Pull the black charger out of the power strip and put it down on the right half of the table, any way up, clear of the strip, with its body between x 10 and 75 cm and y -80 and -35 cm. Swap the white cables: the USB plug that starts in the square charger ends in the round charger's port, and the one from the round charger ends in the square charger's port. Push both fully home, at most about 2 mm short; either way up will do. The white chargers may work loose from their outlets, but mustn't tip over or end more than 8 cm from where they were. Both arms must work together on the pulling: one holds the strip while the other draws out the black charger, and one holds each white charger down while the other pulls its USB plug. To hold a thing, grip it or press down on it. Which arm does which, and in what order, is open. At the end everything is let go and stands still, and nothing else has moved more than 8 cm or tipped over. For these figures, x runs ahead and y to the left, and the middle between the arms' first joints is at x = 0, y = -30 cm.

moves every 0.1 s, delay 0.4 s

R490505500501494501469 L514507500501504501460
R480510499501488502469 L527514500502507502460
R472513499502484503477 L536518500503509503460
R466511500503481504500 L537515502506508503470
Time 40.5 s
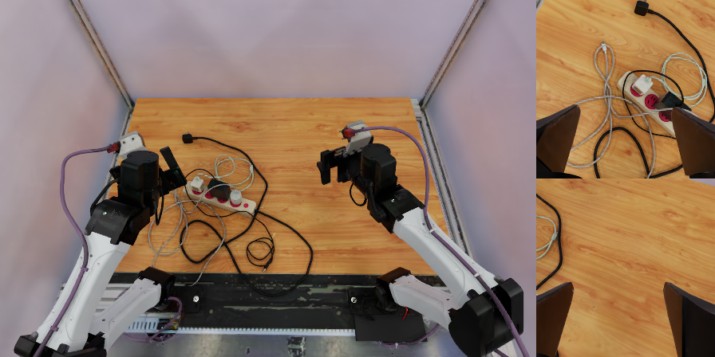C559 R543682375465533588593500537088 L431675358480550584593483532088

R463506501506480504500 L534509505509506502475
R463502501507480505500 L533508507510505502487
R461502501508478505500 L534508508510504501500
R460501500508478506500 L536508508510504501500
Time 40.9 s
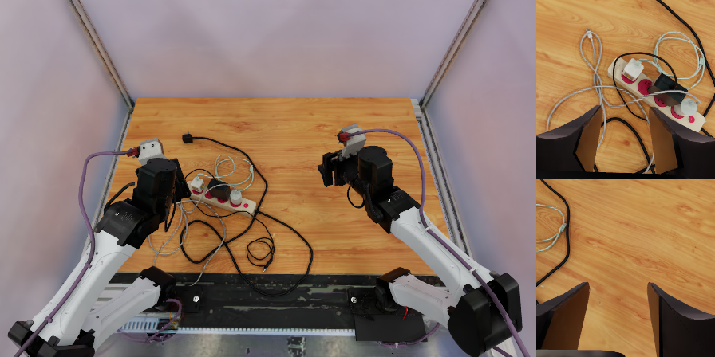C559 R540687374458536584590502544057 L440682357488552585597488521039

R461501500509478506500 L536507508510505500500
R460501498509477506500 L537508507510505500500
R459500498509477506500 L537508507510506499500
R461499498509478506500 L536506507510506499500
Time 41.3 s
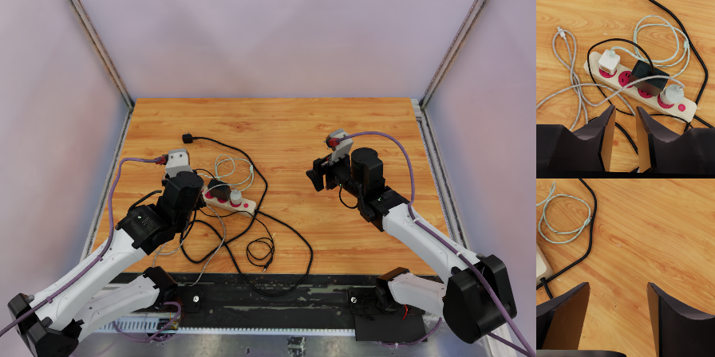C559 R531693374444534575581505558057 L452689356496549587599493509020

R458501497509475507500 L532512509510508500500
R454502496510473508500 L528517511510510500500
R463497497509478507500 L519511510509508500500
R461496497510477507500 L516515511509510500500
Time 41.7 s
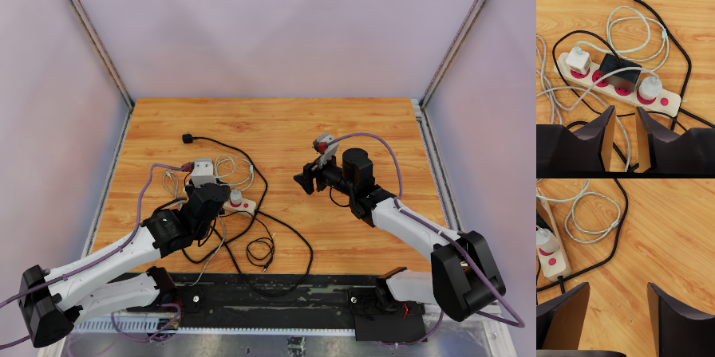C559 R521698374429531564569508572057 L464696356504546589600496498020

R459490498512475509500 L515516513510513499500
R465486501512479509500 L512514511508512498500
R465492500511477509500 L510503509507508498500
R467493499512476509500 L512485510507505495500
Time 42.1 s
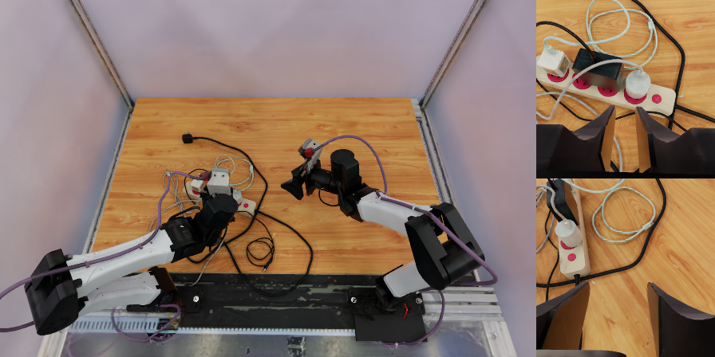C559 R512706372417529548552511584057 L470705357509543590599501490020

R471489501512479508500 L511481509507503494500
R474495499511478508500 L507486506504502496500
R478495496510479508500 L504489505503501497500
R478496498510479508500 L502492504503500497500
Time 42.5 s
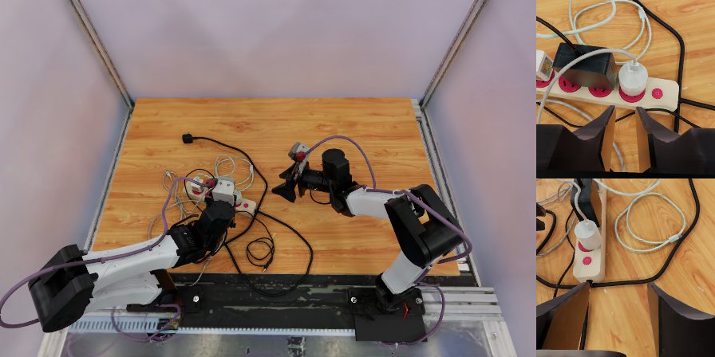C559 R503710372408524532536512593057 L471713358517540590598504480020

R484496499509484506500 L501493504502499498500
R487494499509485506500 L501494502
R488492499509487506500 L500497501
R489494501508487506500 L500497501
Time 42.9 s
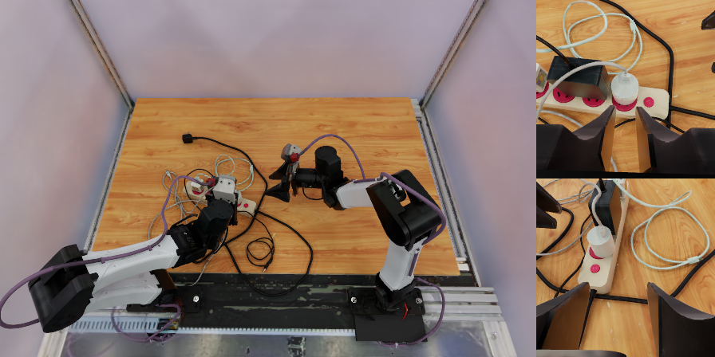C559 R497714371403518516518511598057 L473711359520537591597502477020

R490497500507488505500 L500497501
R491498500506489504500 L500497501
R491497500507489504500 L500497501
R491497501506490504500 L500497501
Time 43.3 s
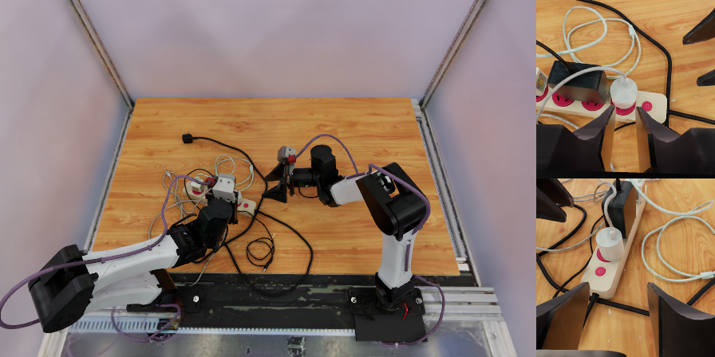C559 R494716370401515505506509599057 L473710360521536591597501477020

R493496502506492504500 L500498501
R495495502505494503500
R496493502505496503500
R496491503505497503500 L498502499
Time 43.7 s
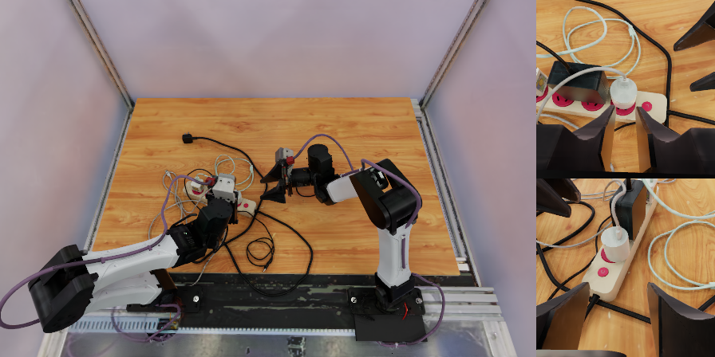C559 R493718370401513497498508600057 L474709360521536591597501477020

R496492503505497503500 L499501499
R497492503505497502500
R497494503504498502500
R498497502
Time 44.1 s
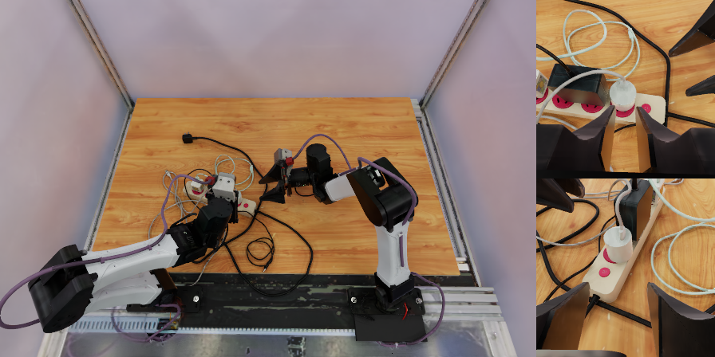C559 R492719369401512493494507600057 L474709360520535591598501478020

hold
hold
hold
hold
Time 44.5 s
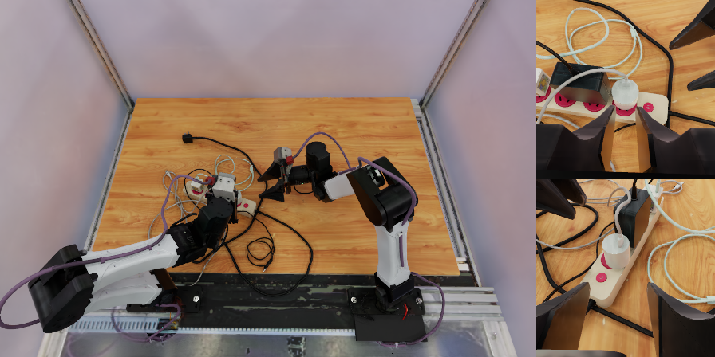C559 R491717370401510492492503600057 L473709360520536591598502478020

hold
R487506497
R475513494500501500500
R464518492
R460520492499504499500
R462515498499505500500 L500505505
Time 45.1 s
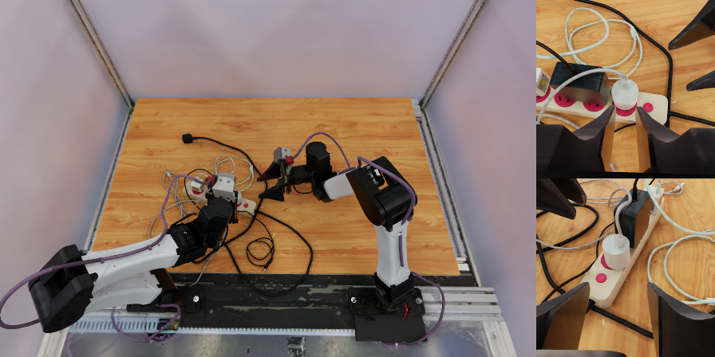C559 R491717370401509491491502600057 L473709360520536591598502479020

R467509504500506500500 L501509509
R478504508500506501500 L502509508
R486501507499506500500 L502513510
R490499506499506500500 L503513511
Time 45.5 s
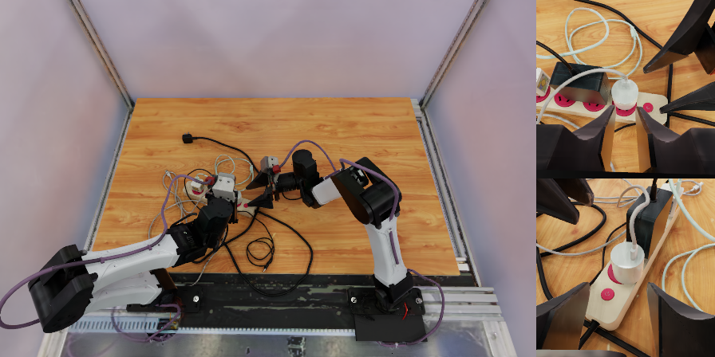C559 R481723366401510487487502599057 L473709360520536591598502479020

R493498505499505500460 L503515513
R494499504498504500460 L503516512500503500500
R497501503498503500460 L503513508500504500500
R498501502498503500466 L503510506501504500500
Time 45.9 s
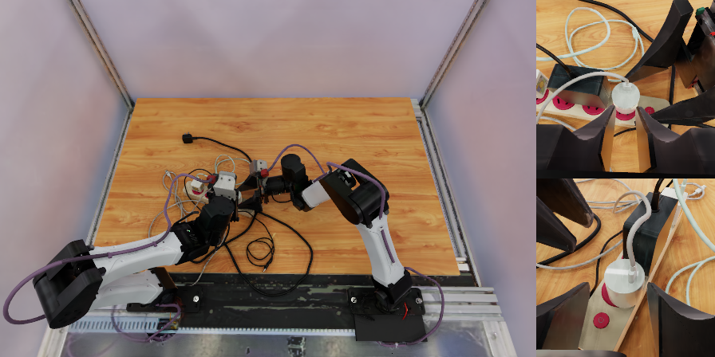C559 R474725366401510489489501599057 L474711362518536592598501480020

R498502501498503500466 L502511505501503500500
R498502501498503499466 L501512505500503501500
R499504500 L499512503499503502500
R499506500 L498510500499503502500
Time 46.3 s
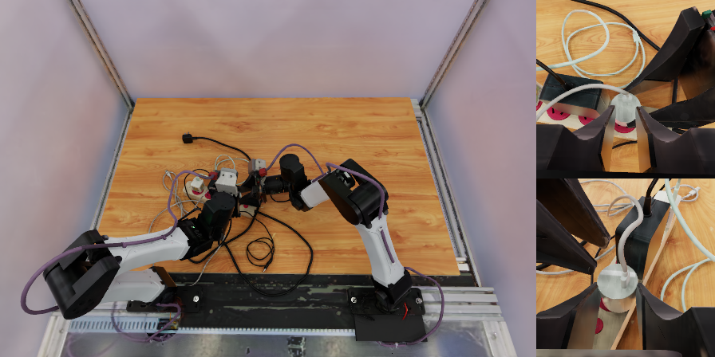C559 R473725367401510491491501600035 L474713366518535592598500481020

R500507499 L499508499499503502500
R501509498 L499508498
R501509498 L499508498
R501509498 L498508498
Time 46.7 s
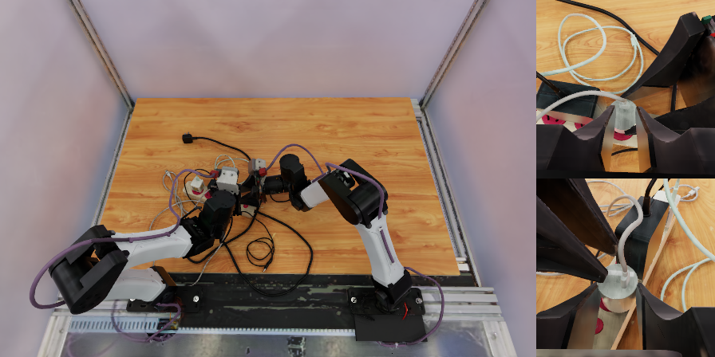C559 R473725367401509491491501600035 L475714368519535592598500480020

R502509498 L497509498
R502509498 L497508498
R502509498 L498505498
R502509498
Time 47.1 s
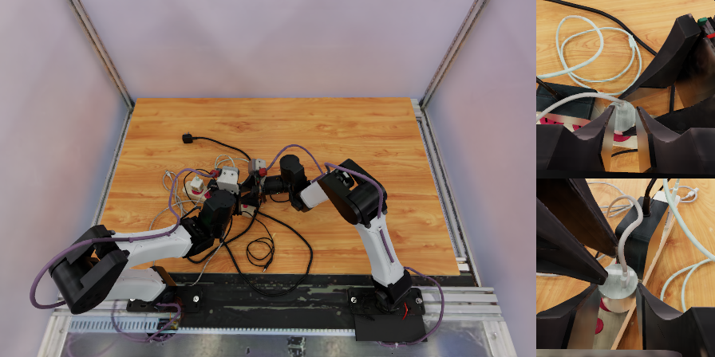C559 R473725367401509492492501600035 L475714368520535592598500478020

R502509498
R502509498
R502509498498500498490
R502508498498500498490
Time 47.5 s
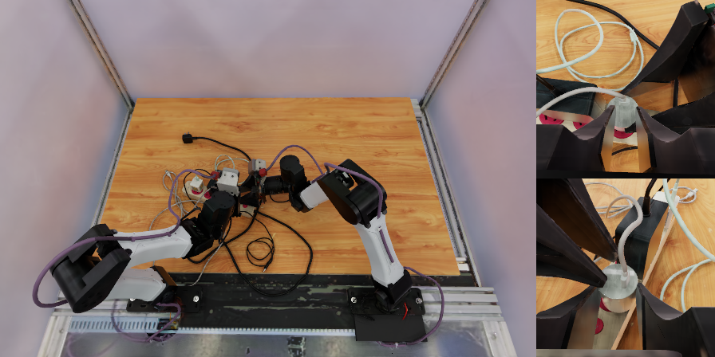C559 R473725367401508492492501600035 L475716368521536591597501477020

R502508498498500498490
R502508498498500498490
R502508498498500498490
R502508498497500498490
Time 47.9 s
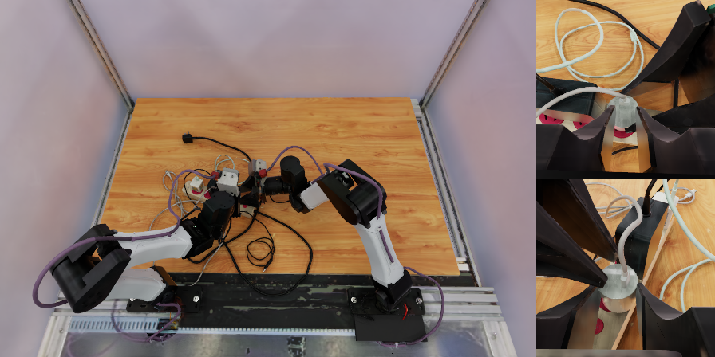C559 R473725367401508493493500600035 L475716368521536591597501477020

R502508498497500498490
R502508498497499498490
R502508498497499498490
R502508499497500498490
R502507498497500498490
R502508498497499498490
R502508499497500498490 L500501505
R502508499497500498490 L501502509
R502507498497499498490 L501502510
R502507498497499498490 L502503511
R502508498497499498490 L504500511
R502507499497500498490 L505498513502502498500
R502507498497500498490 L506499512502502498500
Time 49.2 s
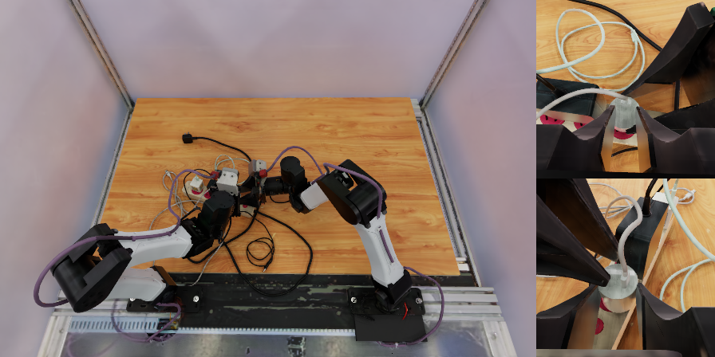C559 R473725367401508493493500600035 L474717368520536591598501478020

R502507498497500498490 L506501510502502498500
R502508498497499498490 L506500508
R502507499497499498490 L505499506501502499480
R502508498497500498490 L504499504501502500480
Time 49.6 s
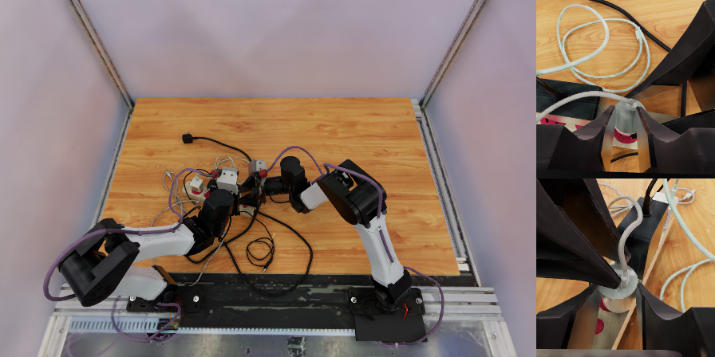C559 R473725367401508493493500600035 L474719370519537591598501479020

R502508498497499498490 L502499504501501500487
R502508498497499498490 L501499504501500501491
R502508498497499498490 L501499504501500501491
R502508498497500498490 L500499504501500501491
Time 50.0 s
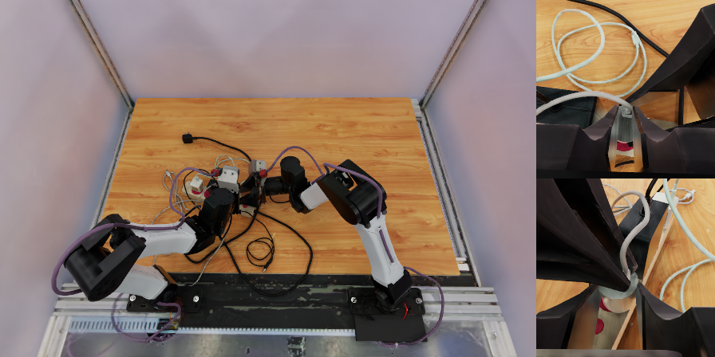C559 R473725367401508493493500600035 L475719371521536591597500477012

R502508498497499498490 L500499504
R502508498497499498490 L500499503
R502507498497499498490 L500499503
R502507497497499498490 L500499503
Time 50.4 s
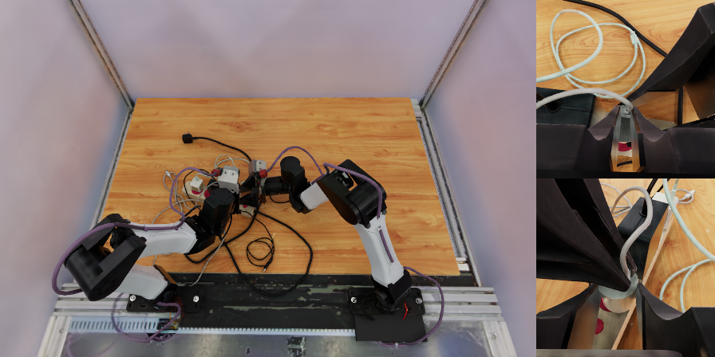C559 R472725367401508493493499600035 L475719371522536591597501477010

R502507497497499498490 L500499503
R502507497497499498490 L500499502
R502507497497499498490 L500499502
R502507497497499498490 L500499502
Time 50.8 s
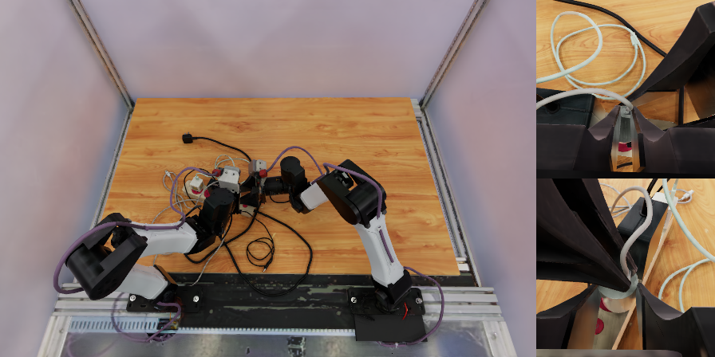C559 R472725367400508494494499600035 L475719372522535591597502476010

R502507497497499498490 L500499502
R502507497497499498490 L500499502
R502507497497499498490 L500499502
R502507497497499498490 L500499502
R502507497497499498490 L500499502
R502507497497499498490 L501496503
R502507497497499498490 L502493505
R502507497497499498490 L503490506
R502507497497499498490 L504487507
R502507497497498498490 L505484508
R502507496497498498490 L505480508
R502507496497498498490 L505475508
R502506496497498498490 L505470507502499497491
R502506496498498498490 L505465507503499496491
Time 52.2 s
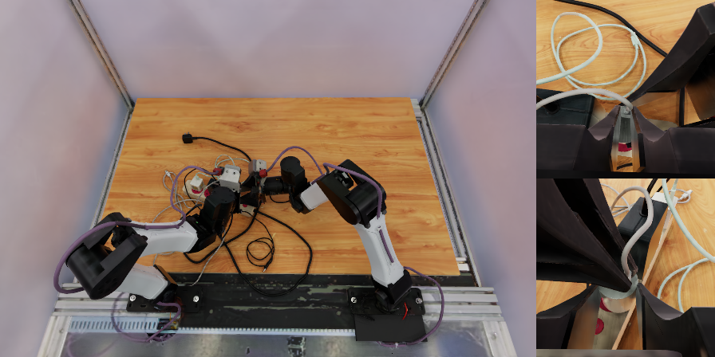C559 R472725368400508495494499600035 L475719372521537591597502476010

R502506496497498498490 L505460507504499495491
R502507496497498498490 L505461507506499494491
R502507496497498498490 L505461507507499493491
R503507497497498498490 L506462509509498492491
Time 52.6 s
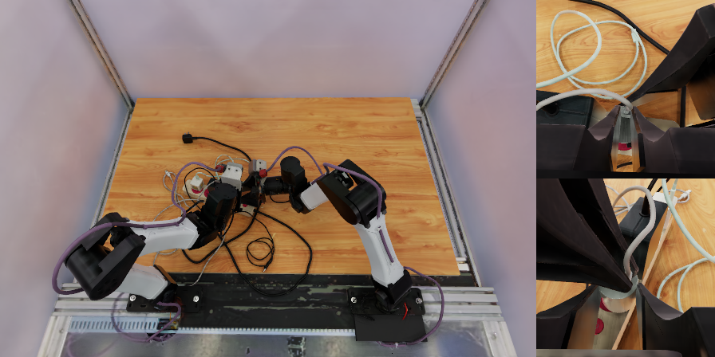C559 R472725368400508495495499600035 L475719372520541589597505476010

R503506498498498498490 L506462510509498492491
R503506498497499498490 L506462510509498492491
R503507498497499498490 L506462510509498492491
R503506499497499498490 L506463510509498492491
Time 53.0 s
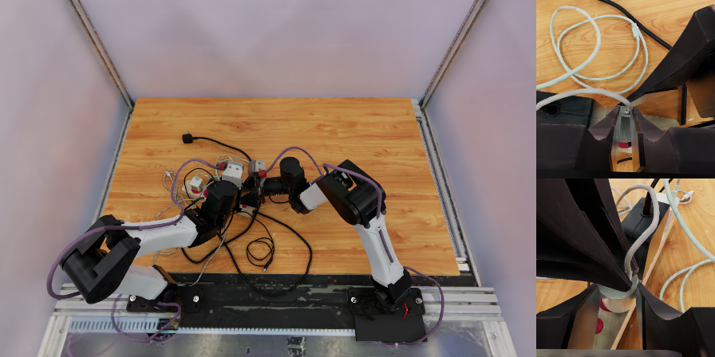C559 R472725367400508494494499600035 L475719372520544587597506475010

R503506498497499498490 L505475507507498494491
R504506499497499498490 L500505498
R503506499497499498490 L497525493494501505491
R503506498497499498490 L498526492493502505491
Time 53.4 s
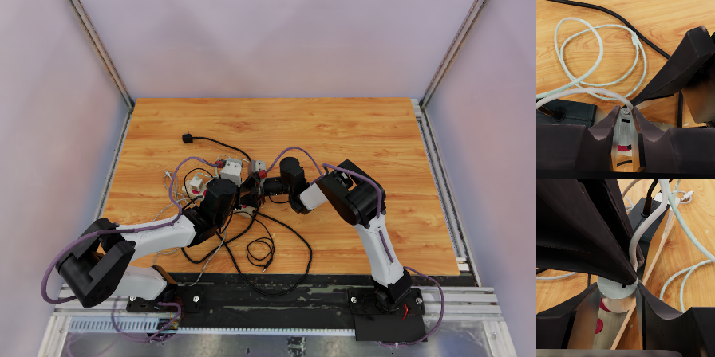C559 R472725367400508494494499600035 L476712374521538590597502476010

R503506498497499498490 L498524492494502505491
R504506499497499498490 L498520492494502504491
R504506499497499498490 L499515493495502503491
R503506499497499498490 L501509495497502502491
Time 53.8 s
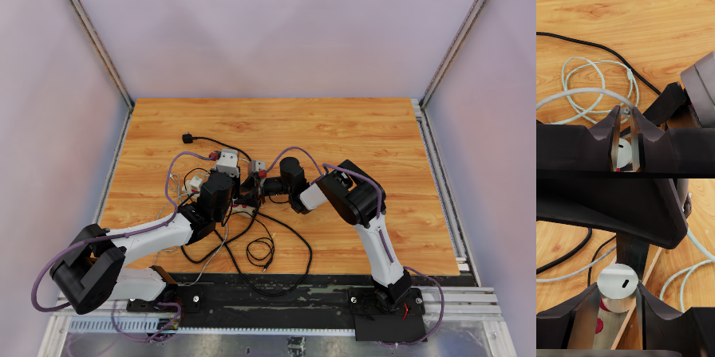C559 R472725367400508494494499600035 L477704376521530593598498478010

R503506498497499498490 L502504497
R503506498497499498490 L501503498
R503506499497499498490
R504506499497499498490
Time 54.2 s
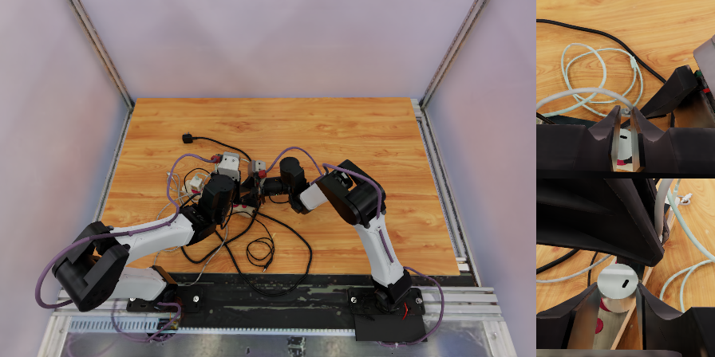C559 R472725367400508494494499600035 L476708375520535592598501478010

R503506498497499498490
R503506498497499498490
R502500500497499498490 L496499490497497493491
R501493501497499498490 L491498479493495487491
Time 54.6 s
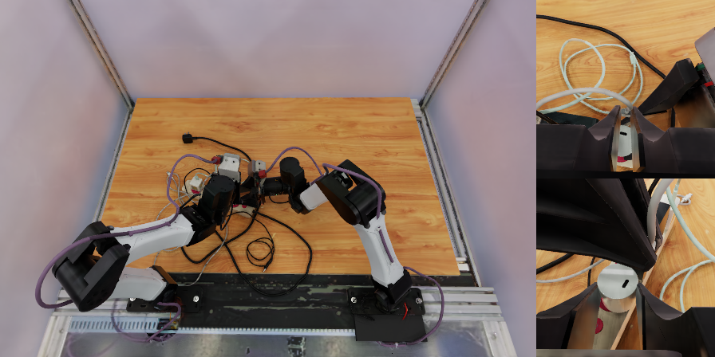C559 R472725367400508494494499600035 L476709374521536591597501477010

R502489501497505496514 L486497470490493482491
R502485502496511493514 L486493467489493478491
R506478503496517491514 L484496471488493477491
R505456507502520494500 L480505473486493477491
R506448507504521495500 L473512480484493478491
R505439511507521497500 L467513487484492478491
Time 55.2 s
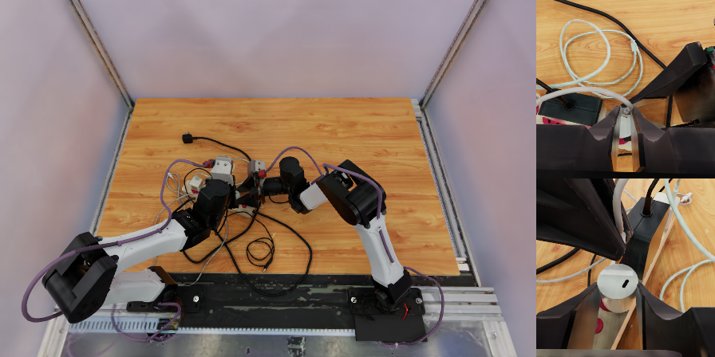C559 R472727367401511496496502600040 L473709369521539590598490482010

R495431513509522499500 L467512491484493478491
R486425515511522501500 L470511491485495477491
R484431514511516505500 L484509490488499483491
R485436516511511508500 L488509491489500483491
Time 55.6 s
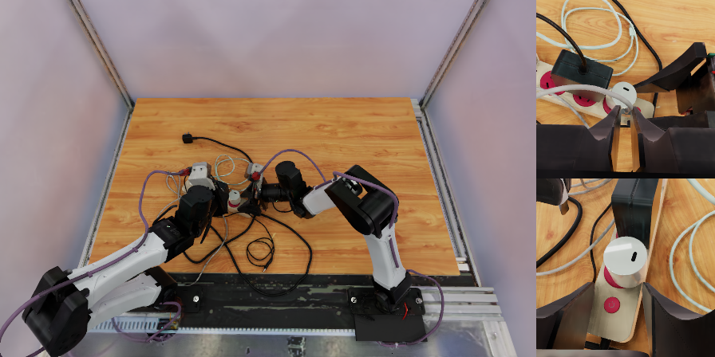C559 R476729364405529512515511598048 L466708362524543587594466491010

R488436521511507512500 L490509492489501481491
R488433522511505515500 L491507494491500485491
R484428521512502518500 L495504495494501490491
R483427519512502518500 L507500494498504494491
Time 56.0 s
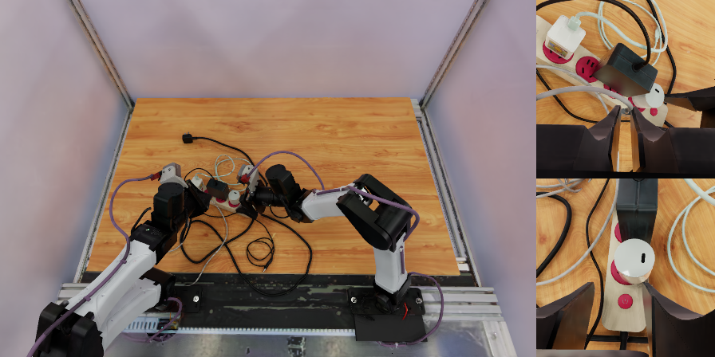C559 R475727362413542526531506595048 L455711362523548584586449506010

R485430517512501517500 L507498496499504496491
R489440514511500515500 L499503499496500492491
R493457510509500512500 L491506502493498486491
R496477507505500507500 L487511506490495481491
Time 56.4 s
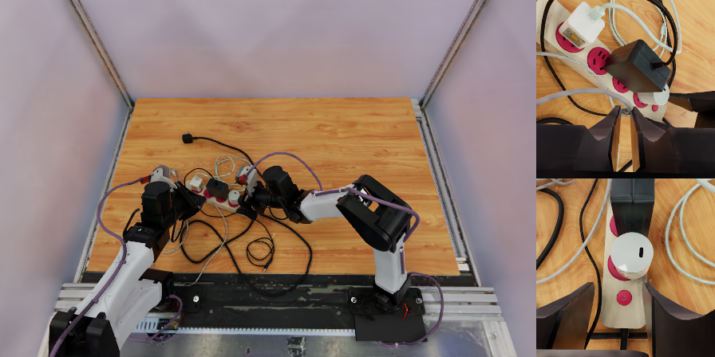C559 R475727363415544529535506594048 L451713361527552581578439513010

R498494502502500503500 L489513509489495478491
R498501499 L496510510491496477491
R499502498 L498507513492496476491
R499504498 L498502514494496478491
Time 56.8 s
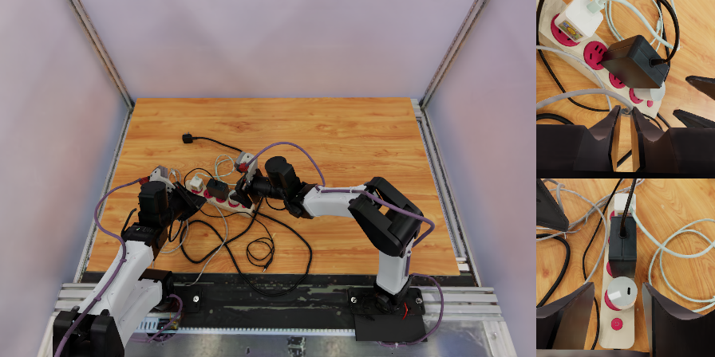C559 R472711367411530534536501593048 L449714361530553579573434517010

R499505498 L498499514496496480491
R500505498 L499497513498497483491
R500505498 L499492512501498488491
R500505498 L499492512502499490491
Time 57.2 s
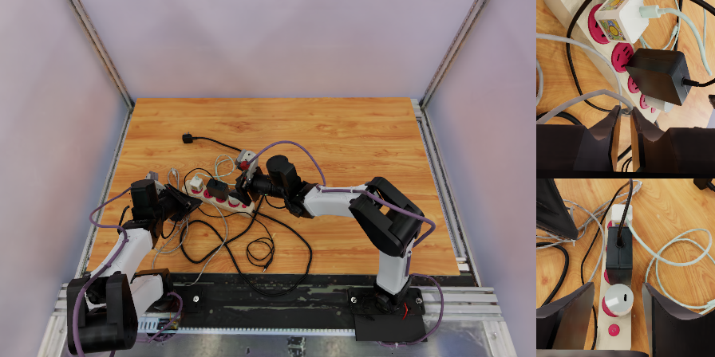C559 R472709368410528535536501593048 L446722363535559572556425535010

R500505498 L498493511501498491491
R500505498 L496495512500498490491
R500505498 L495495512500497490491
R500505498 L495494513501498491491
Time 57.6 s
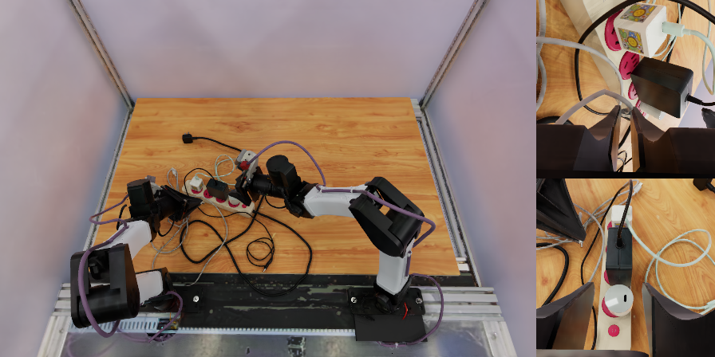C559 R472709368410527535536501593048 L445725365541559570542420543010

R500505498 L497490512503499494491
R500505498 L498489511504500496491
R500505499 L498487510505500498491
R501504499 L497488510505500499491
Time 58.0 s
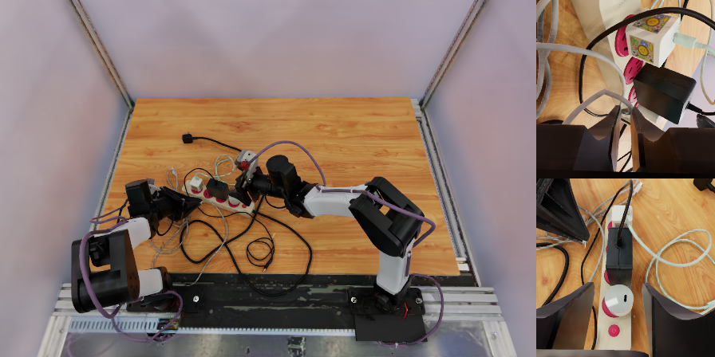C559 R472709368410527535536501593048 L444727366544558568533419548010

R501505499 L497489509504500500491
R501504499 L497489509504500500491
R501504499 L497490508504500500491
R501504499 L497491507503500500491
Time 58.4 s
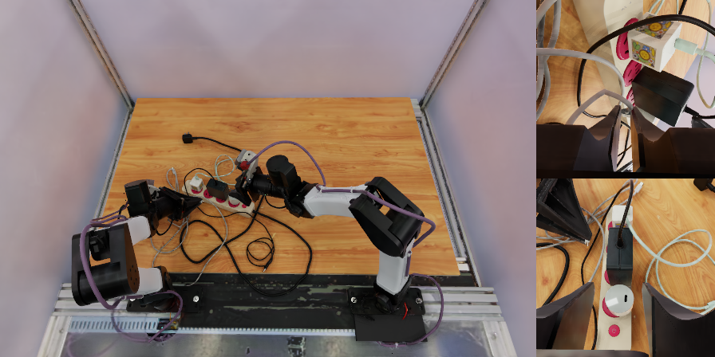C559 R472709368410527535536501593048 L445727367546557568529418549010

R500504499 L499495504
R501504499 L500498502
R501503500
R501502500
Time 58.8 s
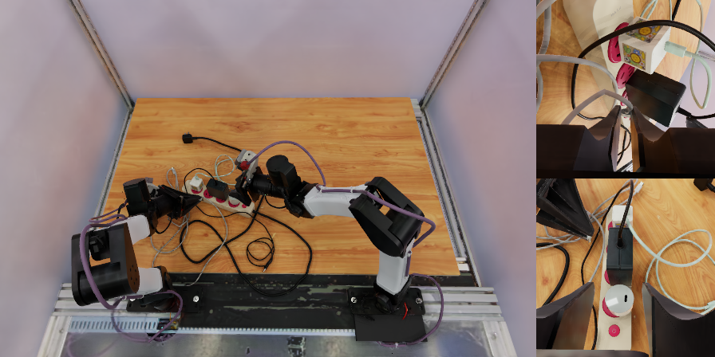C559 R472709368410527534536501593048 L444725368546555569529417547010

hold
hold
hold
hold
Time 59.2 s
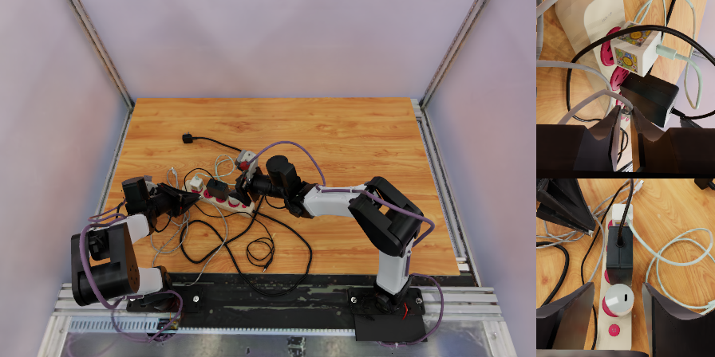C559 R472710368410528534536501593048 L444724369546554570529416546010

R489507504 L505505506500502500491
R478513509500501500500 L509510512
R479510509 L509510512
R474502511502502502500 L509510512501502501491
R474491512504503504500 L506507513502501502491
R474485516505504506500 L505507514
R476489515504504505500 L503508510
R480491514504503504500 L500508505
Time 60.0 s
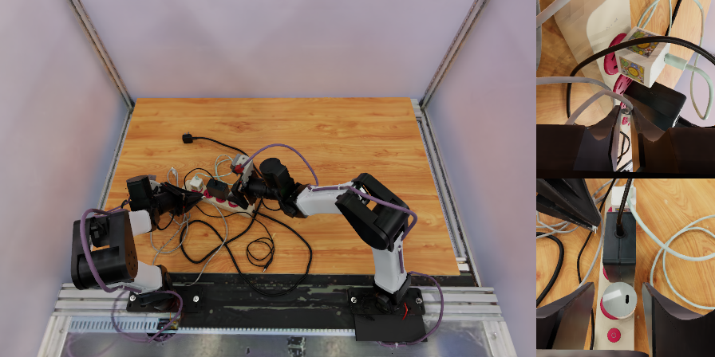C559 R469719368411533532535503594048 L446727371548555568529417547010

R480488514504503505500 L499507503
R482485513504503505500 L499507502
R485484511504503505500 L499510499
R486483510504503505500 L499512496
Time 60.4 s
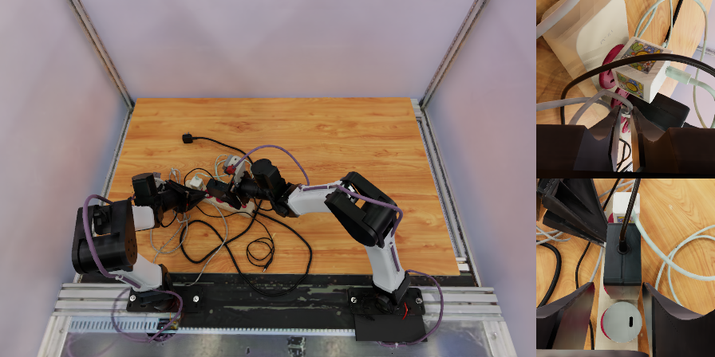C559 R464721370412533533535503593048 L447729374550554568530416546010

R487482509504502504500 L499512495
R489482508504502504500 L499513492
R491483507504502504500 L499516489
R493485506503502504500 L499516489
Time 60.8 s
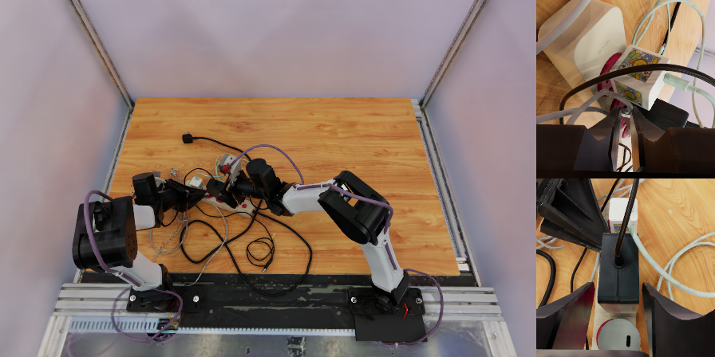C559 R460722372412533533536503593048 L447729375549553569530415544010

R493486506503502503460 L500516489497499501491
R493486506503502503460 L500515488496499501491
R493487505503502503465 L500515488495499501491
R493487502502500504470 L500515488495499501491
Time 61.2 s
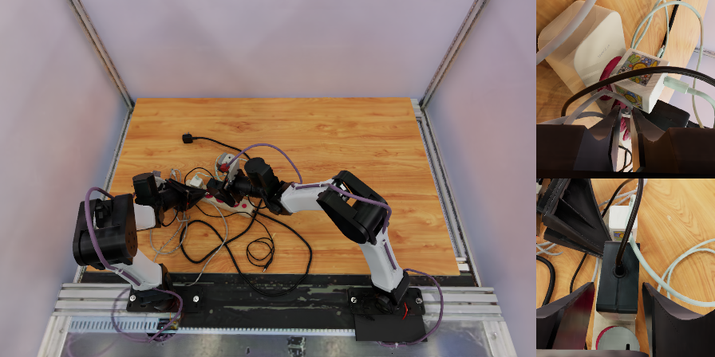C559 R459721372411532533536502593048 L447730376549552570530414542010

R493487501502500504470 L500515488495499501491
R494488502502500504470 L500515488495499501491
R495488502502500504490 L500514488494499500491
R495488501502500504490 L500514489493499500491
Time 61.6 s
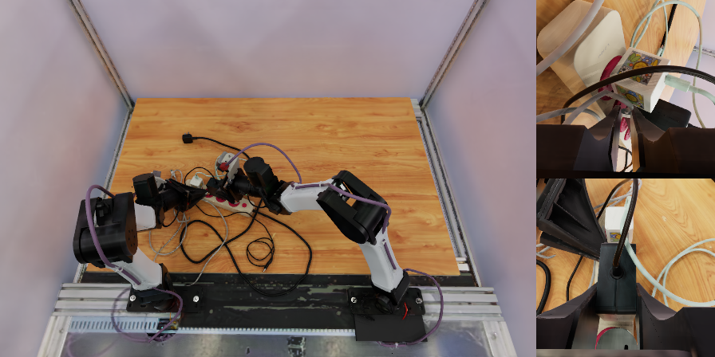C559 R459721374412532536538502592031 L447730376550551570530414541010

R495488501502500503490 L500514489492499500491
R496488501502500503490 L500514490492499500491
R496489502502500503490 L501513490493500500491
R496489502502499503490 L501513490493500500491
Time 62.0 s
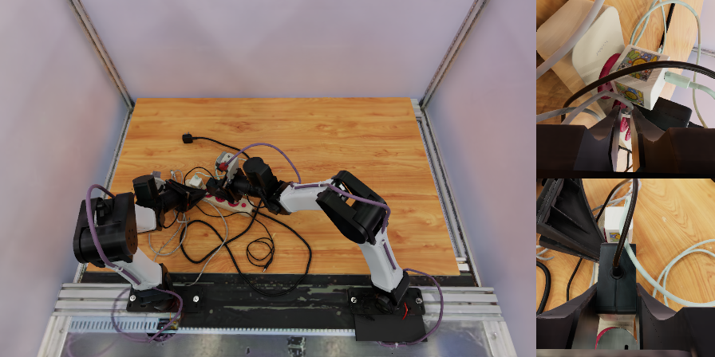C559 R459721374412532536538502592031 L447730376549549572531413539010

R496489502503499503490 L501513490493500500491
R496489502503499503490 L501513490493500500491
R496489502503499503490 L501513490493500500491
R496489502503499503490 L501513490493500500491
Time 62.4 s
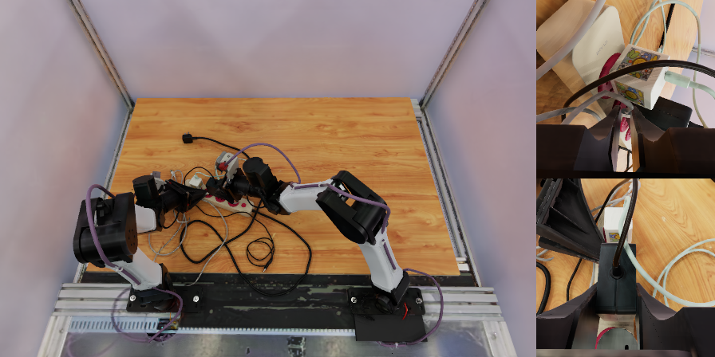C559 R459721374413532536539502592031 L447730376549549572531413539010

R497490501503499503490 L501513489493500500491
R497490501502499503490 L501513489493500500491
R497490501502499503490 L502513489493500500491
R497490501502499503490 L502513489493500500491
R497490501502499503490 L502513489493500500491
R497491501502500503490 L501513489493500500491
R497491501502500503490 L501513490493500500491
R497491501502500503490 L502513490492500500491
R498491501502500503490 L502513490492500500491
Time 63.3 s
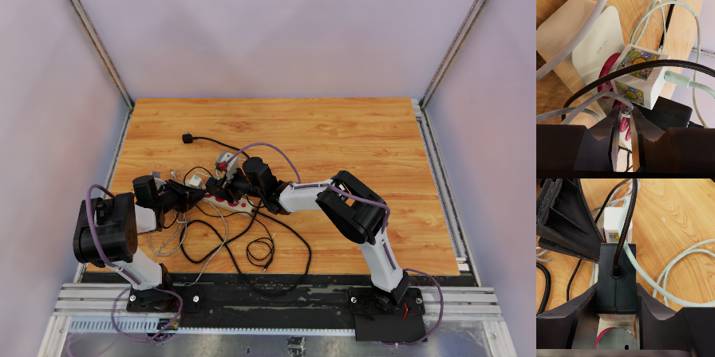C559 R459721374413532536539502592031 L447730376549549572531413538010

R498491501502500503490 L502513490493500500491
R498491501502500503490 L501513490492500500491
R498491501502500503490 L501513490493500500491
R498491501502500503490 L501513490492500500491
R498491501502500503490 L502513489492500500491
R496488502502500503490 L502513490493500500491
R496485503502500503490 L502513490492500500491
R495481504502500503490 L501513490492500500491
R493478504502500503490 L501513490493500500491
R493474505502500503490 L501513490493500500491
R492471505503500503490 L502513489492500500491
R493466505503500504490 L502513489492501500491
R493461504504500505490 L502513489492501500491
R494456504505500506490 L501513489492501500491
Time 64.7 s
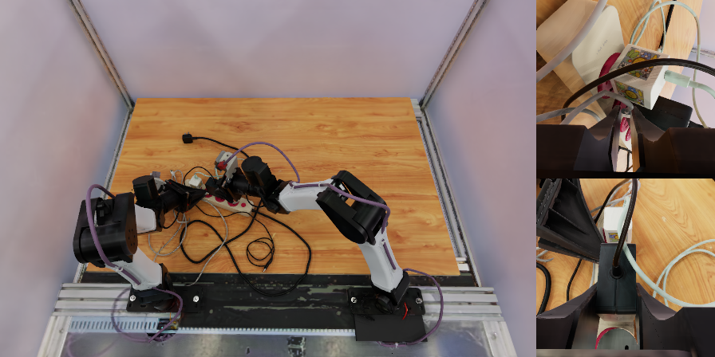C559 R458721374413534536539502592031 L447730376549549572531413538010

R494451504505500507490 L502513489492501500491
R495446504506500507490 L502513489492501500491
R495440503506500508490 L502513489492501500491
R497448502506500506490 L502513490493501500491
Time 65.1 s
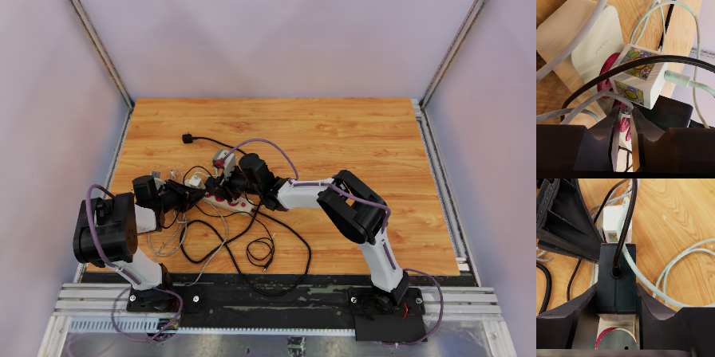C559 R458721374414537535539503592031 L447730376549549572530413538010

R506479499 L502513489493501500491
R513508501497502495490 L502513490493501500491
R517525503495503491490 L502513490493501500491
R518533503493503489490 L502513490493501500491
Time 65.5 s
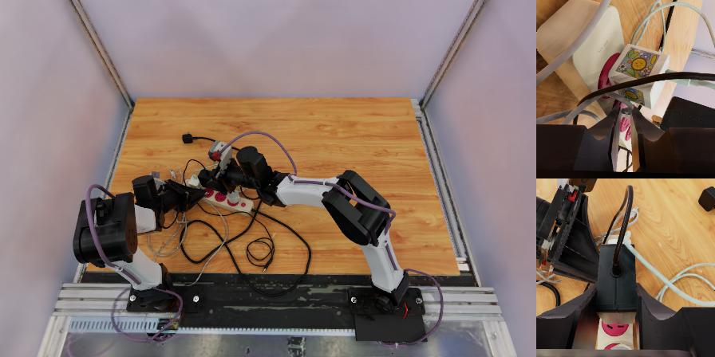C559 R454707375411527536537501593030 L447730376548549572530413539010

R519533503493504489490 L502513490493501500491
R518533501493503489490 L502513490493501500491
R516533500493503489490 L502513489493501500491
R516532499493503489490 L502513490493501500491
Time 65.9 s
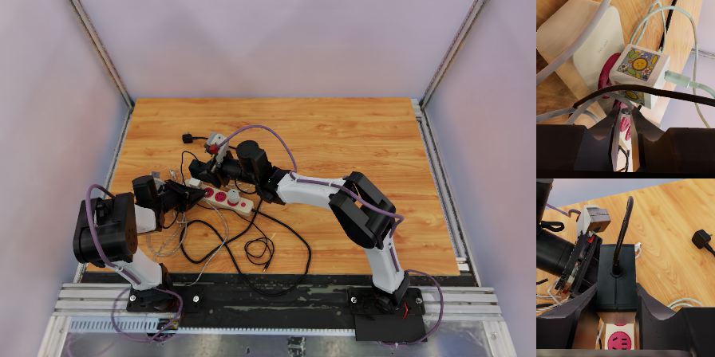C559 R451697375408518535535499594031 L447730376548549572530413539010

R514529500494502490490 L502513490493501500491
R510523500495502492490 L502513490493501500491
R506515500497501495490 L502513490493501500491
R503509500498501497490 L502513490493501500491
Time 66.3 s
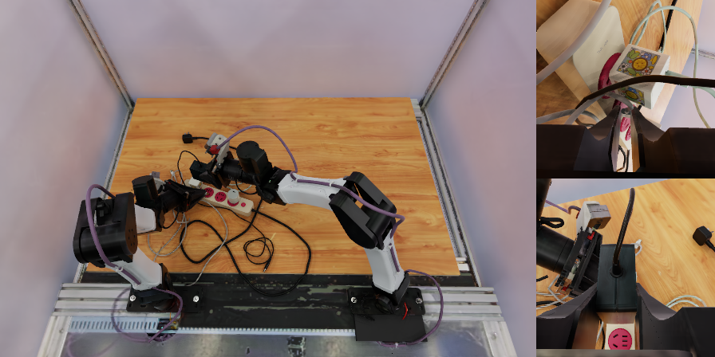C559 R452698374408520535536500593031 L447730376548549572530413539010

R502506500 L502513490493501500491
R501503500 L502513490493501500491
L502513490493501500491
L502513490493501500491
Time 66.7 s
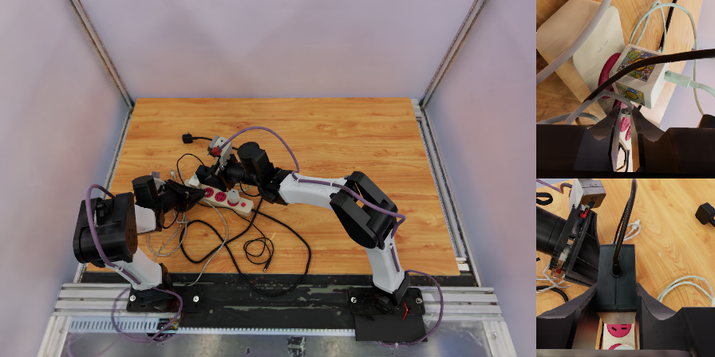C559 R455703374410527535537502593031 L447730376548549572530413539010

L502513490493501500491
L502513490493501500491
R504487495498500495490 L503508493493501500491
R509474489496500489490 L504502496493501500491
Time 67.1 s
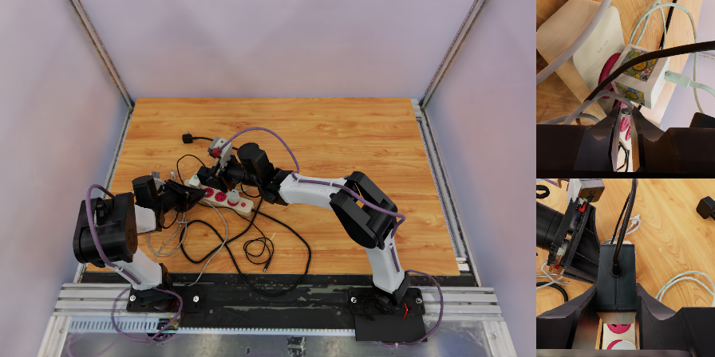C559 R455705374411529535537502593031 L447730376548549572530413539010

R510467487495500487490 L504500498493501500491
R511456481495499486490 L500494492493500500491
R514457475495498484490 L498488486495500500491
R515473474494498484490 L497486486497500500491
R518488464492498482490 L490483482
R521498458491498482490 L481478483503500500491
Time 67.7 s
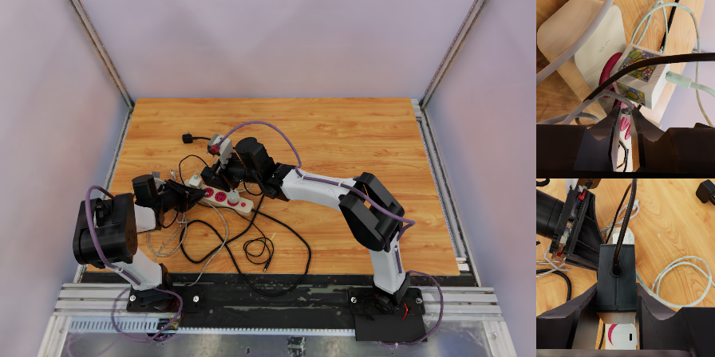C559 R459701373415539535539502592031 L447730375549551571530414541010

R524503455491498481490 L477472485507501500491
R525500454492498482490 L478468484509503500491
R525496455493498483490 L479470482509506499491
R527495455493499484490 L478471479509506499491
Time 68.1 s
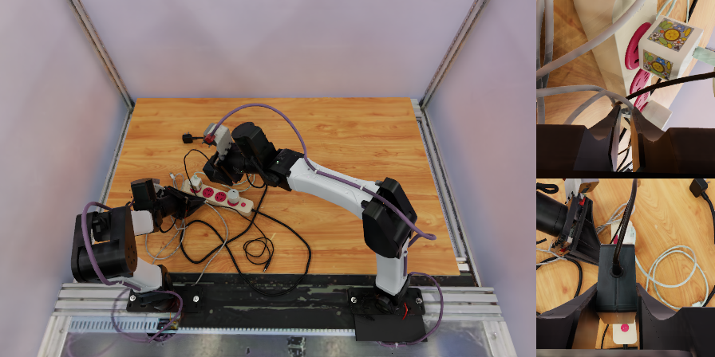C559 R464690368421551534539500592031 L445731368547559565530420551010

R519496467495499488490 L486472488510507499491
R523500469494500487490 L495471500511507500491
R528504471493500485490 L500470510513507501491
R529506472492500484490 L498470516514506501491
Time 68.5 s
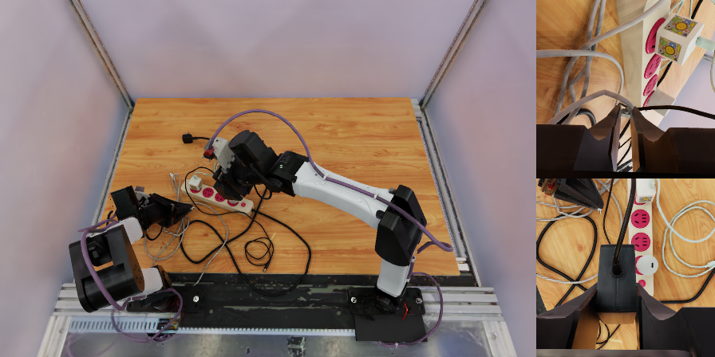C559 R472691355431566529538500592031 L436729360544561566528421554010

R535508476491500483490 L496470519515504502491
R539509481491500482490 L495469521515504502491
R539511485492500483490 L495472520514503502491
R542514491492499483490 L496480514511502502491
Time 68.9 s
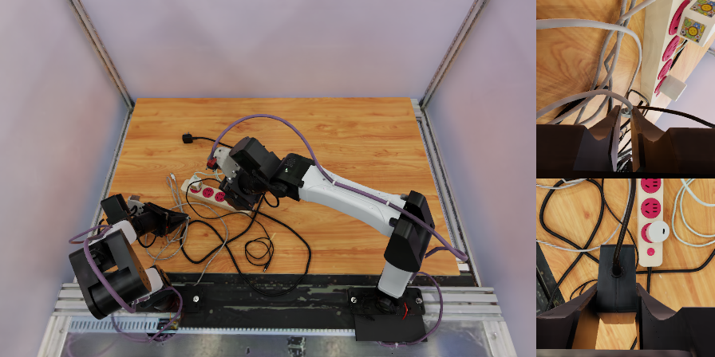C559 R480691348439575525538499593031 L435729354548562562527422557010

R545516499492500483490 L498491508506501501491
R550519504491500481490 L499498503
R539518500492499484490 L499501502
R539521497491498483490 L499502501
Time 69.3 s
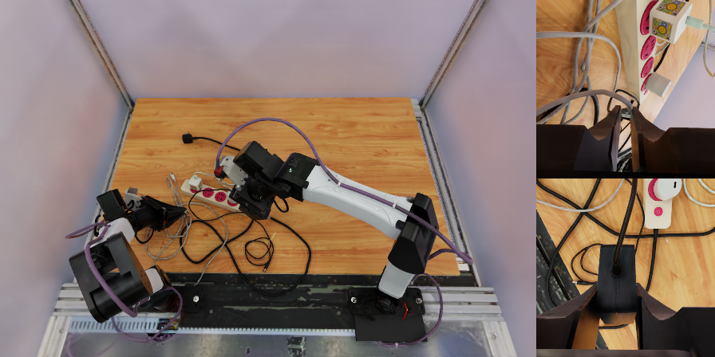C559 R489694342451585520538500593031 L434723357549557566530418548010

R540524496490497483490 L499502500
R547528498489498480490 L500503499
R540526497489498483490 L500503499
R542527495489498482490 L500502499
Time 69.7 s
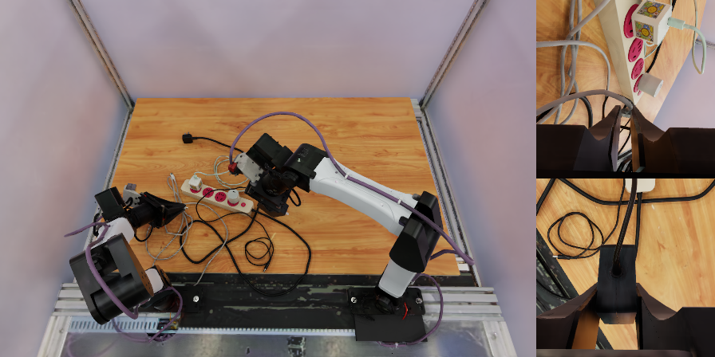C559 R501696346461590518540499592031 L434721359549554568531416544010

R543529495488497481490 L500503499
R550533497487498478490 L500502499
R541528496488499481490 L500502499
R542530495487498480490 L500502499
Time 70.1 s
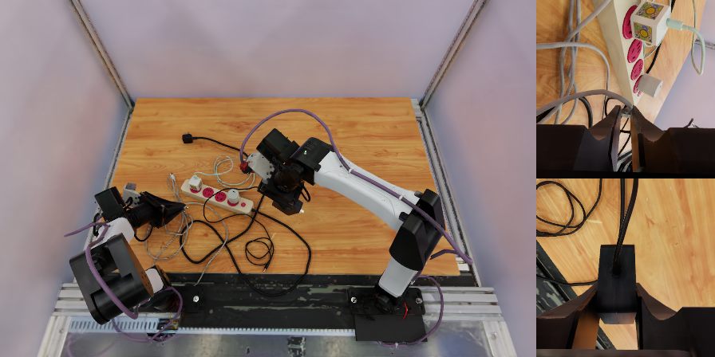C559 R511699349470594515540498592031 L434721359549554569531416544010

R543533494485498478490 L500502499
R551537495484498476490 L500502499
R543533494485499479490 L500502499
R545531493485499479490 L500502499
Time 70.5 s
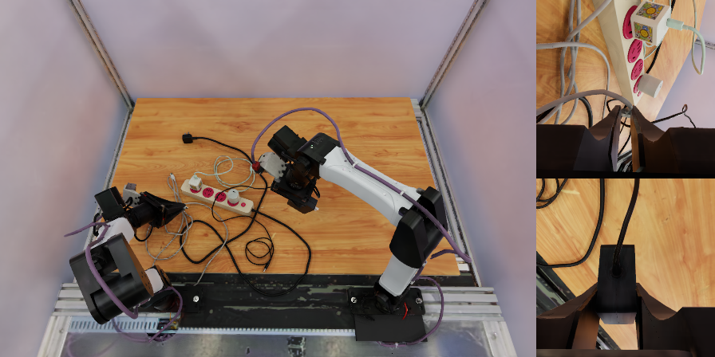C559 R521702351480597513540496592031 L434721359549554568531416544010

R545529493485498479490 L500502499
R551532494483498477490
R544529491484498479490
R545530491483498478490
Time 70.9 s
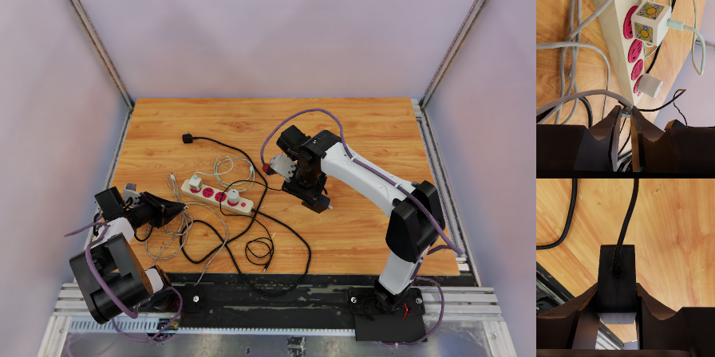C559 R531708354492599508540496592031 L434721359549554568531416544010

R546530490483498477490
R547530490482499477490
R542538488483499480490 L501497512500502499491
R532542485485498484490 L501492525501505499491
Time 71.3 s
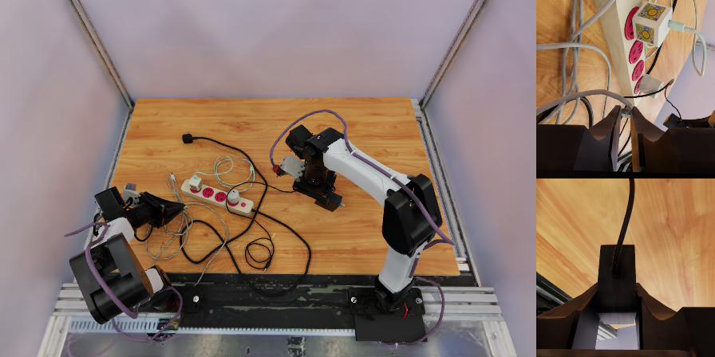C559 R541713358503600504540495592031 L434721359549554568531416545010

R521540484487498488490 L499488535502506499491
R513534487490498491490 L497481540506506501491
R510528489491499493490 L496480536508505501491
R510522489491499493490 L498484525507504501491
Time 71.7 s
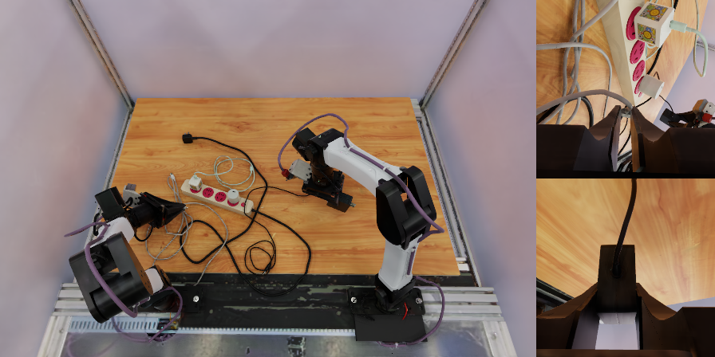C559 R550720359515599498539495592031 L434722359550555567530417546010

R510519487490500493490 L499486521506503501491
R510517486489500492490 L500486519505504500491
R511517484489500492490 L500485520506504500491
R511517483489500492490 L500486519506504500491
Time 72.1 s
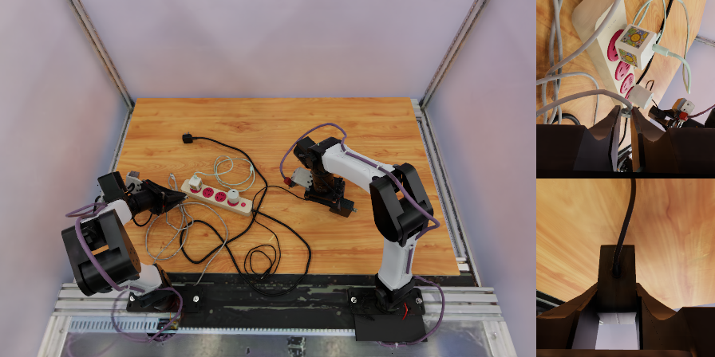C559 R552727359518598498538495592031 L434720368554555564531417545010

R511516483489500492490 L501487516505504500491
R511516483489500492490 L502487515505504500491
R511515483488500492490 L501486516505504499491
R511516483488500492490 L502487513505503499491
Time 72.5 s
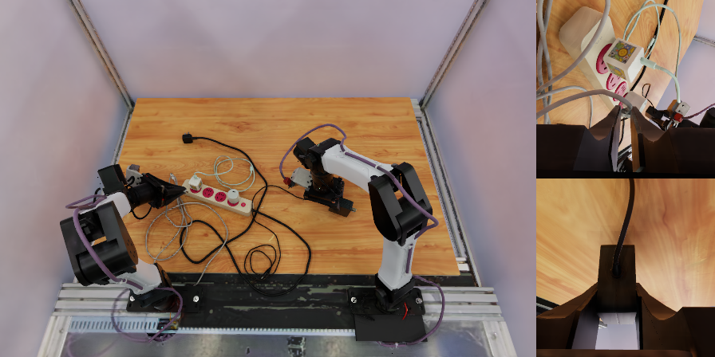C559 R552728360518598499538494592031 L433719373555554563532416544010

R511515482488500492527 L502489510504503499491
R511514483488500492527 L503489507504503499491
R511513482488500492525 L502489507504503499491
R511513482488500492500 L502489506504503499491
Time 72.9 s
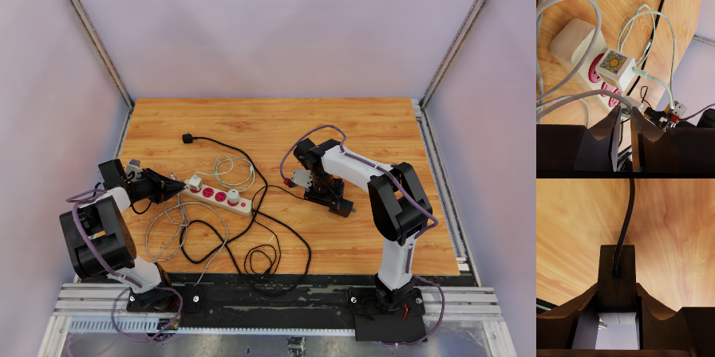C559 R552729359518598499538494592031 L433718376556554563533416543010

R510512484489500493500 L503490505504503499491
R508507486491500495500 L503490505504503499491
R506502488494500497500 L503491504504503499491
R504499492496500498500 L502493503503502500491
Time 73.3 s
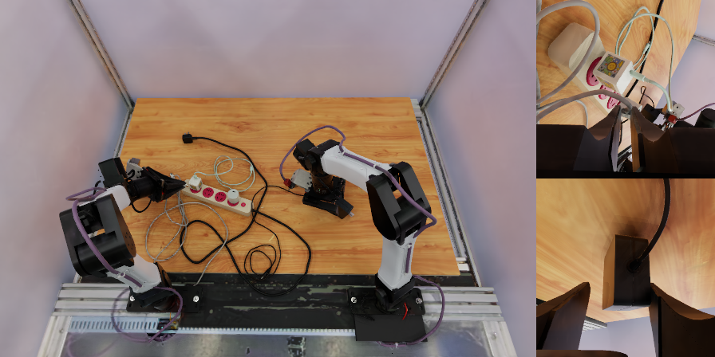C559 R553730359519598497538495592056 L433718377556554563533416543010

R502499495 L501496501
R500499497
hold
hold
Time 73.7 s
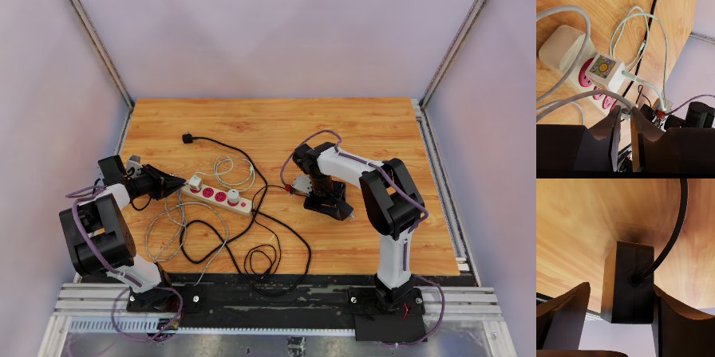C559 R555733356524597490538500593056 L433716378557552563533415541010

hold
R498501501
hold
hold
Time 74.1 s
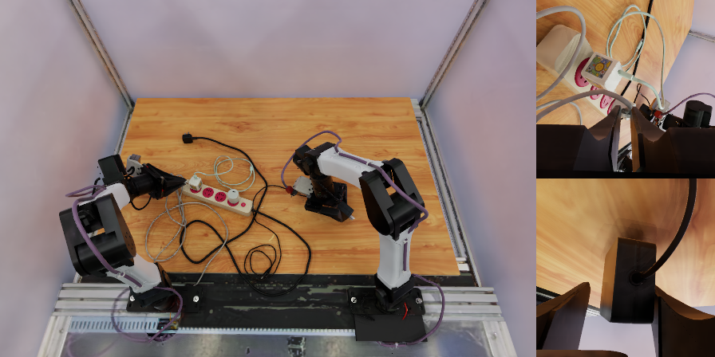C559 R555732355525596488538501593056 L434715378558552563533414540010

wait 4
R498486501503500506500
R498470502504499511500
R498459502506499514500
R497447502508499518500
R494441503509499520500
R492447503507498519500
R478456506507497519500
R466465507507497520500
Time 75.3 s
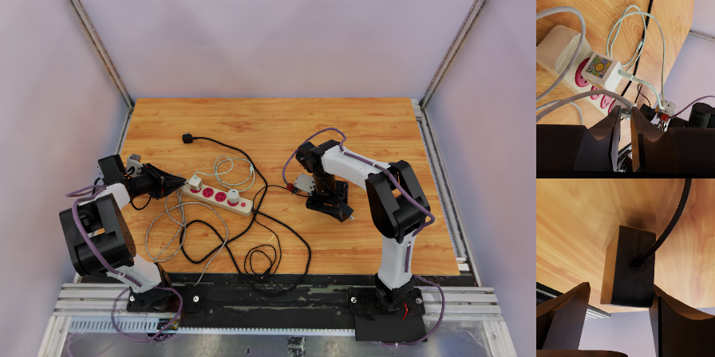C559 R555728355519598490538502593056 L434715378558551563533414539010

R460471507507497519500
R453473508508498520500
R447473509509498520500
R443474510510499521500
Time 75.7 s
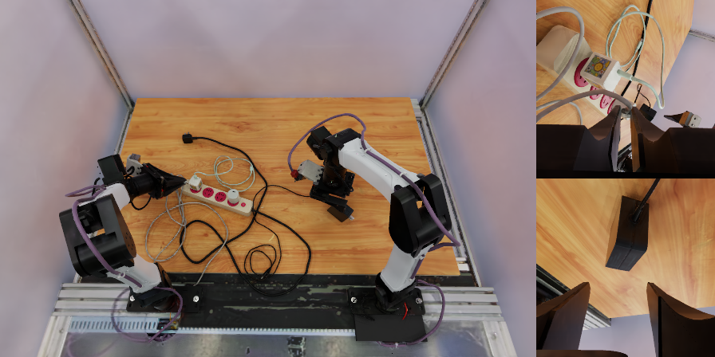C559 R553716356504600496537503593056 L434715378558551563533414539010

R455477511509500518500
R453478514510501519500 L501505504
R451477516510501520500 L504509508
R442475518511501522500 L505512512
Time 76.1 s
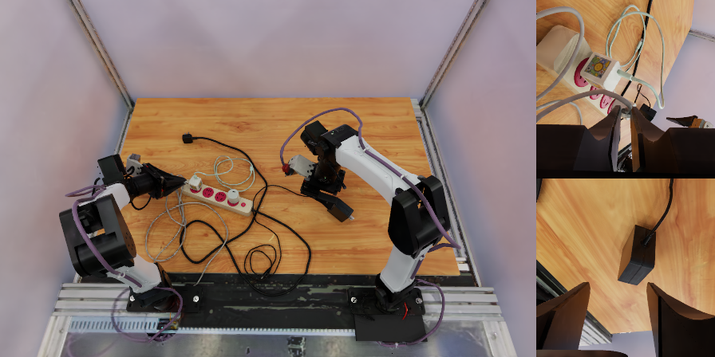C559 R542712356491600497534506594056 L434715378558551563533414539010

R450477516510500519500 L503513511
R449478516510500519500 L500515510
R448480517509500520500 L499514510499497499491
R440478518510500522500 L500515510
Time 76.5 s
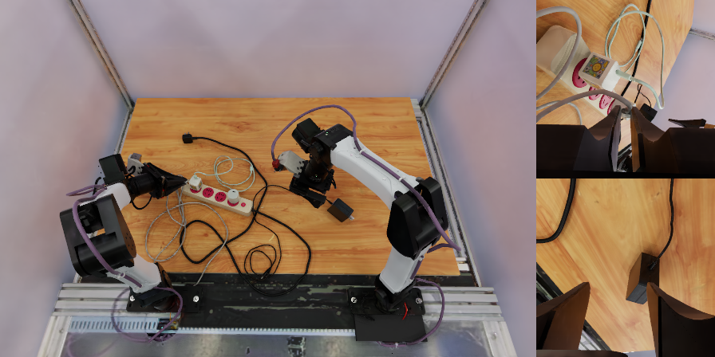C559 R532709357480598501534506594056 L435715379558551563534414538010

R448479517509500519500 L500514507
R447478517509500520500 L499514504
R445476518510500521500 L499514501
R439474519510500523500 L499516500
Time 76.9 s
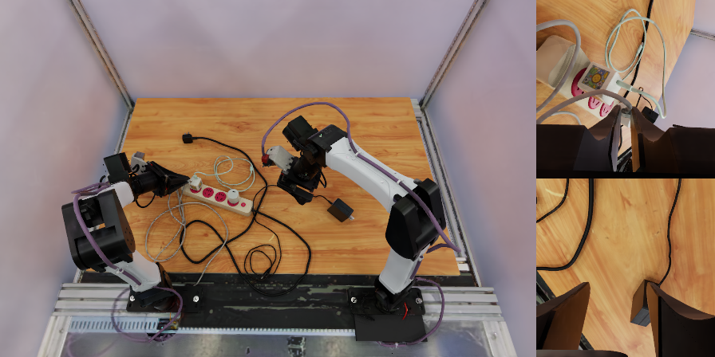C559 R521707359468595505533506594056 L436717381558551563534414538010

R447475517510499520500 L499517499497498499491
R445475518510499521500 L499518496497498499491
R443474519510500522500 L500519495496498499491
R438473520511499524500 L500520493496498499491
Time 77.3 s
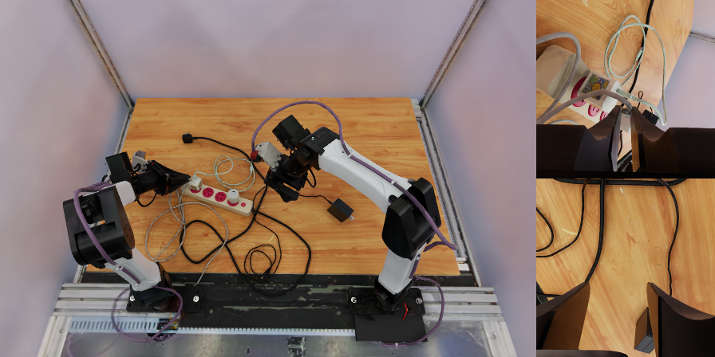C559 R510705360458590509532506595056 L436718383558550564534413536010

R433475521511499526470 L499522493496499498491
R432477523512498528470 L499523492496499498491
R437477523512499527479 L499522492496499498491
R439484523512499528500 L501519492497499498491
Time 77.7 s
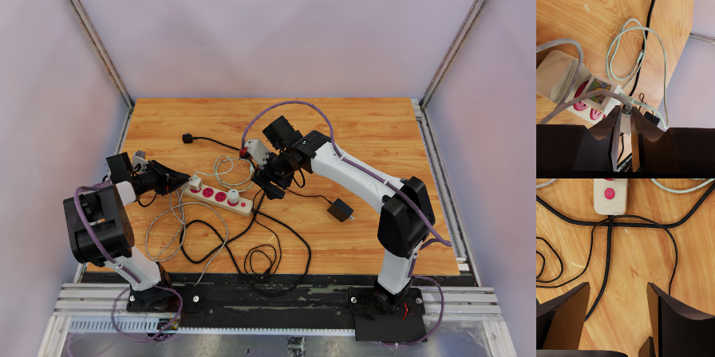C559 R499704362448584513532505595056 L436719383558550565535413536010

R441492522511498527500 L501515493497499499491
R447494519510498525500 L500514493497499499491
R446495521511498526500 L500514493497499498491
R445493521512497528500 L500514493497499498491
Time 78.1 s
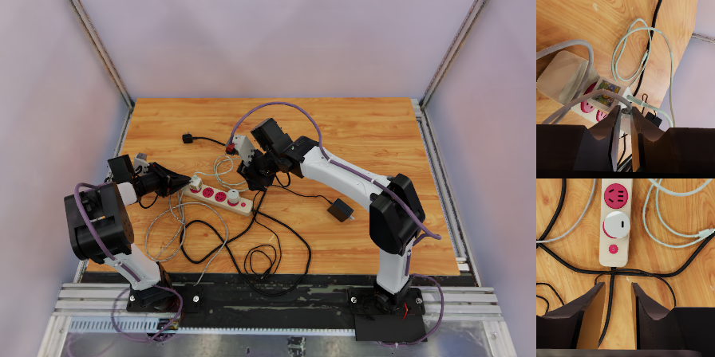C559 R485704366435574518531504595027 L436722383558550564534414537010

R448488520512497527500 L500514493496499498491
R451488519512497525500 L500514493495499499491
R457484516511498522500 L500514493494499499491
R461482514510498520500 L500513493494499500491
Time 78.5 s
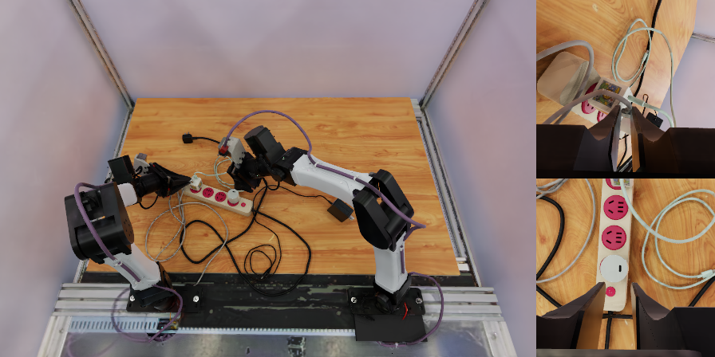C559 R473710371425563521530505595027 L436722383558549565535413535010

R466480511509498518500 L501513493494499500491
R470480509508498515500 L501513493493499501491
R473478509508498513500 L501512493493499501491
R475475508508498512500 L501513493493499501491
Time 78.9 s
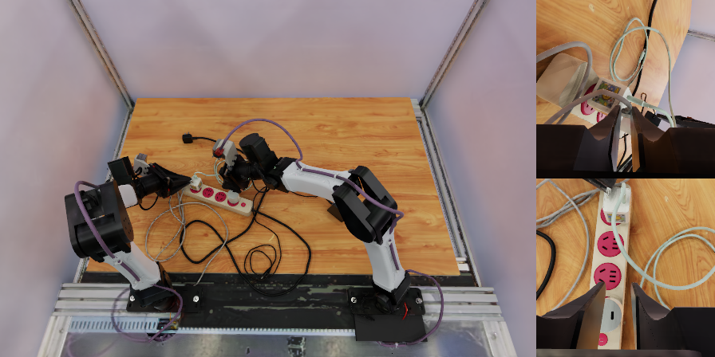C559 R464716375417551523529505596027 L436722383559547565533412533010

R475472509508498512500 L500512493493498501491
R476470510508498512500 L501513493493499501491
R476470511508498512500 L501513493493499501491
R476471510508498511500 L501513493493499501491
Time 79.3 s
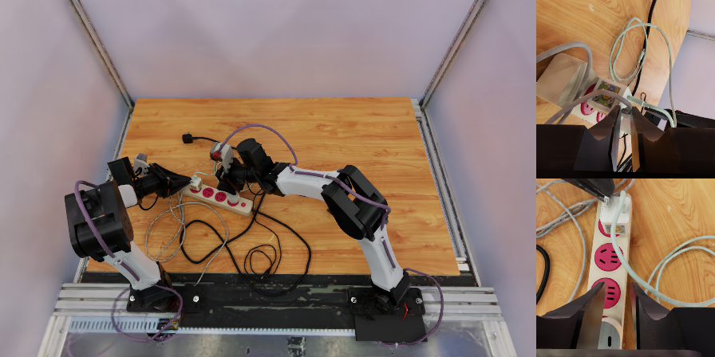C559 R459721376415547523529505596027 L436722383560546565533411533010

R478471508508498511500 L500512493494498501491
R481470507508498511500 L500512494494498501491
R482468506508498511500 L500512493494498501491
R483467506508498510500 L500512493494499501491
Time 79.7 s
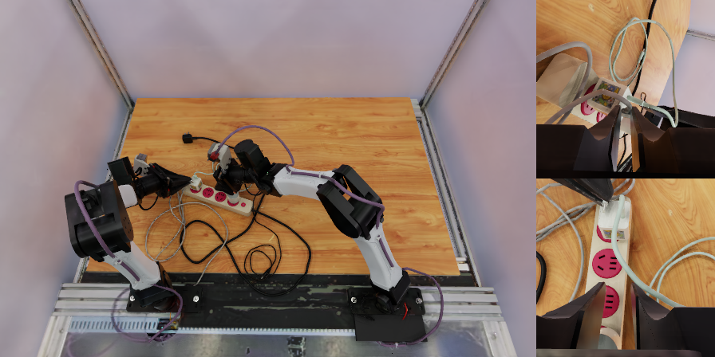C559 R457722377414546523529505596027 L436722383560546565533411533010

R484468506507498510500 L500512493494499501491
R484468506507498510500 L500512493494499501491
R485470506507498510500 L500512493494499501491
R488476504506499508500 L500512493494499501491
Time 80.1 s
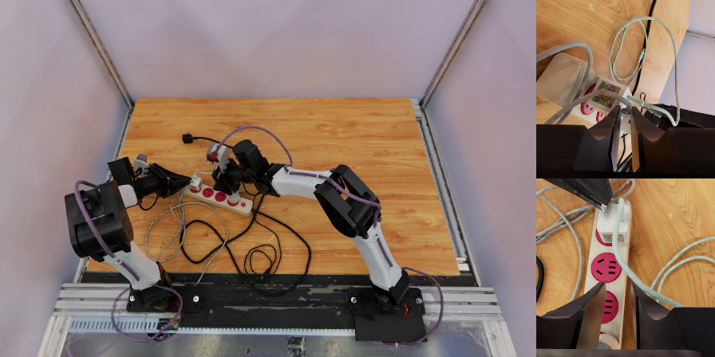C559 R456723378414546523528505596027 L436722383560547565532411533010

R492484503504499505500 L500512493494499501491
R496490502502500503500 L501512493494499501491
R498494502 L501512493494499501491
R501498501 L500512493494499501491
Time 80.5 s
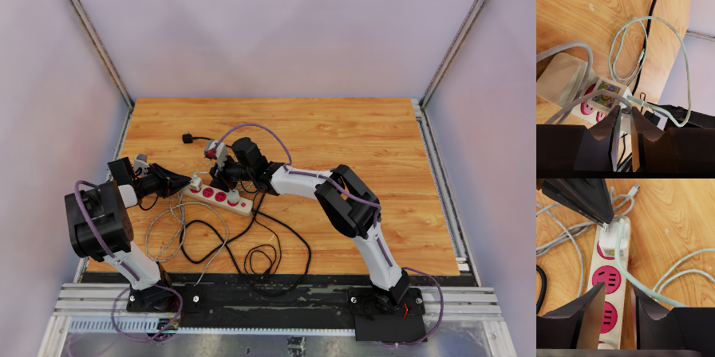C559 R454718379412541524527503596027 L436722383560547565532411533010

L500512493494499501491
L501512493494499501491
R502501500 L500512493494499501491
L500512493494499501491
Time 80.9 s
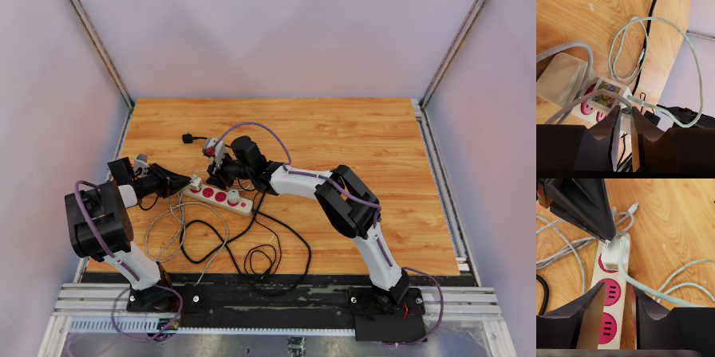C559 R452715379410537524526501596027 L436722383560547565532411533010

L500512493494499501491
L501512493494499501491
L500512493494499501491
L500512493494499501491
L500512493494499501491
R493503502500500500494 L501512493494499501491
R485506505500499500495 L501512493494499501491
R478508508 L500512493494499501491
R475512508 L500512493494499501491
R482517502498499497500 L500512493494499501491
R485519499497499496500 L501512493494499501491
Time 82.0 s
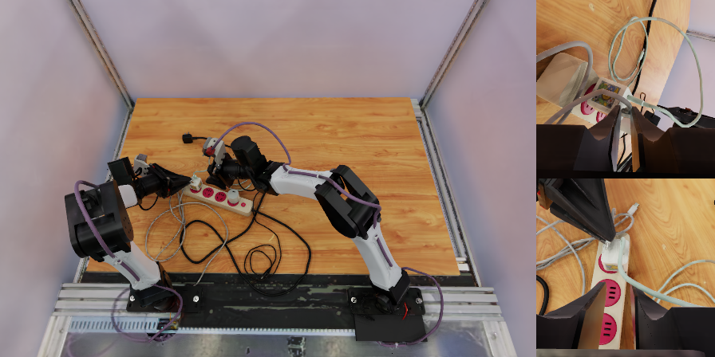C559 R451714380410536524527501596024 L436722383560547565532411533010

R487518499497499496500 L501512493494499501491
R488516501497500496500 L501512493494499501491
R489517500497500496500 L500512493494499501491
R490519499497500496500 L500512493494499501491
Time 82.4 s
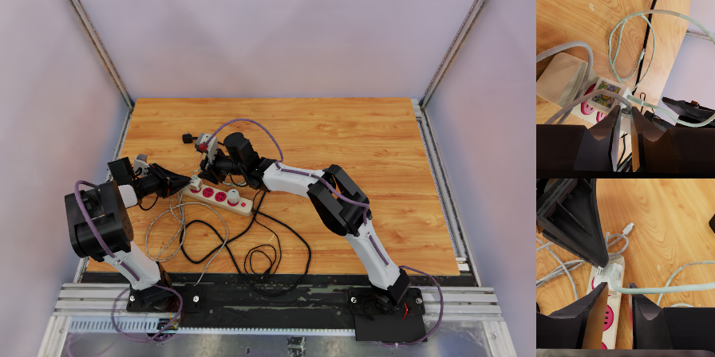C559 R445714383409533524526500597022 L436722383560547565532411533010

R490519499497500496500 L500512493494499501491
R491518498497500496500 L501512493494499501491
R493520498497501496500 L501512493494499501491
R494521497498501496500 L501512493494499501491
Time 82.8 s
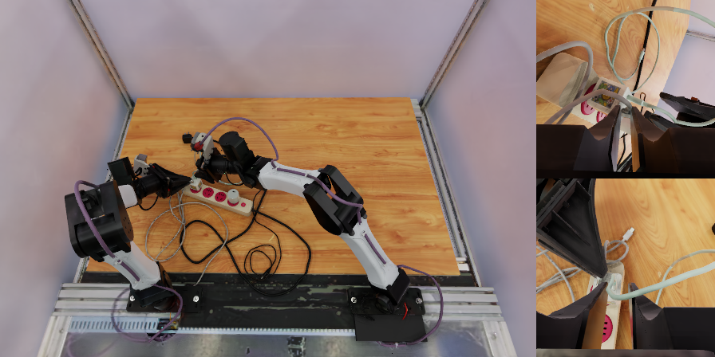C559 R442714384409533524525500597022 L436722383560547565532411533010

R495520497498501496500 L500512493494499501491
R496518498498501496500 L500512493494499501491
R497516498498500497500 L500512493494499501491
R498514498498500497500 L501512493494499501491
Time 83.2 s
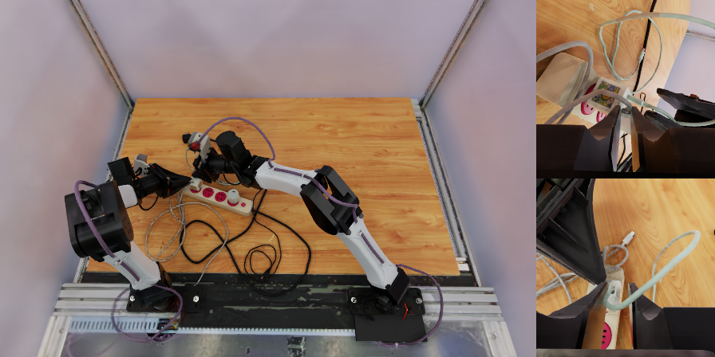C559 R440715385409533523525500597022 L436722383560547565532411533010

R498514498498501497500 L501512493494499501491
R498514498498501497500 L500512493494499501491
R499514498498501497500 L500512493494499501491
R499511498498500497500 L501512493494499501491
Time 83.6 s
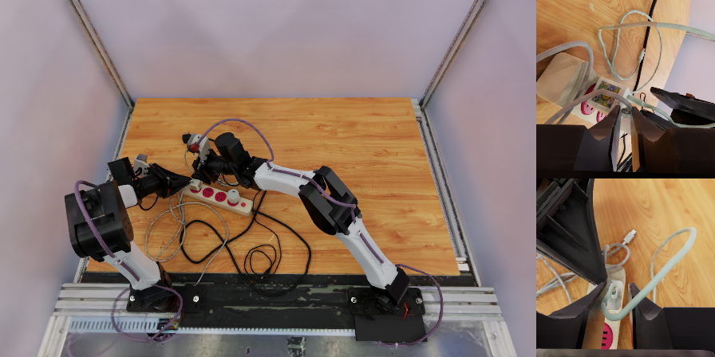C559 R439716384409534523525500597022 L436722383560547565532411533010

R500509498 L501512493494499501491
R500507497 L501512493494499501491
R501505497 L500512493494499501491
R500504497 L500512493494499501491
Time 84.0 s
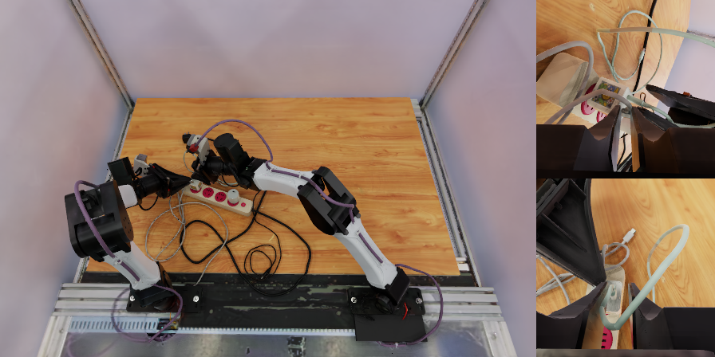C559 R439718385409535524526500597022 L436722383560547565532412533010

R500503497 L501512493494499501491
R500503497 L501512493494499501491
R500503497 L501512493494499501491
R500502497 L500512493494499501491
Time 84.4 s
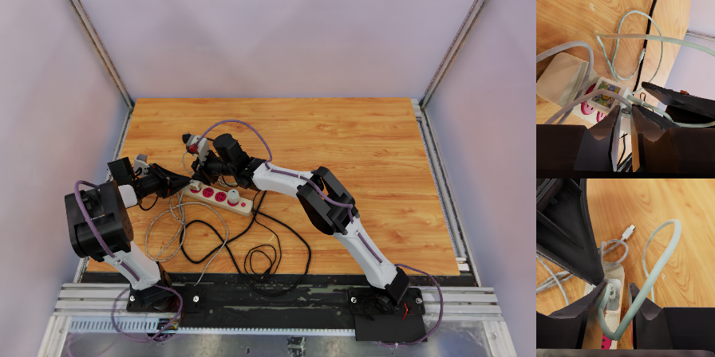C559 R439719385410536524526501596022 L436722383560547565532412533010

R500502497 L500512493494499501491
R500502497 L501512493494499501491
R500502497 L501512493494499501491
R500502497 L501512493494499501491
R500502497 L500512493494499501491
R500502497 L500512493494499501491
R500502497 L501512493494499501491
R500502498500499500478 L501512493494499501491
R500502498500499500478 L501512493494499501491
R501501500500500500487 L500512493494499501491
R502501503 L500512493494499501491
R502501503 L500512493494499501491
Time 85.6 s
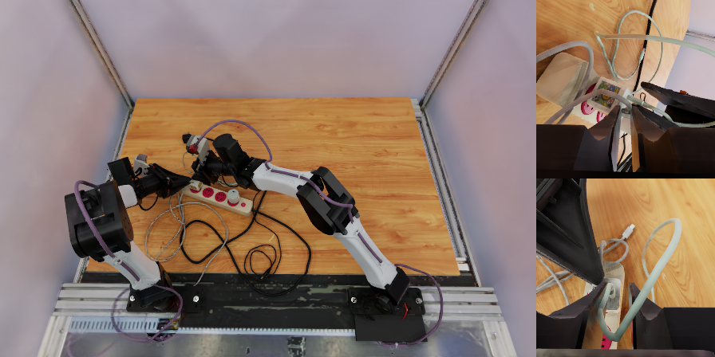C559 R439719384410537524526501597018 L436722383560547565532412533010

R502501503 L501512493494499501491
R501498503 L501512493494499501491
R500494504 L501512493494499501491
R499491504 L500512493494499501491
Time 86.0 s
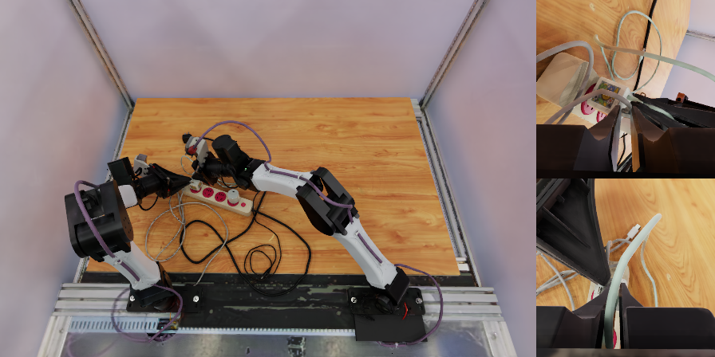C559 R438719383410537523525501597005 L436722383560547565532412533010

R498487505 L500512493494499501491
R498482506 L501512493494499501491
R497478505 L501512493494499501491
R497472505 L501512493494499501491
R498467505 L500512494494499501491
R497462506502501502496 L500512494494499502491
R497456507503501503496 L499512495494498502491
R496457507503501504496 L499512495495498502491
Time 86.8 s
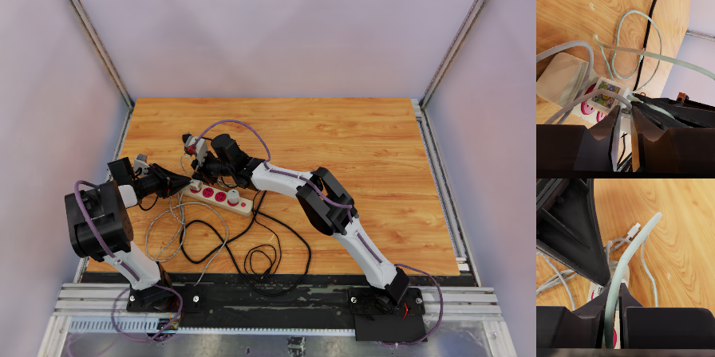C559 R438719383410538522525502597005 L436722383560546565532411533010

R495457508504501506496 L498512496495498503491
R495457509505501507496 L497511497495498503491
R494457509506501507496 L497511498495498504491
R494457509506501507496 L497511498496498504491
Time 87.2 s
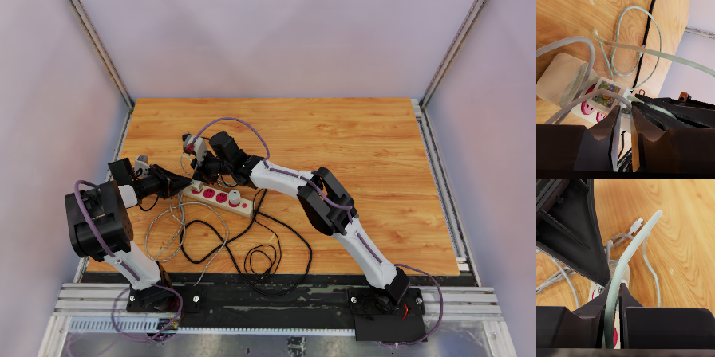C559 R439719383412543521525504597005 L437722382561546564531411534010

R494457509506501507496 L497511498495498504491
R494458510506501508496 L496511498496497504491
R494460510506501508496 L496511498496497504491
R497470507505501506496 L496511499496497504491
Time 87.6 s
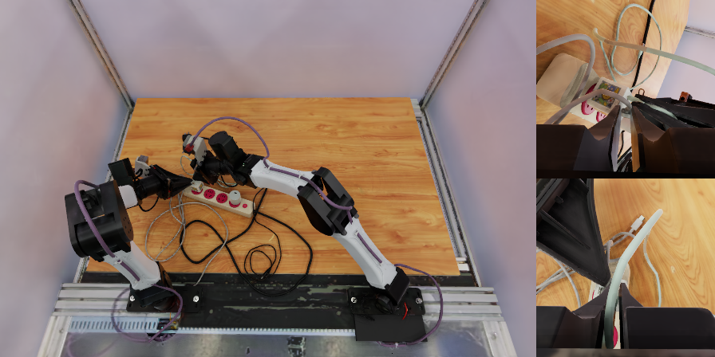C559 R439719382412544520525505597005 L437722382562546564531411534010

R501483504503501504496 L496511499496497504491
R502490503 L496511499496497504491
R502494502 L496511499496497504491
R503501501 L496511499496497504491
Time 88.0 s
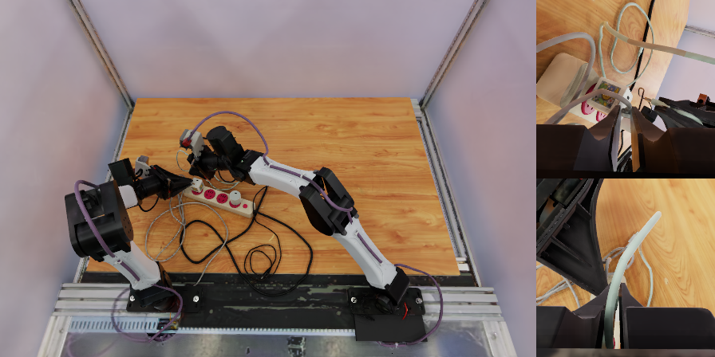C559 R437712384411540521524503597005 L437722381562546564530411535010

R503508499 L496511499496497504491
R503512499498501497497 L496511499496497504491
R503512499498501497497 L496511499496497504491
R502508500 L496511499496497504491
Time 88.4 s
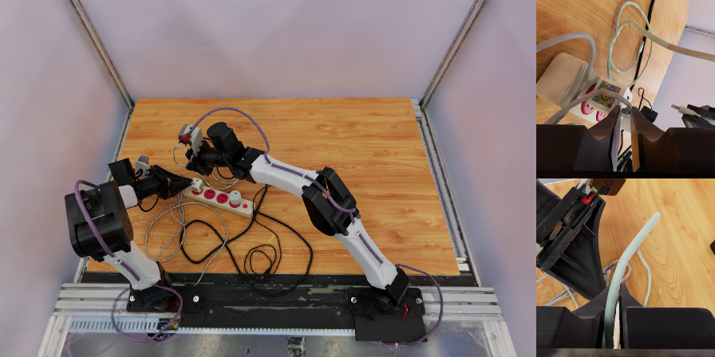C559 R436706385409535523524500597005 L437722381562546564530411535010

R502508500 L496511499496497505491
R502507500 L496511499496498505491
R502506501 L496511499496497504491
R502506501 L495511499496497505491
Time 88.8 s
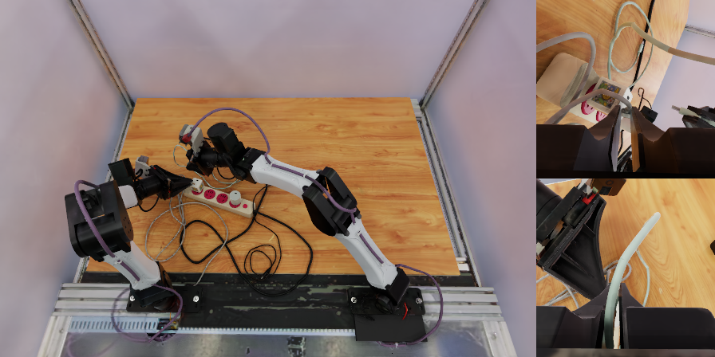C559 R437707384409535523524501597005 L437722381562546564530411535010

R501505500 L496511499496497505491
R501505500 L496511499496497505491
R500504500 L495511499496497504491
R500503500 L495511499496497504491
R500502500 L495511499496497505491
L496511499496497505491
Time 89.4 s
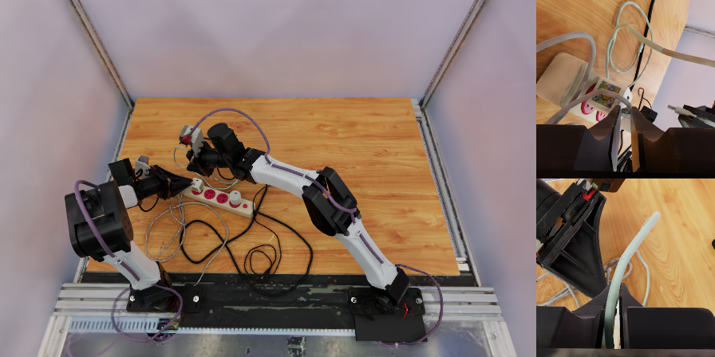C559 R437708384409536523525501597005 L437722381562546564530411535010

L496511499496498505491
L496511499496497505491
R513500495 L495509500500498510491
R527499489499501499496 L496507501503499516491
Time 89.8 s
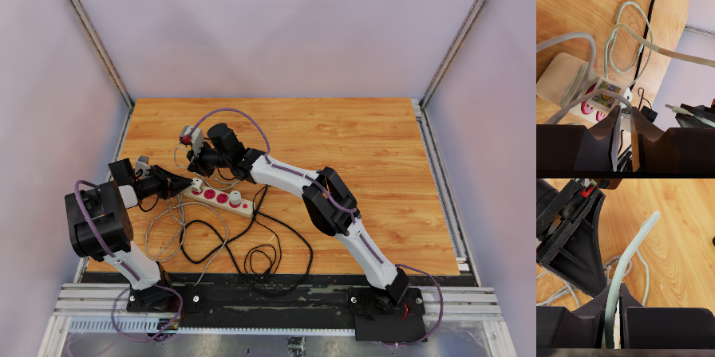C559 R437708384410537523525501597005 L437722381562546564530411535010

R532496487 L495506501505499518491
R532479489503503502496 L494504502508500523491
R532466493506504506496 L494503504510500526491
R524468498507503506496 L493503504508500522491
R524474495506503505496 L493501505510500524491
R523481494505504504496 L492500505511501525491
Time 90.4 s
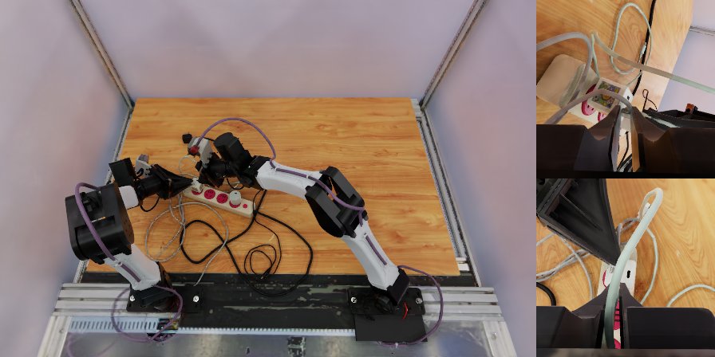C559 R445717378413546520525506597005 L437722381559548565536412531010

R532491486504504502496 L491497504514501529491
R534490484504505502496 L490494503516501530491
R532485485504505503496 L488492501517501531491
R531483486505505503496 L487489500517502530491
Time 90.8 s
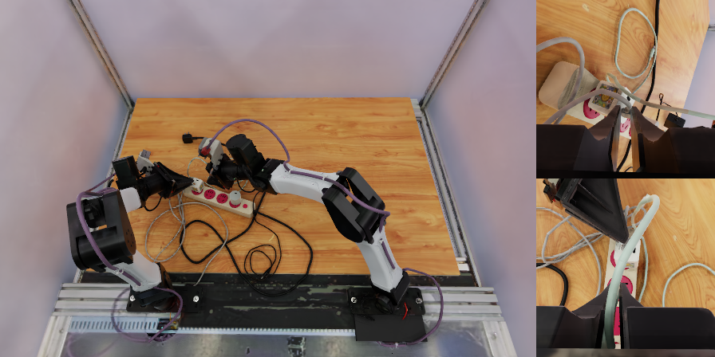C559 R454711373413544523528504596005 L438721381554551567550417523010

R526485489504504503496 L487487500518502530491
R523490491504503503496 L489485500518503529491
R513494499503502503496 L494482500519504528491
R508499505503502503496 L498473505522506527491
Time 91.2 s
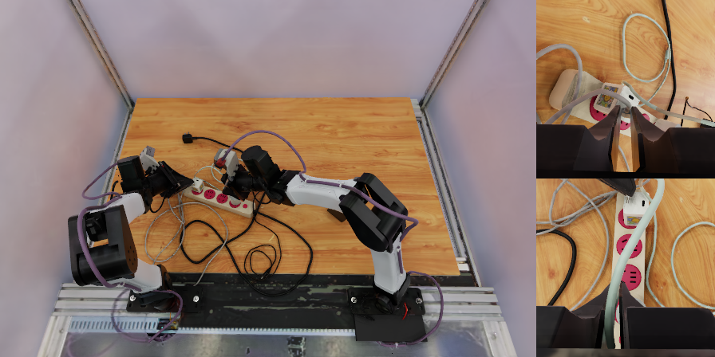C559 R466713366416548526531504595005 L438720380544553572569429511010

R504500511503501503496 L500468508524506526491
R504502513503501503496 L501467510525506526491
R503501512503501503496 L502466512526506526491
R501501509503501503496 L503464514527506526491
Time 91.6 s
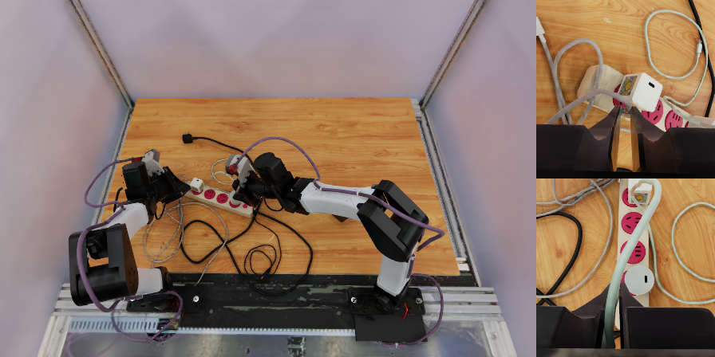C559 R473713361417548528533503594005 L435723377531557576586449503010

R500501505502500502496 L504462515527506525491
R499501505 L504461515528505525491
R499501505 L504461516527504522491
R499501505 L505462516527504520491
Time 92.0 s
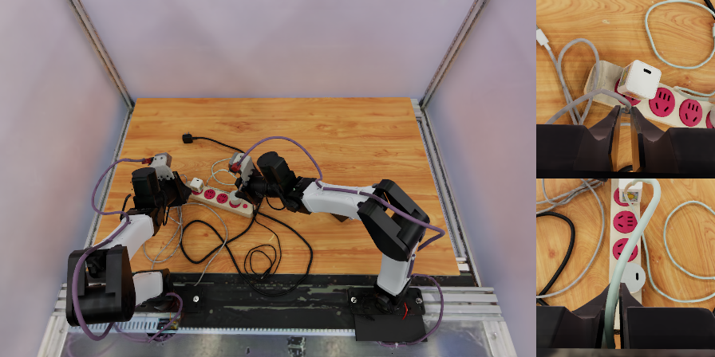C559 R474713363417547530535502594005 L437722374524555580595471491010

R499501504 L504465518523502513491
R500503503 L504467519520501507491
R500505501 L505468520517500502491
R500506499 L505470519515500500491
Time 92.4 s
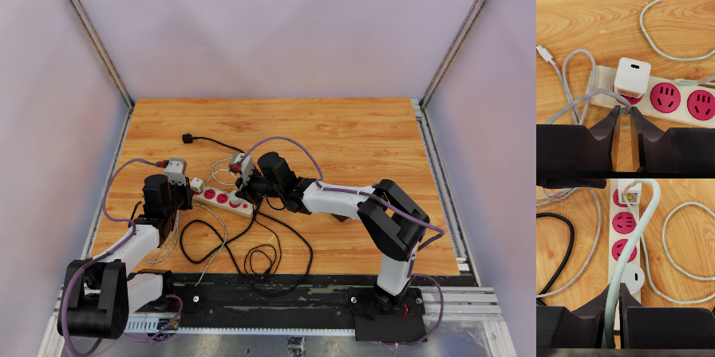C559 R474713364416546531535502594005 L439722373519549585598496480010

R500506499 L506470516514501499491
R500505498 L506469515514501498491
R500504498 L506469514513501497491
R500502499 L506469514513501497491
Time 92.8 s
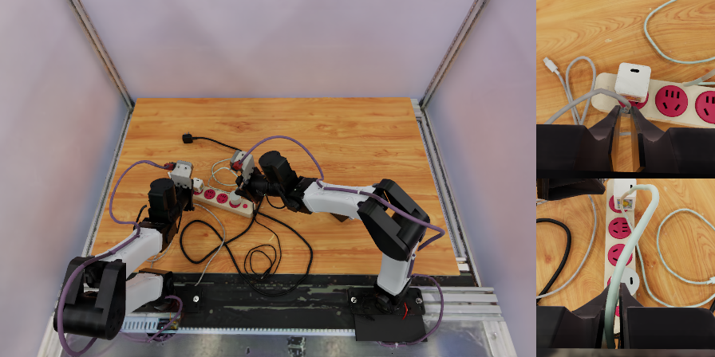C559 R474712365416544532536501593005 L440722374516545588598507479010

L506470514512501497491
L506471513511501497491
L505475511510501498491
L503479509508500498491
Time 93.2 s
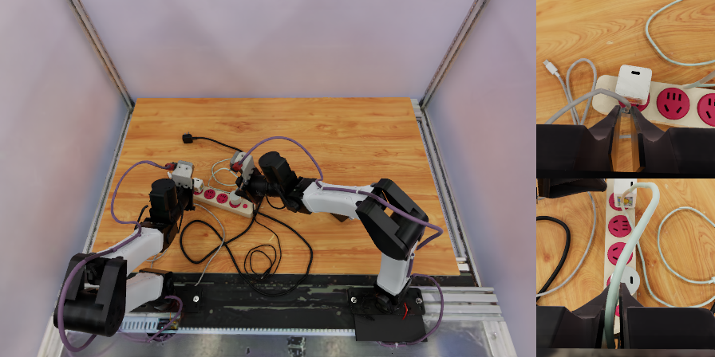C559 R474713365416544532536501593005 L439722375515544589598508479010

L502484507505500498491
L501491505
L501494504
L500497502
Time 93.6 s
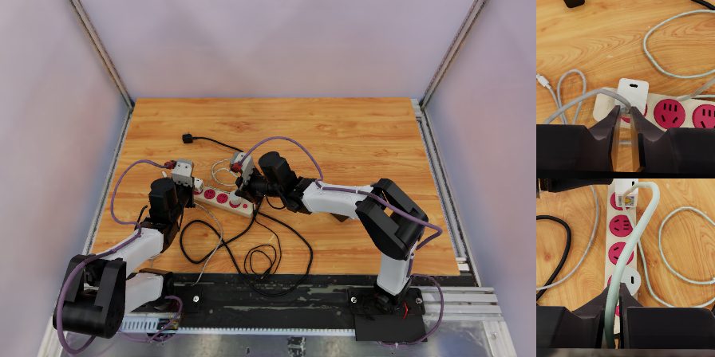C559 R474713365416544531535501594005 L441718376516538591597509479010

hold
L500502499
L500503499
L500502499
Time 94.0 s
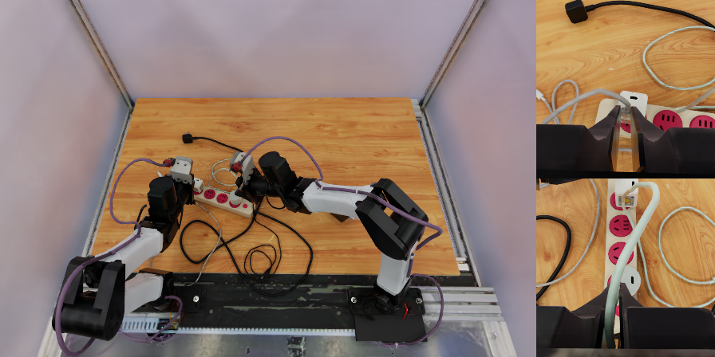C559 R474713365416544531535501594005 L441714378517534593597509479010

L499503499
L499503499
L499503499
L500503499
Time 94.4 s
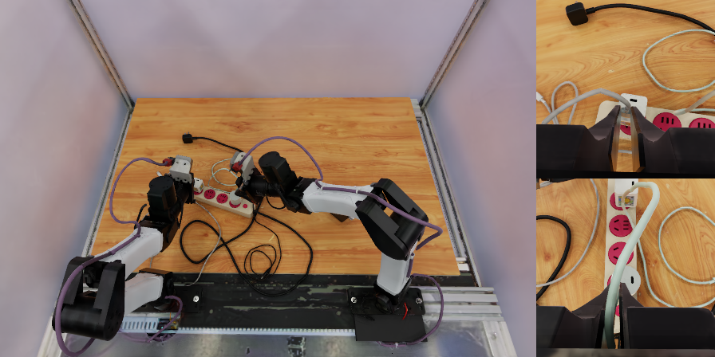C559 R474713365416544531535501594005 L441714378517533593598508480010

L500502499
hold
hold
hold
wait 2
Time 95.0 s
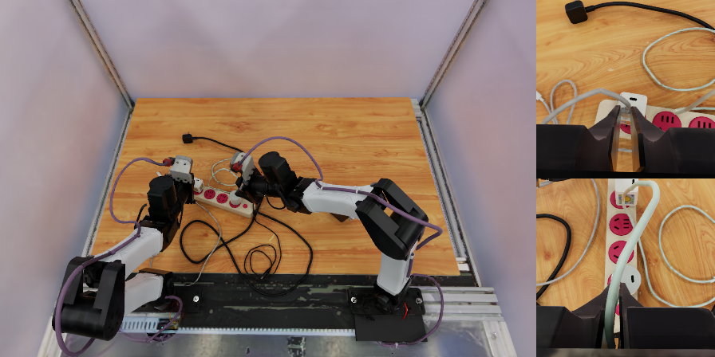C559 R474713365416545531535501594005 L441714378517534593598508480010

R499502504 L503500505
R498505508 L506501510
R497507511 L507503513
R495505512 L507504512501499500491
R493497510503498503496 L504500509503499500491
R491492508504498504496 L502499507504498500491
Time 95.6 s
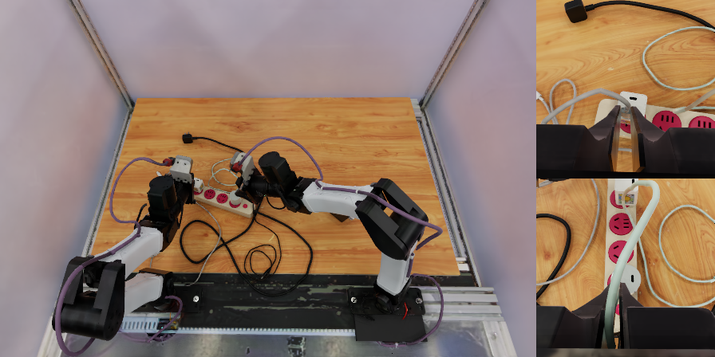C559 R475714365416545531535502594005 L441715378517535592598508480010

R490492508504498504496 L501499506505499499491
R490495507504499504496 L500502504504499499491
R491497507504499504496 L500506501503499499491
R493499505504500503496 L500505499
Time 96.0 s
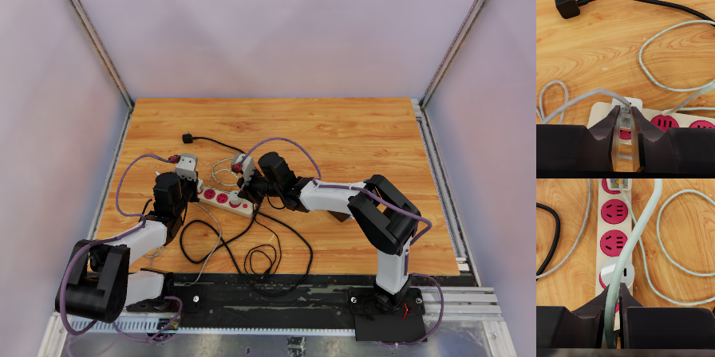C559 R475719367418548530536503593005 L443717380517538591597508479010

R495502504503500502496 L499506497
R497502503503500502496 L499507496
R497502503 L499508495
R498502502 L499509494
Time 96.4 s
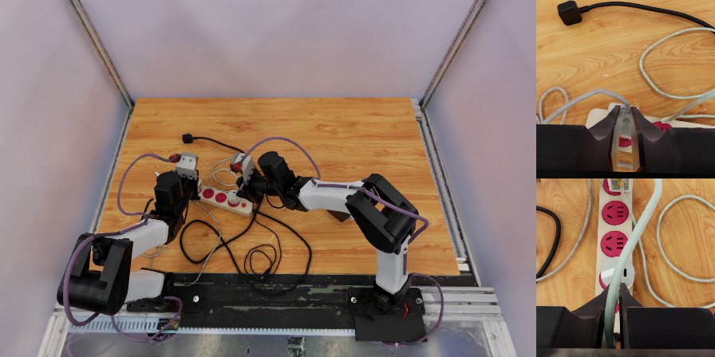C559 R474719367417547529534503594005 L443717382516535592598509480010

R498502502 L499510494
R499502502 L499510494
R499502502 L500508495
R499502501 L500503498
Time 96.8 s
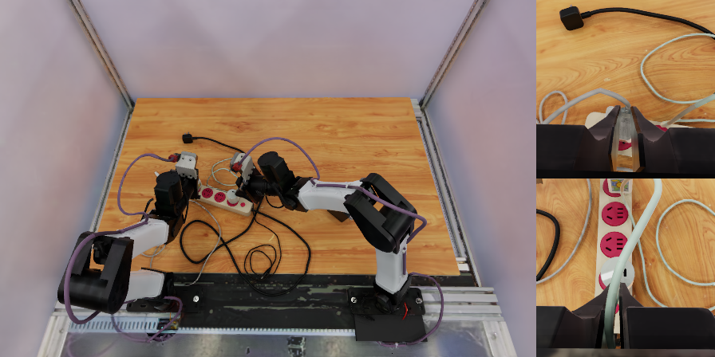C559 R474719368416545529534503594005 L443716383516533593598509480010

L500502499
L500502499
R501502500 L500502499
R501502500 L500502499
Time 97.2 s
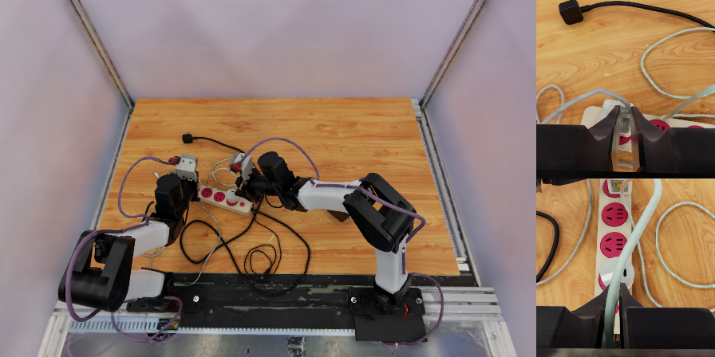C559 R473719368416545530534502594005 L443718382516534593598508481010

R501502500 L500502499
R501502499
R501502499 L500502499
R501502499
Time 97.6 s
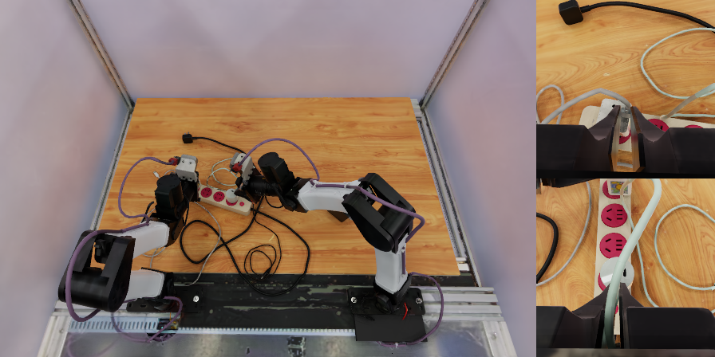C559 R473719369415543530534501594005 L443718382516533593598508481010

R501502499
R501502499
R501496499 L499497499
R501490499 L499491500
R499486497 L493490501
R497482496 L487489503
R495482495 L486489506
R494482496 L485489508
R494483499 L494490508
R494484502 L500491508
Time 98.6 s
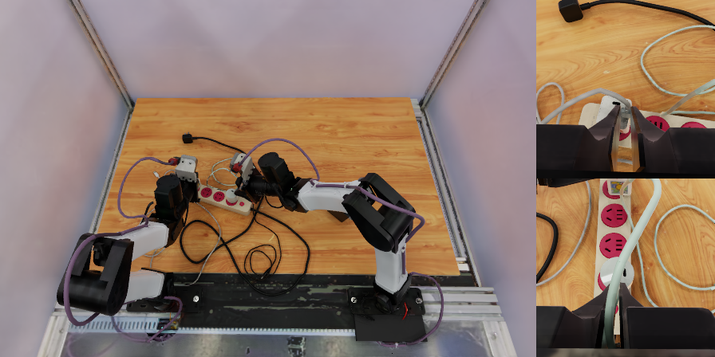C559 R473719369415543530534501594005 L443718381515535593598508481010

R493485505 L503493508502502502491
R493487508 L505496509
R492490508 L504498510
R490492508 L503500509
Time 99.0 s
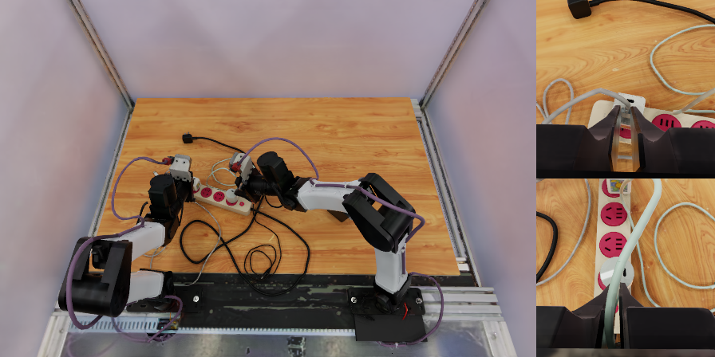C559 R473719369416545530534501594005 L439718381515535592598507482010

R490495506 L501503506
R491497505 L501506503
R493500503 L500506501
R494502502 L500506499
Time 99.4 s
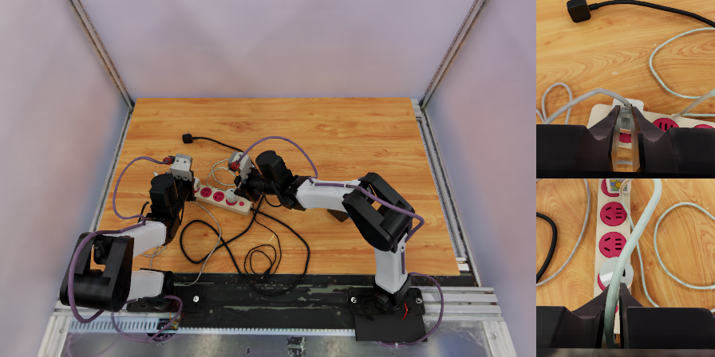C559 R472719369416546530534502594005 L440718382515533593598507482010

R495502501 L500506498497501502491
R496502500 L500506498497501502491
R497502500 L500506498497501502491
R497502499 L500506498497501502491
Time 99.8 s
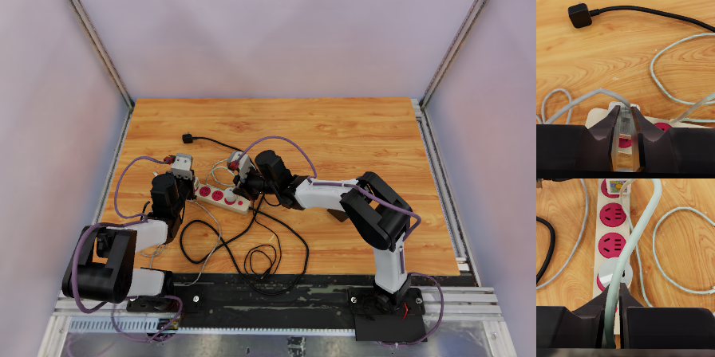C559 R471719370416545530534501594005 L440718384515531594598507482010

R497502499 L500506498497501501491
R498502499 L500506498497501501491
R499502500 L501506498497501501491
R499502500 L501506498497501500491
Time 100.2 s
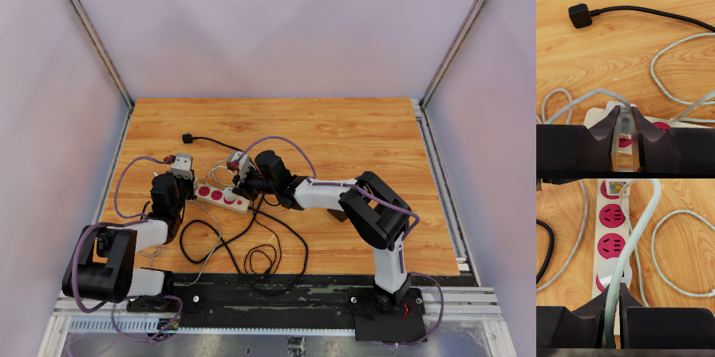C559 R471719370415544531534501594005 L440718384515531594598508482010

R499502500 L501505498497501500491
R499502500 L501505498
R500502500 L501505498
L501505498
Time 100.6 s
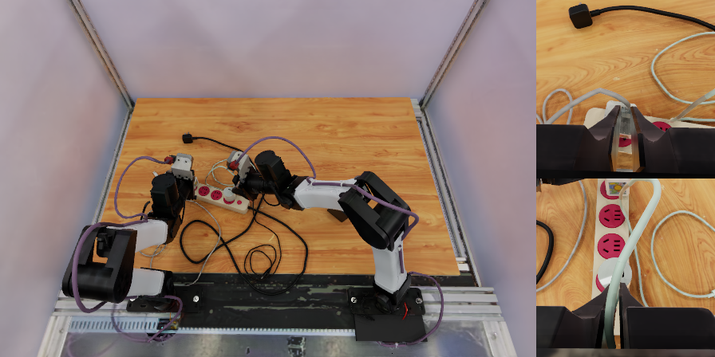C559 R471719371415543531534501594005 L440718384515531594598509482010

R501502500 L501505498
L501505498
R501502500 L501504498
L501504498
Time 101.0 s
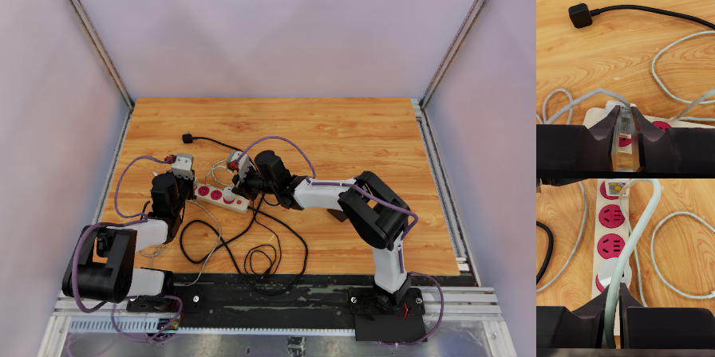C559 R471719371415543531534501594005 L440718384515532594598509482010

R500502499 L501503498
R500502499 L501503498
R500502499 L500503498
R501502500 L500503499
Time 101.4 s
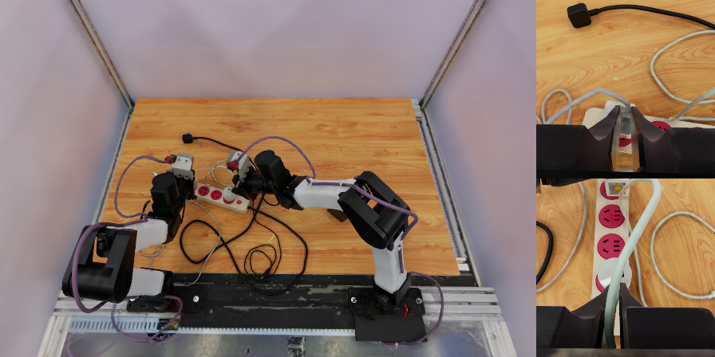C559 R471719371415543531534501594005 L440718384515532593598509481010

R501502500 L499503499
R501502500 L500502499
L499502499
R500502499 L500502499
L499503499
L499502499
R501495499 L499497499
R502489498 L500491500
R501482497 L495489500
R500475495 L489487501
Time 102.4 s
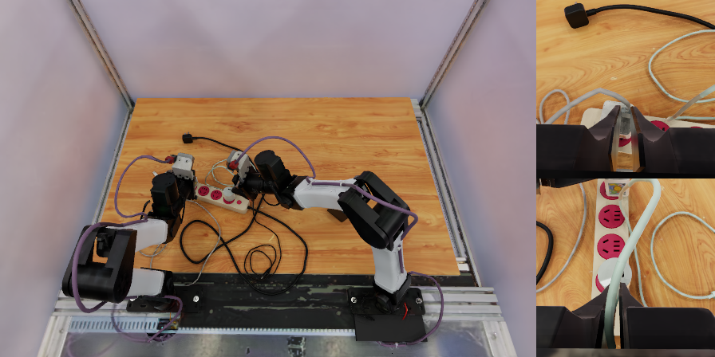C559 R471719371415543531534501594005 L440718384516532593598509480010

R496472494 L487488502
R493469494 L484488504503498501491
R491469497 L488490506504497501491
R489470500502500503496 L492489507505497502491
R489472504503500505496 L494491508505496503491
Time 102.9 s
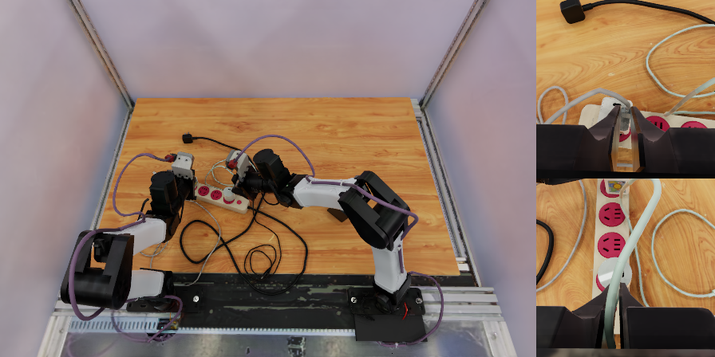C559 R471719371416546530534502594005 L440718383518536591597507478010

R490475507503500505496 L495494508504496503491
R491477507503500506496 L495494508504496503491
R492481507503500506496 L493496508504495503491
R493484506503500506496 L494498508504496503491
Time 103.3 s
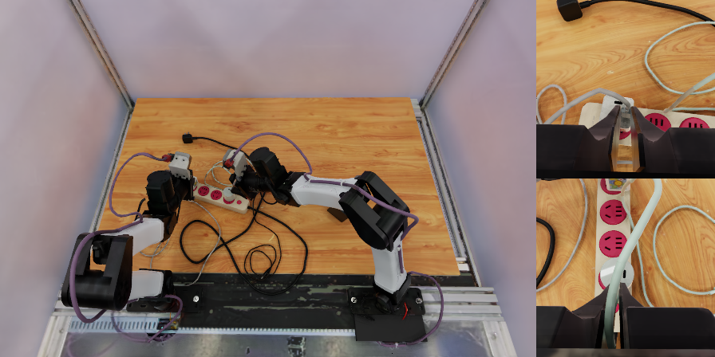C559 R470719370418549530535502594005 L440718383520537591597505476010

R493483505503499506496 L494498507504496502491
R492485504504499506496 L494501505503496502491
R492485504504499506496 L493504502502496502491
R492485503504499506496 L493504501502496503491
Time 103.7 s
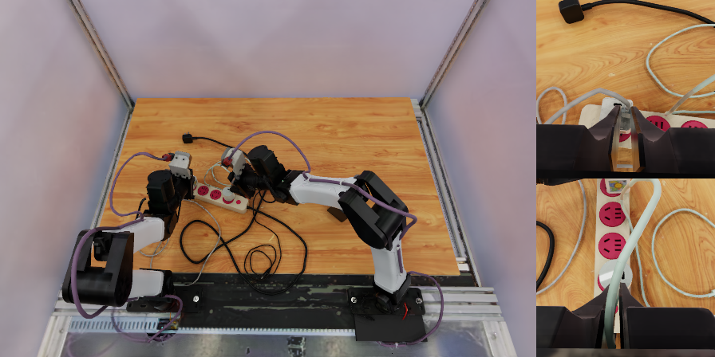C559 R469718371418550530535502594005 L440718384520536591597505477010

R492484504504499506496 L493504499501496503491
R493484503503499506496 L493504498501496503491
R493485503503499506496 L493504497500496503491
R494485503503499506496 L493504497500496503491
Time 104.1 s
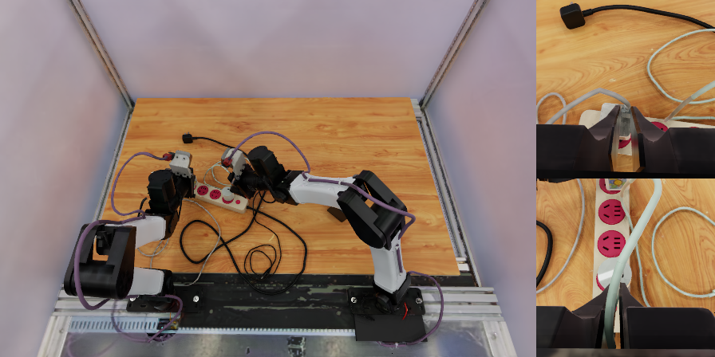C559 R469719371418550530535502594005 L440718385520533592597506477010

R493484502503499506496 L493504497500496503491
R494485502503499505496 L494504497500497502491
R494486501503499505496 L495504497500498502491
R495486502503499505496 L495504498
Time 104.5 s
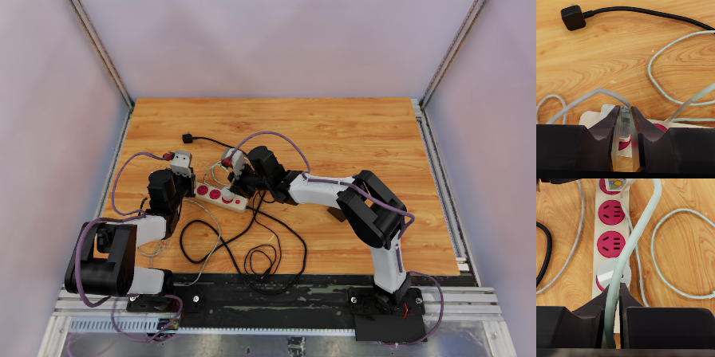C559 R469719371418549530535502594005 L440718386519533592597506477010

R496487501502499504496 L496504498
R497490500501499503496 L497504498
R499493498 L498504498
R502497498 L498504498
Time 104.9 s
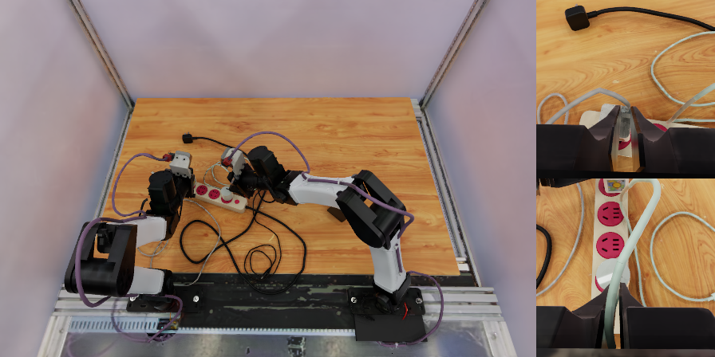C559 R468718372418548530535501594005 L439718386518532593598507479010

R503499499 L498504498
R503500499 L499504498
R503500499 L499504498
R503500499 L499504498
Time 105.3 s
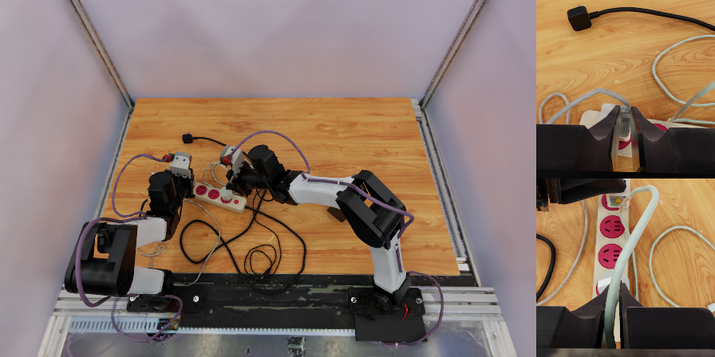C559 R467716372415543530534501594005 L439718385517531593598508479010

R503499499 L499504499
R502498500 L499504498
R501496500 L499504498
R500495501 L498504499
R500494502 L498504499
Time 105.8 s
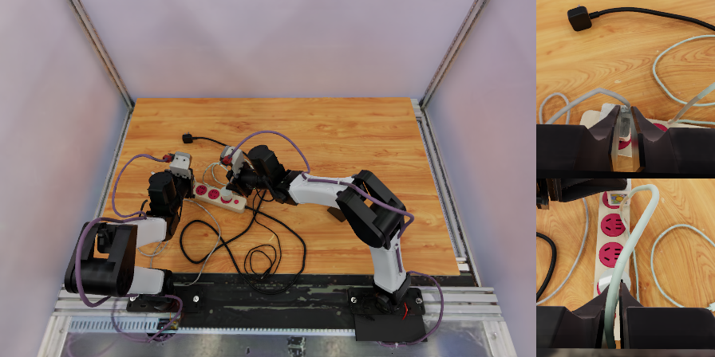C559 R467716372415544530534501594005 L439718385517531593597508479010

R500494502 L499504498
R500494502 L500504498
R499496502 L500504498
R499498502 L499504498
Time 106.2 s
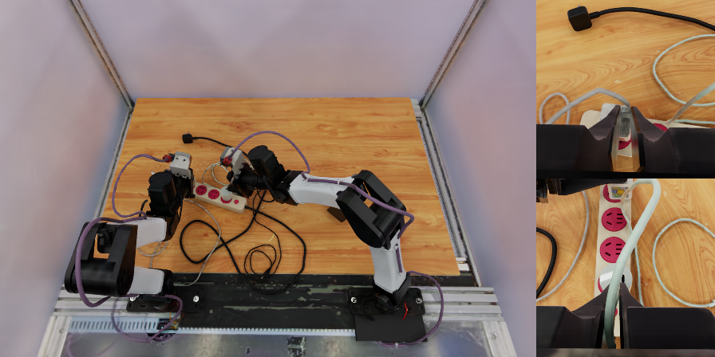C559 R467717371416546529534502594005 L439718385517531593597508479010

L499504499
L499504498
L499504499
L499503499
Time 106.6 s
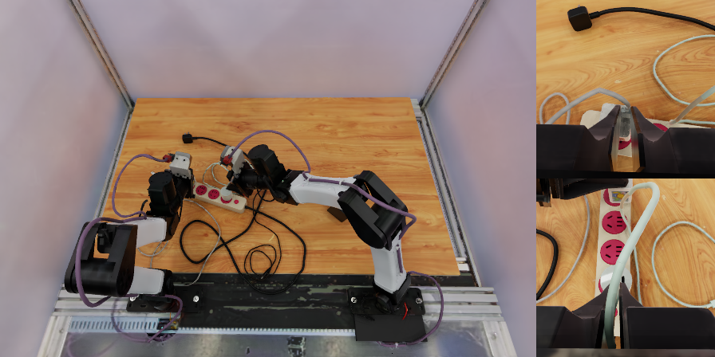C559 R467716372416545529534502594005 L439718385517531593597509479010

R498500501 L499504498
R497500501 L499504498
R496502502 L499504498
R496507502 L499504498
R497512502 L500504498
R498517502 L500504498
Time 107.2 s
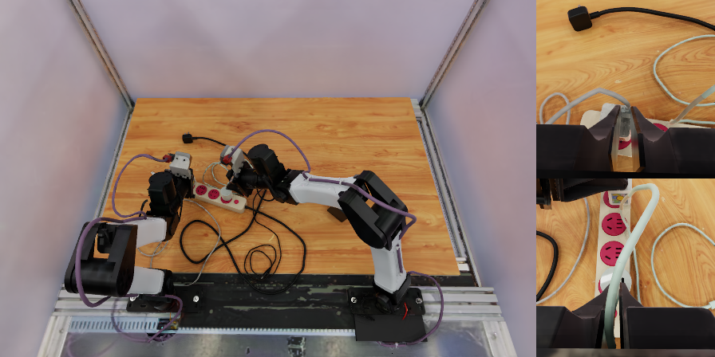C559 R467715372415544530534502594005 L439718385517531593597509479010

R499520501 L500504498
R499523501 L499504498
R500526500 L499504499
R500529500 L499504498
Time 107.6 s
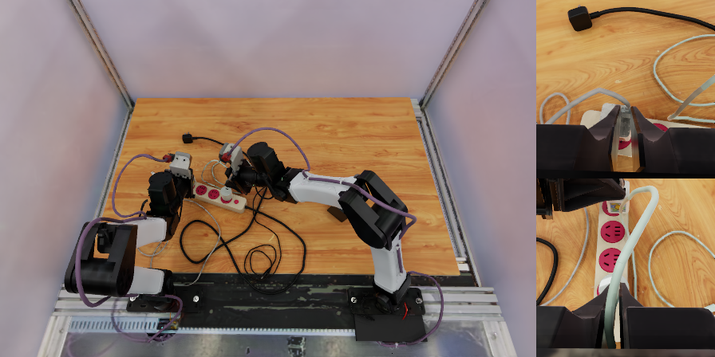C559 R466713373415543530534501594005 L439718385517531593597509479010

R501530499498501498496 L499504498
R502531498498501497496 L500504498
R503531497497501496496 L500503498
R504532496496500496496 L500504498
R504532495496500496496 L499504498
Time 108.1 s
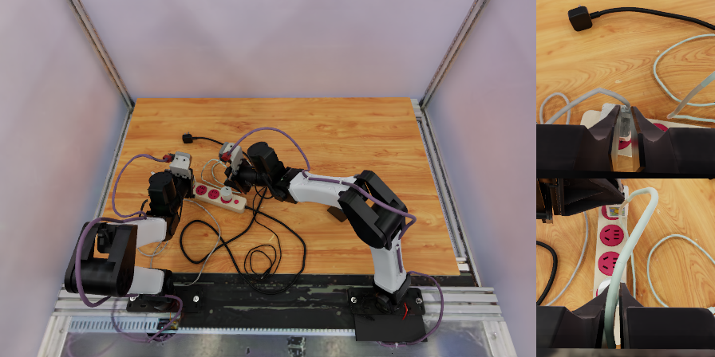C559 R466712373414541531534500594005 L439718385517531593597509480010

R504533495496500496496 L499504499
R504530495496500496496 L500504498
R502520496497500497496 L500504498
R501510497 L500503498
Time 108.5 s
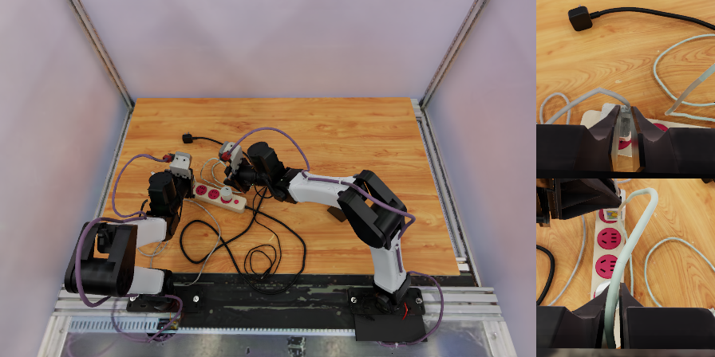C559 R465712374414540532535499594005 L439718385517531593598509480010

R502510497498500498496 L499504498
R502509497498500497496 L500504498
R502509497498500497496 L500504498
R502509497498500497496 L500504498
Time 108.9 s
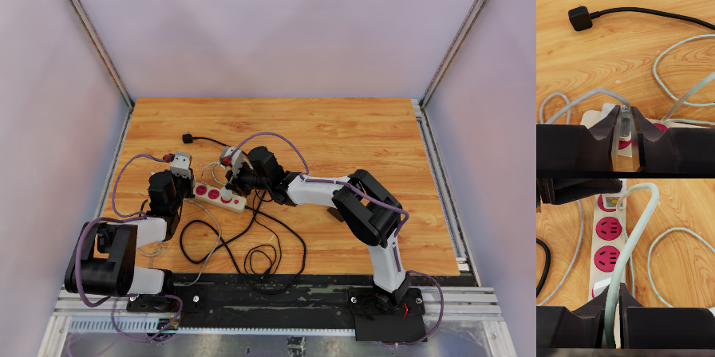C559 R466717374415542531535500594005 L439718385517531593598509480010

R503509497498500497496 L499504498
R502509497498500497496 L500504498
R502509497498500497496 L500504498
R502508497498500497496 L500504498
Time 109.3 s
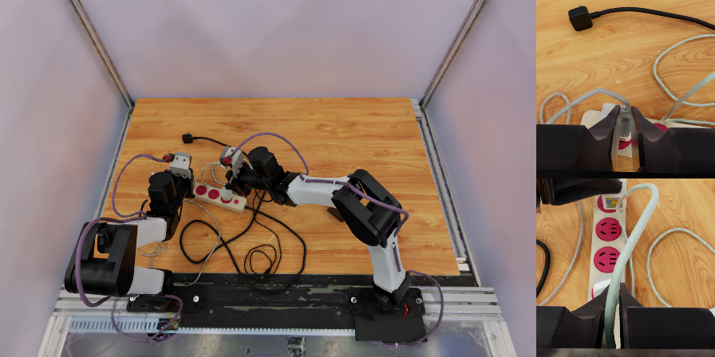C559 R466718374415541532535500594005 L439718385517531593598509480010

R503508497498499497496 L499504498
R503508497498499497496 L500504498
R502508497498499498496 L500503498
R502508497497499498496 L500504498
R502507497498499498496 L500504498
R502507497498500498496 L500504498
R502507498498500498496 L500504498
R502506499 L500504498
R502506498 L500504498
R502506498 L500504498
R502506498 L500504498
R502506499 L500504498
R502506499 L500504498
R502506499 L500504498
R502506498 L500504498
R502506498 L500503498
R502506498 L500504498
R501505498 L500504498
R499504497 L500503498
R499504496 L500504498
R498504496 L501504498
R499505495 L500498499500500499491
R500507494 L499492499502500499491
R500507495 L499488499
R501507495 L499485499
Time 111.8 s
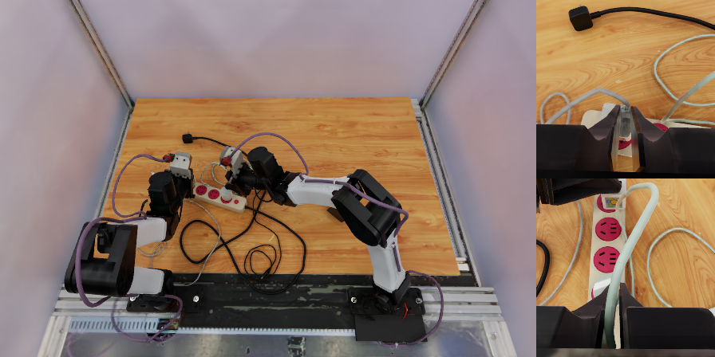C559 R466718374415542532535500594005 L439718385517531593598509480010

R501507496 L496484501
R501506496 L492483503503501499491
R501506496 L489483505504501498491
R501507496 L488483507504501498491
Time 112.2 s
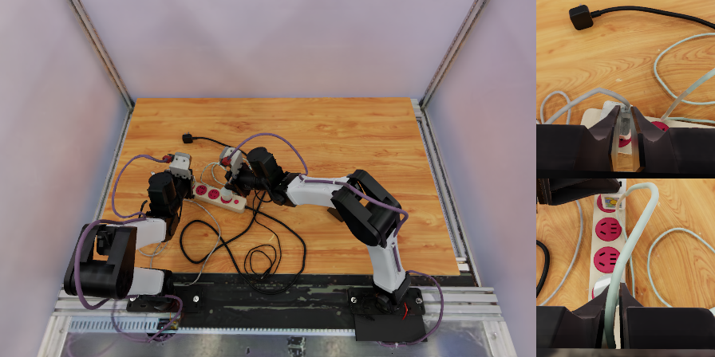C559 R465718374415542532535500594005 L438718385516532593598509480010

R501507496 L495484508505501499491
R501507496 L501486509505501499491
R501506496 L504488509505501500491
R501507495 L505491510505501500491
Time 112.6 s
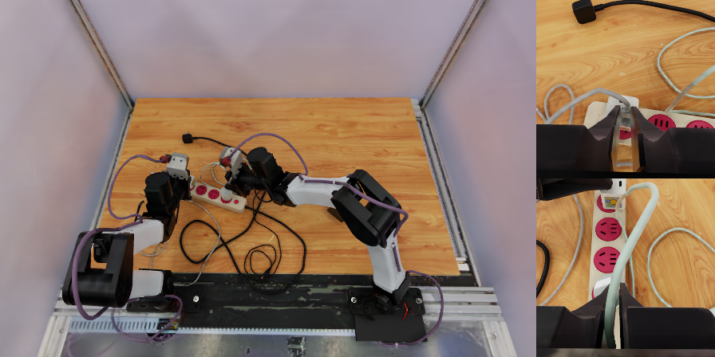C559 R465718374415542532535500594005 L436718383516534593598508480010

R501507496 L504494510505500500491
R501507496 L503497510505500499491
R501506496 L503496508504501499491
R501507495 L503498505
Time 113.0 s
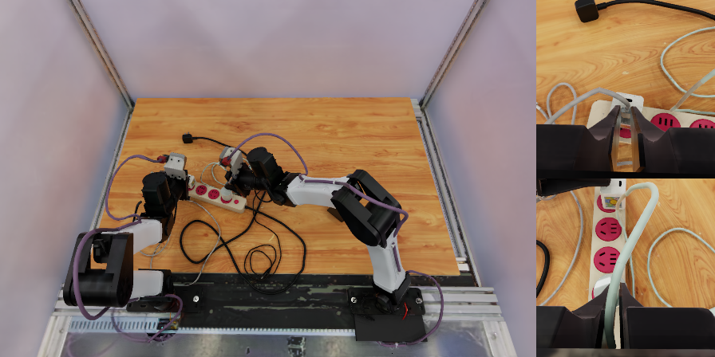C559 R465718374415542532535500594005 L435718383516534593598508480010

R501506496 L503500503
R501507496 L503503502
R501506496 L503505501
R501507496 L503505499
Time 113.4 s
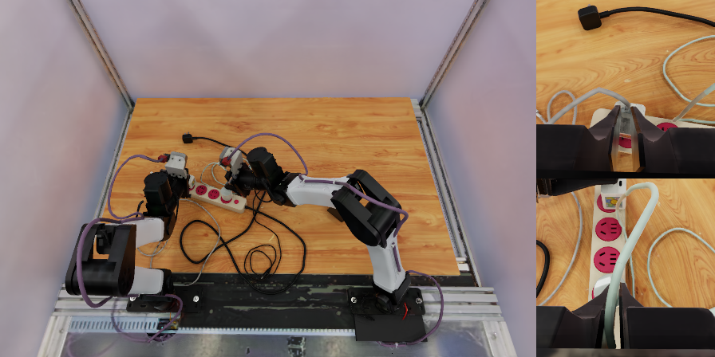C559 R465718374415542532535500594005 L435718386515531594598509481010

R501506495 L503505498
R501507496 L503505498
R501507496 L503505498
R501507496 L503505498
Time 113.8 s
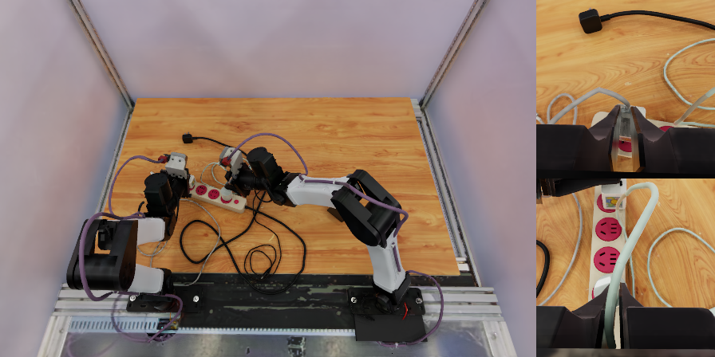C559 R465718374415542532535500594005 L435718386515528595598509481010

R501506496 L503505498
R501507496 L503505498497501499491
R501507496 L503505498497501499491
R501506496 L503505498497501499491
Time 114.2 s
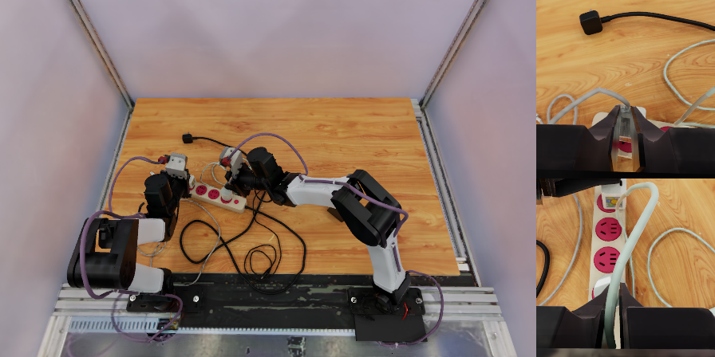C559 R465718374415542532535500594005 L435718386515528595598510482010

R501506496 L503505498497501499491
R501507496 L503505498497501499491
R501506496 L503505498497501499491
R501506496 L503505498497501499491
R501507496 L504504499497501499491
R501507496 L505504500497501499491
R501507496 L506504502497501499491
R501506496 L506504503497502499491
R501506496 L506504504497502498491
R501507496 L507504505497502498491
R501506496 L507505504497502498491
R501507496 L508505503497503498491
R501507496 L508506502496503497491
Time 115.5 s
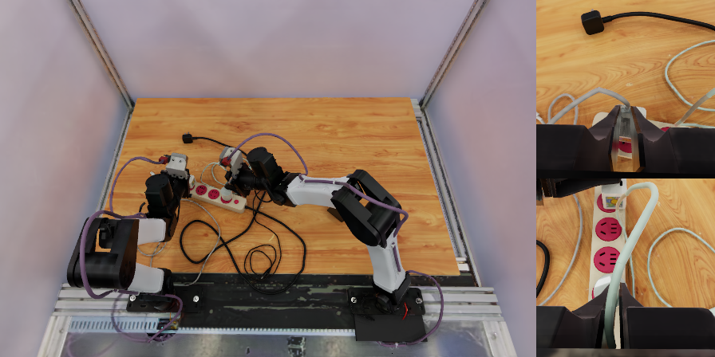C559 R465718374415542532535500594005 L435718386514528595598510483010

R501506496 L508507501495503496491
R499506496 L506509501492503493491
R497506496 L504511501489502489491
R496506497 L504513501487502490491
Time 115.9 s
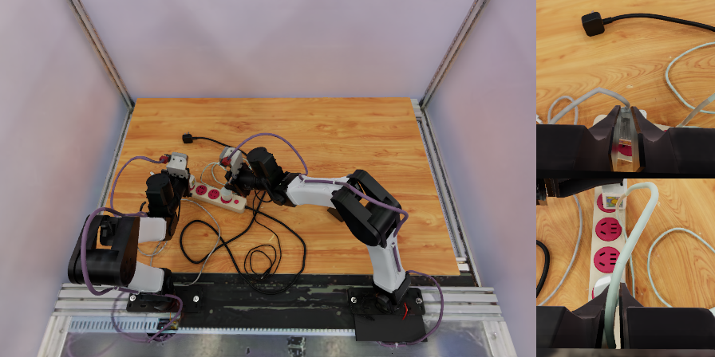C559 R465718374415542532535500594005 L435718387514527595598510483010

R494506497 L504515499485503491491
R493506496 L504515494493503493491
R493506494498498499496 L504516490502503494491
R496507494498498501496 L504516490499502495491
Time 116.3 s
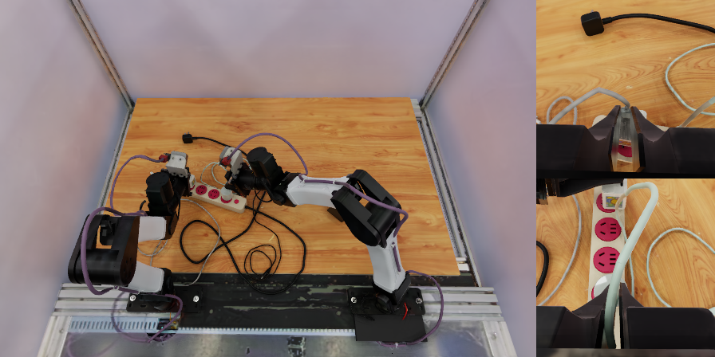C559 R465718374415542533536499593005 L435718388514528595598508483010

R499507495498499504496 L505513493493502496491
R502508497498499507496 L505512496489503496491
R504510496498499510496 L505516495488503496491
R505511497494499509496 L505516495489503496491
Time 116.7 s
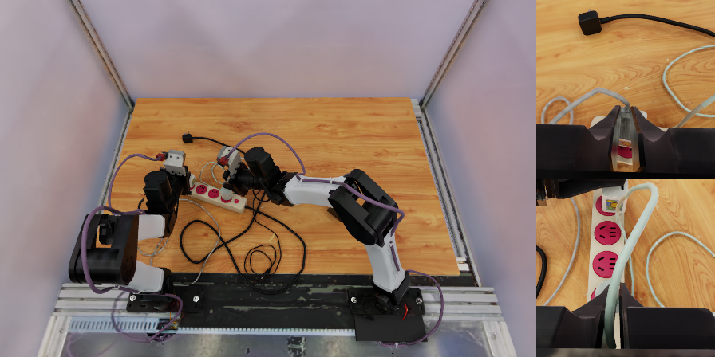C559 R464718374415542533536499593005 L435718388515527595598505483010

R506512497490499506496 L505516495490503496491
R506511495495499505496 L505516495490503496491
R507513492501499504496 L505516495491503496491
R507513492503499502496 L505516495491503496491
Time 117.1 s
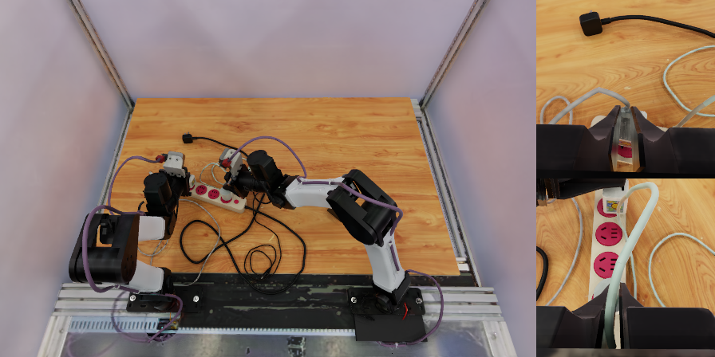C559 R464719374413537533536500593005 L435718388515527595598505483010

R505512493 L505516495491503496491
R504513494 L505516495491502496491
R504513494 L505516495491503496491
R504513494498499498496 L505516495491502496491
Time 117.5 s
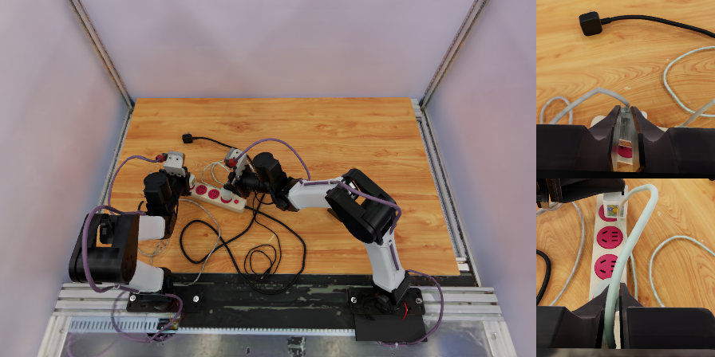C559 R464719374411531533536503593005 L435718388516527595598505483010

R504513494498499498496 L505516495491503496491
R504514494498499497496 L505516495491502496491
R505514494498499497496 L505516495491503496491
R504514494497499497496 L505516495491503496491
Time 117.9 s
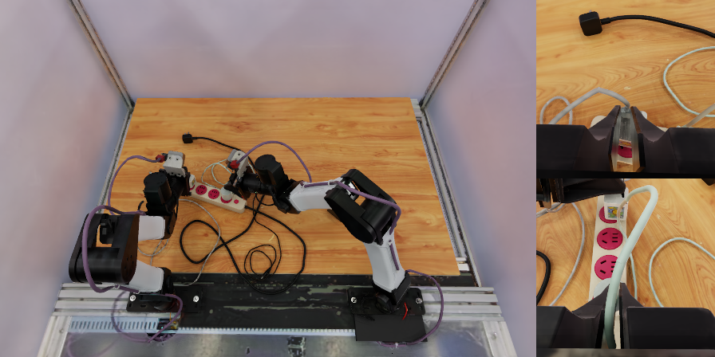C559 R465719374410529533536502593005 L435718388516527595598505483010

R504513494498499497496 L505516495491503496491
R504513494498499497496 L505516495491502496491
R504513494498499497496 L505516495491503496491
R504513495498499497496 L505516495491502496491
R504513496495499496496 L505511495494502501491
R503513498492499494496 L505505496498502505491
R502514497495499491496 L504500496498502505491
R502514497497499489496 L502497497498502504491
R503514496500499490496 L502495497498502502491
R504514495502500493496 L503492498
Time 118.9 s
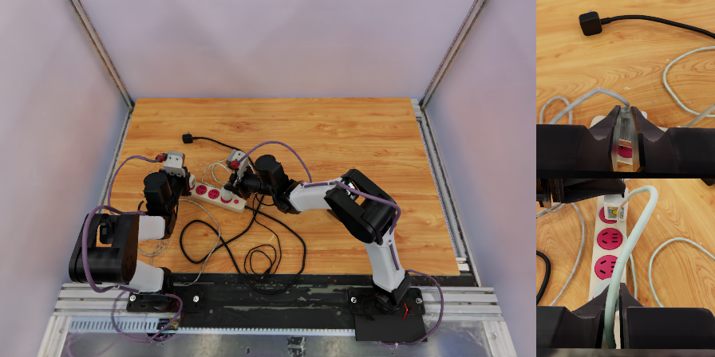C559 R465719374410529533535502593005 L435718388516527595598505483010

R505514495503500496496 L503490499
R506514495503501498496 L504489500
R506513496500501498496 L505490501
R505511497497501498496 L505491503
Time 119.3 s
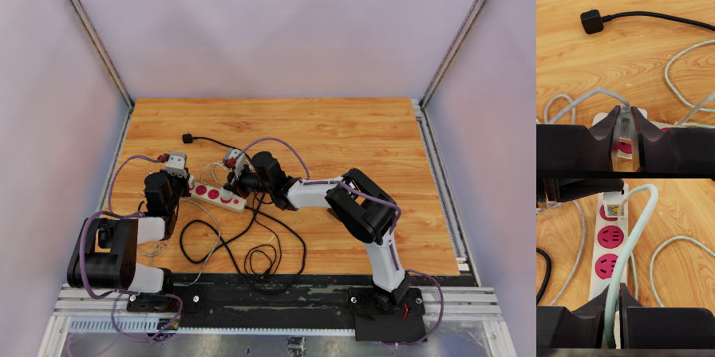C559 R464719374411533532534502594005 L435718387515529595598509482010

R504510497496501497496 L505492504501502499491
R504509498496501497496 L505493504502502498491
R504509498496501497496 L506493504502502498491
R504509498496501497496 L506493504502502498491
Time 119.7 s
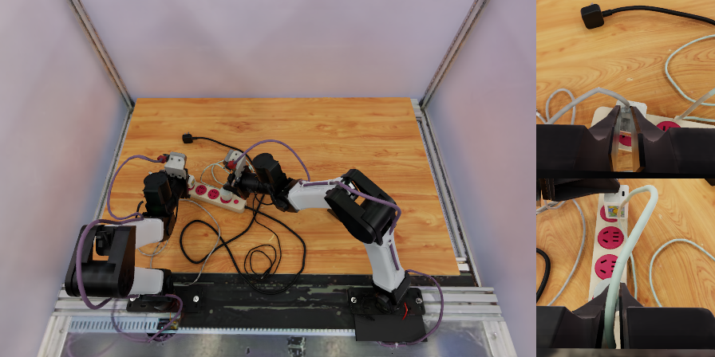C559 R464719374411531532534500594005 L435718385514531594598509482010

R504509498496501497496 L505492504502502498491
R504509498496501497496 L505492504502502498491
R504509498496501497496 L506492504502503498491
R504509498496501497496 L505492504502502498491
R504509498496501497496 L504492504502502499491
R504509498496501497496 L504493504
R504509498496501497496 L504493504
R504509498496501497496 L504493504
R504509498496501497496 L504493503
R504509498496501497496 L503494503
R504509498496501497496 L503494502
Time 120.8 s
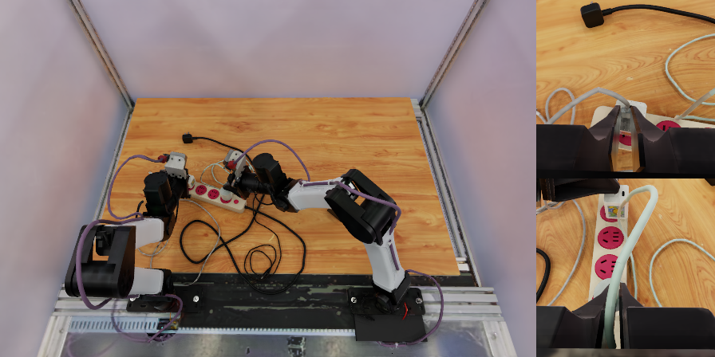C559 R464719374411531532534500594005 L435718385514532594598509482010

R504509498496501497496 L502495502
R504509498496501497496 L502495502
R504509498496501497496 L501495502
R504509498496501497496 L501495502
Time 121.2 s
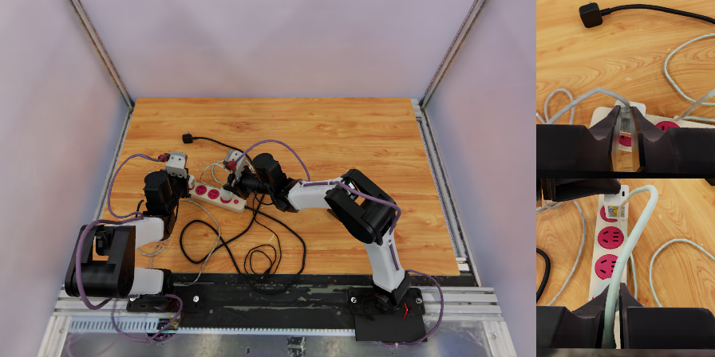C559 R464719374411531532534500594005 L435718385515532593598509482010

R504509498496501497496 L500495502
R504509498496501497496 L499495502
R504509498496501497496 L499495502
R504509498496501497496 L499495502
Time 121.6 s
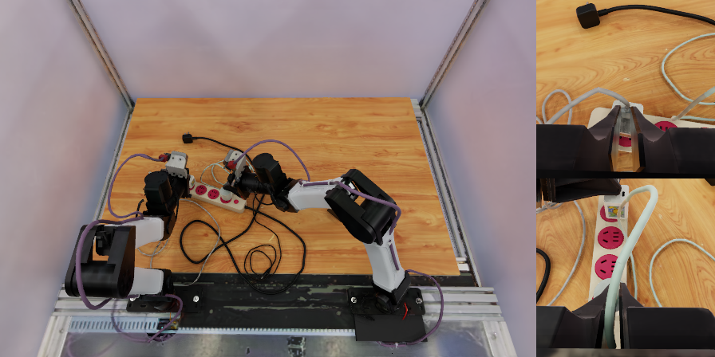C559 R464719374411531532534500594005 L436718385516532593598509481010

R504509498496501497496 L499495502
R504509498496501497496 L499495502
R504509498496501497496 L499496502
R504509498496501497496 L499498502504499500491
R504509498496501497496 L500501502506500499491
R504509498496501497496 L500503503506500499491
R504509498496501497496 L499505502505500500491
R504509498496501497496 L499506501
R504509498496501497496 L498506500
R504509498496501497496 L498506500
R504509498496501497496 L498506500
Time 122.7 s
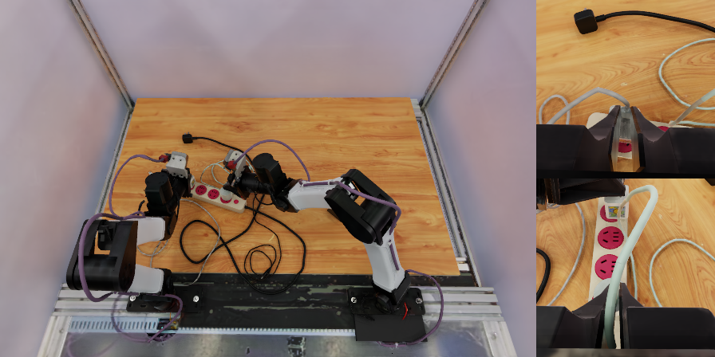C559 R464719374411531532534500594005 L437718387517529594598508480010

R504509498496501497496 L499507500
R504509498496501497496 L499507501
R504509498496501497496 L500508499
R504509498496501497496 L500508498
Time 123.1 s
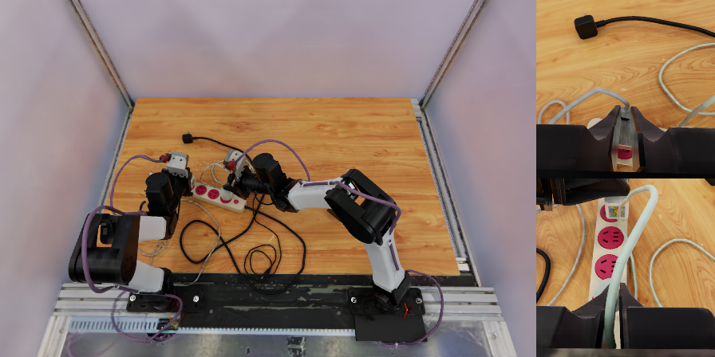C559 R464719374411531532534500594005 L437718388517527595598508480010

R504509498496501497496 L498511498494498496491
R504509498496501497496 L494513497490498492491
R504509498496501497496 L493515497487498492491
R504509498496501497496 L494517496485498495491
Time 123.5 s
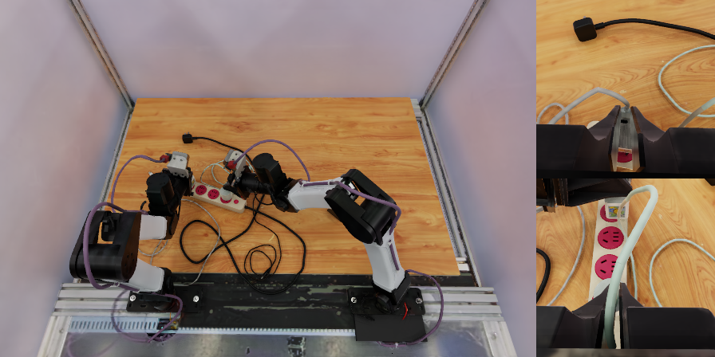C559 R464719374411531532534500594005 L437718388518526595597508479010

R504509498496501497496 L494518492494498497491
R504509498496501497496 L493518488504498498491
R504509498496501497496 L492518488505498499491
R504509498496501497496 L492517490499498500491
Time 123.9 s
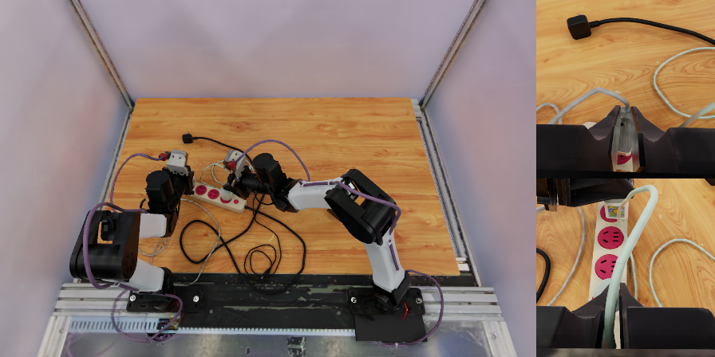C559 R464719374411531532534500594005 L438718389520528594598502479010

R504509498496501497496 L490510495492496501491
R504509498496501497496 L489512494490496502491
R504509498496501497496 L489513495490496502491
R504509498496501497496 L489513495493496502491
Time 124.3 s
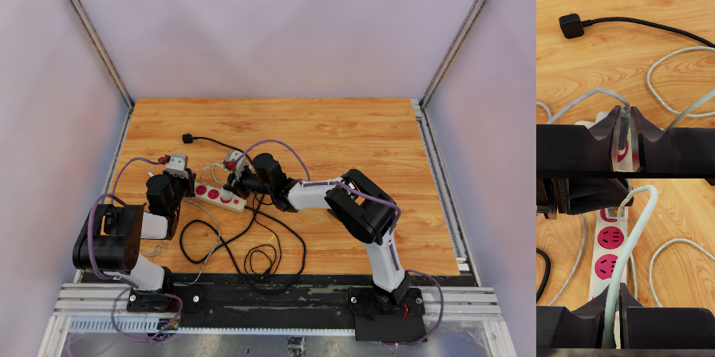C559 R464719374411531532534500594005 L439720388523524594597500477010

R504509498496501497496 L489513496494496502491
R504509498496501497496 L489512496494496501491
R504509498496501497496 L489512496494496501491
R504509498496501497496 L490512496495496501491
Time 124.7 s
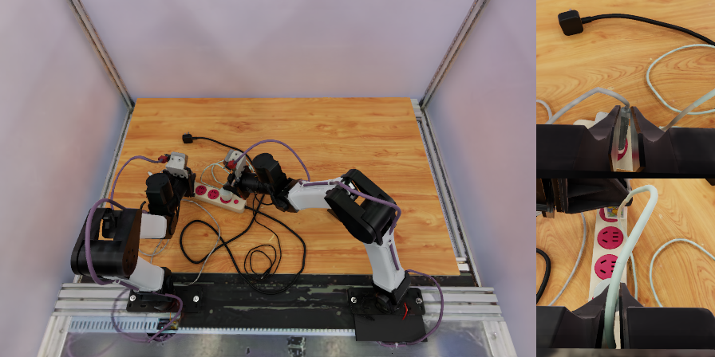C559 R464719374411531532534500594005 L439720388523527594597499477010

R504509498496501497496 L491512495495496502491
R504509498497501497496 L491511496496496502491
R504509498497501497496 L492511496496497501491
R504509498497501497496 L492510496496497501491
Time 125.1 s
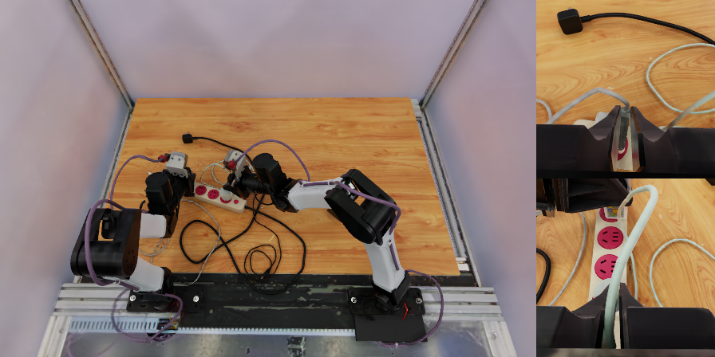C559 R464719374411531532534500594005 L439720388523528593597499476010

R504509498497501497496 L493510496496497502491
R504509498497501497496 L494510496497497502491
R504509498497501497496 L494510496497497502491
R504509498497501497496 L494510496497497502491
R504509498497501497496 L495509496497498502491
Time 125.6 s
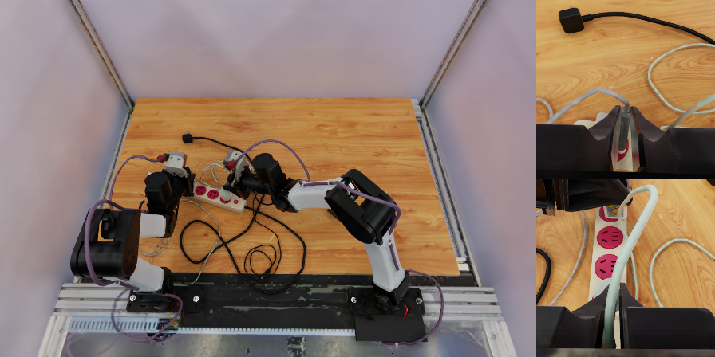C559 R464719374411531532534500594005 L439720388523528593597498477010

R504509498497501497496 L495509496497498502491
R504509498497501497496 L495509496497498502491
R504509499497501497496 L495509496497498502491
R504509499497501497496 L495509496497498502491
R504509498497501497496 L495509496497498502491
R504509498497501497496 L495509496497498502491
R504509498497501497496 L495509496497498502491
R504509499497501497496 L495509496497498502491
R504509499497501497496 L496504498497498502491
R504509499497501497496 L498499500497498502491
R504509498497501497496 L498492502497498502491
R504509499497501497496 L499485503497498502491
R505509499497501497496 L499478504498498504491
R505509500497501497496 L499471505500498506491
R506509500497501497496 L496470504502499508491
R506508501497501497496 L494467504505499510491
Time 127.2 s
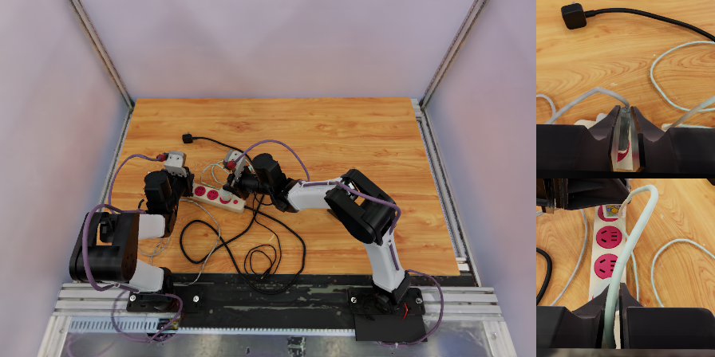C559 R464719373410531532534501594005 L438720387521531593598498478010

R506509501497501497496 L491467505508500508491
R506509501498501497496 L489467507511500506491
R507508503498502497496 L491467512513500504491
R508508504499502497496 L494466516516501503491
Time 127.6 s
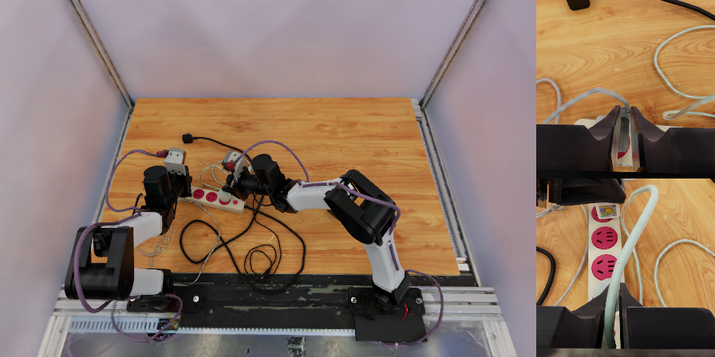C559 R463719372410531531533501594005 L437720384518542589598499481010

R509508506499503497496 L504466518517502502491
R509508507499503496496 L513467518517504501491
R509508507499503496496 L518467518517506499491
R509508507499503497496 L521470518517507498491
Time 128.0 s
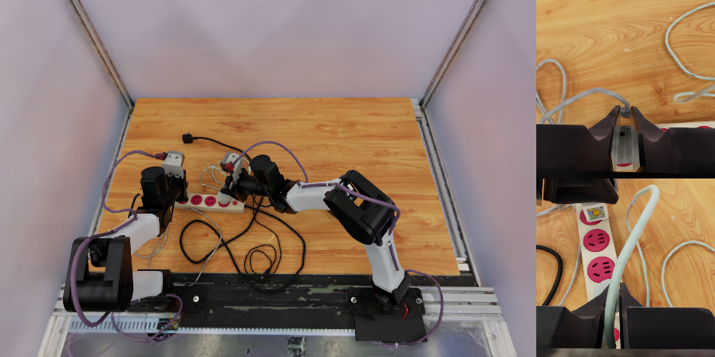C559 R462719371409531529531503595005 L433722381513549586598503483010

R509508507499503497496 L523472518517508498491
R509508507499503497496 L524472518516508498491
R509508507499503497496 L523474517515508497491
R509508507499503497496 L523476516515509497491
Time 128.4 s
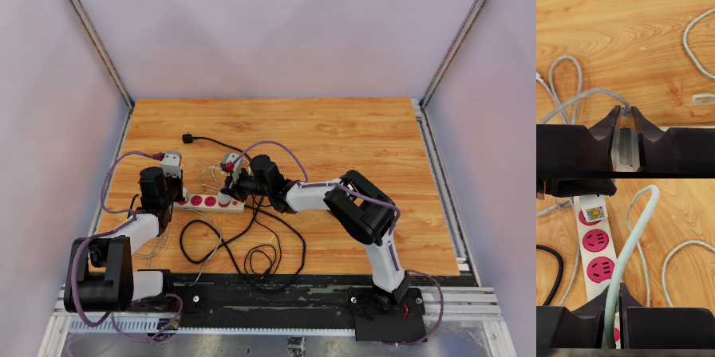C559 R462719371410532528531503595005 L430722381508549587599507487010

R509508507499503497496 L523477515514509496491
R509508507499503497496 L523479514514509496491
R509508507499503497496 L523478513513509496491
R509508507499503497496 L523478512513509496491
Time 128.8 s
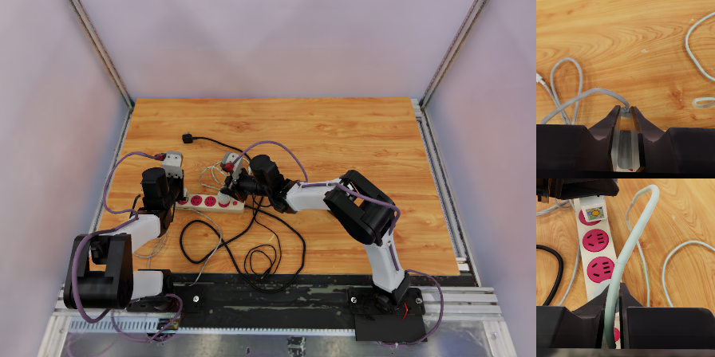C559 R462719371410532528531503595005 L430722382506547588599509489010

R509508507499503497496 L523478512512509496491
R509508507499503497496 L523478511511509496491
R509508507499503497496 L523478511511509496491
R509508507499503497496 L523478511511509496491
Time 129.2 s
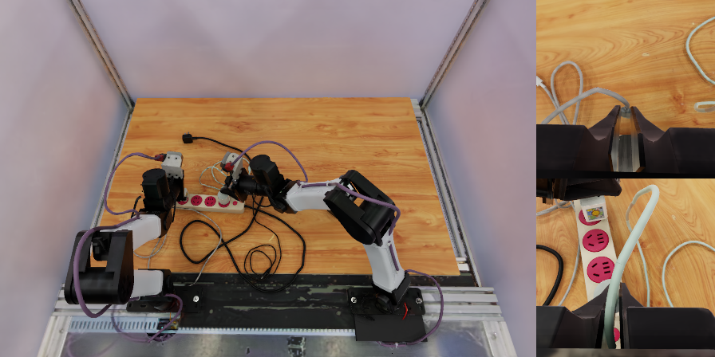C559 R462719371410532528531503595005 L430723382506545589599509489010

R509508507499503497496 L521478511511508496491
R509508507499503497496 L517478511511507496491
R509508507499503497496 L512478511510505497491
R509508507499503497496 L506478512510503497491
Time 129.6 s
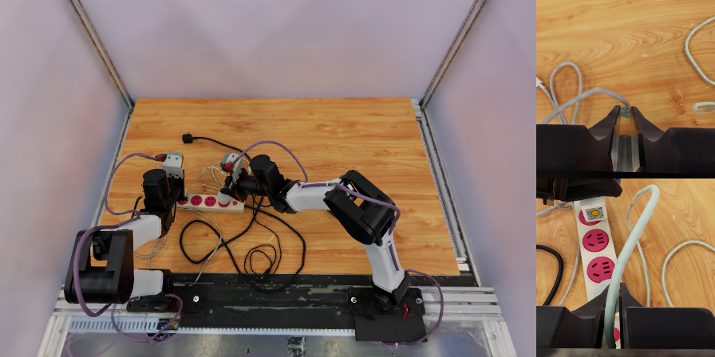C559 R462719371410532528531503595005 L430723382506544589599509488010

R509508507499503497496 L503478512510501498491
R509508507499503497496 L500479512509500499491
R509508507499503497496 L498482510508499500491
R509508507499503497496 L498486508506499500491
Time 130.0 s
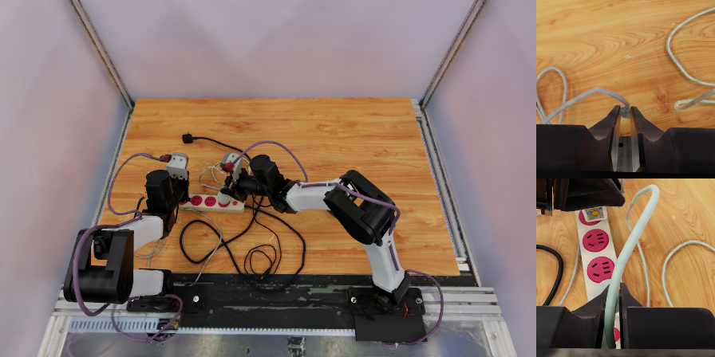C559 R462719371410532528531503595005 L435723382513544589598508482010

R509508507499503497496 L498489506504499500491
R509508507499503497496 L498492504
R509508507499503497496 L498495503
R509508507499503497496 L499495502
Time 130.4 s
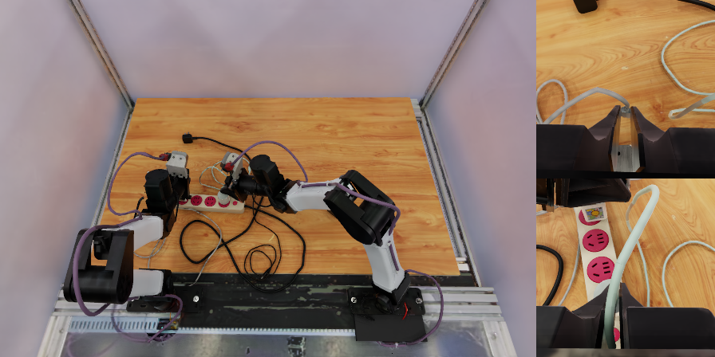C559 R462719371410532528531503595005 L436720384515539591598507481010

R509508507499503497496 L499495502
R509508507499503497496 L500495502
R509508507499503497496 L499496502
R509508507499503497496 L499497502
R509508507499503497496
R509508507499503497496
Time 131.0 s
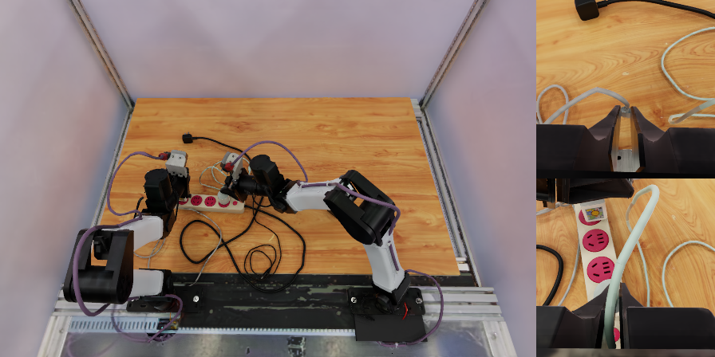C559 R462719371410532528531503595005 L436719385515537592598507481010

R509508507499503497496
R509508507499503497496 L500502499
R509508507499503497496
R509508507499503497496
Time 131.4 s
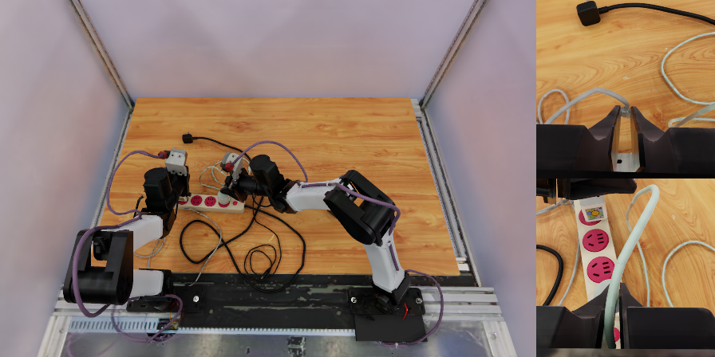C559 R462719371410532528531503595005 L436717385515535592598507482010

R509508507499503497496
R509508507499503497496
R508508506500501497496 L500494499
R507508504500498497496 L500486500
R506508503500495497496 L498482497500497500491
R505509501500493497496 L495483495500494501491
R505509501501491497496 L489493484498490501491
R504509499501491498496 L484501477497487501491
R503509498501490498496 L482506470497485501491
R503509498501490498496 L482514467496485501491
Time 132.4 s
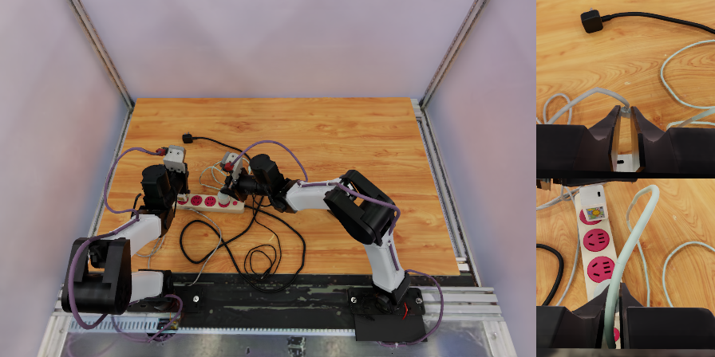C559 R462719370409532527529503596005 L435712385514534593598508483010

R503509498501492498496 L486525469493488501491
R504509498501492498496 L489531474491489501491
R504509499501491498496 L491532478491489501491
R504509499500492498496 L497534481492491501491
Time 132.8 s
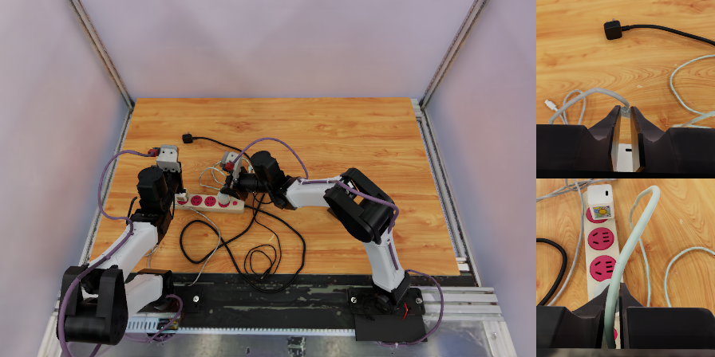C559 R462719370407532520522502598005 L432705381503529596599508494010

R504509499500494498496 L500532485493493501491
R504509499500497498496 L499528488494495501491
R504509500 L499525492495496501491
R504509500 L500525493496497501491
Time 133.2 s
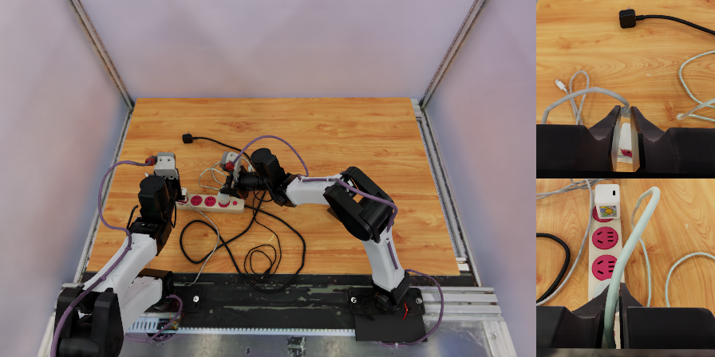C559 R462719370406532514515501599005 L430707376495530595600509503010

R504509500 L501524494496498501491
R504509500 L500523494497499501491
R504509500 L497521495
R504509500 L497520495
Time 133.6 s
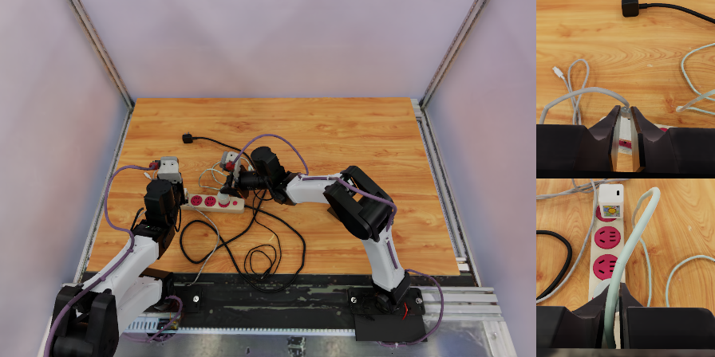C559 R462719370406532512512500599005 L431710374491533594599509506010

R504509500 L497521494497499501491
R504509500 L498518494
R504509500 L498516494
R504509500 L498516494497499501491
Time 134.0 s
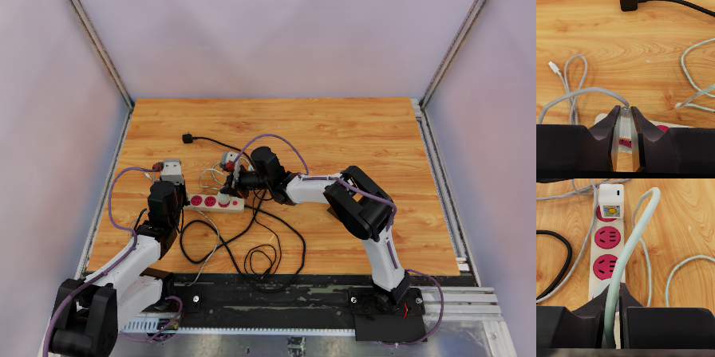C559 R462719370406532511512500599005 L432712374491533594599509506010

R504509500 L497517494497499501491
R504509500 L497517494497499501491
R504509500 L498515494497499501491
R504509500 L499508497
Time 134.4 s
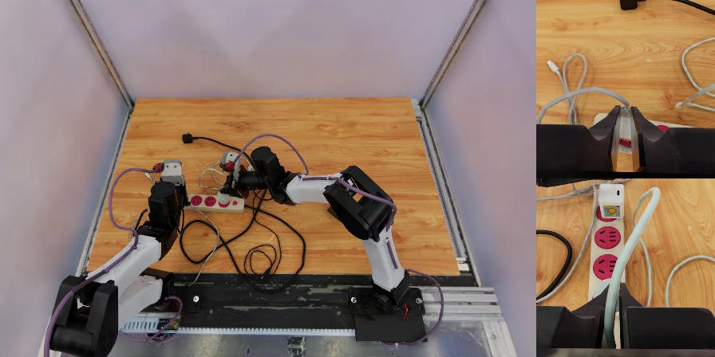C559 R462719370406532511512500599005 L432713374491533594599509506010

R504509500
R504509500
R504509500
R504509500
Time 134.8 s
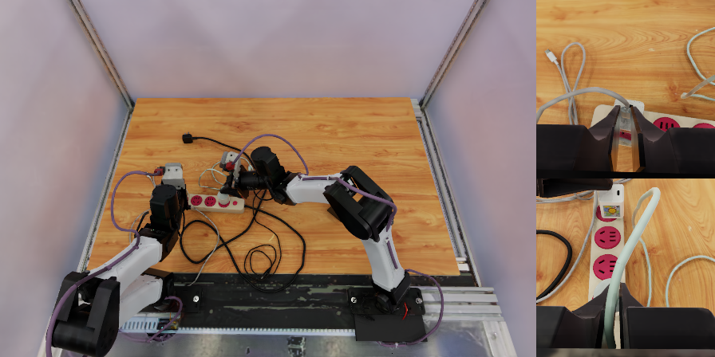C559 R462719370406532511512500599005 L431717372490536593599510507010

R504509500
R504509500
R504509500 L500503502
R504509500 L500505504
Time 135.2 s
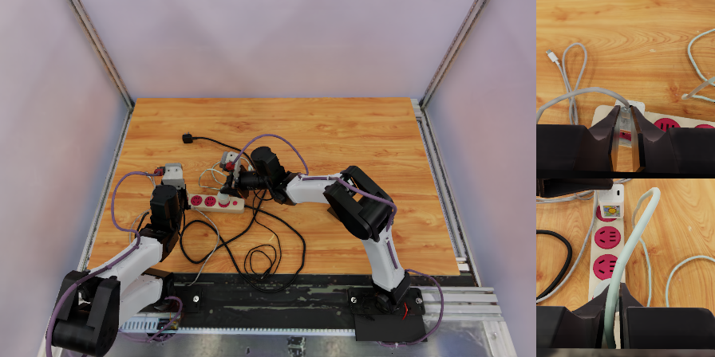C559 R462719370406532511512500599005 L431717372489535593599510507010

R504509500 L500507504
R504509500 L501507504
R504509500 L500505502
R504509500 L500507500
R504509500 L499507499
R504509500 L499507499
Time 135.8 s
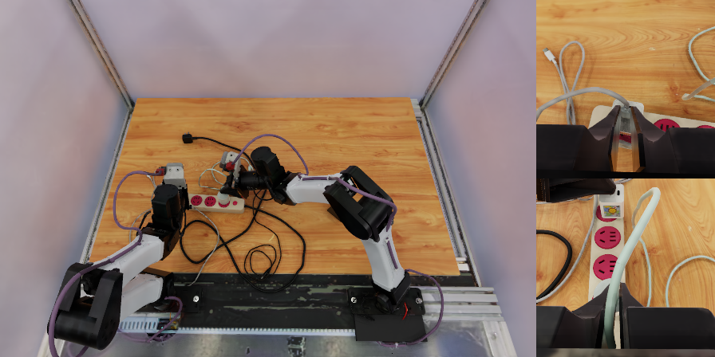C559 R462719370406532511512500599005 L431718373489536593599510507010

R504509500 L499507500
R504509500 L499507500
R504509500 L499507500497500500491
R504509500 L499507500497500500491
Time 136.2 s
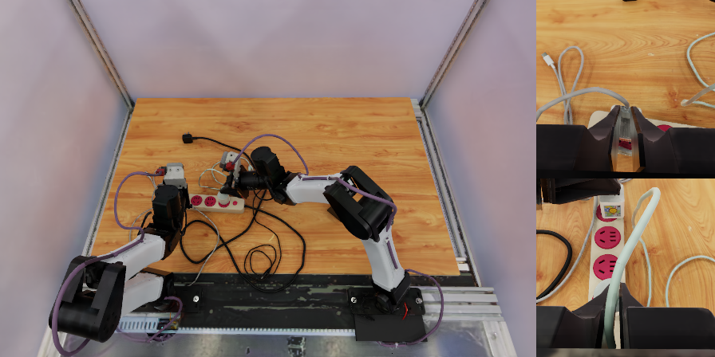C559 R462719370406532511512500599005 L432718375489533594599510508010

R504509500 L499507500497501501491
R504509500 L500507500497501501491
R504509500 L500507500496501501491
R504509500 L501507500496501501491
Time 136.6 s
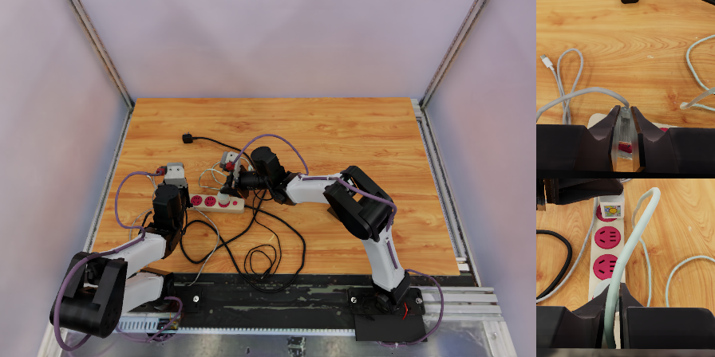C559 R462719370406532511512500599005 L432718375490533594599509508010

R504509500 L501507499496501501491
R504509500 L501508499496501501491
R504509500 L500508499496501501491
R504509500 L500508498496501501491
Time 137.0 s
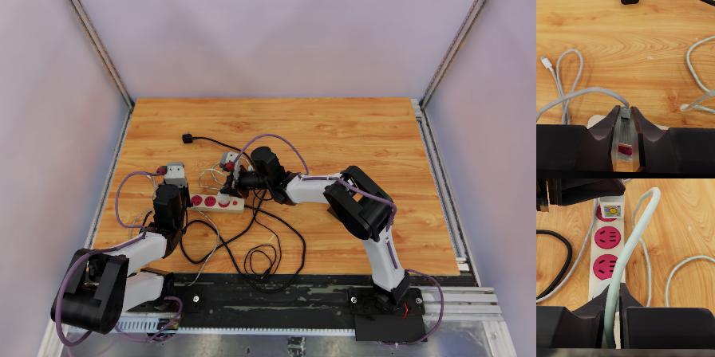C559 R462719370406532511512500599005 L432719376489532594599509508010

R504509500 L500508498496501501491
R504509500 L500508498496501501491
R504509500 L500508498496501501491
R504509500 L500508498496501501491
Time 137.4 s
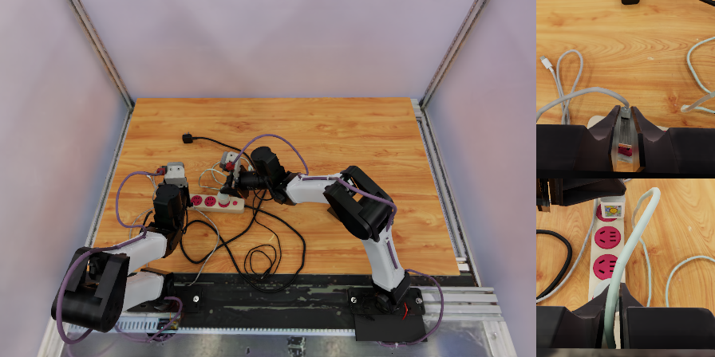C559 R462719370406532511512500599005 L432719376489532594599509508010

R504509500 L500507498496501501491
R504509500 L500506498496501501491
R504509500 L501506497496501500491
R504509500 L501506498497501500491
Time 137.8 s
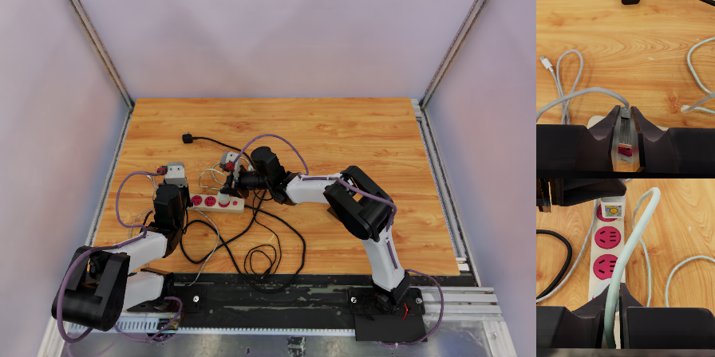C559 R462719370406532511512500599005 L432719376489532594599509508010

R504509500 L501506497
R504509500 L501505498
R504509500 L501505498
R504509500 L501505498
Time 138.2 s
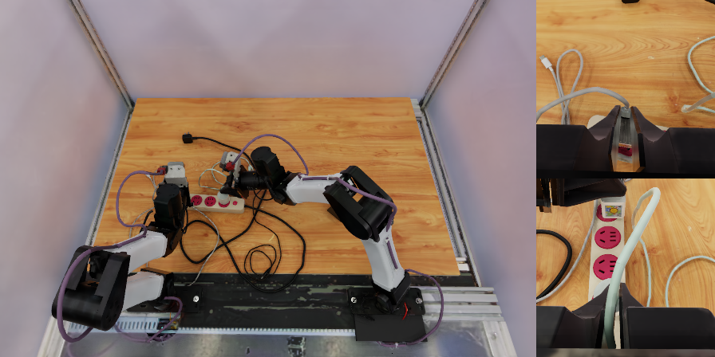C559 R462719370406532511512500599005 L432719376489533594599510508010

R504509500 L501504498
R504509500 L501503498
R504509500 L501503498
R504509500 L501503498
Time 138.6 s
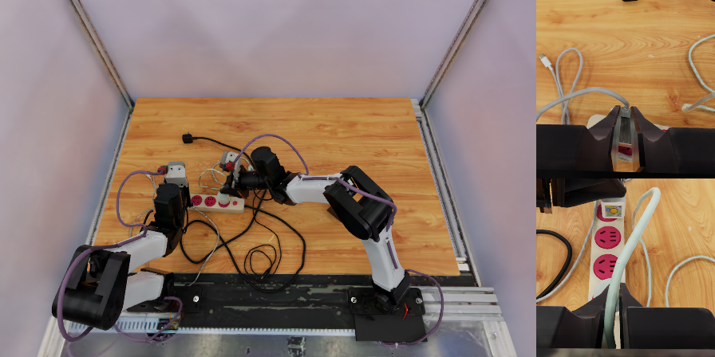C559 R462719370406532511512500599005 L432720376489534594599510508010

R504509500 L501503498
R504509500 L501502498
R504509500 L500502498
R504509500 L500502498
R504509500
R504509500 L499503498501500497491
R504509500 L498504497503500495491
R504509500 L497507495505500493491
R504509500 L497509494506500491491
R504509500 L498510493507499493491
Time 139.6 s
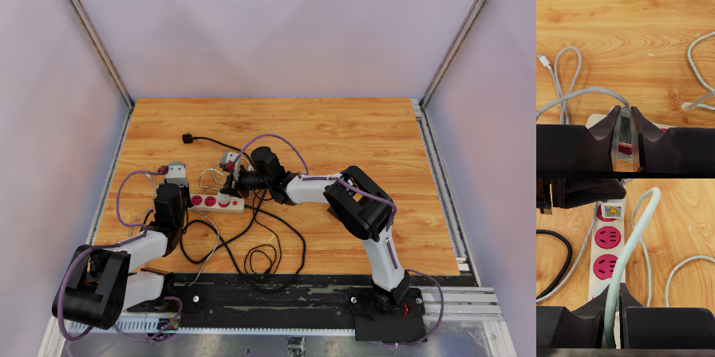C559 R462719370406532511512500599005 L432720376490534593599510507010

R504509500 L498509493508499495491
R504509500 L499507495502499497491
R504509500 L499507497495499498491
R504509500 L499509496493499498491
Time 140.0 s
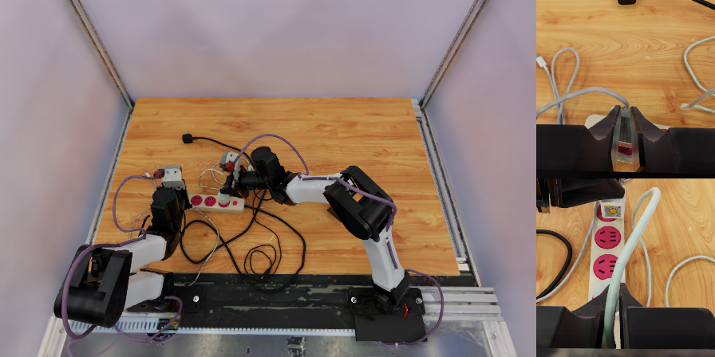C559 R462719370406532511512500599005 L431720375492529595600504507010

R504509500 L499511496495499499491
R504509500 L499511495497499499491
R504509500 L499510496497499499491
R504509500 L499510496497499499491
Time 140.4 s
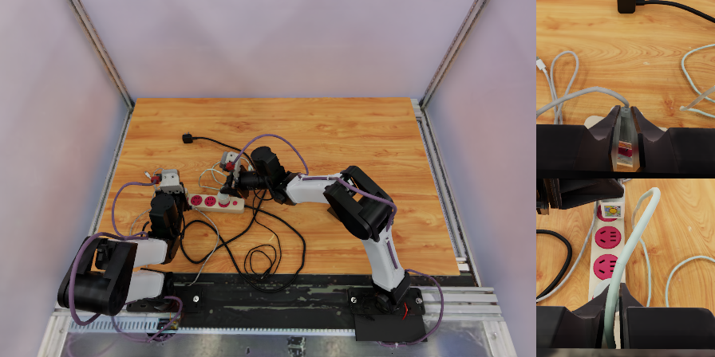C559 R462719370406532511512500599005 L431720375493524597600501507010

R504509500 L499511495497499499491
R504509500 L499510495497499499491
R504509500 L499511495497499499491
R504509500 L499511495496499499491
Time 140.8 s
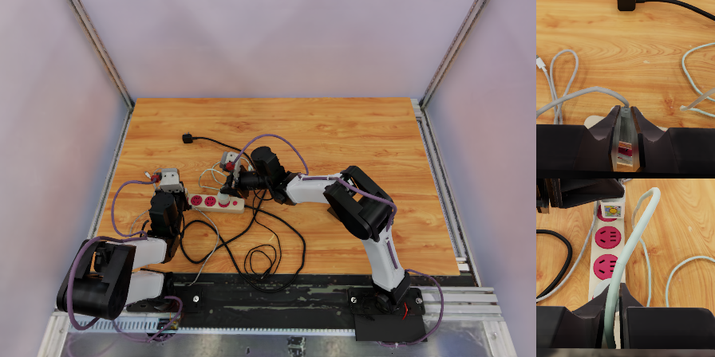C559 R462719370406532511512500599005 L431720375493525597600501507010

R504509500 L499511495496499499491
R504509500 L499511495496499499491
R504509500 L499510495497499499491
R504509500 L499510495497499499491
R504509500 L499510495497499499491
R504509500 L499510495497499499491
R502503500 L499507496497499499491
R500498500 L499503498497499499491
R500498500499500498522 L499500500497499499491
R500498500499500499522 L499497501497499499491
R502493501500500500519 L499497502497499499517
R503483504 L499497502498499499517
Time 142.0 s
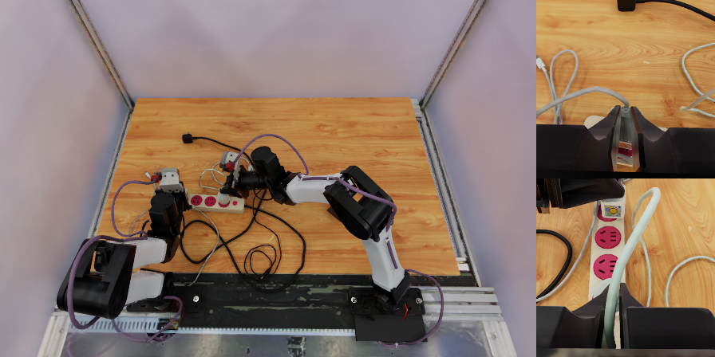C559 R462719370406532511512500599005 L431720375493525597600501507010

R509477504503500502500 L499492501500499499515
R514471502503500502500 L497487501
R523461500503500502500 L497482498
R530451501504500503500 L497480495502497500500
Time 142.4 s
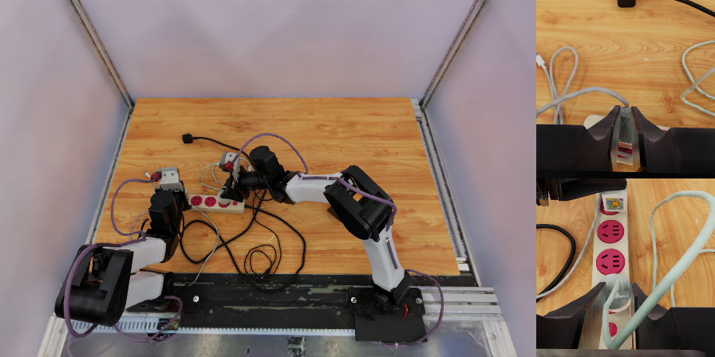C559 R462720369407535509511503599025 L431720375494528596600501507017

R533440502506500505500 L497475492503497500500
R528425505510498509500 L497470491505497500500
R510414510516497516500 L497471497506496500500
R496412513519496519500 L497471504508496500500
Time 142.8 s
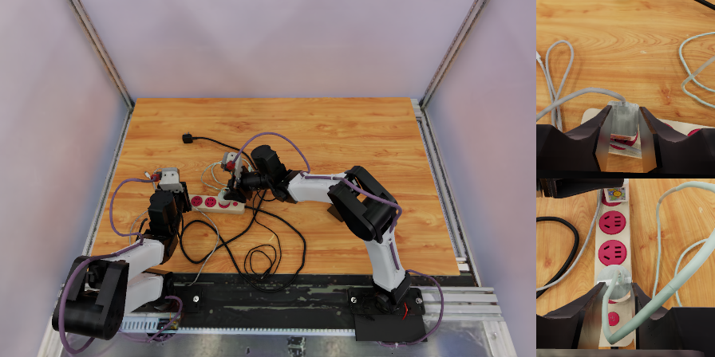C559 R467721367409541508512507599026 L432720373495532595600500505026

R489423513520496520500 L497472511509496500500
R493428513518496518500 L496464512512496500500
R492429514519496518500 L497459515515496500500
R490426515520496519500 L497454518518496499500
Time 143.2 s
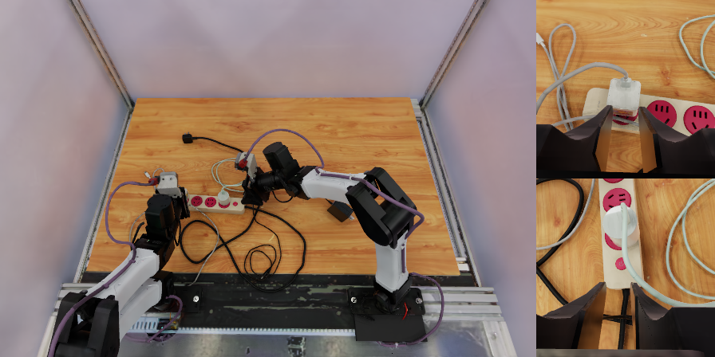C559 R479721364414551506517516597026 L432720367496537593600501504026

R488425517521496520500 L498454520518496499500
R486425517521496521500 L497456520517495499500
R486426518521497521500 L497456520517495499500
R486426518521497521500 L497455521518495499500
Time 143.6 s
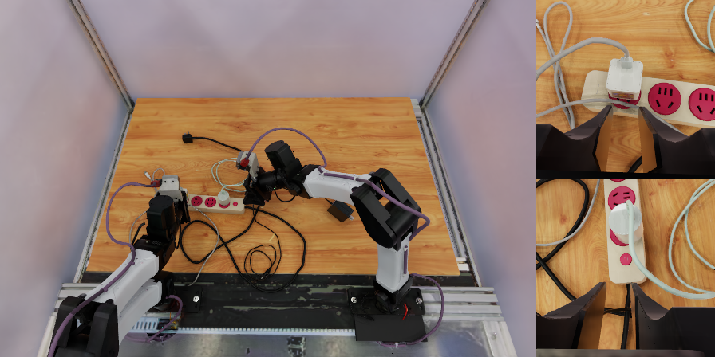C559 R480720363415552505516517597026 L432724364496543590600502504026

R486428518521497520500 L497455520518496499500
R498422516519498518500 L499444510516497498500
R511422512516498515500 L500435497513498498500
R511438511513499511500 L502441490509499499500
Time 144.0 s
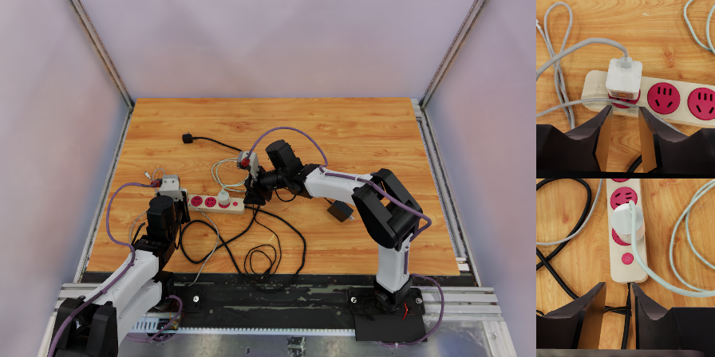C559 R480718363414551504515517597026 L432723364495543590600502504026

R505459509510500508500 L500463486
R496479506507499505500 L499494487494499501500
R491490506505499504500 L498511489490499502500
R491490507505500504500 L499505491494500501500
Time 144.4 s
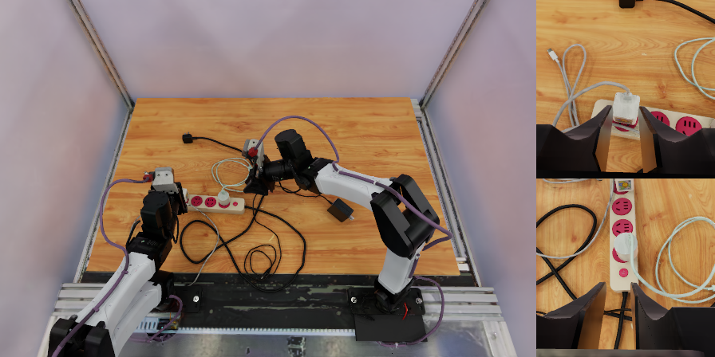C559 R483702365409540508512508599026 L432705367494527596600500507026

R491488508506500504500 L500495494
R491489508506500504500 L501491496
R491489509506501504500 L502489497
R492491508505501504500 L502489498
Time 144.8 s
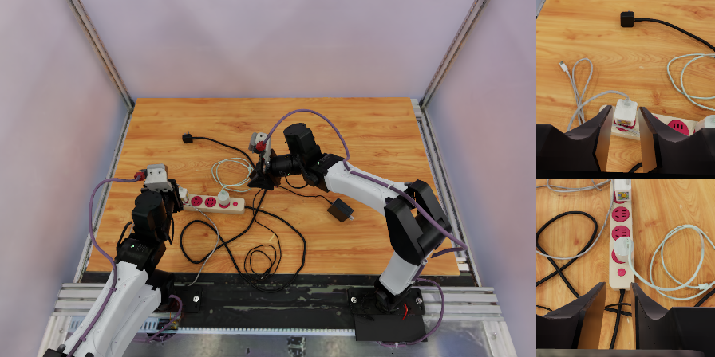C559 R485697365408538508511506599026 L432698363493528596600500508026

R495495507503501502500 L501491498
R497500505 L501495500
R499503503 L501497501
R500504501 L502497502
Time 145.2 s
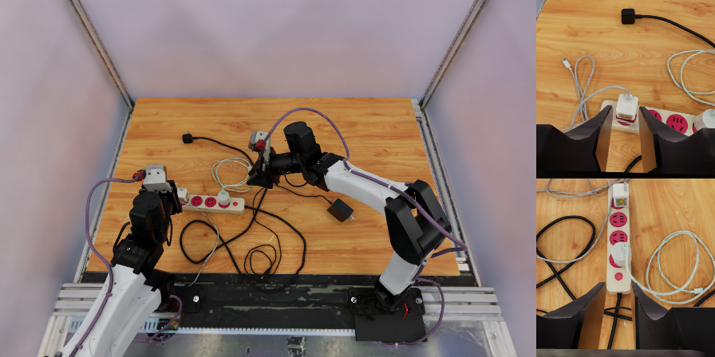C559 R484695366407536509511503599026 L432696361493528596600500507026

R501504500 L502496502
R501503499 L502496503
R501503499 L501496503
R501502499 L501497503
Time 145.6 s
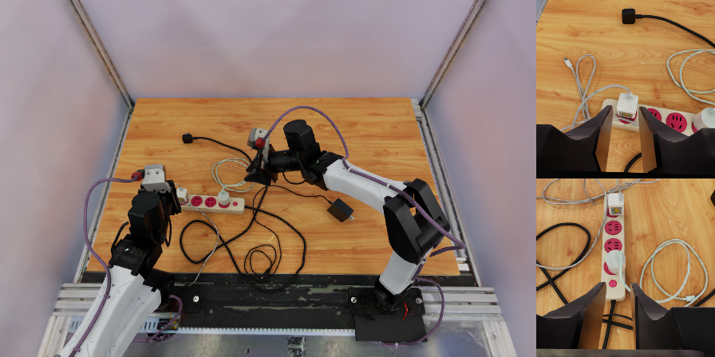C559 R483693368406534510511501599026 L431695360492529595600501508026

R501502498 L501497503
R501502498 L501496502
R500502498 L501496502
R500502498 L500497501
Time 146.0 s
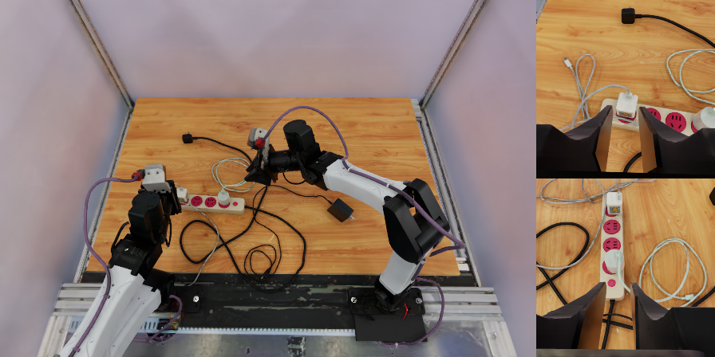C559 R483693368407534511512501599026 L432695360493529595600501508026

R501502498 L500498501
R501502498
R501502499
R501502499
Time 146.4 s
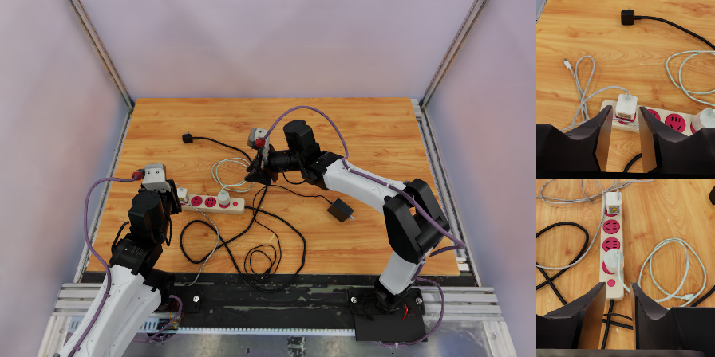C559 R483694368407534511512501599026 L432694360493528596600500508026

R501502499
R501502499
R501502499
R501502499
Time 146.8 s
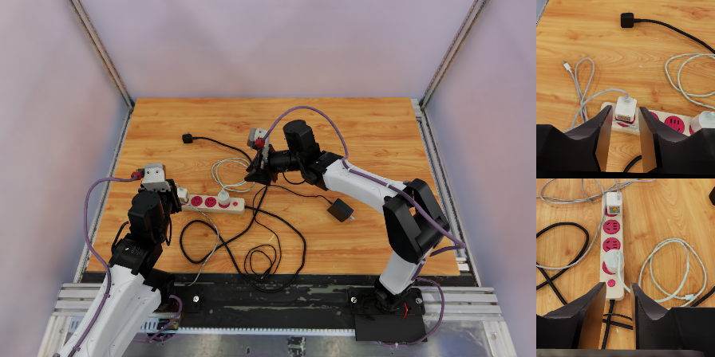C559 R483694368407534511512501599026 L432694361493527596600500508026

R501502499
hold
hold
hold
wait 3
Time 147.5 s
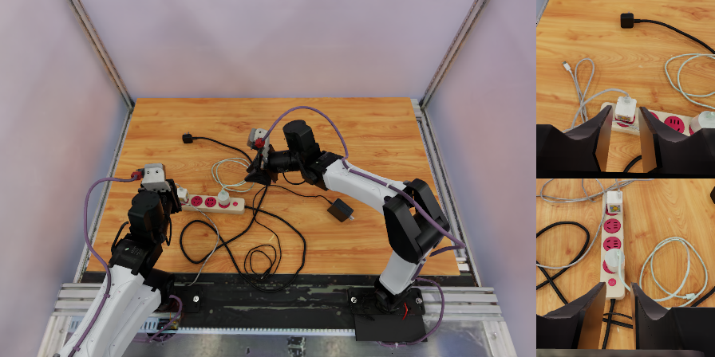C559 R483694368407535511512501599026 L432694361493527596600500507026

done
